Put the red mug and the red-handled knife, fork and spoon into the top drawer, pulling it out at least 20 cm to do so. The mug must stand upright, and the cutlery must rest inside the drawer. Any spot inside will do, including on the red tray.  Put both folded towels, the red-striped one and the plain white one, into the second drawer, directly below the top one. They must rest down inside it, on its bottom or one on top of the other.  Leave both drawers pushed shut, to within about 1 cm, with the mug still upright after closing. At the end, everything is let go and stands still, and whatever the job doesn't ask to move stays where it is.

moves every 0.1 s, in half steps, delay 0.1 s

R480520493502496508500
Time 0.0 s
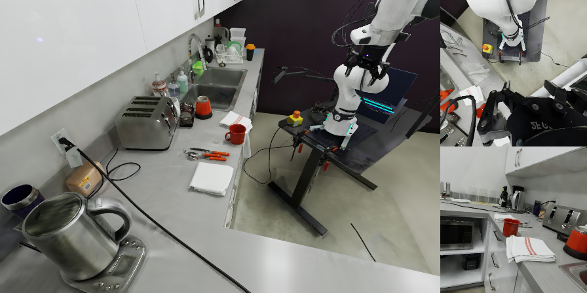C541 R640586445513596524562511422087e707527520

R457542484507490514500
R457542484507490514500
R447552480509486516492
R439556478509484520492
R429562477509482524494
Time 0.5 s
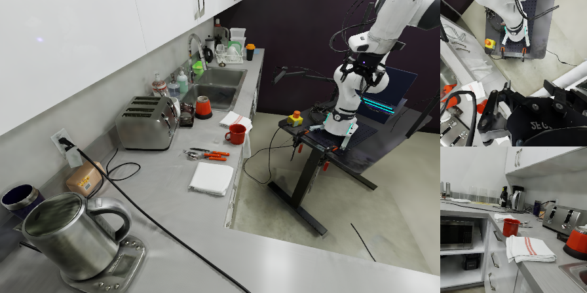C541 R635592443505596527564517425082e705526518

R445550482507486518500
R443552480507486518495
R437552478509484520495
R427560477509482524500
R443548480509486520500
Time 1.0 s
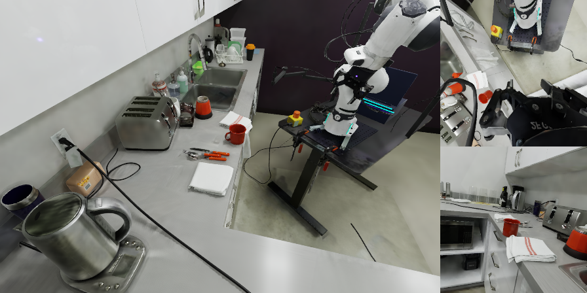C541 R624602439491595531568528432074e702525514

R441552480507488520495
R435552478507488522495
R427560475509486526500
R443548480507490520500
R441552478507490520495
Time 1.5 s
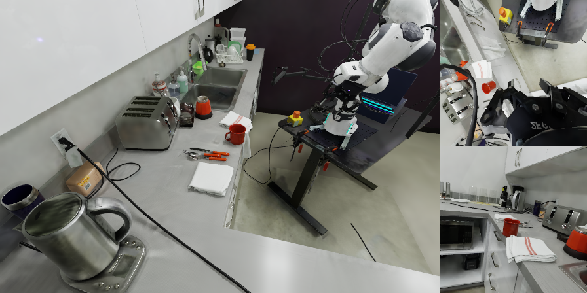C541 R614612436477591534570540441069e697524509

R437554474507488522495
R427560473507486524500
R443550478507490520500
R441554476507488518495
R437556472505488522495
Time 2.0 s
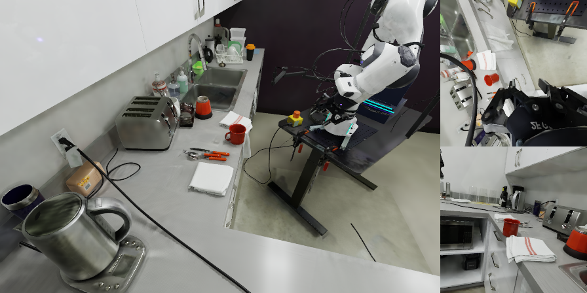C541 R604622432464586537569551449063e690523502

R429560469507486524500
R445550476505490518500
R443554472505488518494
R437556470505488520494
R429560465505486524500
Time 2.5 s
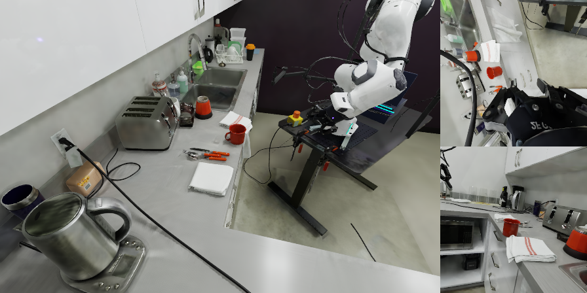C541 R594632429451578537566562458055e681524495

R443550468503488518500
R441554464503488516495
R435554462503488518495
R424558459505486522500
R439550464503490516500
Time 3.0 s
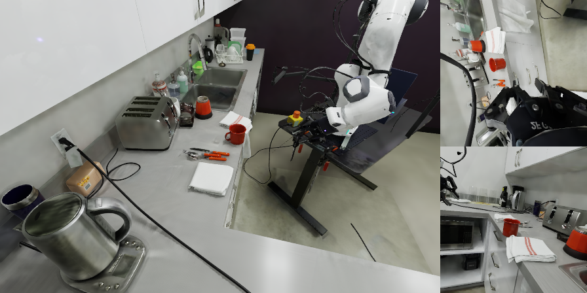C541 R584642425438569536561572467048e670527488

R437556464503490516495
R431556465503488518495
R421560463505486522500
R437550470505490518500
R437552468507490520495
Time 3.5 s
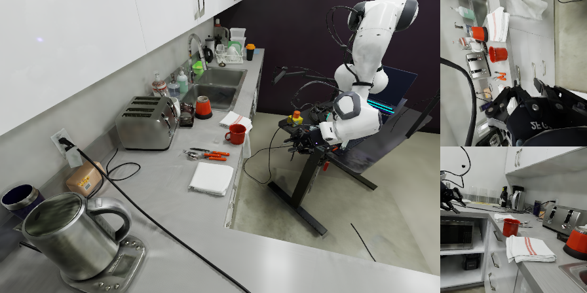C541 R574652421428561532556579475043e658533481

R433552464507490522495
R427554461507488526500
R441544468507492522500
R437550468507488526494
R433550466509484532494
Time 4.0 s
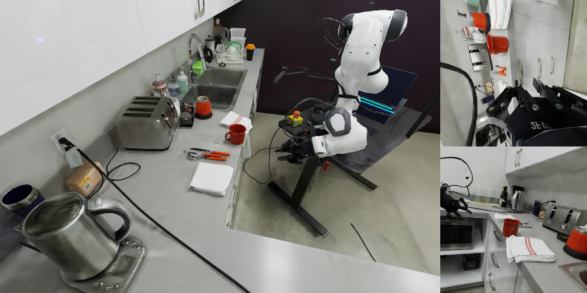C541 R564663417419552528549586482037e648541473

R439542468509484530500
R435552472507488526500
R429554473505490522500
R431550474503492518500
R425554481503496514500
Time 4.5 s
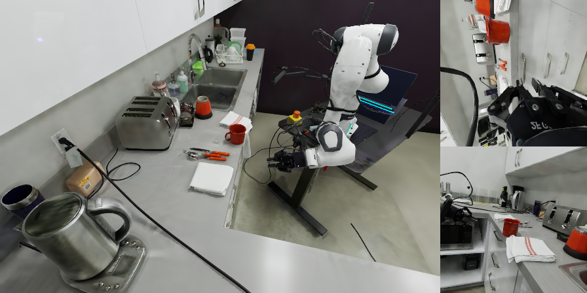C541 R554672414411539523538592491032e640551466

R427552485500498510500
R429548487500498508500
R437542486498498506500
R451530486
R460526487
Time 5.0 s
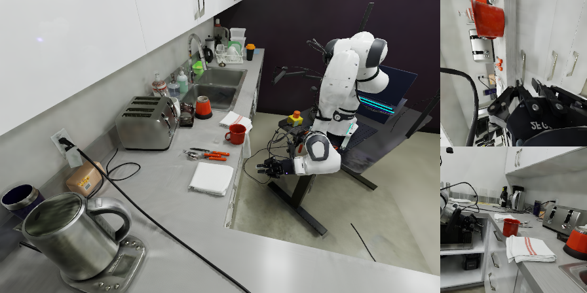C541 R543682414409535522535594493032e634561462

R464522489
R466520491
R468518493
R470518493
R472518495
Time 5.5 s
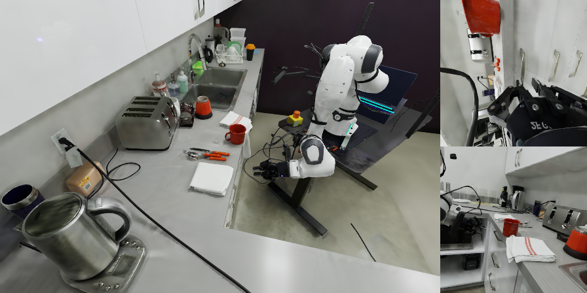C541 R539685414409534523534594494032e631566461

R472516495
R474516495
R478512493
R482508493
R486504491
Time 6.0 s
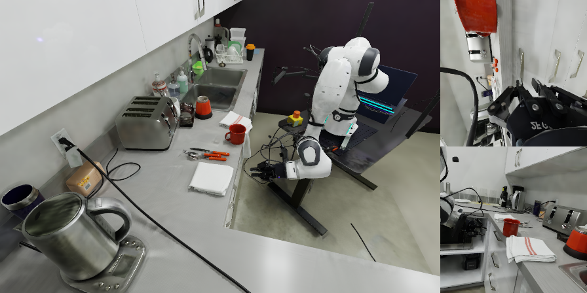C541 R537688414409534523534594494032e630568460

R486502491
R488502492
R488502492
R490502494
R492502496
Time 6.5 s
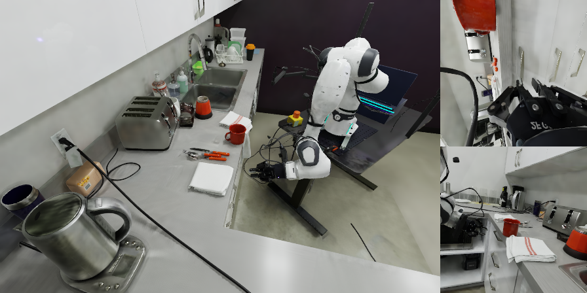C541 R536688413409535522534594493032e630569460

R496502498
hold
hold
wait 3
R474508509
R447516516500502502500
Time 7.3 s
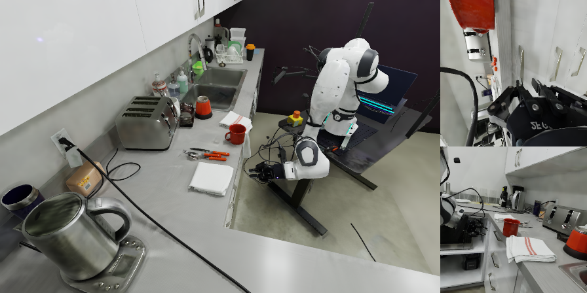C541 R535688413409535521534594492032e629570460

R425524523
R413532527
R423532521
R436530512
R454522504
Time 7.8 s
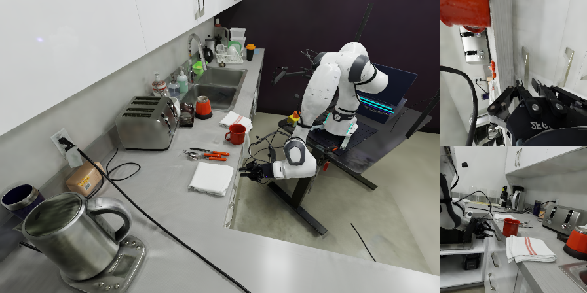C541 R522692418408534522533594491032e625575462

R466516497
R476510495
R480508497
R486504497
R488504498
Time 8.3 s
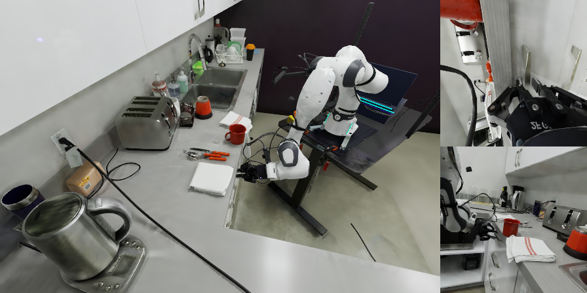C541 R517695419408534522532594490032e623580462

R492502498506500498468
R494502498506500498468
R496500498506500498472
R498500500504500498481
R498498500504500498485
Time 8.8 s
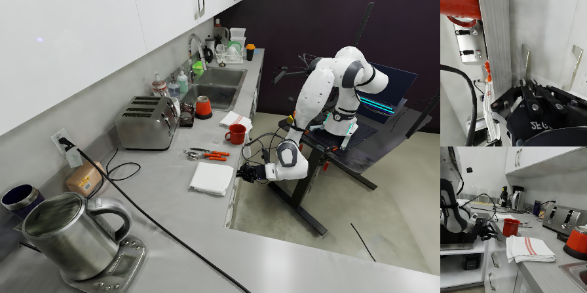C541 R516695418408534522533594491015e622580462

R498498500504500498485
R498498500504500498485
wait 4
R508498498
R518498495
R538498491
R558498486
R587498479
R615498474
R613498474
R625498471
R629498469
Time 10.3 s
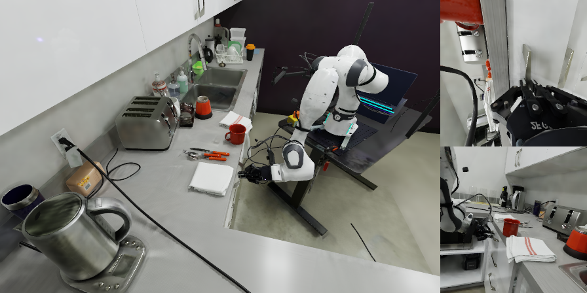C541 R524695416408533522532594492015e625578460

R633498469
R639498467
R641498467
R643498467
R617496472
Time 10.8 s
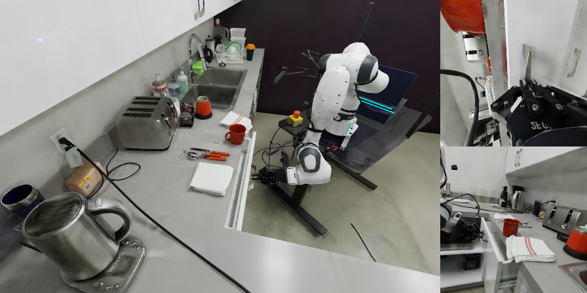C541 R541695412408533523532594492015e630574457

R617496472
R617496472
R623496472
R605496474
R611496474
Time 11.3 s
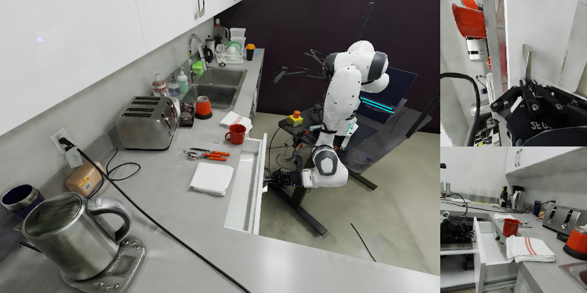C541 R556695409408533523532594492015e635571453

R617496472
R625496469
R607496474
R611496474
R611496474
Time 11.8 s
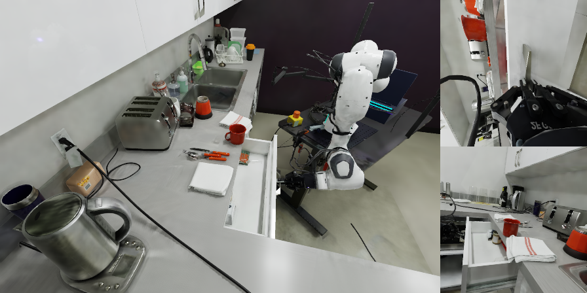C541 R571695405409533523532594492015e640570450

R607496474
R601496474
R591496477
R579496481
R569496483
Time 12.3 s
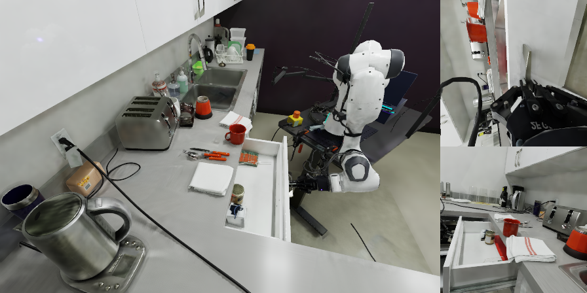C541 R584695402409533523532594492015e644569447

R556496486
R550496488
R546496488
R546496488
R550496488
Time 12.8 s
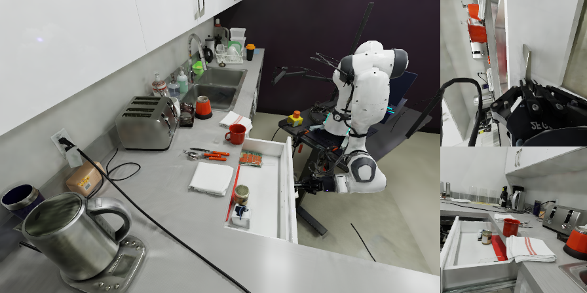C541 R589695401409534523533594492015e646569446

R552496488
R548496488
R544496488
R538496491
R534496491
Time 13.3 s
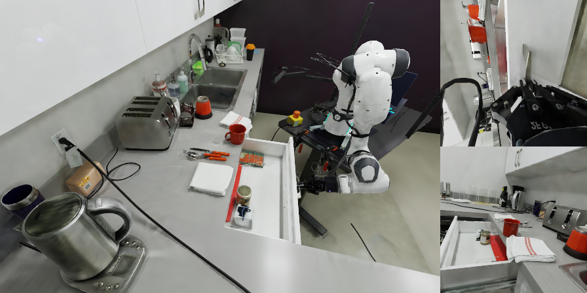C541 R592695400409534523533594492015e647569445

R530496493
R530496493
R530496493
R528496493
R526496493
R522496495
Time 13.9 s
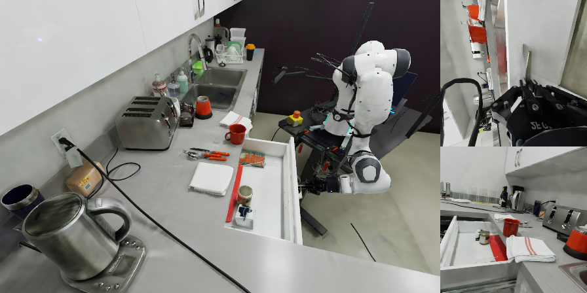C541 R593695400409534523533594492015e648569445

R520496495
R520496495
R520496495
R520496495
R520496495
R520496495
R520496495
R520496495
R520496495
R520496495
R510496498500500500515
R502496500500500500515
R530484493500500500515
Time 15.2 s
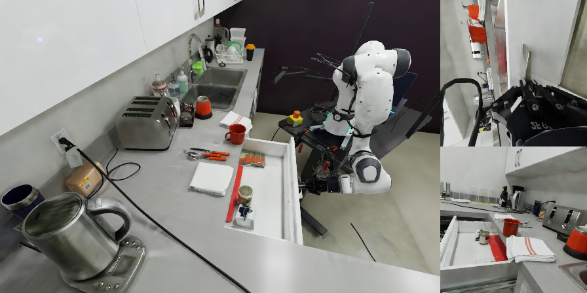C541 R594695399409534523533594492019e648569445

R554472488500500500507
R556470492
R552426500
R542382508502504506500
R517344523504504506500
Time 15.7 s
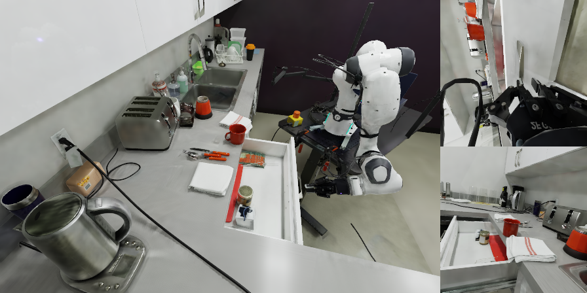C541 R602693394409537520536593491030e651567445

R497320538506504506500
R488356544506502506500
R472384565502506494500
R459412578495510482500
R443432590489514472500
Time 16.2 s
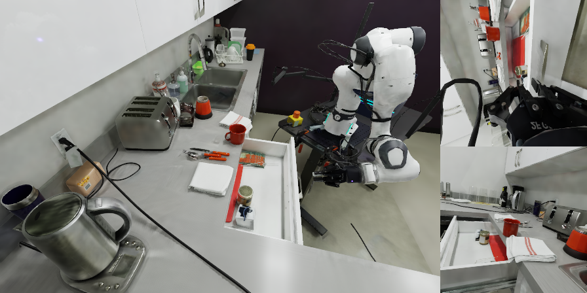C541 R602671394409536520535593488030e656551454

R433436594487514470500
R435440594487514470500
R441444596487514472500
R445448594487512472500
R445450594485512473500
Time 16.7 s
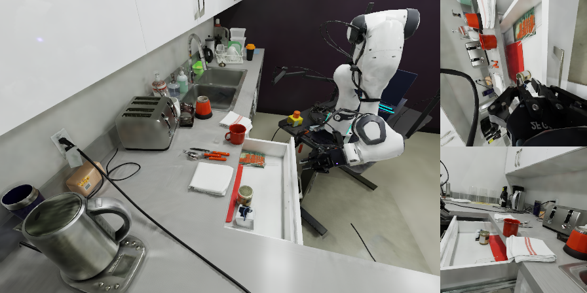C541 R589662405419555522549583475030e656539470

R463462577491510478500
R463462577491510478500
R461464577489510476500
R453462584487512474500
R463468573491510480500
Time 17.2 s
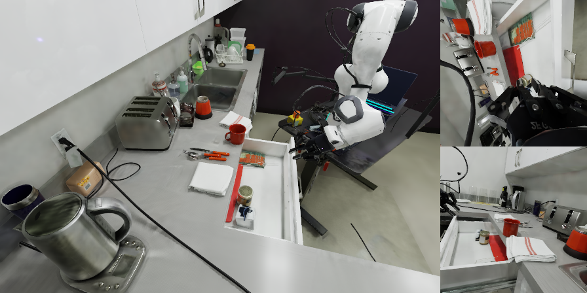C541 R579657414430568520559572464030e658532481

R461466575491510480500
R461468573489510476500
R455464580487512472500
R464470567491508480500
R460468567489508480505
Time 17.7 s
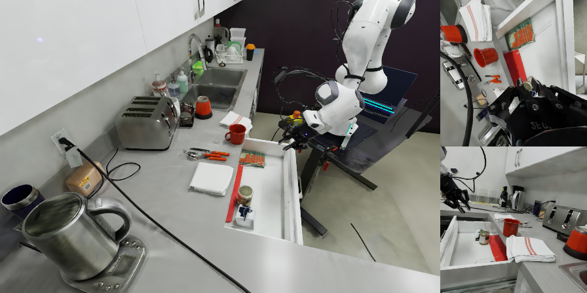C541 R569651424442579518566559453030e660529489

R460470567487510476505
R453466574485512473500
R460472561489508480500
R456470560489508480500
R456472560487508476500
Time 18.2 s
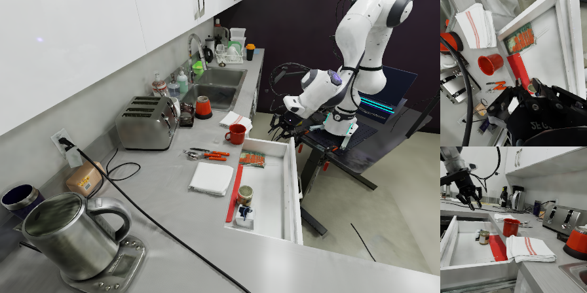C541 R559646434454588513570545444035e661528494

R448468564485510473500
R458474554489506480500
R456476556487508474500
R456480556483512467500
R444492556485510471500
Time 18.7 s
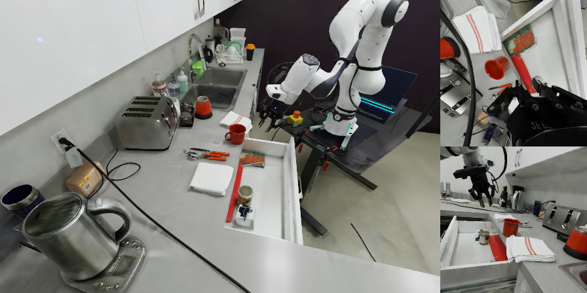C541 R550640442466594506571529436035e660528496

R434502550491506478500
R437516542497502484500
R451524530499500486500
R469522519500500488500
R477520515500500490500
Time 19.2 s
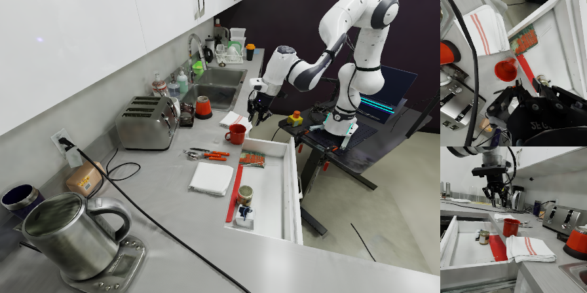C541 R538639450474597502570520432035e653530497

R482518513502500490500
R485516515502500492500
R487516515502500492500
R487516516502500492500
R487516518502500492500
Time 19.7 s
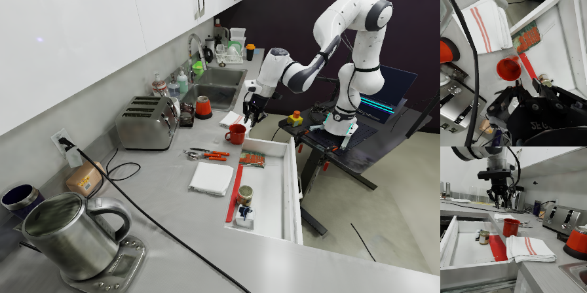C541 R534641451475597501570519432035e649533497

R487516518502500492500
R491516518502498492500
R495512516502498492500
R501510514502500492500
R504508512502500492500
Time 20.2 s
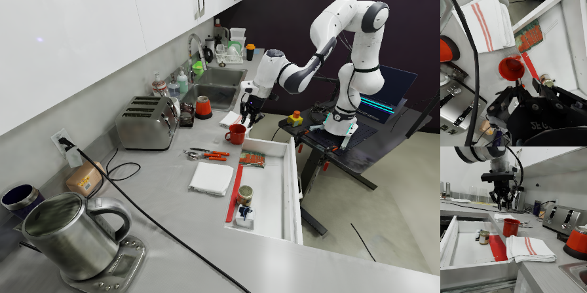C541 R531642452475597501571519432035e646534497

R506506512502500492500
R508506512502500492500
R506506510502500494500
R504504508
R502502504
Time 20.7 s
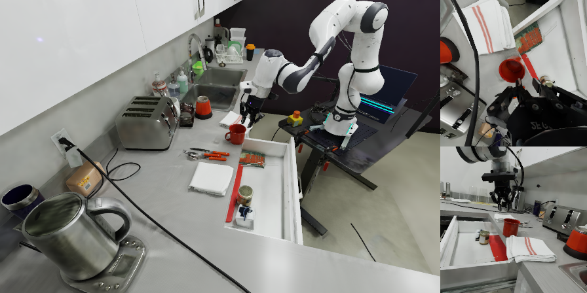C541 R531643453477597502571518432035e645534497

hold
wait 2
R500522506
R499546514
R495566514
R488576510
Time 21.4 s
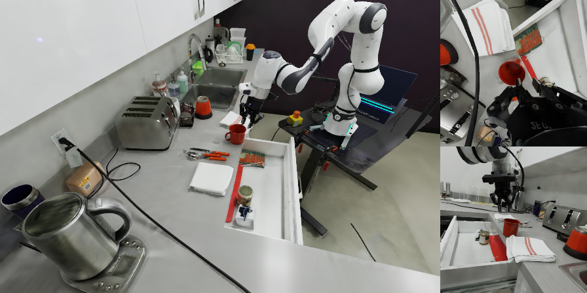C541 R531646454479598502571517432035e644535497

R484572507
R484564503500498506500
R484548501500498506500
R484538499500498508500
R484526499500498508500
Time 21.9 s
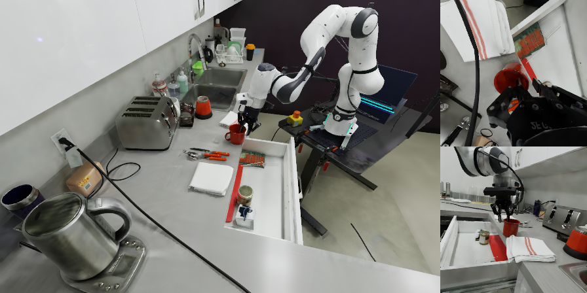C541 R530659456482598501571514431035e638539496

R484520499502498508500
R486510499502498508465
R486504497502498508465
R488500496500500508469
R488500496500500508478
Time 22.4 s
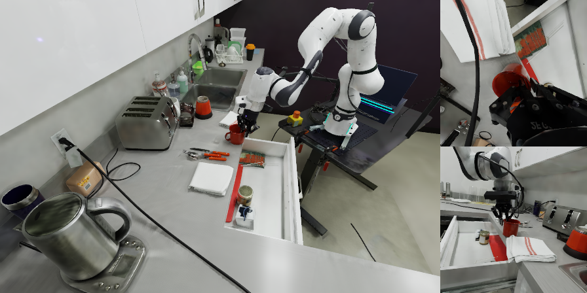C541 R530662456481598501572515432017e636541496

R490500496500500508488
R492500496502500508492
R494500496502500506492
R498500498500500504492
hold
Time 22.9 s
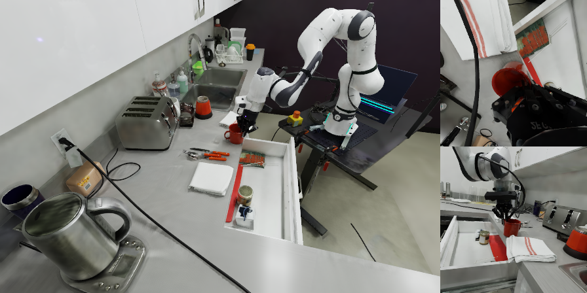C541 R528662455479598502572517432008e636541496

hold
hold
R504500502
R508478500
R512456500
R516430499
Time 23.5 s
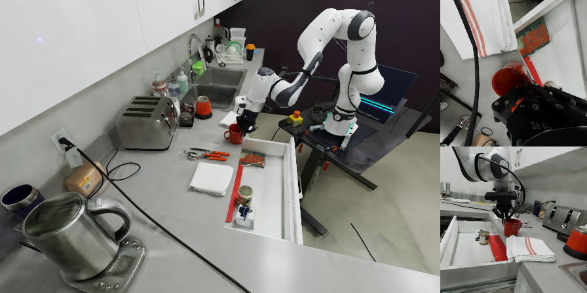C541 R528662455478598502571517432008e636541496

R520406499
R528404499
R532410499
R532438499500500494492
R530464501500500492492
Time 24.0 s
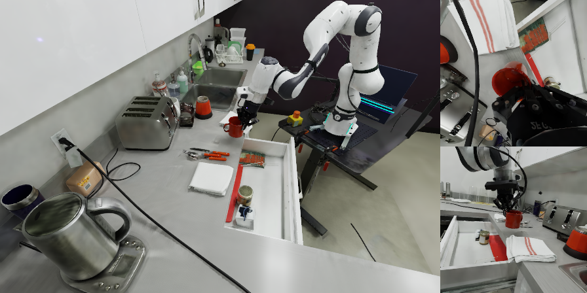C541 R527649455475597502570520432008e641537496

R526482501500498492492
R524490499500498492492
R522492499498498492492
R520490497498498492492
R516488499500498494492
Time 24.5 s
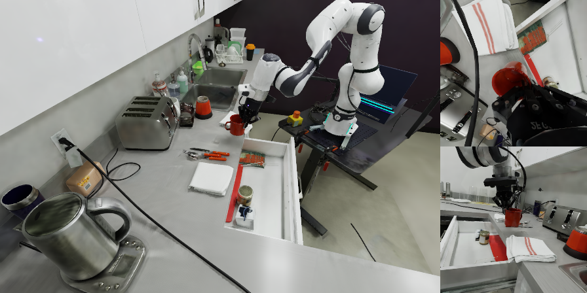C541 R529647455476597502570519432008e643536497

R510488502
R506490502
R502496502
hold
R498504502
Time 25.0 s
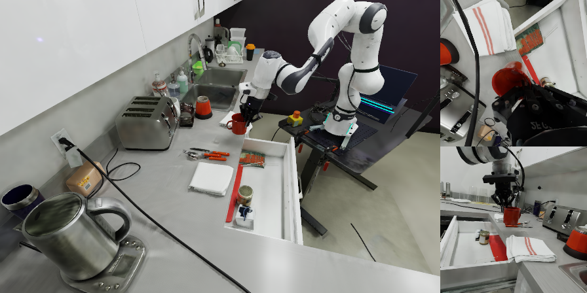C541 R531645454478598502572518432008e645535497

R498504502
R498504500
R496502498
R496502498
R496502498
R496502498
R496502498
R513502474
R530502449
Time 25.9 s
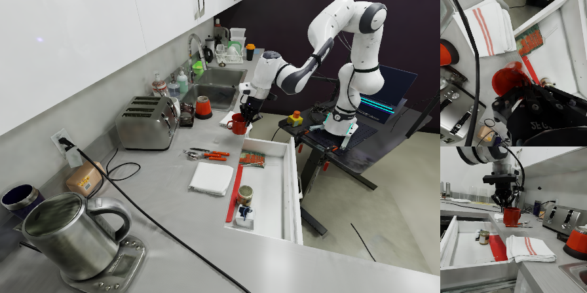C541 R531645455478598502572517432008e645535497

R534502447
R544500436
R550498434
R557496430
R546492450502504504492
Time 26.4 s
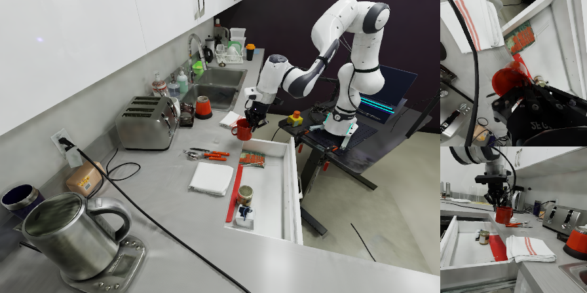C541 R538647443480598500573515433008e646535495

R546500452504504504492
R546506452504504504492
R550516442504504504492
R540512454504504506492
R533532461502504506492
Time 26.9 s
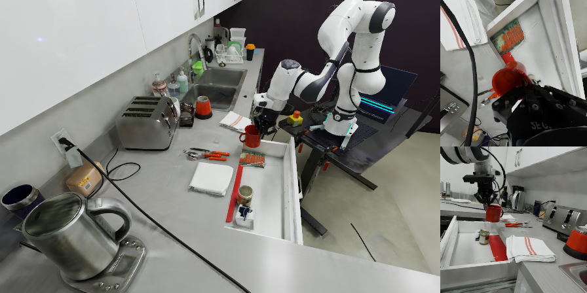C541 R547648431480598501573515433008e648534492

R525550465502504506492
R523570463502502506492
R513560470
R503572478
R493580486
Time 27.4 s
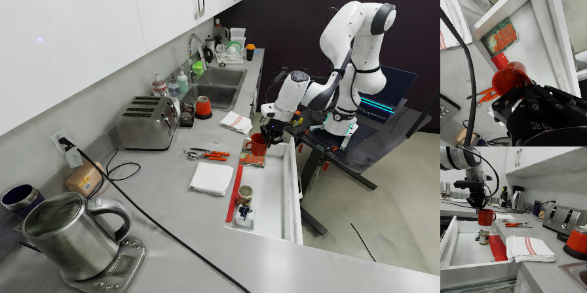C541 R553656425480598502573516433008e646536489

R490594492500504506492
R490576492500504506492
R490582492
R488584492
R486592493
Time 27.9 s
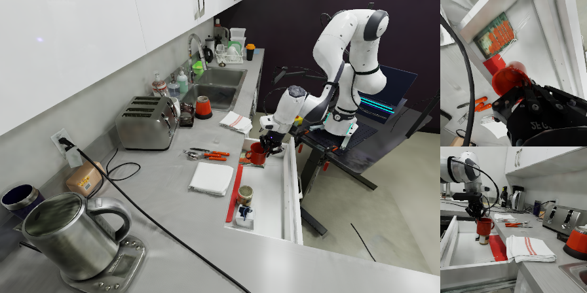C541 R554671424480598502572516432008e640541485

R486574493
R486580491
R482584489
R482594489
R482576489
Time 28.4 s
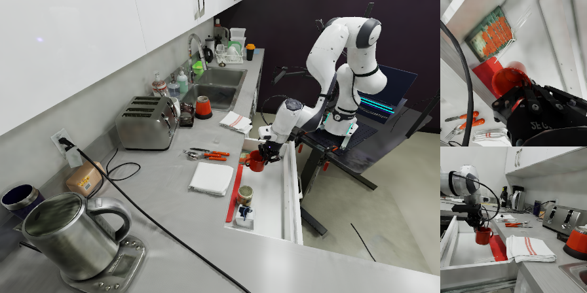C541 R554685425480598502572516432008e634547482

R482574489
R480568489
R480562489
R482546489
R484542489
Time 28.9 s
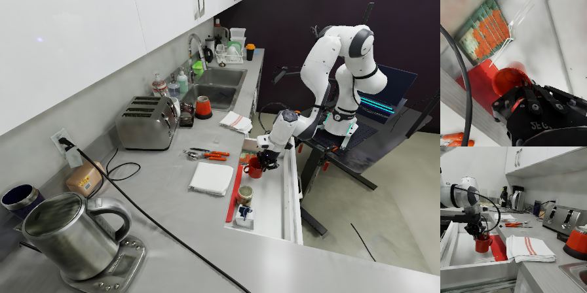C541 R554697425480598502572516432008e629554478

R484538489
R484536491
R486528491
R486526491
R486526491
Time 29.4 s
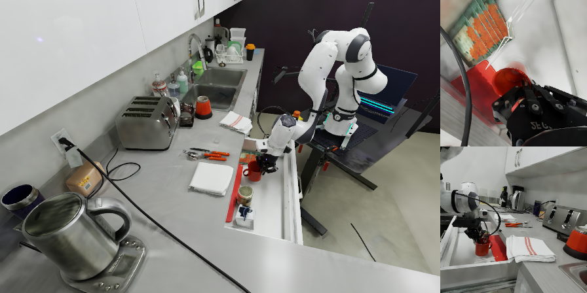C541 R554703425480598502572516432008e627558476

R486526491
R488524492
R488524492
R488524492
R488520492
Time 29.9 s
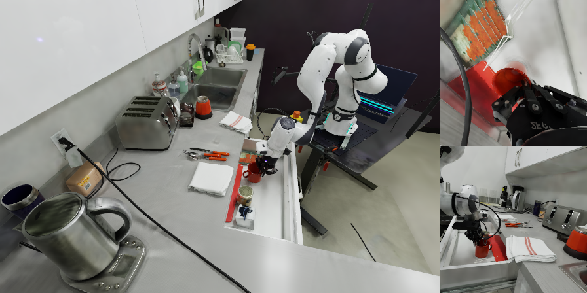C541 R553705424480598502572516432008e626560475

R488514492
R488510492
R488508492
R488508492
R490508492
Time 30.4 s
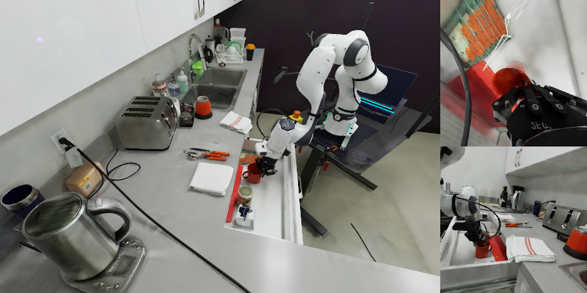C541 R553707424480598502571516432008e625561474

R492508494
R494508494
R496504498
hold
hold
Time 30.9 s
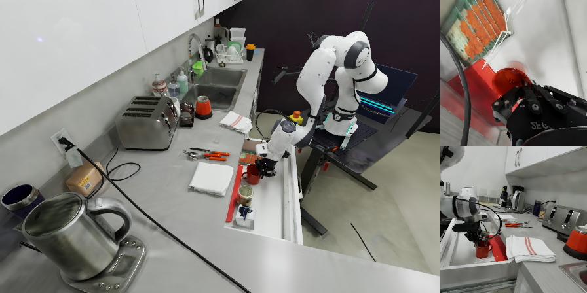C541 R552708423478597502571518432008e625562473

hold
hold
hold
hold
R502500500500500498522
R502500500500500498522
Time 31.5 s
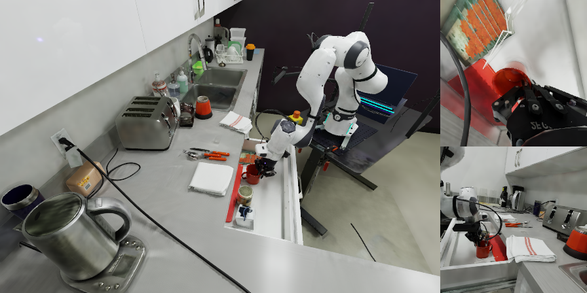C541 R552708423477597502571518432009e625562473

R502500500500500498521
R502500502500500498511
hold
hold
hold
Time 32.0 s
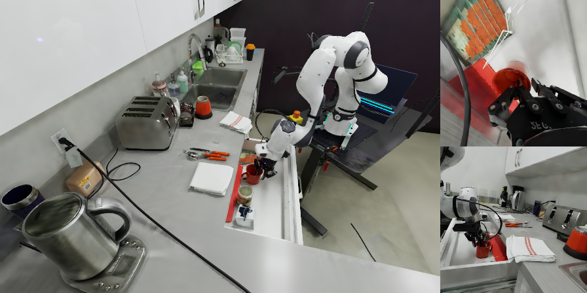C541 R551708423477597502571518432030e625562473

hold
hold
hold
hold
hold
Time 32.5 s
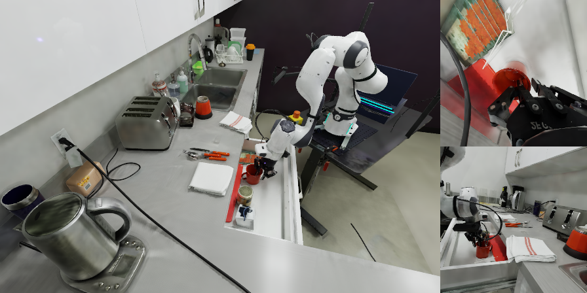C541 R551708423478597502571517432030e625562473

R510468502
R516438499
R520394501
R524358505
R524336511
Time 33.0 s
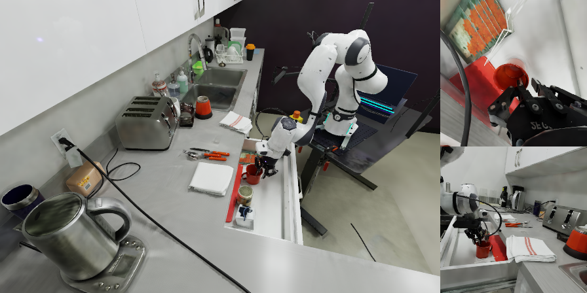C541 R552701422478597502571517432030e627558475

R525328515
R519332519
R511338522
R491366526500508498500
R473390527498516496500
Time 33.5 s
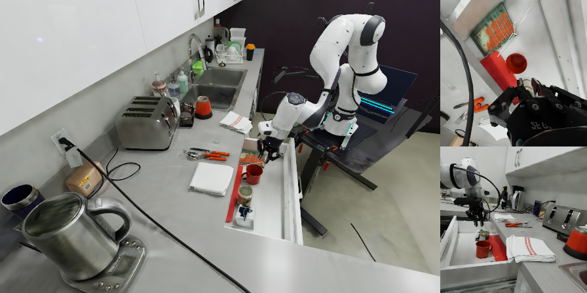C541 R551672421478597502571518432030e638544483

R465426523496528494500
R457454518494540492500
R450474510492546492500
R442484506492552492500
R430496505492556492500
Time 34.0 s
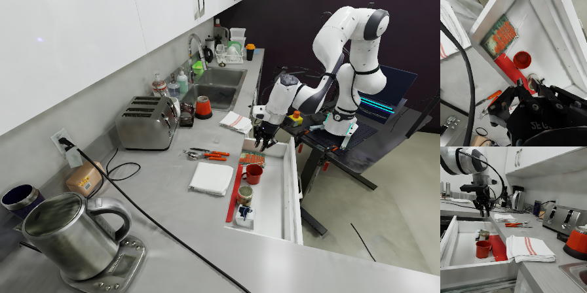C541 R544658426482598503558514419030e641540486

R418504505492558492500
R410510505492558492500
R406512503492558492500
R404512503492558492500
R404510501492558492500
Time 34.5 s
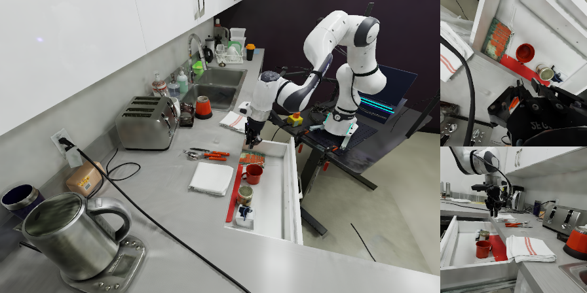C541 R532657429488599504529507404030e634546485

R404510501494556492500
R410508499494554494500
R426508497496542496500
R436508494496536496500
R446508494496532496500
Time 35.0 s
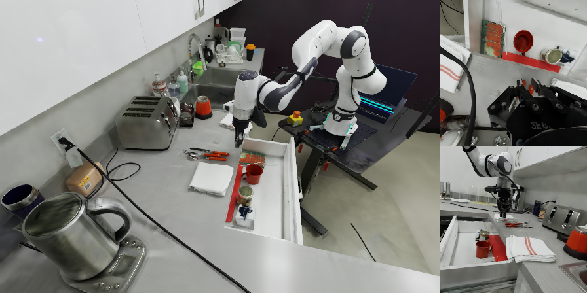C541 R518658432493600503500503400030e625556482

R450506494496530498500
R454504496498528498500
R462504495498522498500
R466502495498520498500
R470502495498520500500
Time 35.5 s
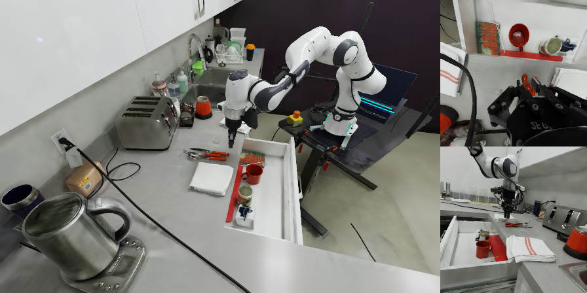C541 R512659432496600501487501401030e620564481

R470502497498520500500
R470502497500520500500
R476502497500516500500
R482502495500512500500
R486502495500510500500
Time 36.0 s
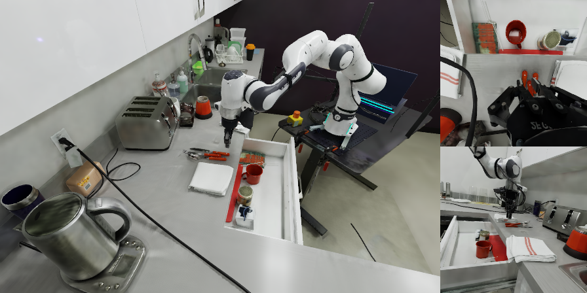C541 R508659433497600501479500402030e618568481

R490502494500508500500
R492502496500508500500
R492502496500506500500
R494500496
R496500496
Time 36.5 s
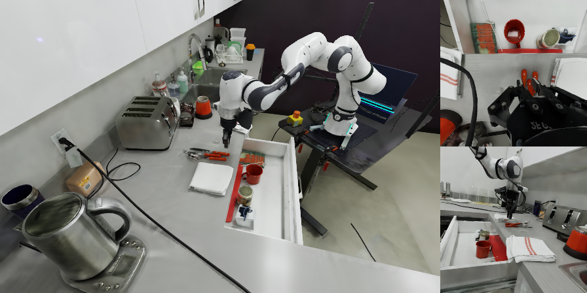C541 R507659432497600500477500403030e617570480

R498500496
hold
hold
hold
hold
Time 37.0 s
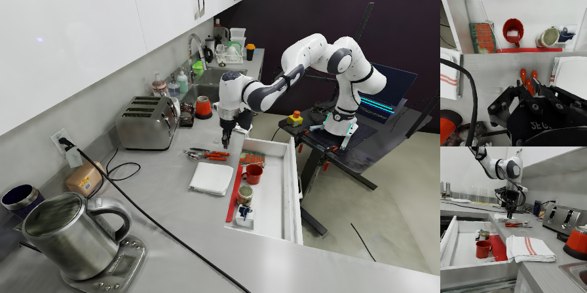C541 R507659432497600501476500403030e617571480

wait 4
R500518502
R498536502
R496550502
R494558500
R490556498
R486550497
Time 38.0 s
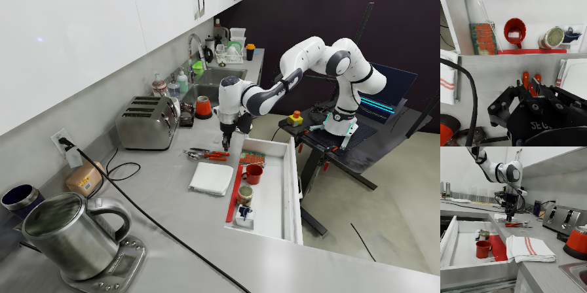C541 R508665433499600502476502403030e616573479

R486542497498500506500
R484536497498500506500
R486528497498500506500
R486522495498500506500
R486514495498500506500
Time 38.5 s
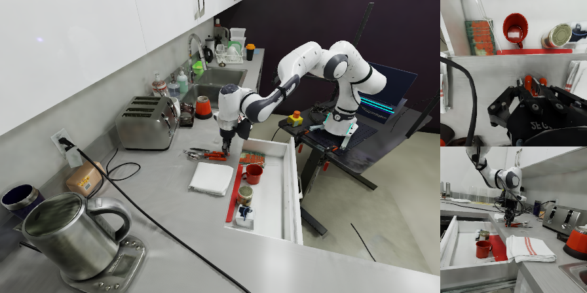C541 R507673433499600502476502403030e615576479

R486508495498500506500
R486506495498500506470
R486506495498500506470
R490506496498500504474
R494506498500500502482
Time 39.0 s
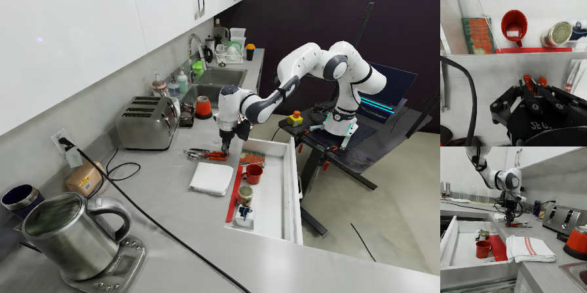C541 R506673432498600501476501403018e614577479

R496506500500500502483
R498506500500500502483
R500506500
R502506502
R504506502
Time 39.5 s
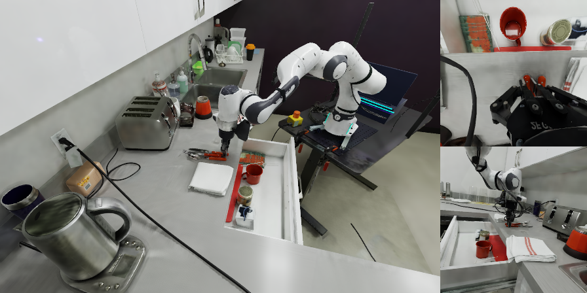C541 R505673432496600501476500403018e615577479

R504506502
R510472502
R514438499
R520412499
R524388499
R526402503
R530426509502500494490
R530452513504500494490
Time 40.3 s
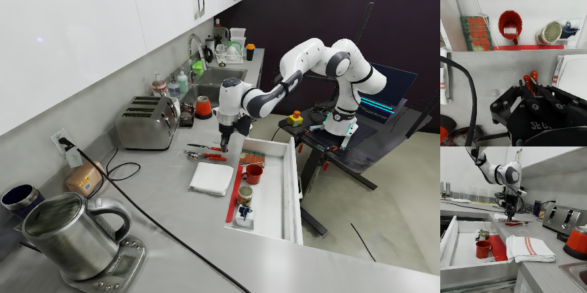C541 R505664430494600500476498403018e616573479

R528468513504500492490
R526472511502500494490
R524470511502500494490
R520470509
R516474507
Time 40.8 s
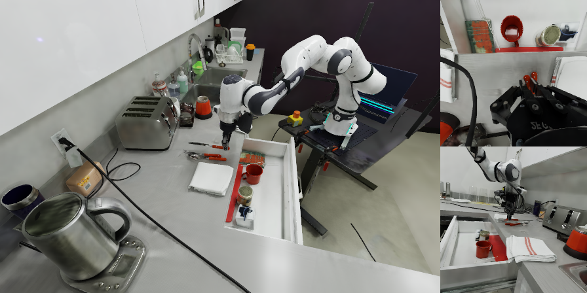C541 R507662431495600501476499403018e617571479

R510486504
R504496502
R500506500
R498508498
R496506498
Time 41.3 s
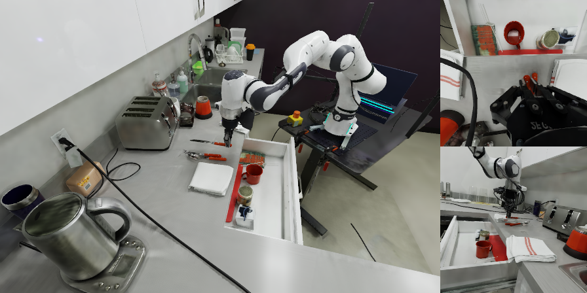C541 R509659432497600501476501403018e618568480

R494504496
R492502496
R492502494
R492502494
R494502494
R492502494
R505502484498488500490
R517502473498476500490
R535502461498462500490
R548504456498452500490
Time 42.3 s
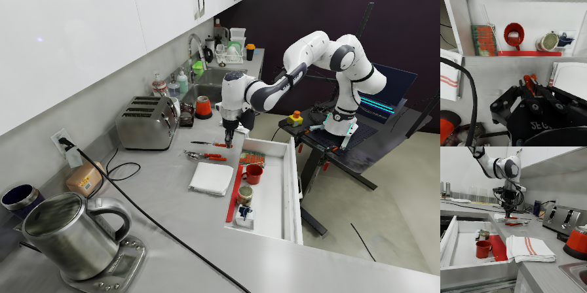C541 R510659430498600500481500402018e619567480

R560504456498444500490
R569498459500442500490
R575492463500440500490
R575490467502438500490
R575490469502438502490
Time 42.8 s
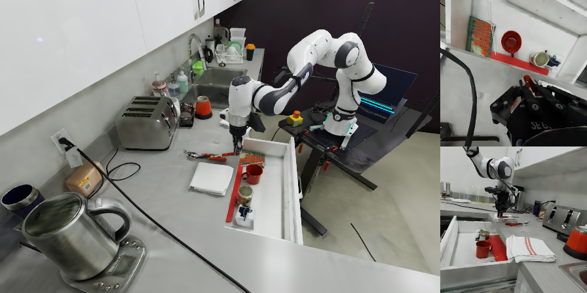C541 R519661418500600495513495401018e621565479

R573492469502438502490
R573494471502438502490
R573496471502438504490
R571496471502438504490
R571494471500438504490
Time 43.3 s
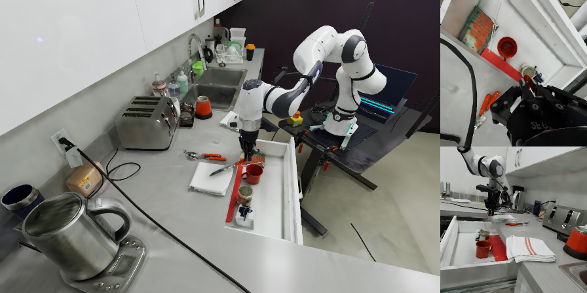C541 R531661408503600493548492412018e624560478

R569494471500438504490
R567494472500438504490
R567494474502438504490
R565496472502438504490
R563498474500438504490
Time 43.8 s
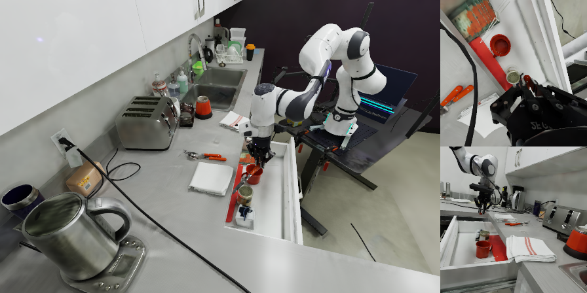C541 R543661399507599492576490435018e626558478

R559502476500438504490
R553508482500438504490
R548512486502438504490
R545532484502446504490
R545550480502452504490
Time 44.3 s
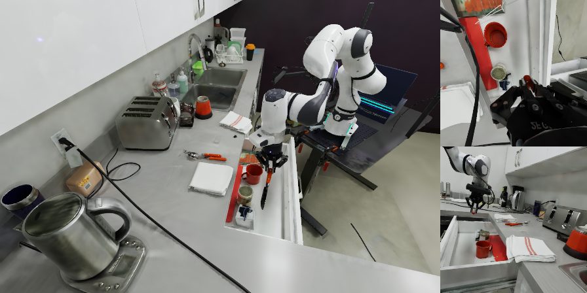C541 R554662391510599492593488467018e627557476

R535574485502466504490
R524592487502478504490
R516604491502488504490
R508582494502492506490
R500582498502492506490
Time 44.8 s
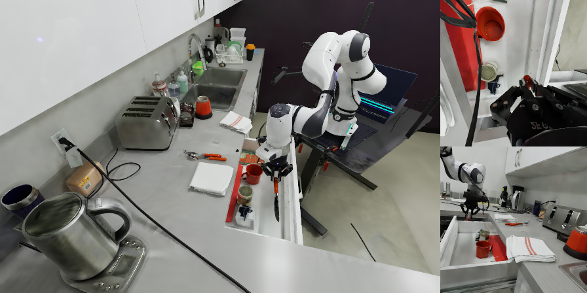C541 R560675388513599494597486481018e625561474

R494582500502494508490
R492590502502494508490
R492574502502494508490
R494580500504494508490
R492584498504494508490
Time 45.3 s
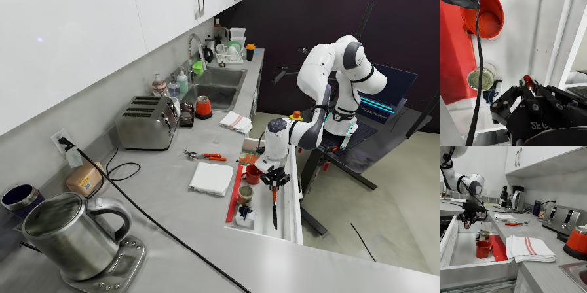C541 R561690388513599493597486481018e622569472

R490592496504494508490
R490576494502494508490
R488574494502494506490
R486568495502494506490
R484562495502494508490
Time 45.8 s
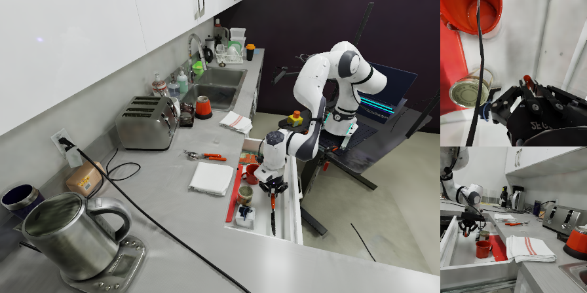C541 R562704389513599493597486481018e619576470

R484548493502494508490
R488542492502492508490
R488536492502492508490
R488534494502492508490
R488528496504494508490
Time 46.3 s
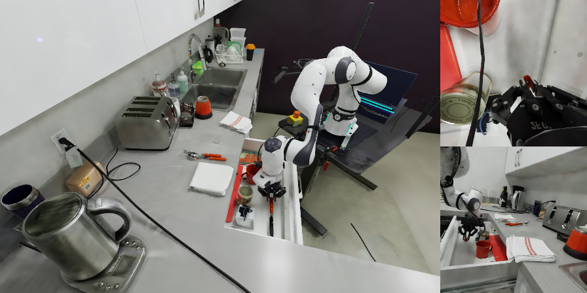C541 R562712389513599493597486481018e618582468

R488526496504494508490
R488526496502492508490
R488526496502492508490
R488524496502492508490
R490522496502494508490
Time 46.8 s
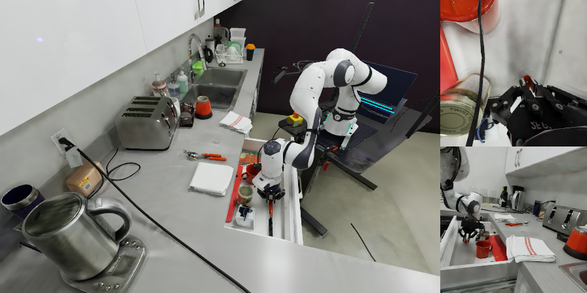C541 R562716389513599493597486481018e617585468

R490520496502494508490
R490516496504492508490
R490512496504492508490
R490508496504492508490
R490506498504494508490
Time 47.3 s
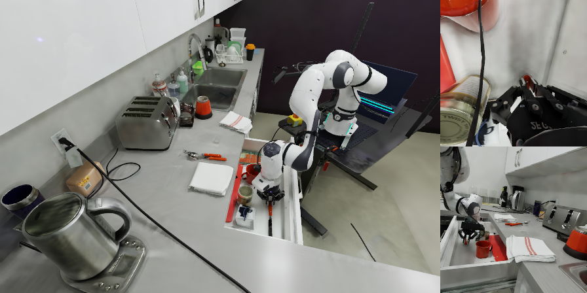C541 R561718388513599493597486481018e617587467

R490506498504494508490
R492506500504494506490
R494506498502494506490
R496504498
R496504498
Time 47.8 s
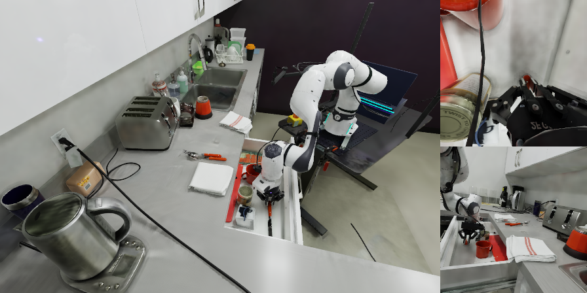C541 R561718388510599495598489483018e618587466

R498502500
hold
hold
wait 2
R502498500500500498514
R502498502500500498513
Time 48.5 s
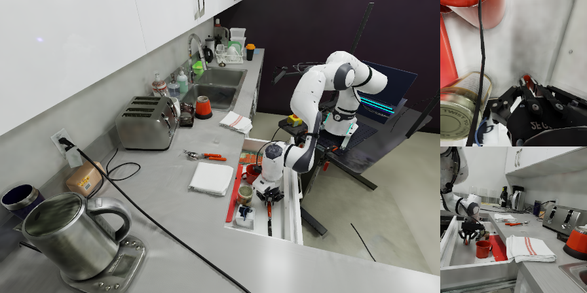C541 R560719388509599495598490484018e618587466

R502498502500500498513
hold
hold
hold
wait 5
R504464500
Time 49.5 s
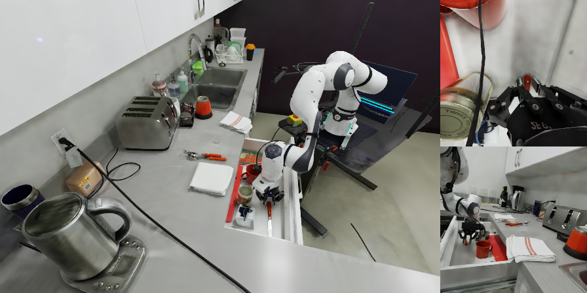C541 R560719388509599495598490484031e618587466

R504430500
R502384502
R504348506
R510328512
R519322517
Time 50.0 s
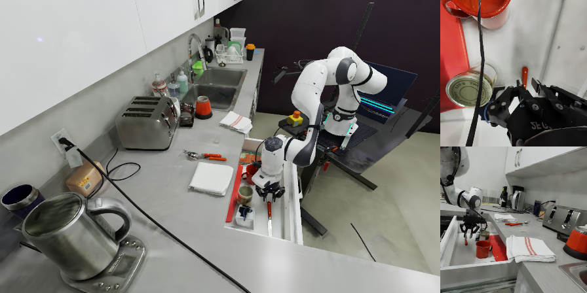C541 R558705386509599494598490484031e619580468

R521326523
R519332525
R499348536502504500500
R482362547502508500500
R470400549500524504500
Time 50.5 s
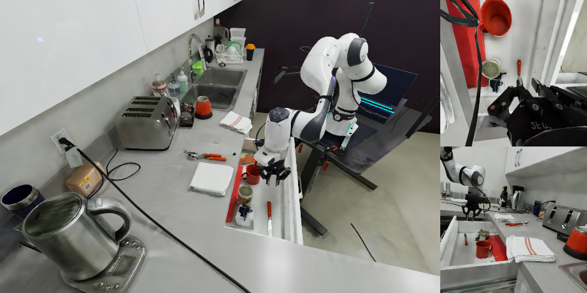C541 R556674387509599494598490483031e624564473

R468434547498538506500
R464462545496548508505
R460478544496556512505
R448484544495558514506
R442486546495560516500
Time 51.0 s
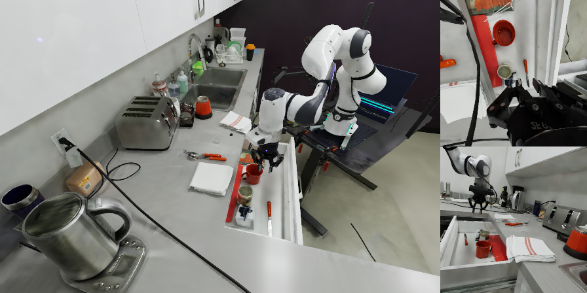C541 R546662394503600492592494462036e627557477

R434488550493560516500
R432488551493562516500
R430488551493562516505
R430488549493562516505
R430488547493560516505
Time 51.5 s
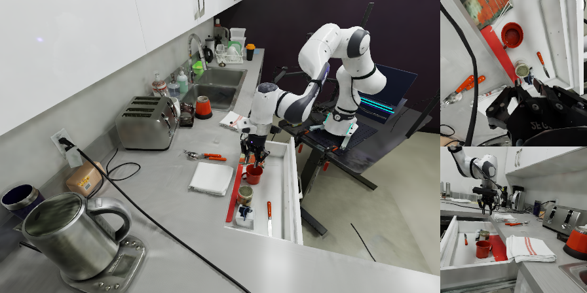C541 R532661403491599490574500432041e626556479

R428488545493560516500
R426488543495560516500
R421488541495560516500
R417488537493560518505
R411492533493560518505
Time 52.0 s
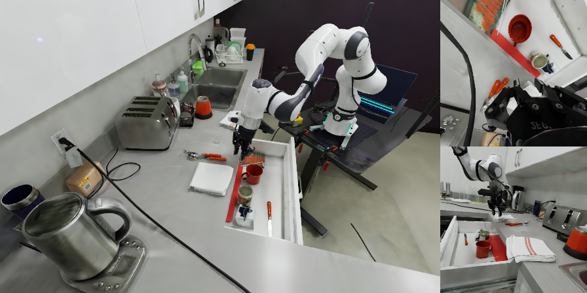C541 R518660414479598493545503411046e626557479

R409496533493558518506
R413500529495554518500
R429500519495542516500
R436500512497536514500
R442498508497532514500
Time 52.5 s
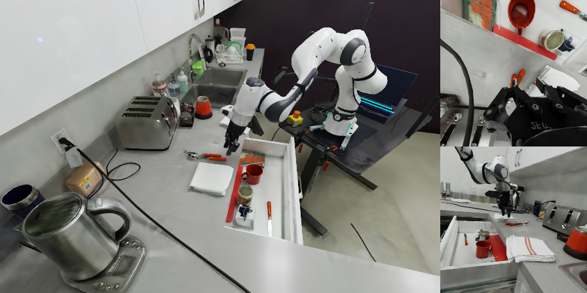C541 R506659422471596498515502401052e624561477

R446498508496530512500
R452498508498526512500
R460498505498520510500
R466498503500518510500
R470498503500516508500
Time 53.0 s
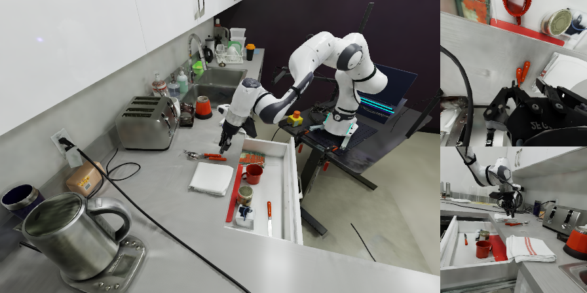C541 R499659425467594500500501400052e622564475

R470498503500516508500
R472498503500516508500
R474498505500514508500
R480498501500512506500
R486498499502508506500
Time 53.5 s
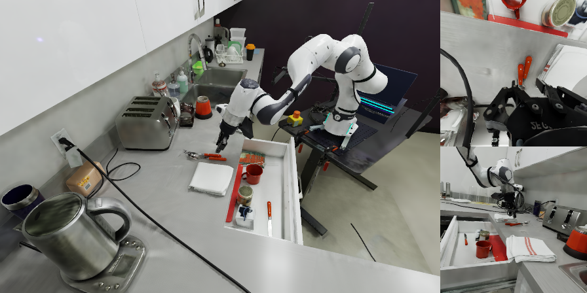C541 R495659426465594502494500400052e621566475

R488498496502506504500
R492498496502506504500
R492498498502506504500
R492498498502506504500
R494498498
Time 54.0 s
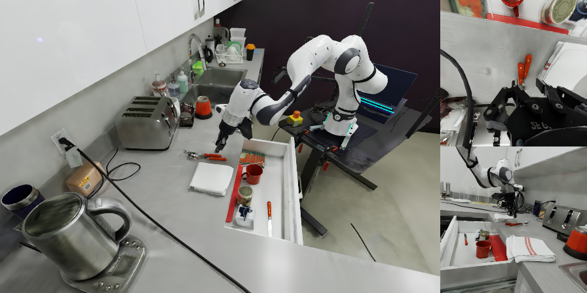C541 R494659426464593503492499400052e621567474

R496498498
hold
hold
R500500504
hold
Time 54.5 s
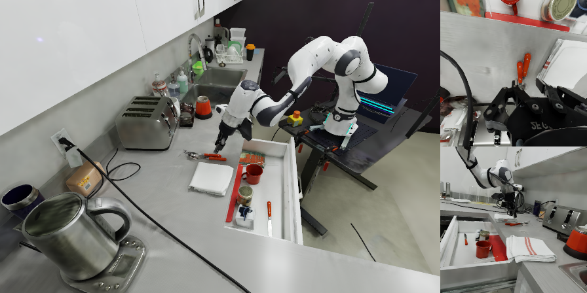C541 R494658425462593504490500400052e621568473

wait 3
R494518502
R488538504500498498500
R482552505500496500500
R476560507
R470558503
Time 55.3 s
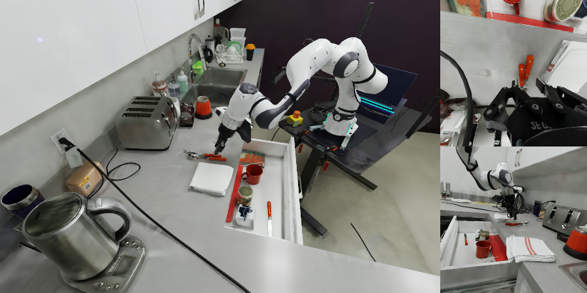C541 R494663426464593505490501401052e620571473

R466552499496494502500
R466540495496494504500
R468532493494494504500
R474520491494494504500
R478514491494494504500
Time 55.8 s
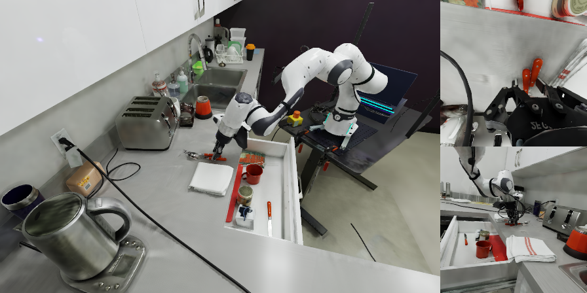C541 R491672428464593506489503401052e617578472

R482506489494494504500
R484502491494494504500
R488502492494494502460
R488502492494494502460
R490502494494494502460
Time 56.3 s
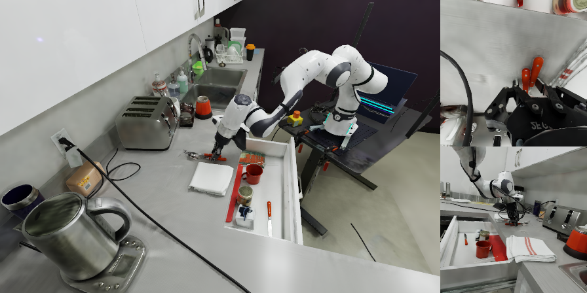C541 R489673428464593506490502401044e616580472

R492504494494494502461
R494506496496496500468
R496506496496496500469
R500506496496498500469
R500506496
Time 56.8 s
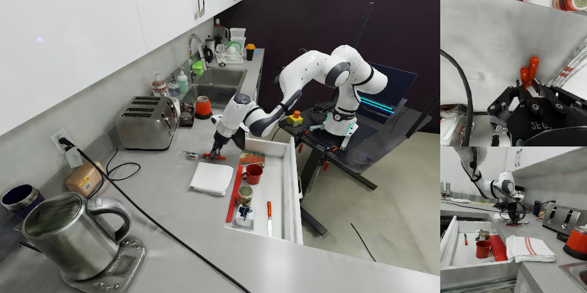C541 R488673427462593504492501400031e616580473

R504506496
R506506498
R506506498
R512472496
R516438495
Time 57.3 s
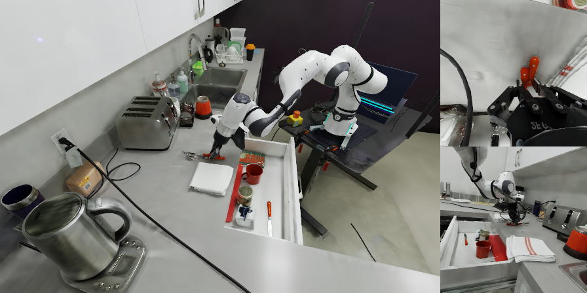C541 R487673427462592503492500400031e616580473

R522414495
R524390497
R526404503
R530430509506502494490
R530456513506502494490
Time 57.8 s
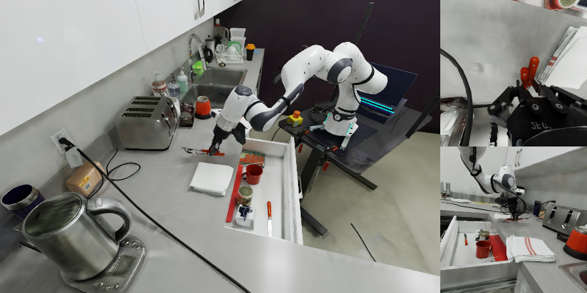C541 R487663425460592501493497400031e617576474

R528472513506502494490
R524478513506502494490
R522476511504502496490
R518472509
R514476509
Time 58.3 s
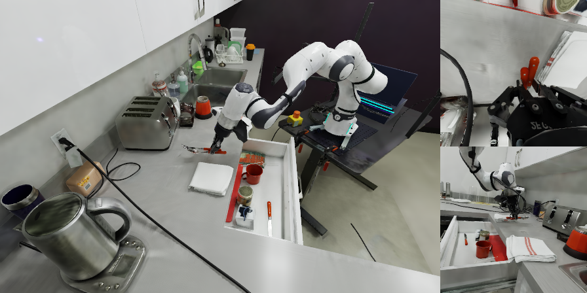C541 R489661425462593502493499400031e618574474

R508486508
R504496506
R498504502
R496508500
R494506498
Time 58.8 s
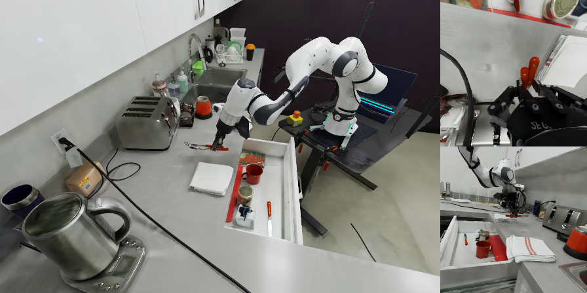C541 R491658427463593503492500400031e620570474

R492504496
R492502494
R492502494
R492502494
R492502496
R492502496
R490502496
R510502490500488502490
R529502483500478502490
R559502474502462502490
R587500471504450500490
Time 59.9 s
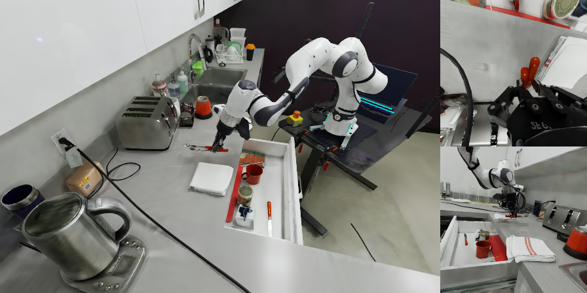C541 R492659424462592501497499400031e620569474

R609494472504444498490
R621486476506440498490
R627482481506438498490
R629482483506438500490
R632484485506436500490
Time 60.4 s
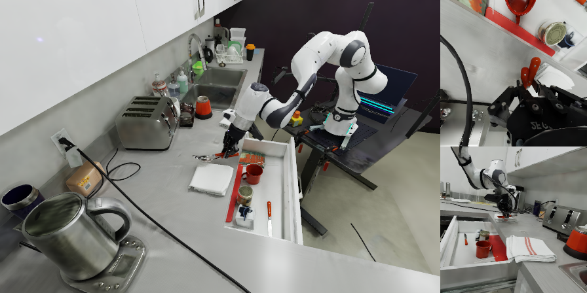C541 R505661416463592489528500404030e624561477

R632486485506436502490
R629486483506436502490
R627486483506436502490
R625484481506436502490
R623484481504436504490
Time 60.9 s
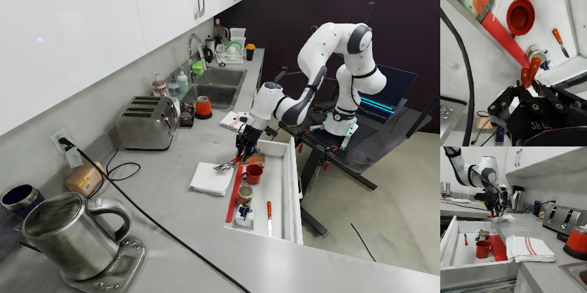C541 R523661410469592478560502420030e629551483

R619486482504438504490
R617488482504438504490
R607496484504438504490
R599502484502438504490
R590522487502446504490
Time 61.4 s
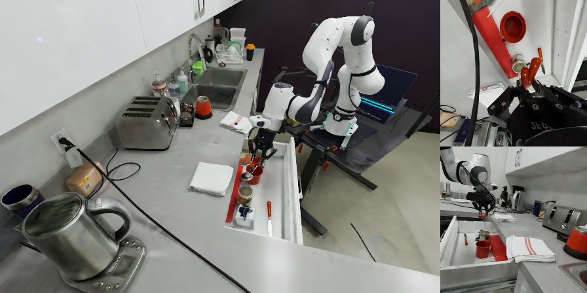C541 R541662404478593470585503447030e631547488

R584538489502456504490
R566534492500468504490
R552552490500478504490
R536566491498486504490
R528582491500488504490
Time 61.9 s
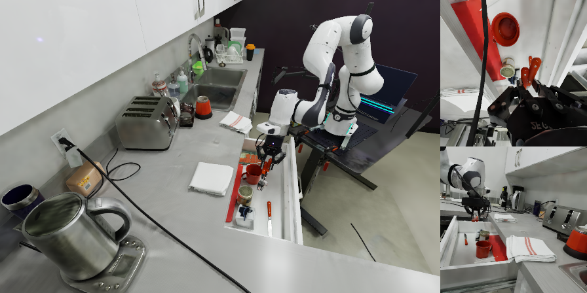C541 R552670402484593467593504464030e630548490

R522566493500490504490
R516570491500490504490
R510572492500492504490
R506580492500492506490
R504562488500492506490
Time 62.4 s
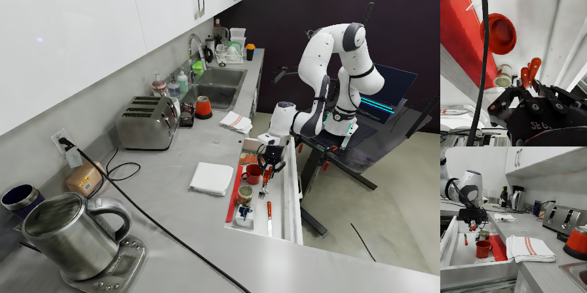C541 R554685403485593467594503465030e625554487

R501566484500492506490
R499570482500492504490
R499580484500494504490
R499562484498494504490
R499560482498494504490
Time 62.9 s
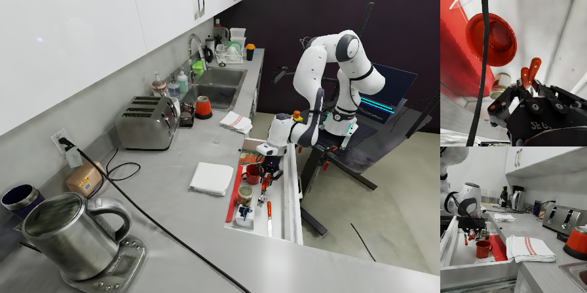C541 R555700403485593467594503465030e620563483

R497554482498494504490
R497550482498492506490
R497532482498492506490
R499528482498492506490
R499522484498492504490
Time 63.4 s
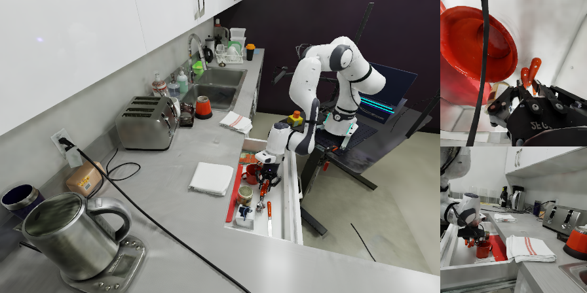C541 R555711403485593467594503465030e616571480

R499518484498492504490
R499512486500492504490
R499510486500492506490
R499510486498492506490
R501510484498492506490
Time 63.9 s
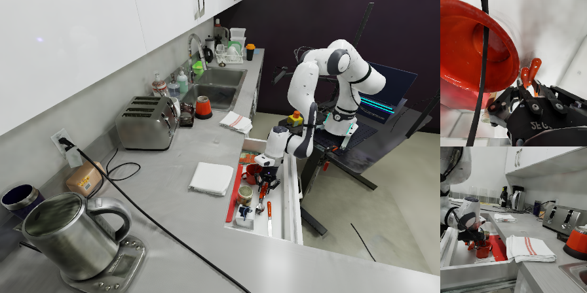C541 R555716403485593467594503465030e615575479

R501508486498492504490
R501508486498492504490
R502508488500492504490
R504504488500492504490
R504502488500492504490
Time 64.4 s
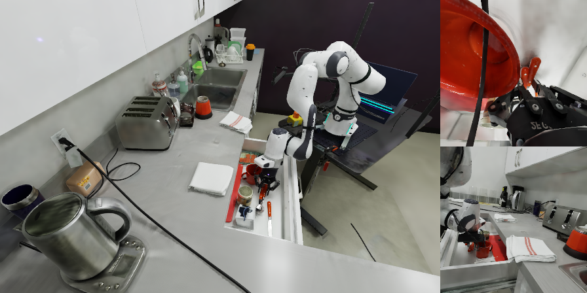C541 R554718403484593467594503465029e614577478

R506500488500492504490
R506498488500492504490
R506496488500492504490
R506496488500492504490
R506496490498494504490
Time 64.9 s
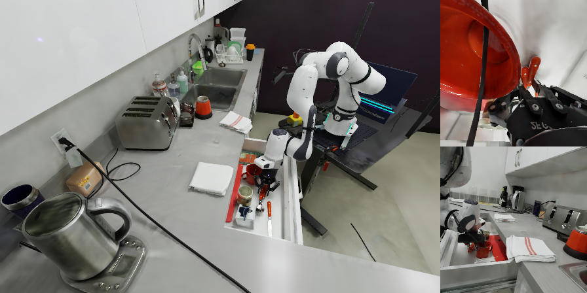C541 R554719402484593467594504466030e614578478

R502496494
R500496498
hold
hold
hold
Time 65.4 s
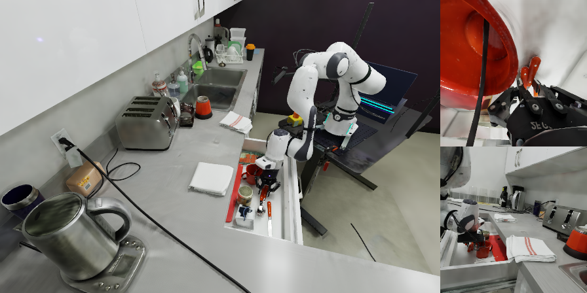C541 R555718401483593466595505468030e615578478

hold
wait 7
R504498500
R504498500
R504498500500500498515
R504498500500500498515
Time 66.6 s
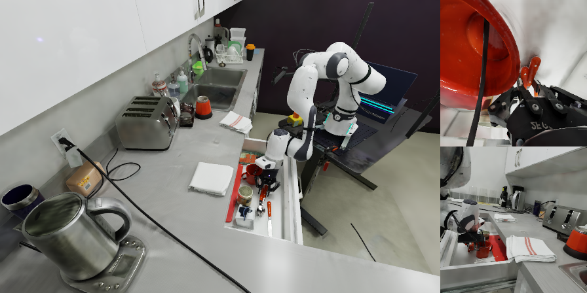C541 R554718401483593466595506468029e614578478

R502498500500500498515
R502498500502500500507
hold
hold
hold
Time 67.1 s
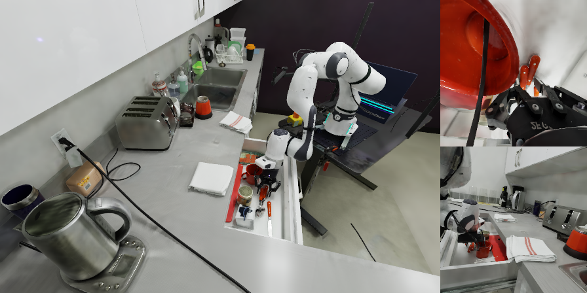C541 R555718401483592466595505468044e614578478

hold
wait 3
R500468504
R500432502
R500388504
R504356504
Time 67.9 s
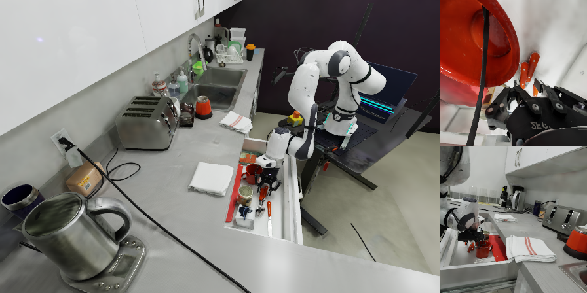C541 R554714401482592466595507469044e616574478

R512336506
R516332511500502494500
R540340513500502494500
R560352510500504496500
R582388507512506508500
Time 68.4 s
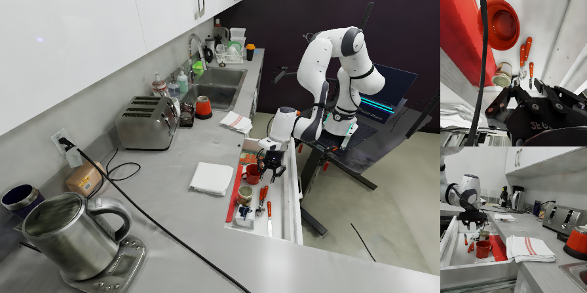C541 R554685399482592466595508470044e626555484

R596418504523506517500
R580450501523506517500
R584466495523506519495
R582478497523506521495
R580488501523506523500
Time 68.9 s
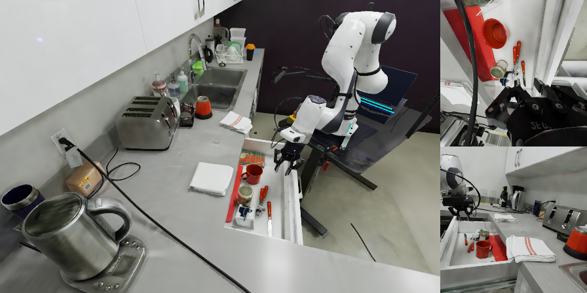C541 R569671399472593478593521470040e645541478

R588492499525506523500
R590494495525506523500
R592492493525506525500
R562494496517504519500
R562500496519504521494
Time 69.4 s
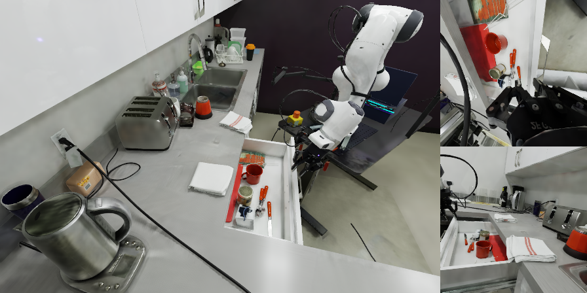C541 R586670398457590494588540473038e660536471

R562506498523504523494
R562508496523504523500
R572520487527504527500
R572532487531504533500
R554534486525502527500
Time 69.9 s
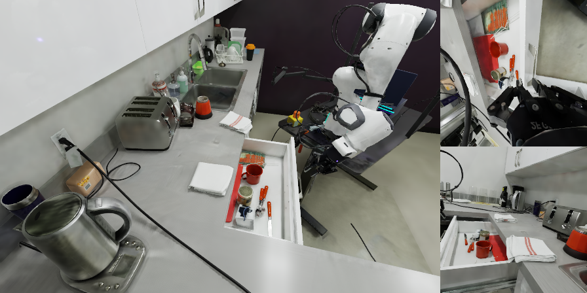C541 R599670398445583508580556477032e669535468

R541560480517500523500
R527580477511500522500
R521596477507500522500
R513584478507500516500
R507592474505498516500
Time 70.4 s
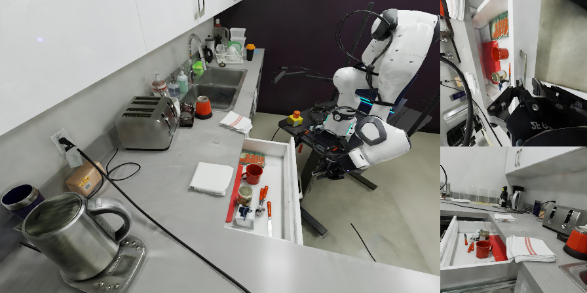C541 R609679399434574516571568482032e674540459

R501596474505498516500
R497608474505498518500
R497594476505498514500
R497602476505498516500
R497606476505498516500
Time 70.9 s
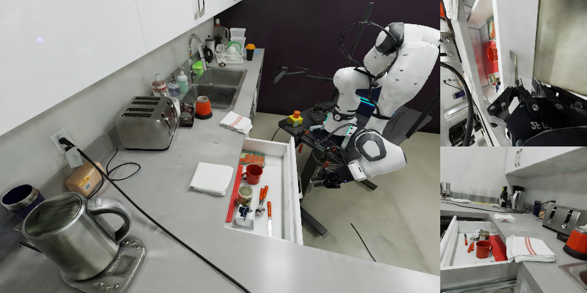C541 R610692399429568518566574483032e676550448

R497616476505498518500
R499602478505498514500
R487604480504498512500
R477598485504498512500
R470594487502498510500
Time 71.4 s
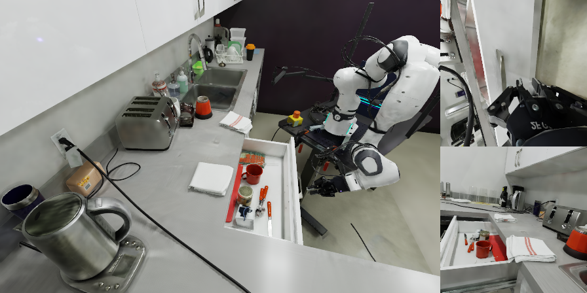C541 R609706398423561519559579485032e678562439

R470590489502498508500
R476574489502498506500
R476564491
R476554493
R476548495
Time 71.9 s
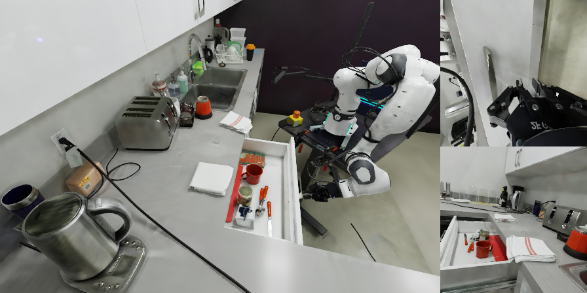C541 R604714398420557520555582486032e677571433

R478546497
R482546497
R484548497
R486550497
R488550496
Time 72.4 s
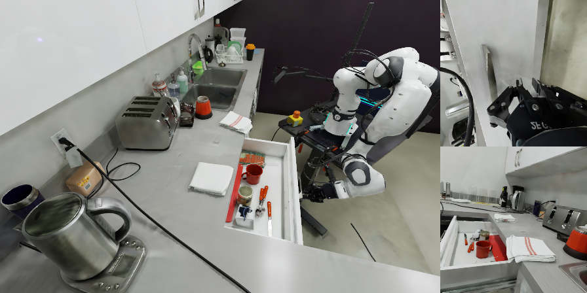C541 R599716399419556520554583486032e676574433

R494548496500498494500
R500546494500496494500
R504544492498496494500
R506544492498496494500
R506544494498498494500
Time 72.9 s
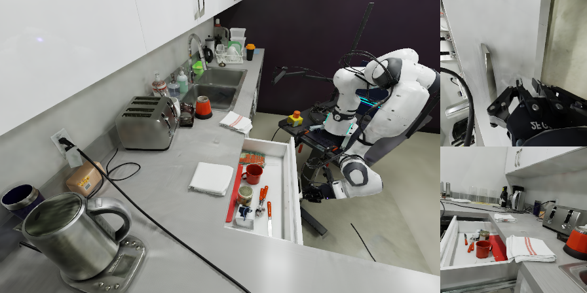C541 R597716399419555520553584487032e675575432

R506544494500498494500
R504538496
R502528496
R502516496
R502504496
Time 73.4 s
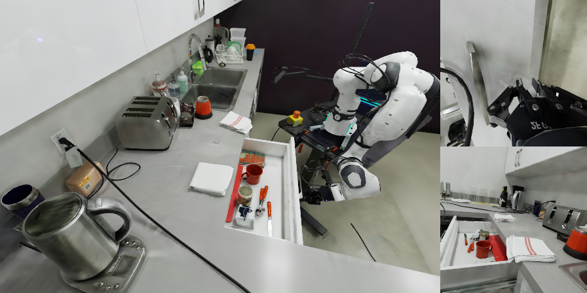C541 R598722399420557519555582487032e674578431

R502496498
R502494500
R502494502
R502494502
R502494504
R502494504
R502494504
R502494504
R502494504
R492494506
R482494509
R474494511
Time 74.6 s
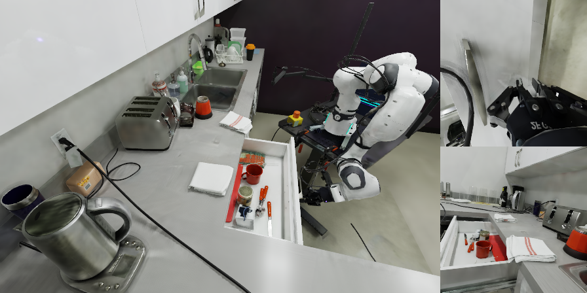C541 R598722398420557519556582487032e673579431

R468496513
R464496511
R464498509
R460498509
R450498512
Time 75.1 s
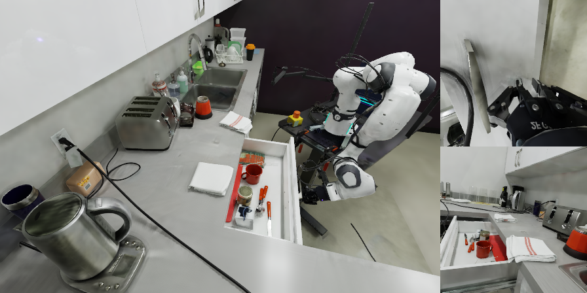C541 R594722400420557520556582487032e671579432

R429498517
R413498521
R393498526
R379498528
R385500526
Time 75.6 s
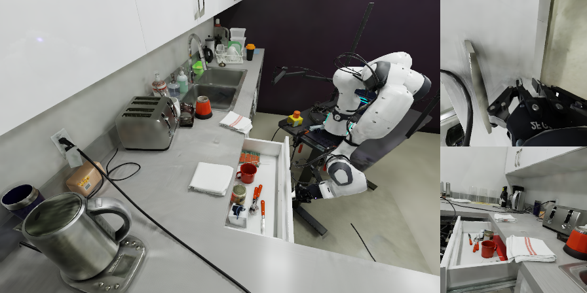C541 R585721402421559519557581486032e666579433

R383502526
R383506524
R387510520
R385512518
R383514518
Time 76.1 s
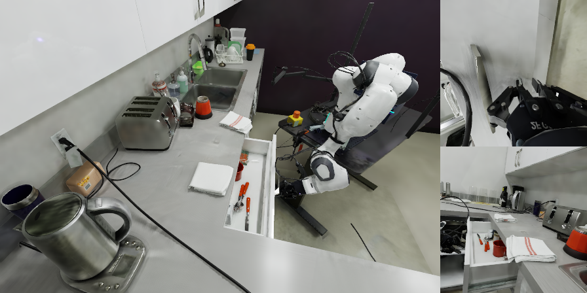C541 R568720407421559520557581485032e658581435

R383514518
R381514518
R379514518
R383514518
R381514518
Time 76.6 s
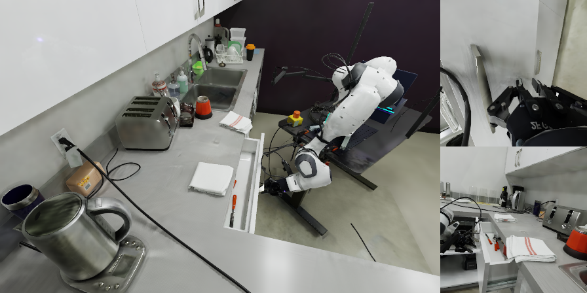C541 R550720411421559520556581485032e649585438

R381514518
R385514516
R385514516502496502500
R393514516502496502500
R408516511502496502500
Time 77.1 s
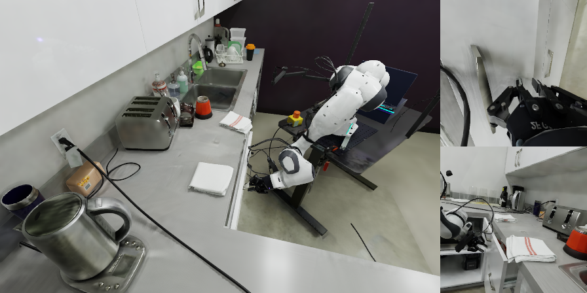C541 R533720416422559520557581484032e639590442

R420516507504496502500
R432516502504494502500
R450518496
R458518494
R464518491
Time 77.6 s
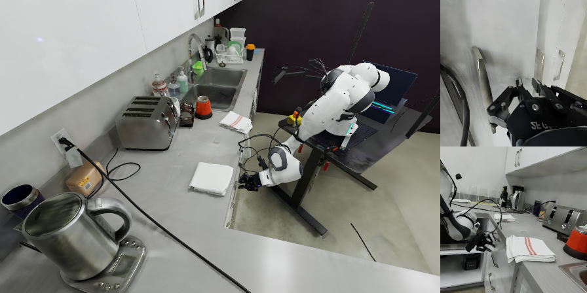C541 R521719419421558520556581485032e633595446

R466518491
R472518489
R470518491
R470518491
R468518491
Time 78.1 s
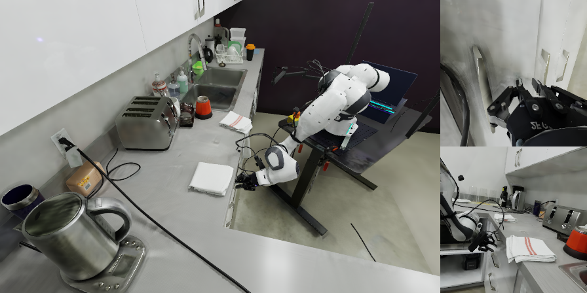C541 R518720420421558520556582486032e631596447

R470516491
R470516493
R470514493
R472512495
R472512495
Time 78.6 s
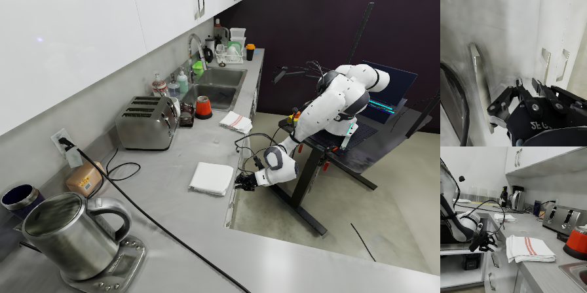C541 R517720419421558519557581486032e631597447

R472512497
R472512497
R472512497
R472512497
R472512497
R472512497
R472512497
R472512497
R472512497
R500514490
R529516483
R539518481
R551538478502500506500
R553552480502500510500
R545558484504500512500
R538558487505500514500
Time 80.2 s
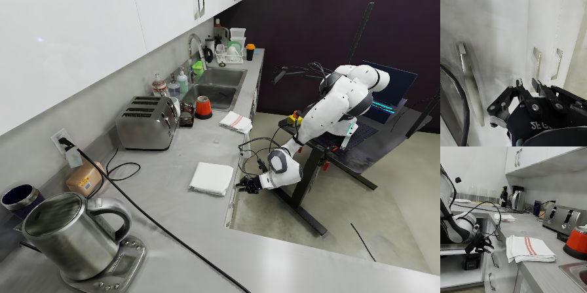C541 R524724417421558519557581486032e633598445

R522540491504500512500
R506534490502498512500
R494530488502498512500
R488530488502496512500
R488532488502496512500
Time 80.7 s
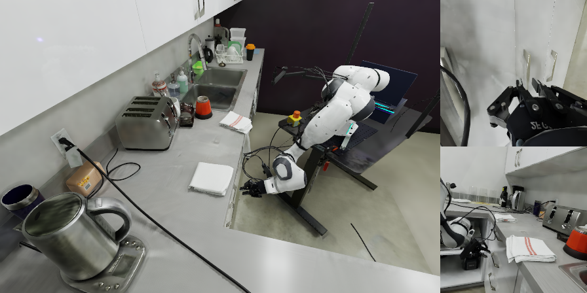C541 R528731417420556521554583487032e636603443

R490532488502496510500
R490530488502498510500
R487530486502498510500
R489528486500498510500
R492524488500498508500
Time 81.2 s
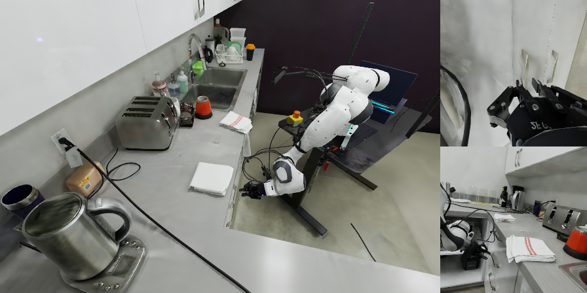C541 R527735417418553521552585488032e636608443

R492520490500498508500
R492514490500498506500
R492512490500498506500
R492510490500498506500
R494510490500498506500
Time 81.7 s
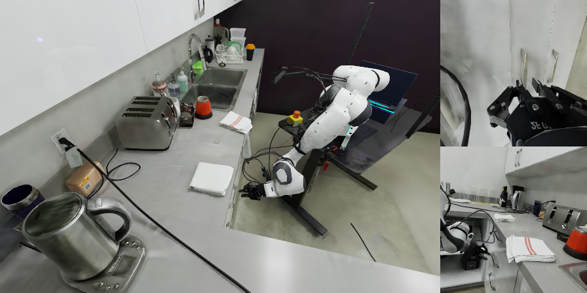C541 R527736417417552521551585488032e636610443

R496512492
R498510494
R500504496
R500498496
R500494496
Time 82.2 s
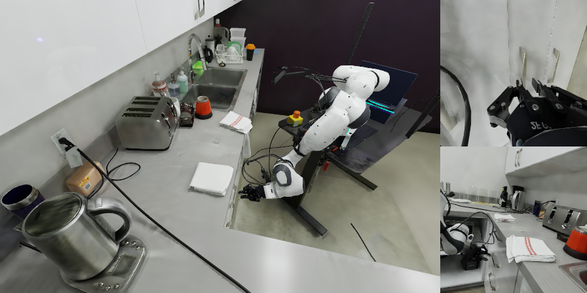C541 R526738416416551520549586488032e636613443

R502494498
R502496502
R504498504
R504500506
R504500506
R504500506
R504500506
R484510511
R467522515
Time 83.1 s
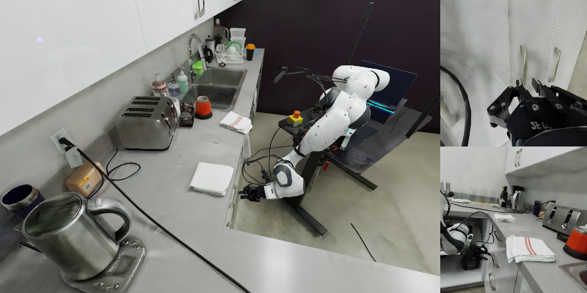C541 R526737416416550520549587489032e637614443

R455528516
R448534512
R450534506
R458532500
R468528493
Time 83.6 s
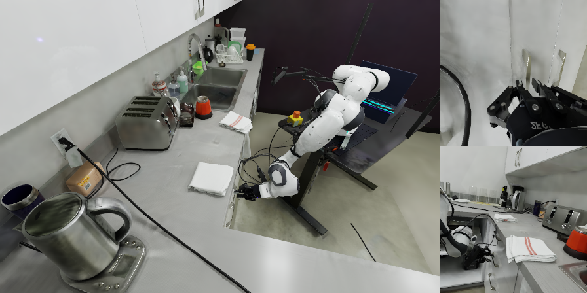C541 R520740420416549522548587488032e634618446

R474524489
R482520489e475526531
R486518489e475520529
R486512491500498496468
R484506491502496498468
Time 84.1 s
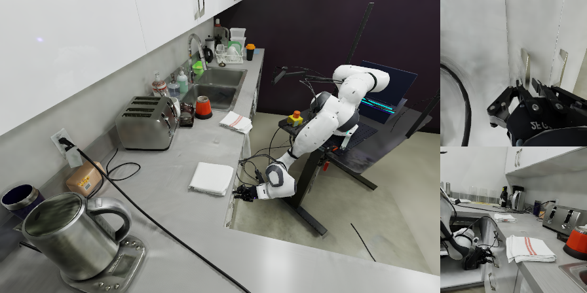C541 R518743420416550522548587487031e631622449

R486504491502496498471
R488504490502494500481
R486502493502494500486
R486502493500496500486
R486502493500496500486
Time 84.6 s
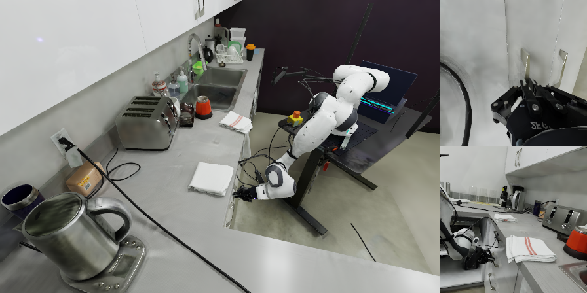C541 R518743420416550522548587488014e630622450

R486502493
R486502493
R486502493
R486502493
R496502490
R504502488
R519502483
R537502479
R565502474
R591502467
R617502460e544440448
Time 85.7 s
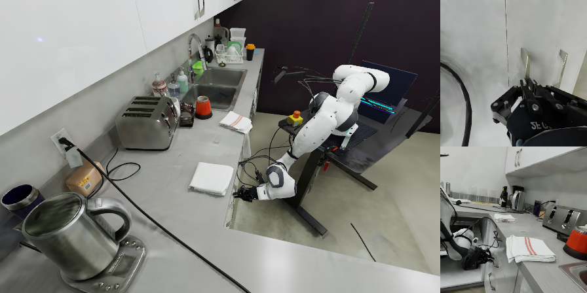C541 R519743419416549522547587489014e631621449

R635502457498496496490e550434446
R629502457496496494490
R633502457496496492490
R633502457496496492490
R635500457496496492490
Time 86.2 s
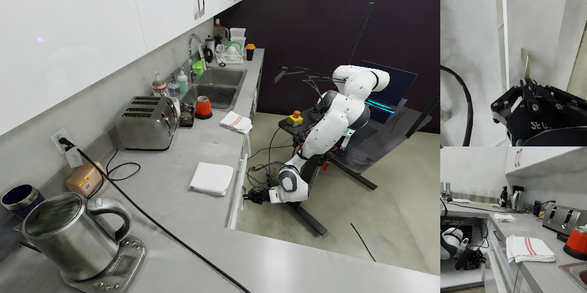C541 R534743416415547523546588489014e637615443

R636500455496496492490
R638500455496496492490
R636500455496496492490
R636500455496496492490
R636500455496496492490
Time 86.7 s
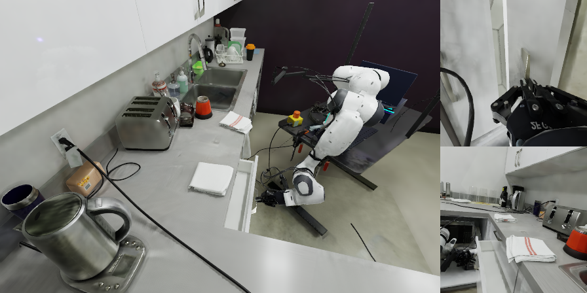C541 R551743412415547523546588490014e645609437

R634500455496498492490
R636500455496498492490
R636500455496498492490
R631500457496498492490
R627500457494498492490
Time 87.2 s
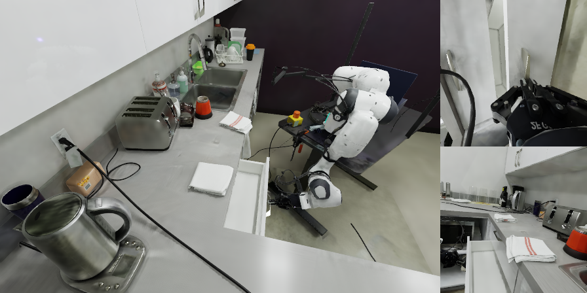C541 R570743407415547523546588490014e653605433

R619498460494498492490
R607498462494498492490
R593498465494498492490
R581498469494498492490
R569498471494498492490
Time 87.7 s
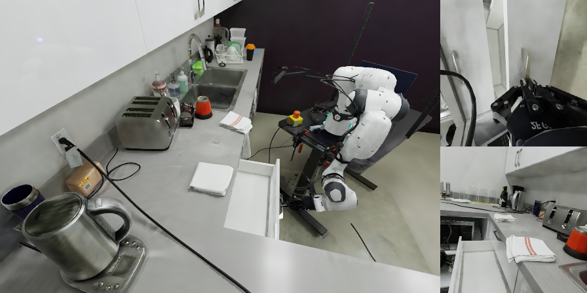C541 R585743404415547523546588490014e660603430

R561498474496498494490
R551498476496498494490
R549498476496498494490
R547498476496498494490
R549498476496498494490
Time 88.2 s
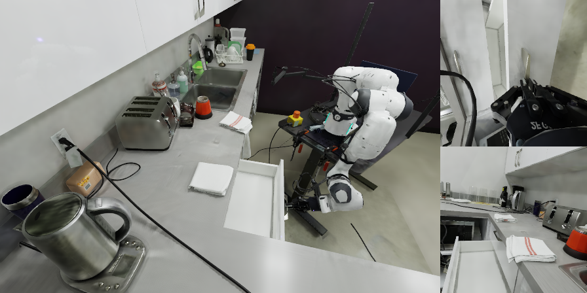C541 R590743402415547522546588490014e662602429

R551498476496498494490
R549498476496498494490
R543498476494498494490
R539498479494498494490
R533498479494498494490
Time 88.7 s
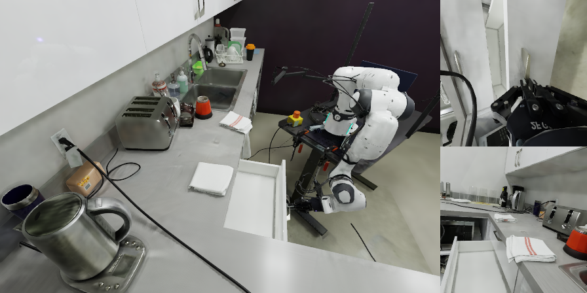C541 R593743402415547522546588490014e663602429

R531498481494498494490
R531498481496498494490
R531498481496498494490
R531498481496498494490
R531498481496498494490
R531498481494498494490
R531498481496498494490
R531498481496498494490
R531498481496498494490
R531498481496498494490
R515498483496498494516
R498498488496498494516
R525488481494498494516
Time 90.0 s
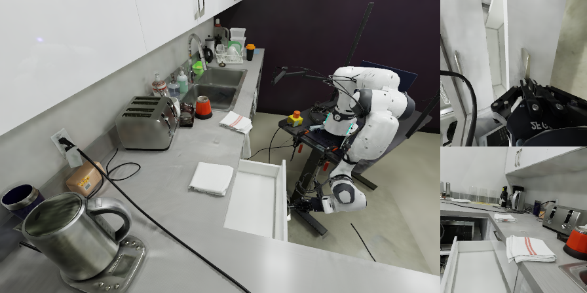C541 R593744401415548522547588490018e664602429

R553476480496498494508
R560474486
R564440492490506490500
R558408502484514487500
R538370513473524481500
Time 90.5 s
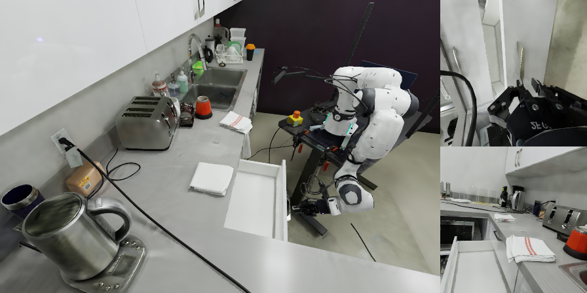C541 R600741395416551519549586487030e665598429

R521344521467530475500
R499344532463532471500
R484356543463532469500
R468374549461534467500
R460390551461534467500
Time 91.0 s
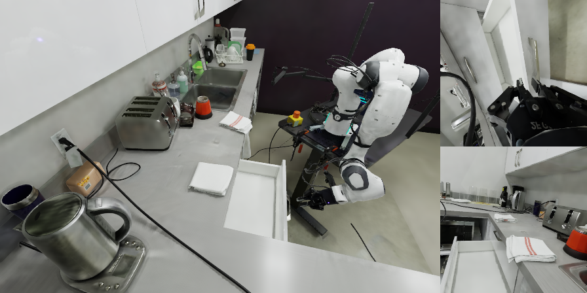C541 R597717393424562520554576464030e661574436

R450394550459534467500
R442394546459534467500
R437392542457534468500
R435388536459532467500
R435388532459530469500
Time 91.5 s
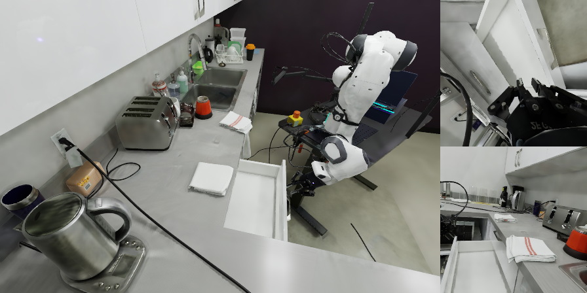C541 R581698397440578516554554435030e651556452

R435388528459530469500
R439390524457528470500
R439390522457528470500
R437390520457528472500
R435390518457528472500
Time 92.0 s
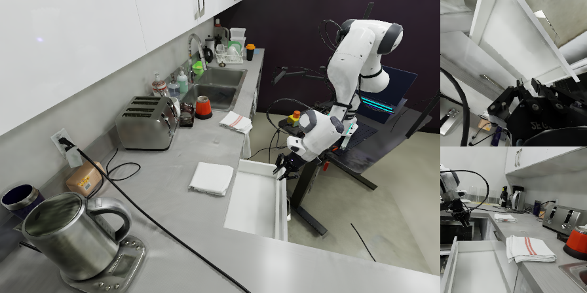C541 R563678401456590505545526415030e644546469

R432398512457526474500
R428404509455526476500
R428420507455526478500
R428432505457528478500
R426448505461526479500
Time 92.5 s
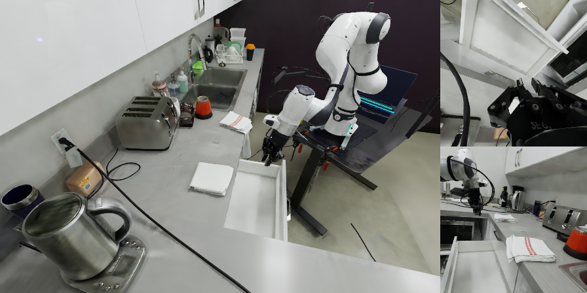C541 R547660405471595487529496404030e640542482

R424458503467522481500
R424470499471518481500
R420482497473518481505
R414490495473518481505
R408496495471518481500
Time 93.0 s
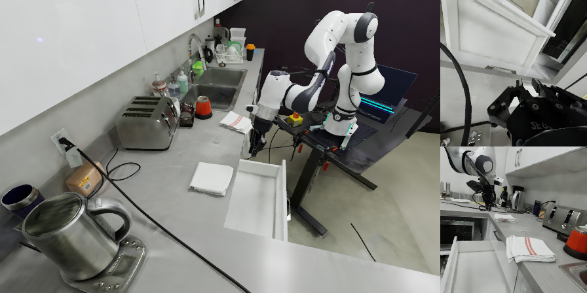C541 R532651408478594473513475404034e633545489

R430500493477512485500
R428506493477512485500
R424510491475514485500
R414510491471516483500
R408512493469518483507
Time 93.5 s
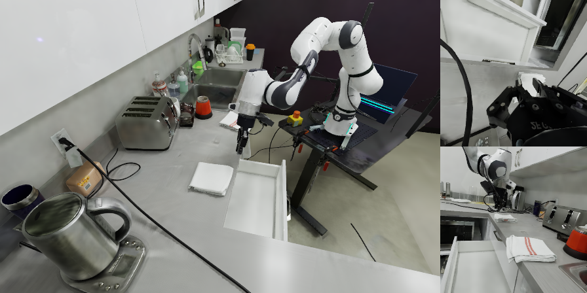C541 R518651410482591463501462407036e624553493

R412514495471516483507
R422514493473514485500
R434510488478512487500
R451506484482508491500
R461504481484506491500
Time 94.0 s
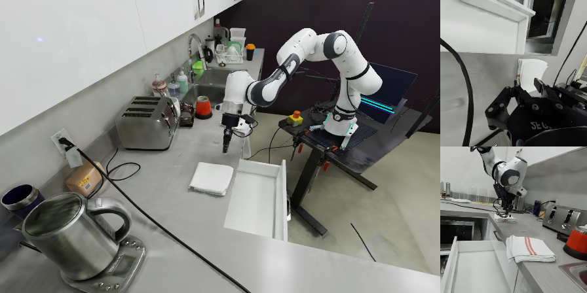C541 R503653412485587452488450414043e615565495

R469502483486506493500
R473500485488506492500
R478502487490506492500
R480502489490506492500
R482502489490506492500
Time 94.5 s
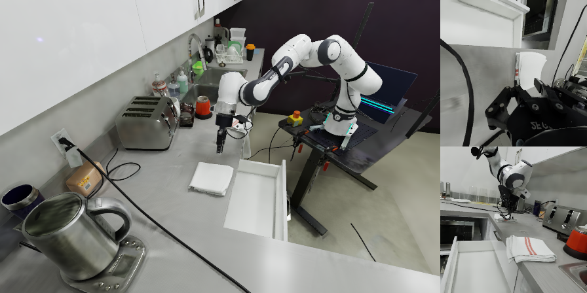C541 R498653412485584448484446417043e612572495

R482502487490506492500
R487502486492504494500
R493500486492504494500
R499500486494502494500
R503500486496502496500
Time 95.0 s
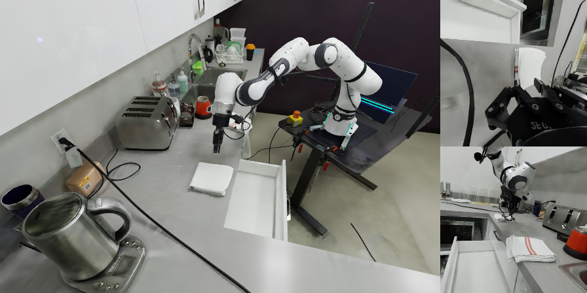C541 R494654412486583446482444419043e611575495

R503498486496502496500
R504500488496502496500
R504500488
R502502492
R502502494
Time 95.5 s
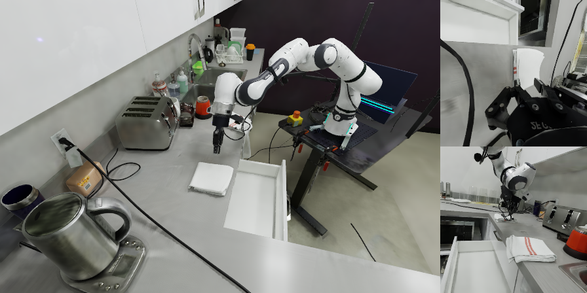C541 R495654411487582444481443420043e610576495

hold
hold
hold
hold
R498500504
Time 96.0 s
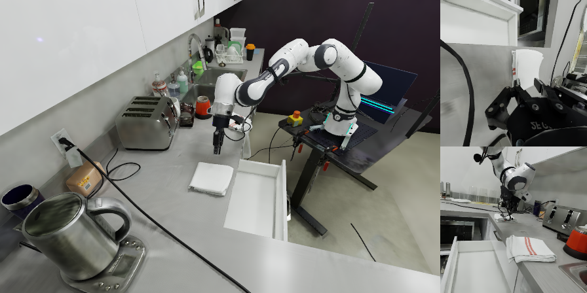C541 R495654410487582444480442421043e610576494

hold
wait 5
R500520494
R498540488
R495556484
R491566480
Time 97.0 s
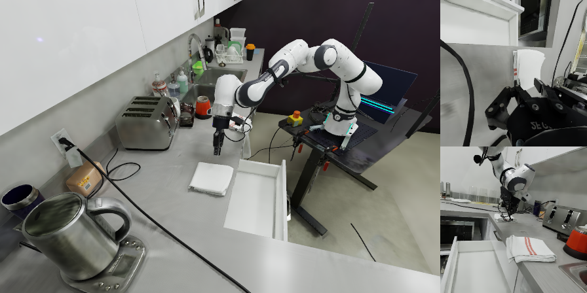C541 R495656410488582444480443420043e610578494

R487562482
R483556483
R482546487500502506500
R480540489500500508500
R480530493500500508500
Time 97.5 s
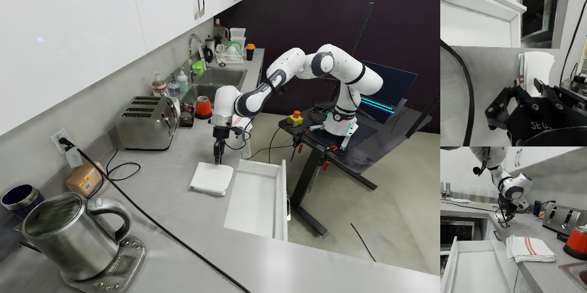C541 R496667407490582444479443420043e608584491

R480524495500500508500
R482520499500500508486
R482520501502500508486
R484516503502500508461
R488522504502500508470
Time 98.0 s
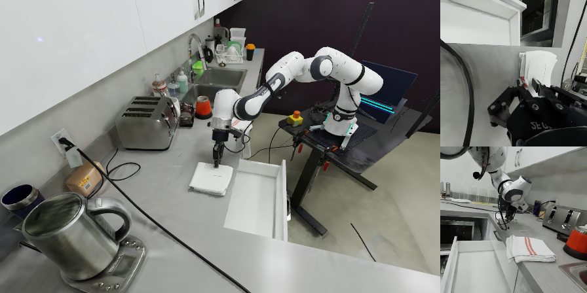C541 R495669405489582444478443421029e608588490

R490522504502500506472
R492524504502498506480
R492520504502498506490
R490512504502498508492
R490506502502500508492
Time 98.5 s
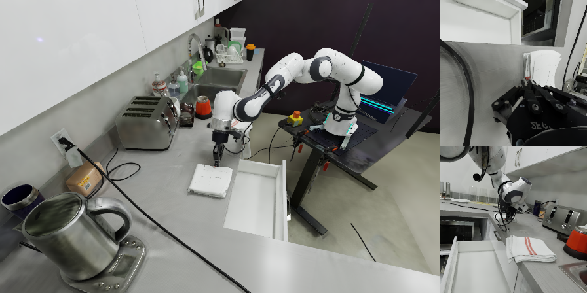C541 R495671406489582444479443421009e608589489

R494502500500500506492
hold
hold
hold
R504500500
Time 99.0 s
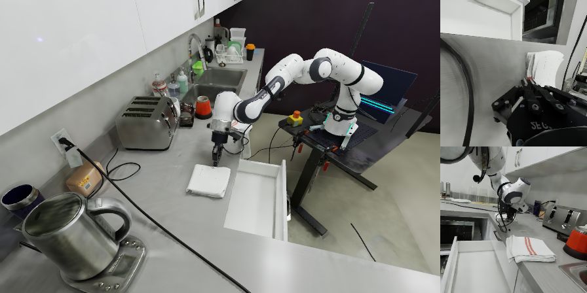C541 R493672406486582445480443420009e608590489

R506476496
R508450494
R510420490
R512396488
R516394491
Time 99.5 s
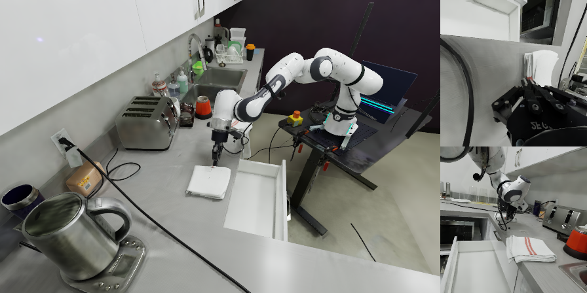C541 R493667404485581443482441421009e608588489

R520404495504500492492
R522436503506500492492
R522464507506500492492
R520484509506502492492
R520494509504502492492
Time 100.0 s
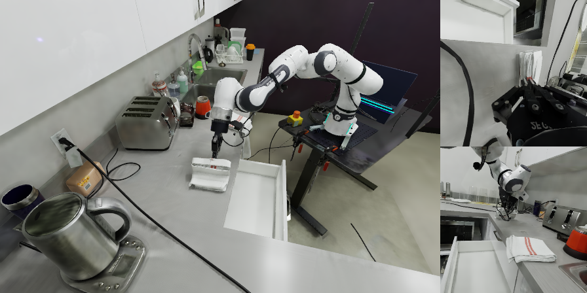C541 R493654401484580443483441421008e609582489

R518494509504502492492
R514490511504502492492
R512488512504502494492
R510488510504500496492
R506494508
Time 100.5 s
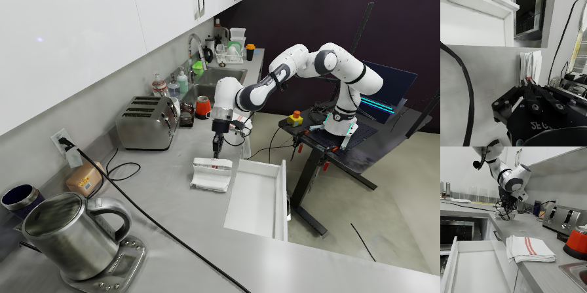C541 R494654402486581443481442421008e610581489

R504498504
hold
R500504498
R498504498
R498502498
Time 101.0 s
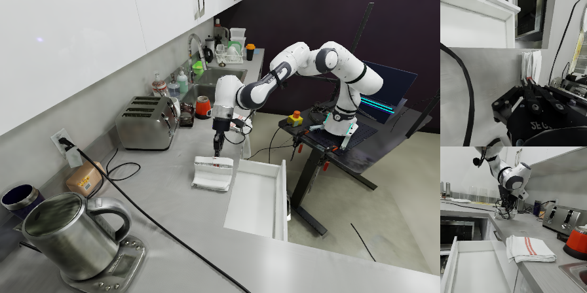C541 R495653403487582445480443420008e610579490

R496500498
R496500496
R496500496
R496500496
R496500496
R504468488502500500492
R511436480506502500492
R531400465512502500492
R548374454516502499492
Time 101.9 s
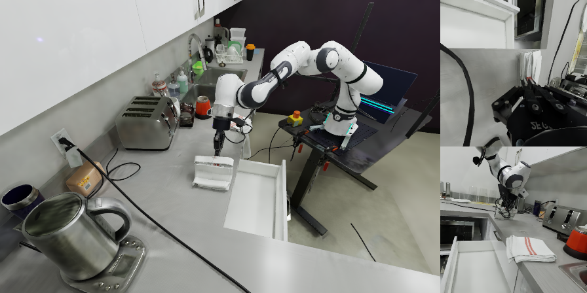C541 R496650402487583445480444420008e611578489

R566388456516502497492
R579414461516502497492
R585444471516502495492
R566476490514502495492
R570490493512502496492
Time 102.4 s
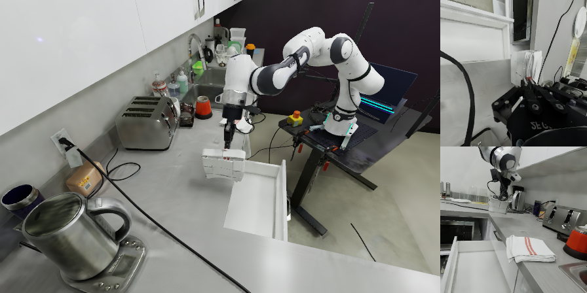C541 R507631391487586451480449416008e617566485

R578496491512500496492
R590496485512500498492
R574494487510502500492
R577494481508502502492
R579496477508502502492
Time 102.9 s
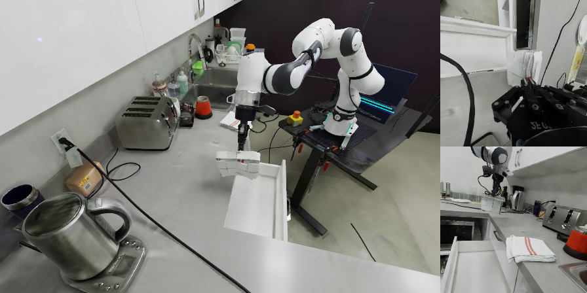C541 R520629387491589456479455413008e623558485

R587500473508502502492
R569500479506502502492
R565514476506502502492
R563528472506502504492
R567542464508502504492e533478475
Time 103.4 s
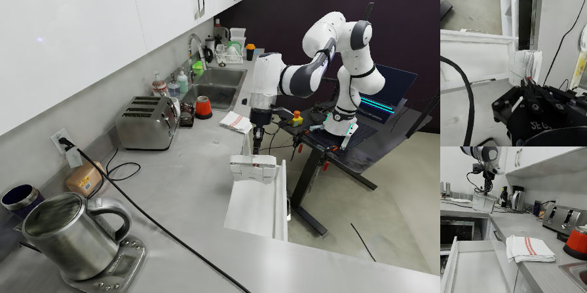C541 R533630382492591460478459411008e629551483

R551534470506502504492e527484477
R537544469504504508492
R523554471504506512492
R517572471505508516492
R511558476502506512492
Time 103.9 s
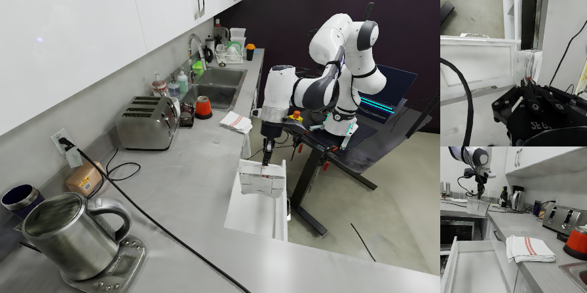C541 R541639377490593464478463410008e631551479

R505566470502504512492
R495572468500504510492
R489586464500504512492
R489572466498502510492
R489576462500502510492
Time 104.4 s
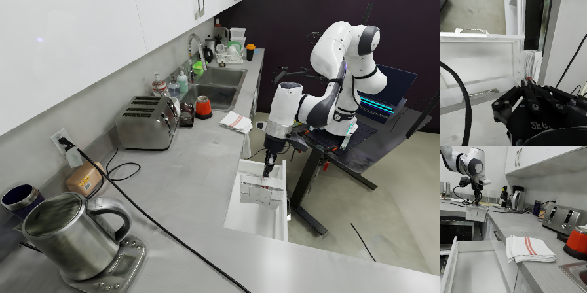C541 R542652374484593468478465409008e631554474

R486578458500502510492
R484586455500504512492
R484568457498502510492
R482574453498502510492
R480576453498502510492
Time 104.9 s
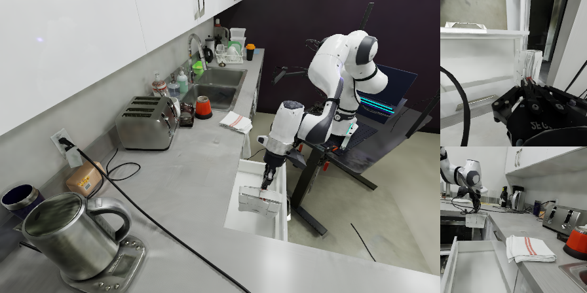C541 R542666371479593471478466409008e629561468

R476586451498504512492
R480570455498502510492
R482576453498502510492
R480580451498502510492
R478588449498504512492
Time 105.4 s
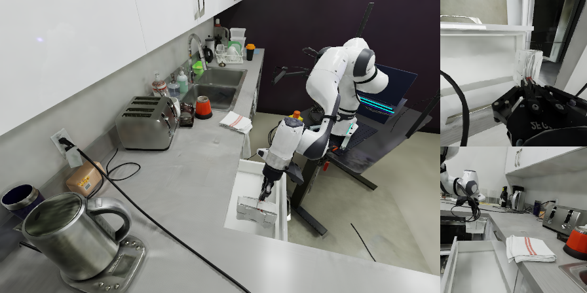C541 R541680367475593473477467408008e628570462

R480572455498502510492
R482576453498502512492
R480580451498502512492
R480590449499502514492
R482574453498502512492
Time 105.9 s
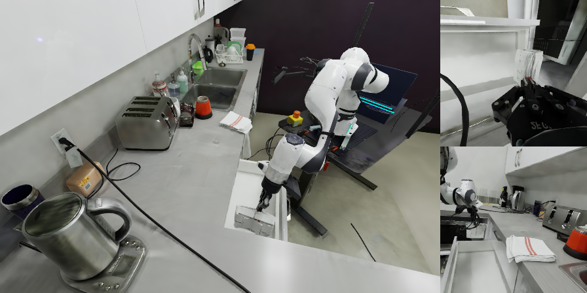C541 R539693363471593476477469408008e627582455

R484580457498502512492
R485586461498502512492
R483594465499502514492
R485576467498500512492
R494574490494498502492
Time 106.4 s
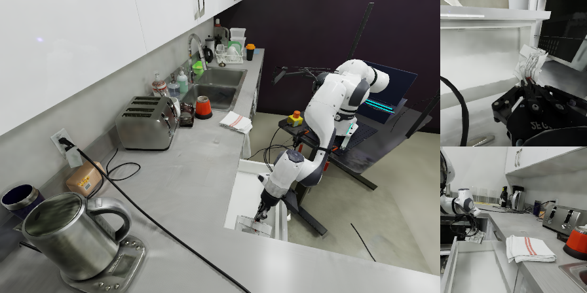C541 R538707360467592479476470408008e628595451

R500570512492494492492
R503572532491492484492
R501552524491492486492
R505546536489492484492
R516544545489490482492
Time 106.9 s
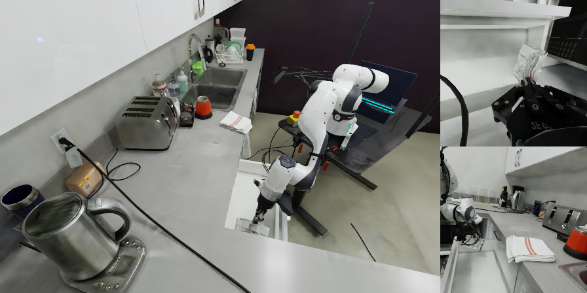C541 R538719366472594478476471407008e625603453

R528548555487488478492
R528538543489490482492
R530538547489492480492
R534538549489490478492
R538542555487490476492
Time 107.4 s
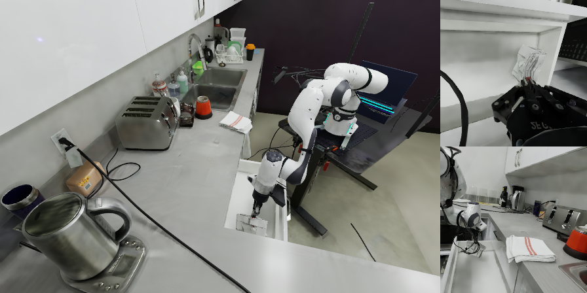C541 R540728377483595475477472407008e618603462

R536548563489492482492
R534554567492494488492
R532548555492496494492
R534550549492498496492
R534554547492498498492
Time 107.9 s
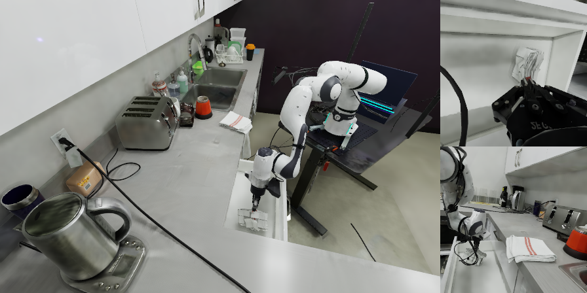C541 R543737392492596474477473407008e613603471

R530550543492498498492
R528556547492498500492
R524558549492498500492e489524524
R519546535492498500492
R517546529494498500492
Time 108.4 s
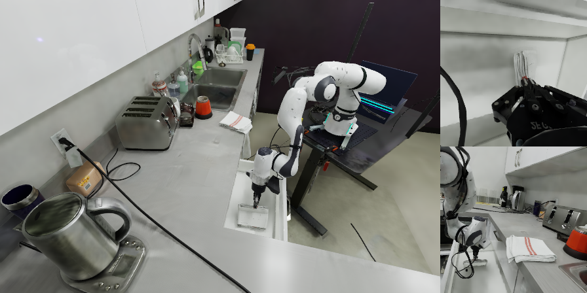C541 R547746402493596473477472407008e611605475

R515542521
R513540520
R510534512494500502492
R508530510494500502492
R506528508494500502492
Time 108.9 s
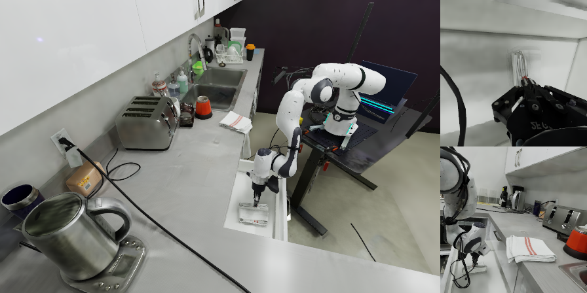C541 R550753408494596473477472407008e610609478

R506524506494500502492
R504524504494500502492
R504524504494500502492
R504524504494500502492
R504524502494500504492
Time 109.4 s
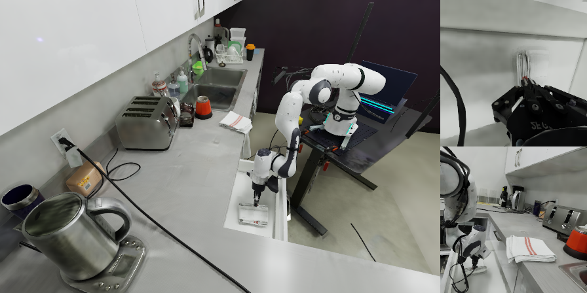C541 R550756411494596472477472407008e610611479

R504520498494500504492
R502516496494500504492
R502512494
R500508492
R500508492
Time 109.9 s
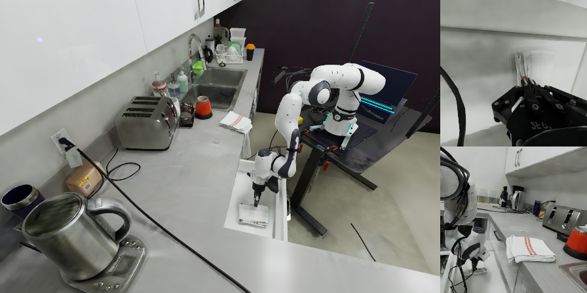C541 R551758412494596472477471407008e609612479

R500506492
R500508494
R500506494
R500502494
R498500494
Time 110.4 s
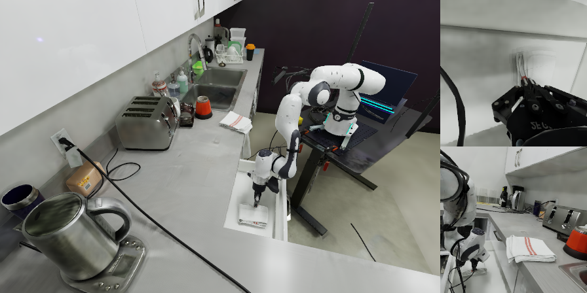C541 R551759412492595471478470407008e610613479

R498498494
R498498496
hold
hold
hold
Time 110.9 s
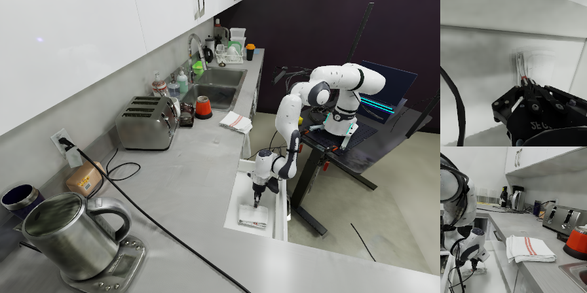C541 R551759411492595470478469408008e610614479

hold
R500500502502500498527
R500500500502500498527
R500500500502500498525
R502500502502500498516
R504502502502500498506
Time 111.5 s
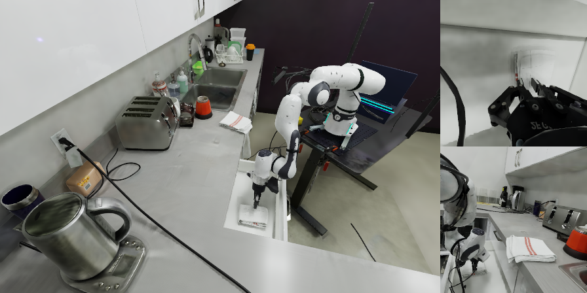C541 R550759411492595470478469408032e610614479

R504502502
hold
hold
hold
hold
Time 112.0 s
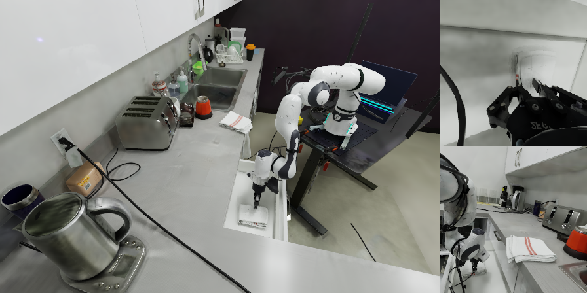C541 R551759411493595470477469408035e610613479

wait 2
R500466498
R500432498
R500386500
R506350504
R515328513
R523320523
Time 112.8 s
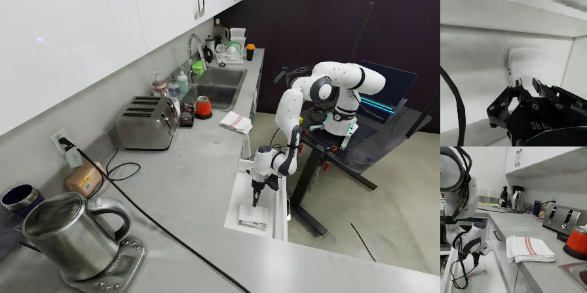C541 R547747408491595469478468408035e609604480

R532322541504500494500
R536372545504500494500
R538376553504502494500
R536376565508506494500
R535362573510510492500
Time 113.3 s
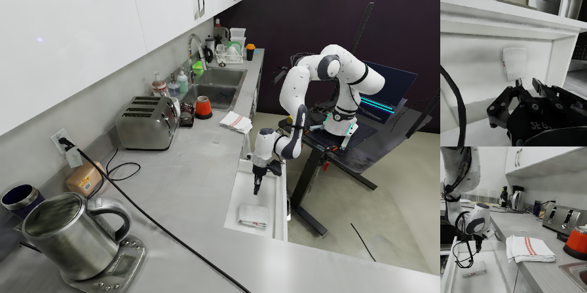C541 R547721410491595469478468408035e611581484

R533348583512512492500
R533382569510510494500
R533382577510510494500
R535382581512510494500
R533372589512512494500e583382537
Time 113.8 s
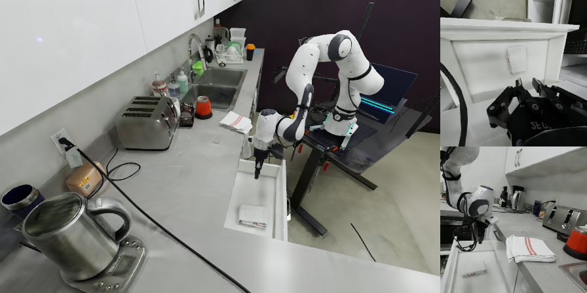C541 R547700420493596474472473408035e619562490

R529358595512512496500
R530350599512512496500
R532350601514510495500
R532352603514510495500
R522362607514510495500
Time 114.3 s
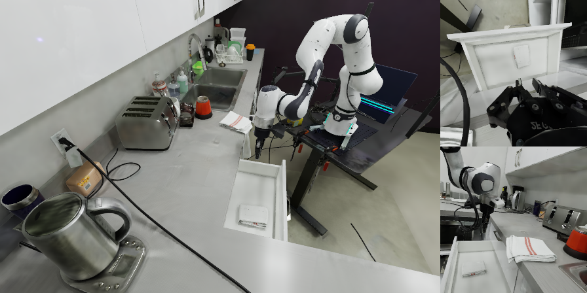C541 R547675433495598481464480409035e632545496

R514370612514512495500
R500398608514510495500
R490422602512510498500
R480442597510508498500
R483466571508504498500
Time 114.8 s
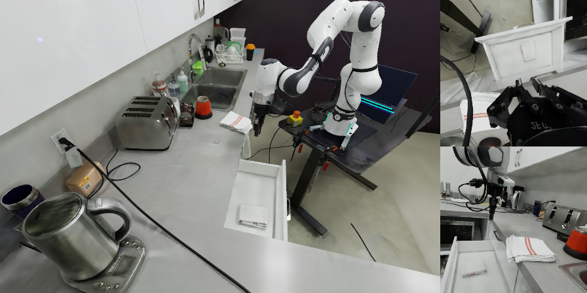C541 R546654450496599488456488411035e644535500

R470478569506504498500
R461486573508504498500
R447488584508506498500
R455494570508502498500
R447504570508502498505
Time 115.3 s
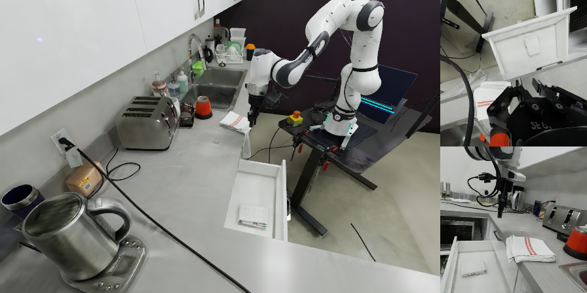C541 R540648461497600491451491413035e645534502

R439514570510502498505
R429518579510504498500
R440518566510502498500
R438518566510502498500
R440516564510502498500
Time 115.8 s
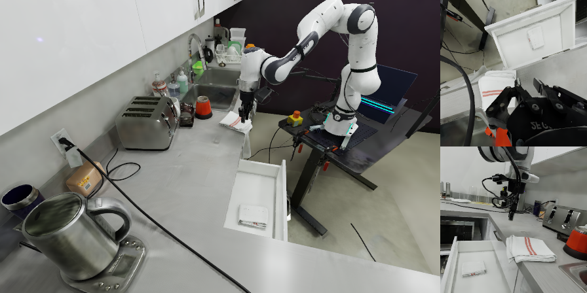C541 R531649472499600494448494415040e639538504

R440514564510502500500
R444512562508502500500
R456512552508500500500
R464512545508500500500
R467510541508498500500
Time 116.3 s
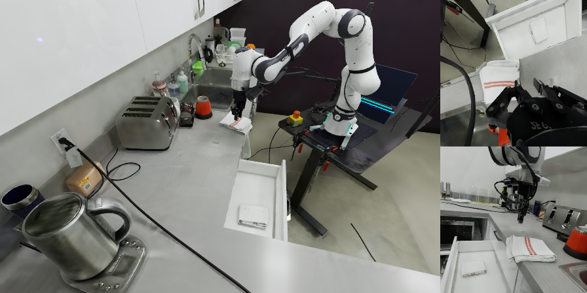C541 R523650479500600496446496416040e633542506

R471508539508498500500
R473508539508498500500
R475508537508500500500
R477508537508500500500
R477508537508500500500
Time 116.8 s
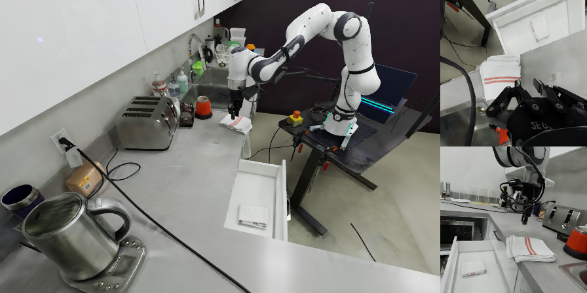C541 R520651482500600497445497416040e631544506

R479508535506498500500
R483508531506498500500
R487508528506498500500e492508496
R491506524506498500500e494506494
R493506522506498500500
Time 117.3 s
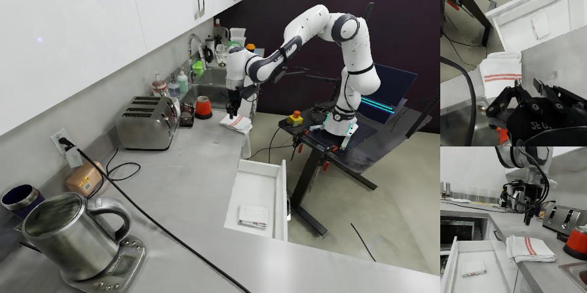C541 R518651485500600498445498417040e629546507

R495504514
R494504512
R494504512
R496504510
R498504506
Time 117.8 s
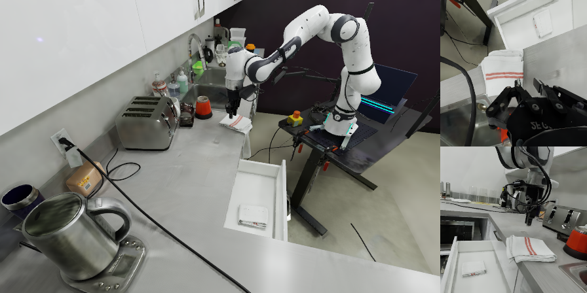C541 R517652486501600499445500416040e629546506

hold
hold
hold
hold
hold
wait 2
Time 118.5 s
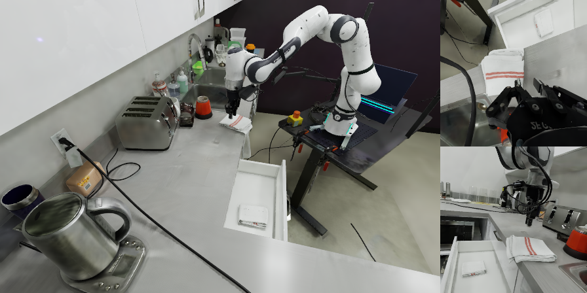C541 R517652487501600500446500416040e628546506

hold
R502520504500498500500
R502540504500494500500
R502558506500492500500
R502570506500490502500
R498568504498492504500
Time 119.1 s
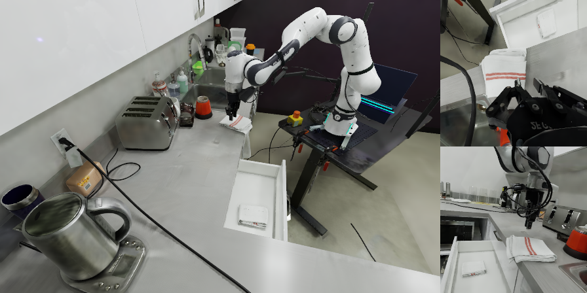C541 R518656488502600501448502415040e627548506

R498564502498494504500
R498552500498498506500
R498542500498498506500
R498532500498498506500
R498524500
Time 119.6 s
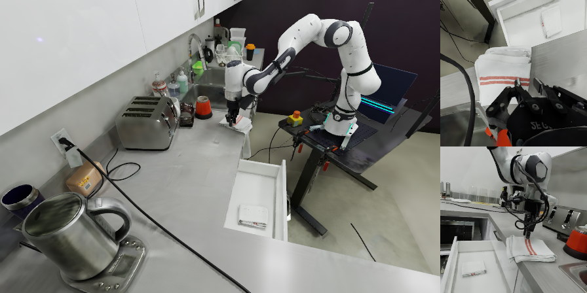C541 R518667488502600501450502414040e624551506

R498516498498500504460
R498510498498500504460
R498506498498500506464
R498506498498500506473
R500508500498500504483
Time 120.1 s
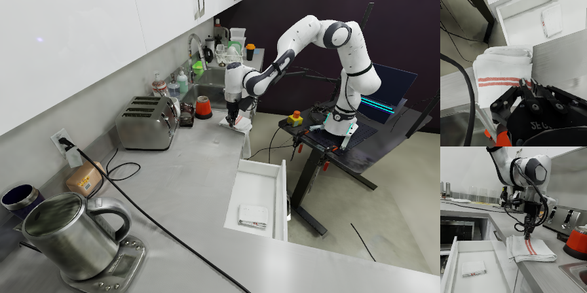C541 R517668488502600501450502413013e623552506

R506510502498500502491
R506508502498500502491
R506508504498500500491
R508506504
R508506504
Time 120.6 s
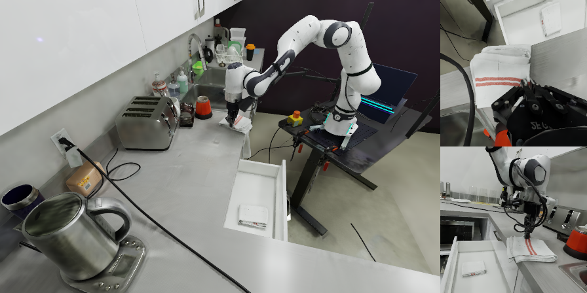C541 R517669487500600500450500413009e623552506

R508506504
R508504504
R512482506
R516458509
R522430513
R526404513
R528394509
R530396503
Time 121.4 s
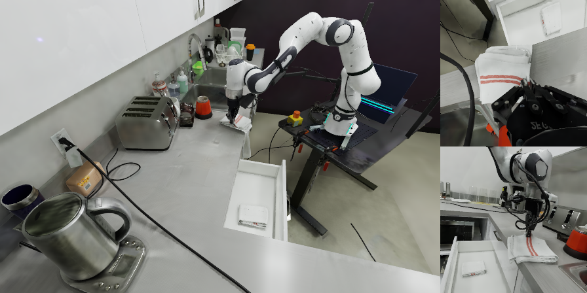C541 R517663490499600501450500414009e626549507

R528422495
R524450489
R520470487496500496491
R516480487496500496491
R514480487496500496491
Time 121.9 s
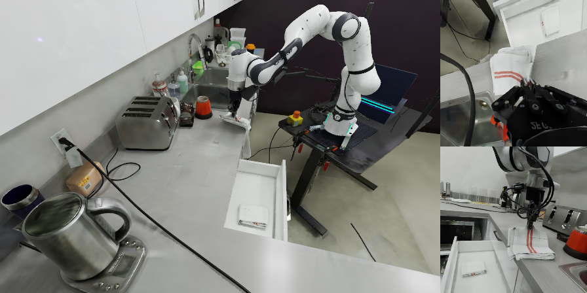C541 R519654492499600502450501413009e631544507

R512478488
R510478490
R508480494
R504488498
R502496500
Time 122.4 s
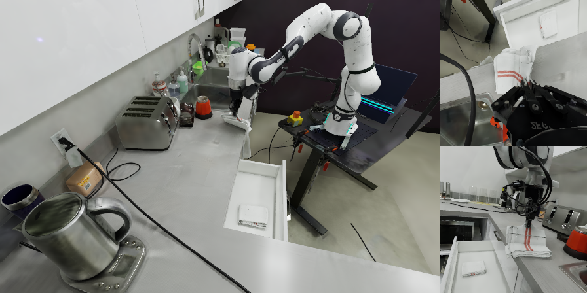C541 R521652490500600501450500413009e632543507

hold
R498506500
R498506500
R498504500
R496504500
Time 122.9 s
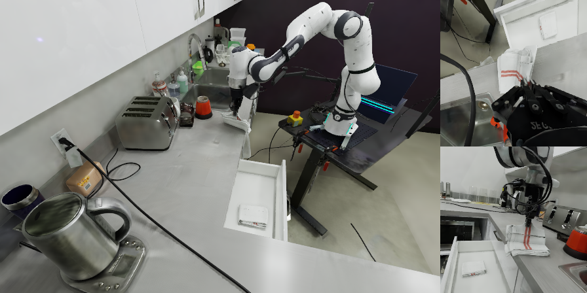C541 R521651490500600500450500413009e632543507

R496502500
R496502500
R496502500
R496502500
R508470506504496498491
R520438511508494496491
R546400510514490493491
R568372510518488491491
R584384499520486493491
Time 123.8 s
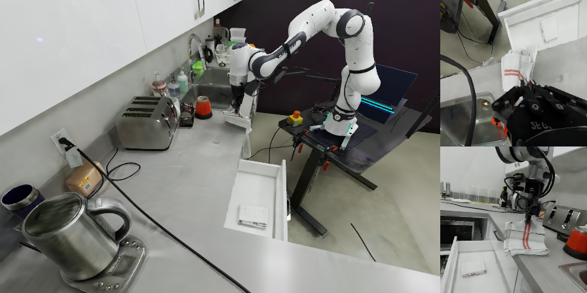C541 R524645491503600502453503412009e635541507

R594408491520486495491
R600436486518486497491
R580464493516490499491
R582478493514492499491
R586484491514492499491
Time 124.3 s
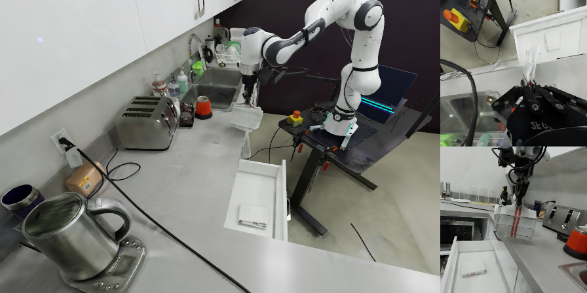C541 R538631486506599509460510409009e648532504

R595486485514492499491
R578484489514494501491
R580492487514494501491
R582500485514494501491
R589510481514494501491
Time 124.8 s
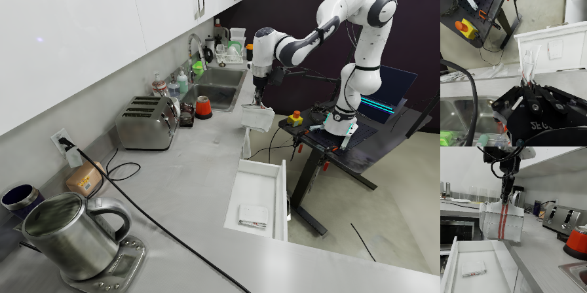C541 R552630482508599513466515407009e657528503

R568508488514496503491
R556526490512496506491
R544546492510496508491
R540566491508496508491
R528554495508498508491
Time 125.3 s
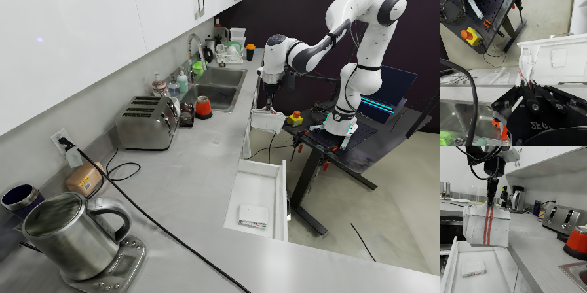C541 R564636477510598517470519406009e663526502

R514560497506498510491
R502568498506500510491
R494582498504500510491
R492570496504500508491
R488576494504500506491
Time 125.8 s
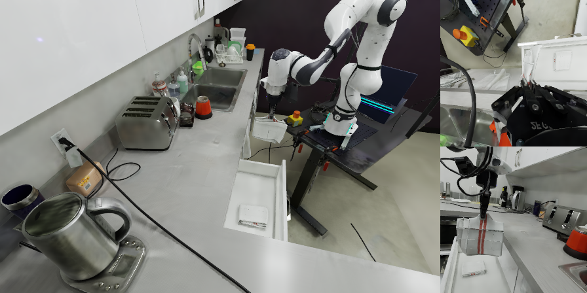C541 R569648476509598518472520406009e662527501

R486580493504498506491
R484590493504498508491
R486574493502500506491
R486578493502500506491
R484582495502500506491
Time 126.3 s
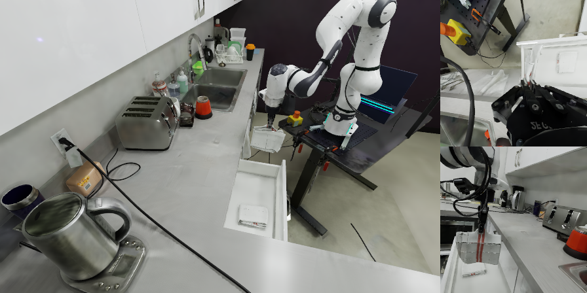C541 R569663476509598519473520406009e653530501

R482592495504498508491
R484574497504500506491
R484580495502500506491
R482582493502498506491
R480592493502498508491
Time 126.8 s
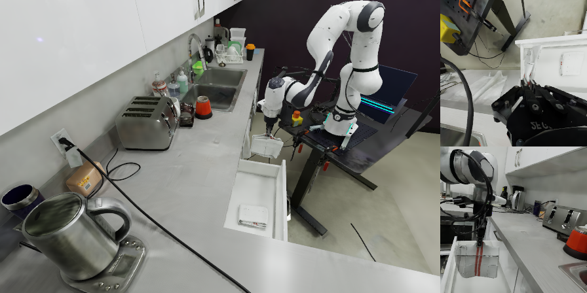C541 R569677476509598519474521406009e644535500

R480574493502498506491
R480580491502500506491
R476584489502498506491e443548472
R474594489502498508491e439556466
R476576489504498508491
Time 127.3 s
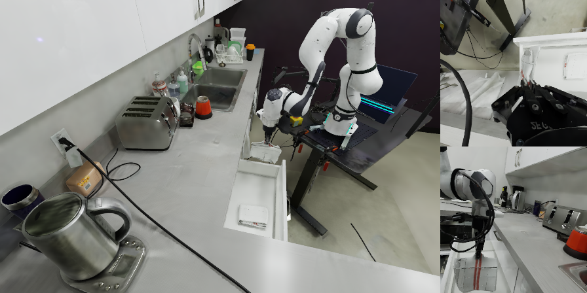C541 R569691475508598519475520405009e635541499

R478582489504498506491
R476586489504498506491
R474594491502498508491
R476578493502498508491
R473582481502498506491
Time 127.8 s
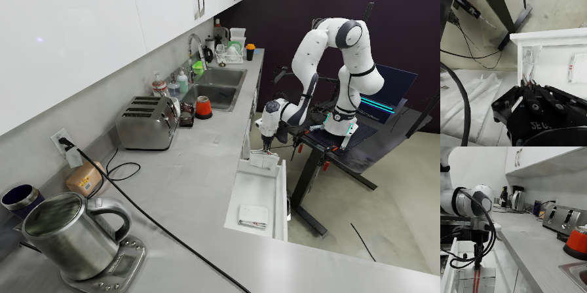C541 R569706474508598519477521405009e626550495

R471582467502498506491
R466588455502498508491
R469570463502498508491
R466566451502498508491
R464558439500500508491
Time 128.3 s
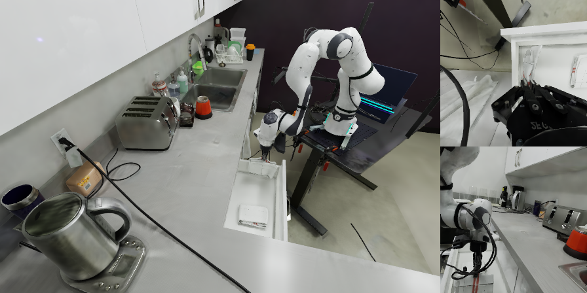C541 R568719469508598519477520405009e619560491

R459558425500500508491
R464546437500500508491
R465548431500500508491
R467550425500502506491
R465552415
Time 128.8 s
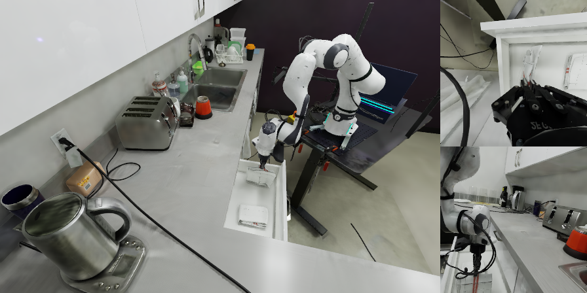C541 R564727459506598518478519404009e616569485

R471544431
R473546431500502504491
R473550429
R473552427498502502491
R473558419498504502491
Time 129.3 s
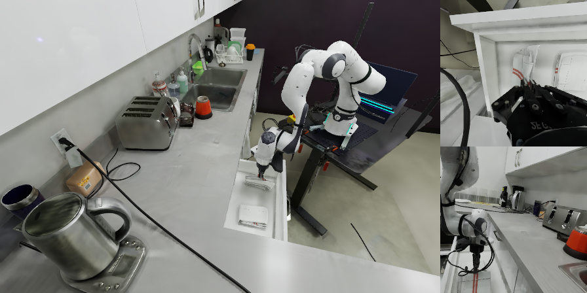C541 R560734446504599515478516404009e613578480

R471562415496504502491
R473560423
R473564423496504504491
R473568425496502504491
R476558437496502504491
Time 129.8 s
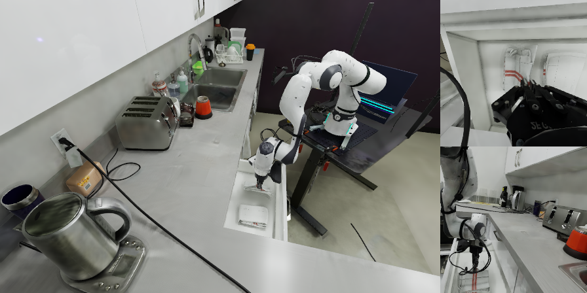C541 R557743433504599511478512403009e612590476

R478558443496502504491
R480554449
R480550455498502504491
R483540463
R487536468500502502491
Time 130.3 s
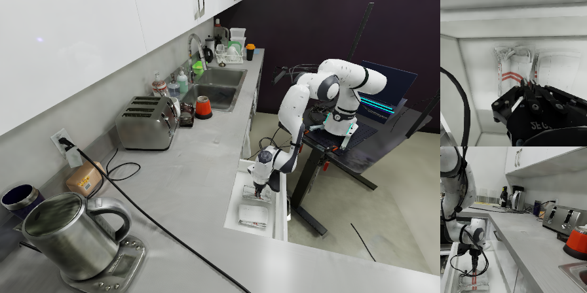C541 R555752424503600507477508403009e612601473

R487530472
R489528474500502502491
R491526476
R493524476
R493524478500500502491
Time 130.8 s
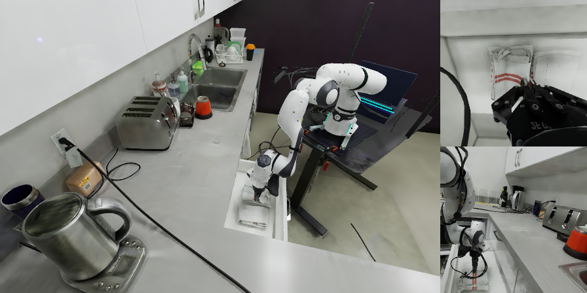C541 R553756421502600506476506403009e612607472

R493524478
R495520480
R495514484
R498510488
R498506490
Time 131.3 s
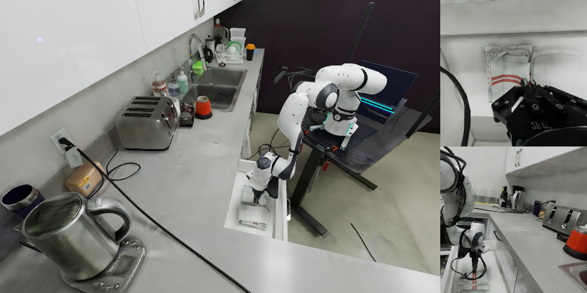C541 R552758419502600505476505403009e613611471

R498506490
R500506492
R500506492
R500506496
hold
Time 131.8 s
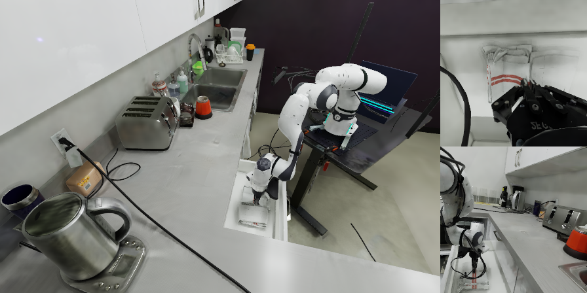C541 R553759418502600505476506403009e613612471

R496502504
R496500504
R498498504
hold
hold
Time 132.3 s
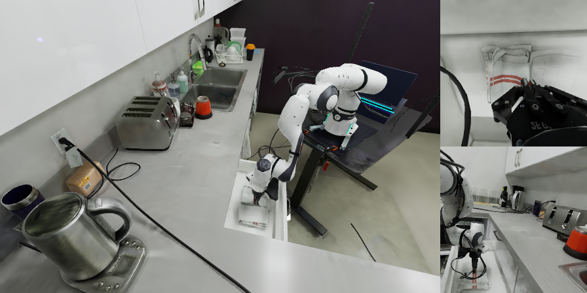C541 R552759418501600506476506403009e614613470

hold
hold
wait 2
R500498500498500500521
R500498500498500500521
R500498500498500500520
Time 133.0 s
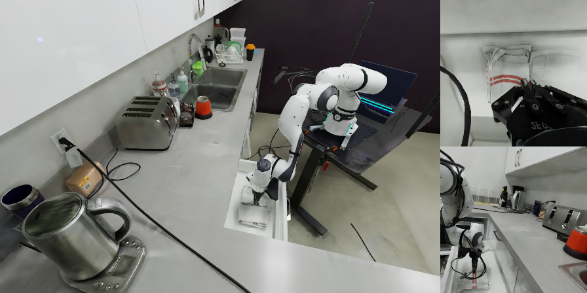C541 R552759418501600506476506403015e614613470

R500498500498500500511
hold
hold
hold
hold
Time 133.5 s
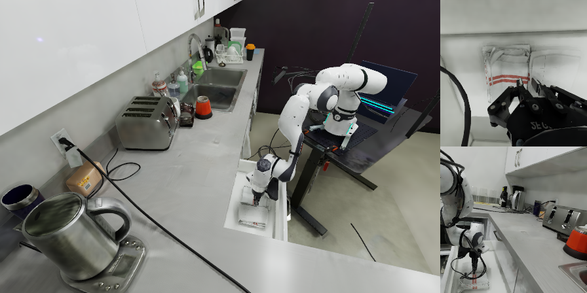C541 R552759418501600506476506403030e614613470

hold
hold
hold
R504498502
R504464500500488498500
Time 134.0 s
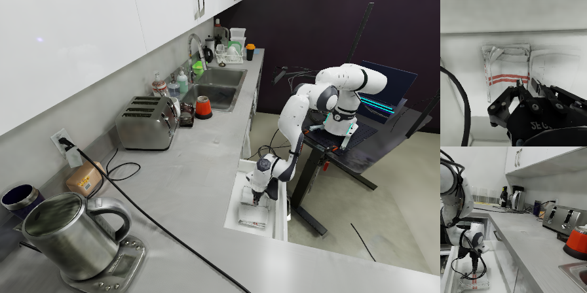C541 R552759418501600505476505403030e613612470

R504430500500476498500
R502388500500464500500
R504356502502454500500
R518344503502448500500
R532344505504444500500
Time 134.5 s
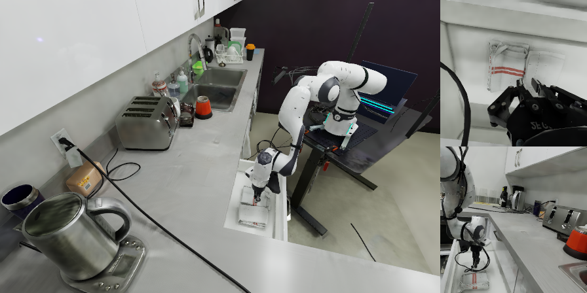C541 R550746416500600503494503400030e613601472

R552374504512446502500
R564402504518448505500
R570436499526452511494
R568456496531454517494
R566472492535456521492
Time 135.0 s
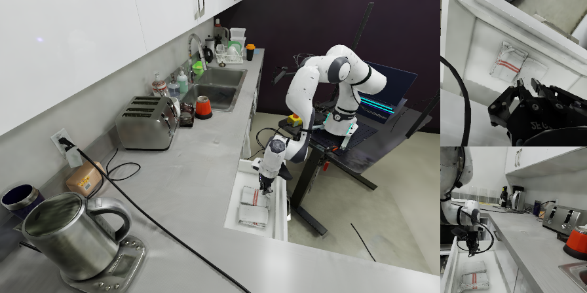C541 R558726413495600507526508404026e616581473

R562476490537458525500
R562480486537460529494
R561482482535460531500
R559482480533462531494
R559482478533462531500
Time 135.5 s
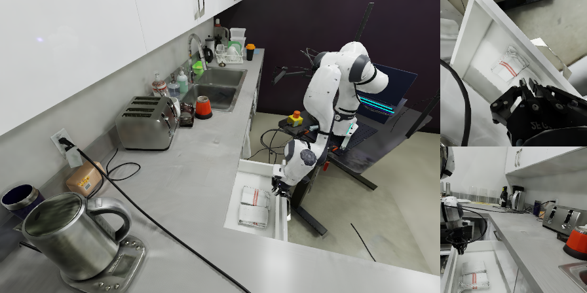C541 R574724409480596521550529418017e627574460

R557480476533462531493e585486425
R555480474531460533500e587490429
R553480470531460533493
R553480468529460535500
R541484470529460533494
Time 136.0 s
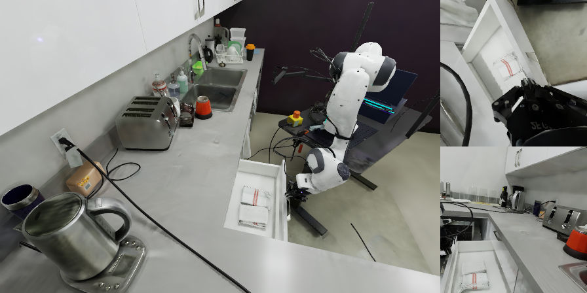C541 R589724405460587531563550441007e641572448

R531488471527458533500
R521502471525458535495
R517518469521458537500
R503542472515462537500
R491556472511468534500
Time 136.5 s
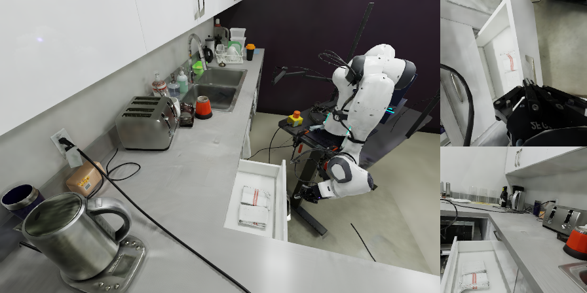C541 R599723403440574531567567468000e653573440

R479560473507472530500
R471554469503478528500
R469538465499484522500
R471530461497486520500
R473524461497486520500
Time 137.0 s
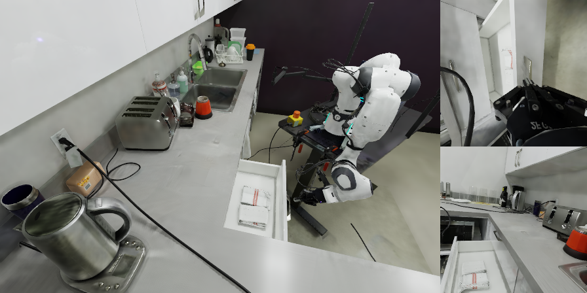C541 R600732404430566527563575482000e658582434

R473522461497486520500
R475522463497488520500
R477524465497488518500
R477524463495488518500
R479522463495488518500
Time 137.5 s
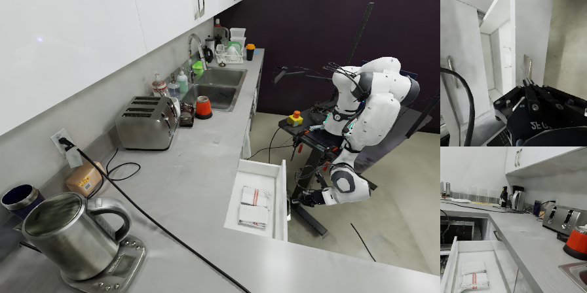C541 R598736404426563525561578486000e660586433

R481516465495490516500
R483510463495492514500
R483506463495492514500
R483504463495494514500
R483504465495494514500
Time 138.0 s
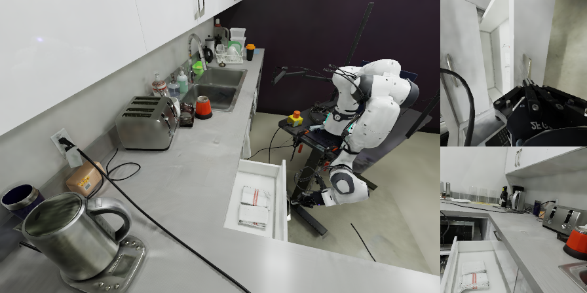C541 R597737404424561523560579487000e660589432

R489506468494494510500
R493506478496496508500
R496504488
R496500496
hold
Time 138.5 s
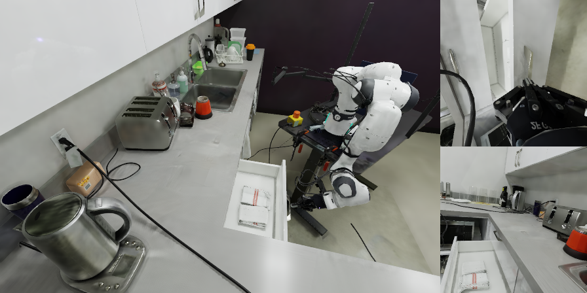C541 R596738399420557519555582487000e662592431

R498496504
R500496504
R502498504
R504498504
R504498504
R504498504
R504498504
R504498504
R494498506
R484498509
R474498509
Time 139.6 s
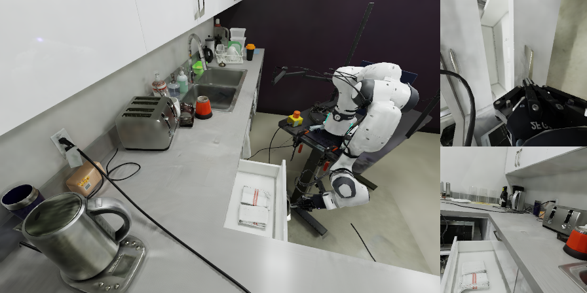C541 R595738399420556519555583487000e662593430

R468498509
R464498509
R466500507
R462502505
R458502504498498494500
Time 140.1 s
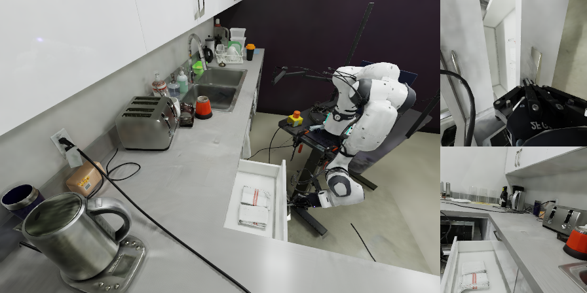C541 R590738402419556520554583487000e659593431

R436500508
R416500515
R397500520
R383500522
R391500520
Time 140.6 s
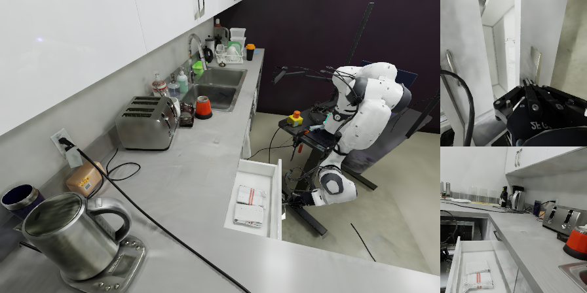C541 R582738404421558519556582486000e656593433

R387502520
R387506520
R391510516
R387512516
R385512518
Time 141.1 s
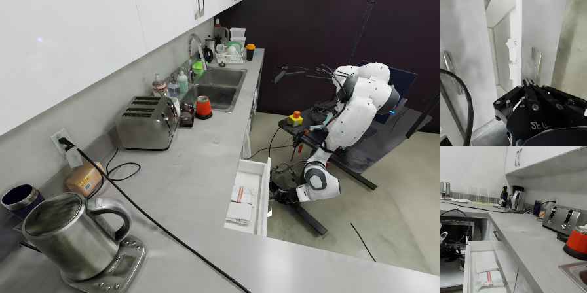C541 R565736408421558520556581485000e648594436

R385512518
R383512518
R381514518
R383514518
R383514518
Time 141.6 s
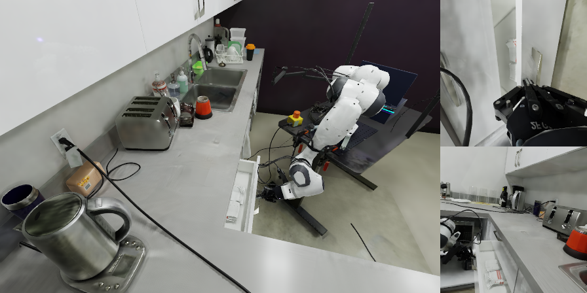C541 R548736412421558520556581485000e640599440

R381514518
R385514516
R387514516
R393514516
R410514511
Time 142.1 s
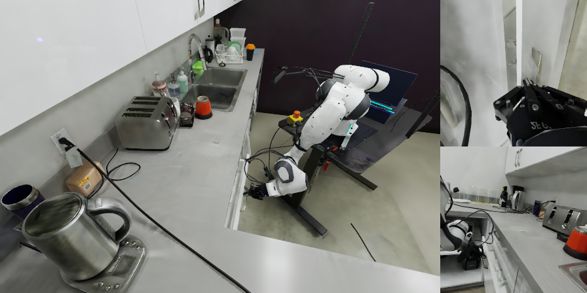C541 R530736417421558520556581485000e632604446

R422514509
R434516504
R450516500
R456516498
R460516495
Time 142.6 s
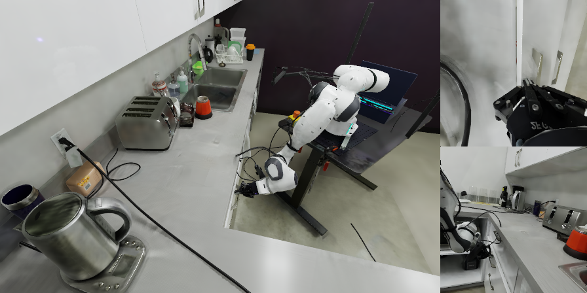C541 R519736420420557520555582486000e627610451

R464516495
R470514495
R470514495
R470514495
R468512497
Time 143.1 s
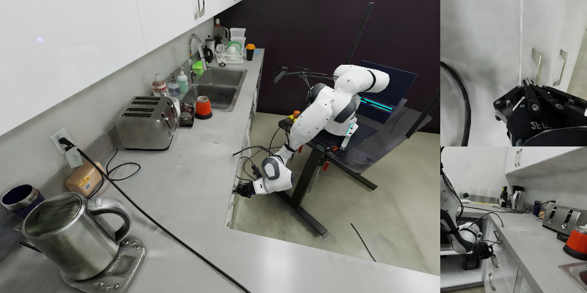C541 R516737420420557520555582486000e626612453

R468512497
R472512495
R476512495
R476510497
R476508499
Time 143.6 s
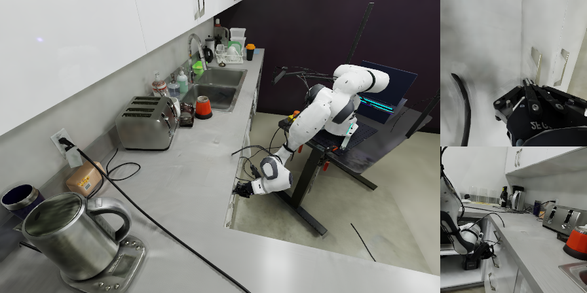C541 R514737420420557520556582487000e625614454

R478506499
R478506499
R478504499
R478502501
R478500501
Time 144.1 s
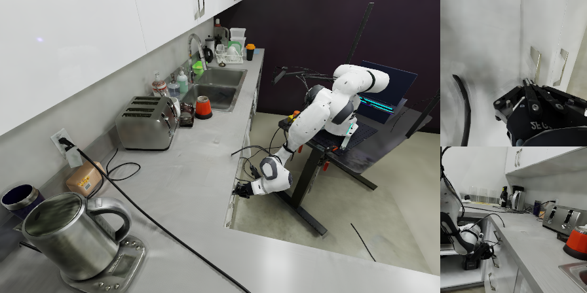C541 R514738420421558519557581487000e625614454

R478500501
R478498501
R478498501
R478498501
R478498501
R504482496
R532466491
R563448484
R593430479
R601426476500500502514
R595428485502500502507
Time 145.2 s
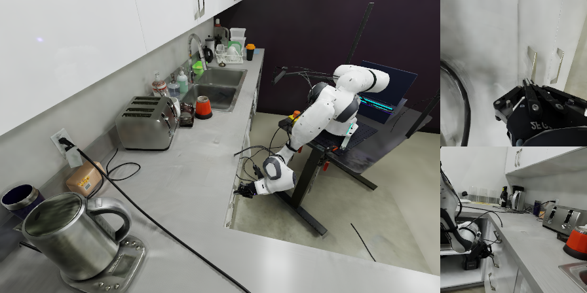C541 R520735417421558519557581487002e627609451

R582434495502502502520
R570440501502502502512
R562444504502502502529
R558446502500502502520
R556446500500502502528
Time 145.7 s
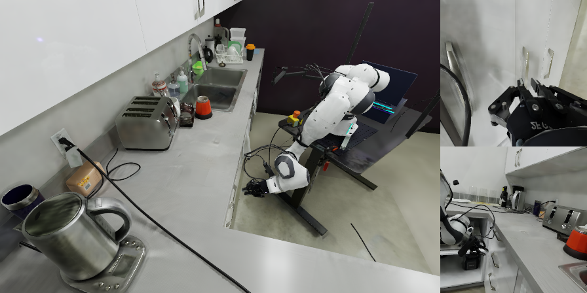C541 R532727414421559519557581487031e634596445

R556446496500500502519
R558446494500500504532
R558446494500500504526
R560448494500500504533
R558448492500500504524
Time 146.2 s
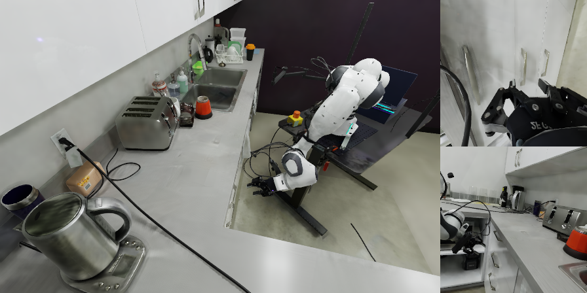C541 R539722413422559519557581487068e638588443

R546456496500500504515
R532466499500500504506
R522474501
R514480503
R512482502
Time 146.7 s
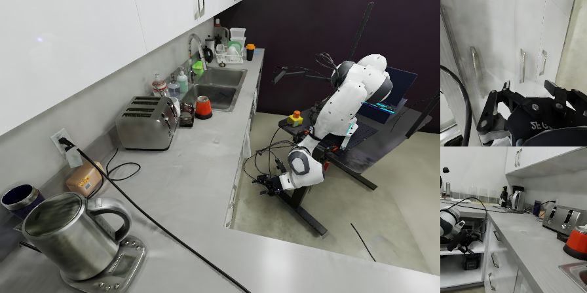C541 R544718412421559519557581487088e641583442

R512482500
R512482498
R510486496
R506492498
hold
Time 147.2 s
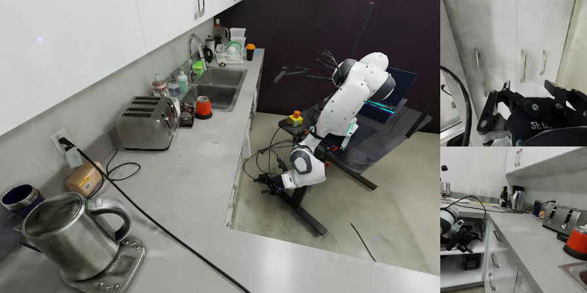C541 R546716412421558519556582487088e642582442

hold
R496502502
R496502500
R496502500
R496502500
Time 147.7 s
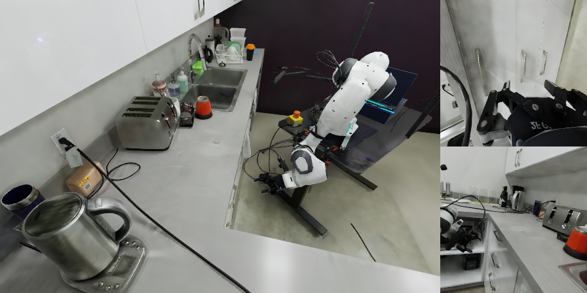C541 R546715413420557519556582487088e643581442

R496502498
R498504498
R498504498
R498504498
R498504498
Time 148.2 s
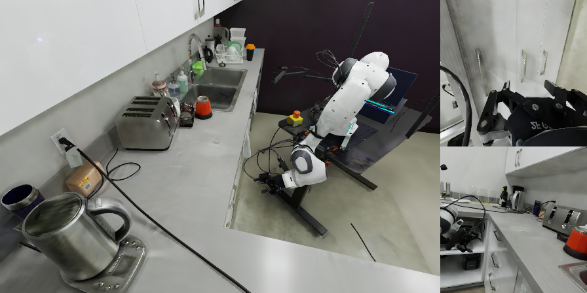C541 R546715413420557519556582487088e643581442

R498504498
R498504498
R498504498
R498504498
R498504498
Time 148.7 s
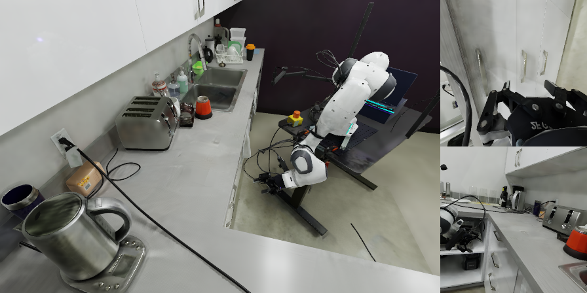C541 R546715413420557519556582487088e643581442

R498504498
R498504498
R500504498
R500504498
done
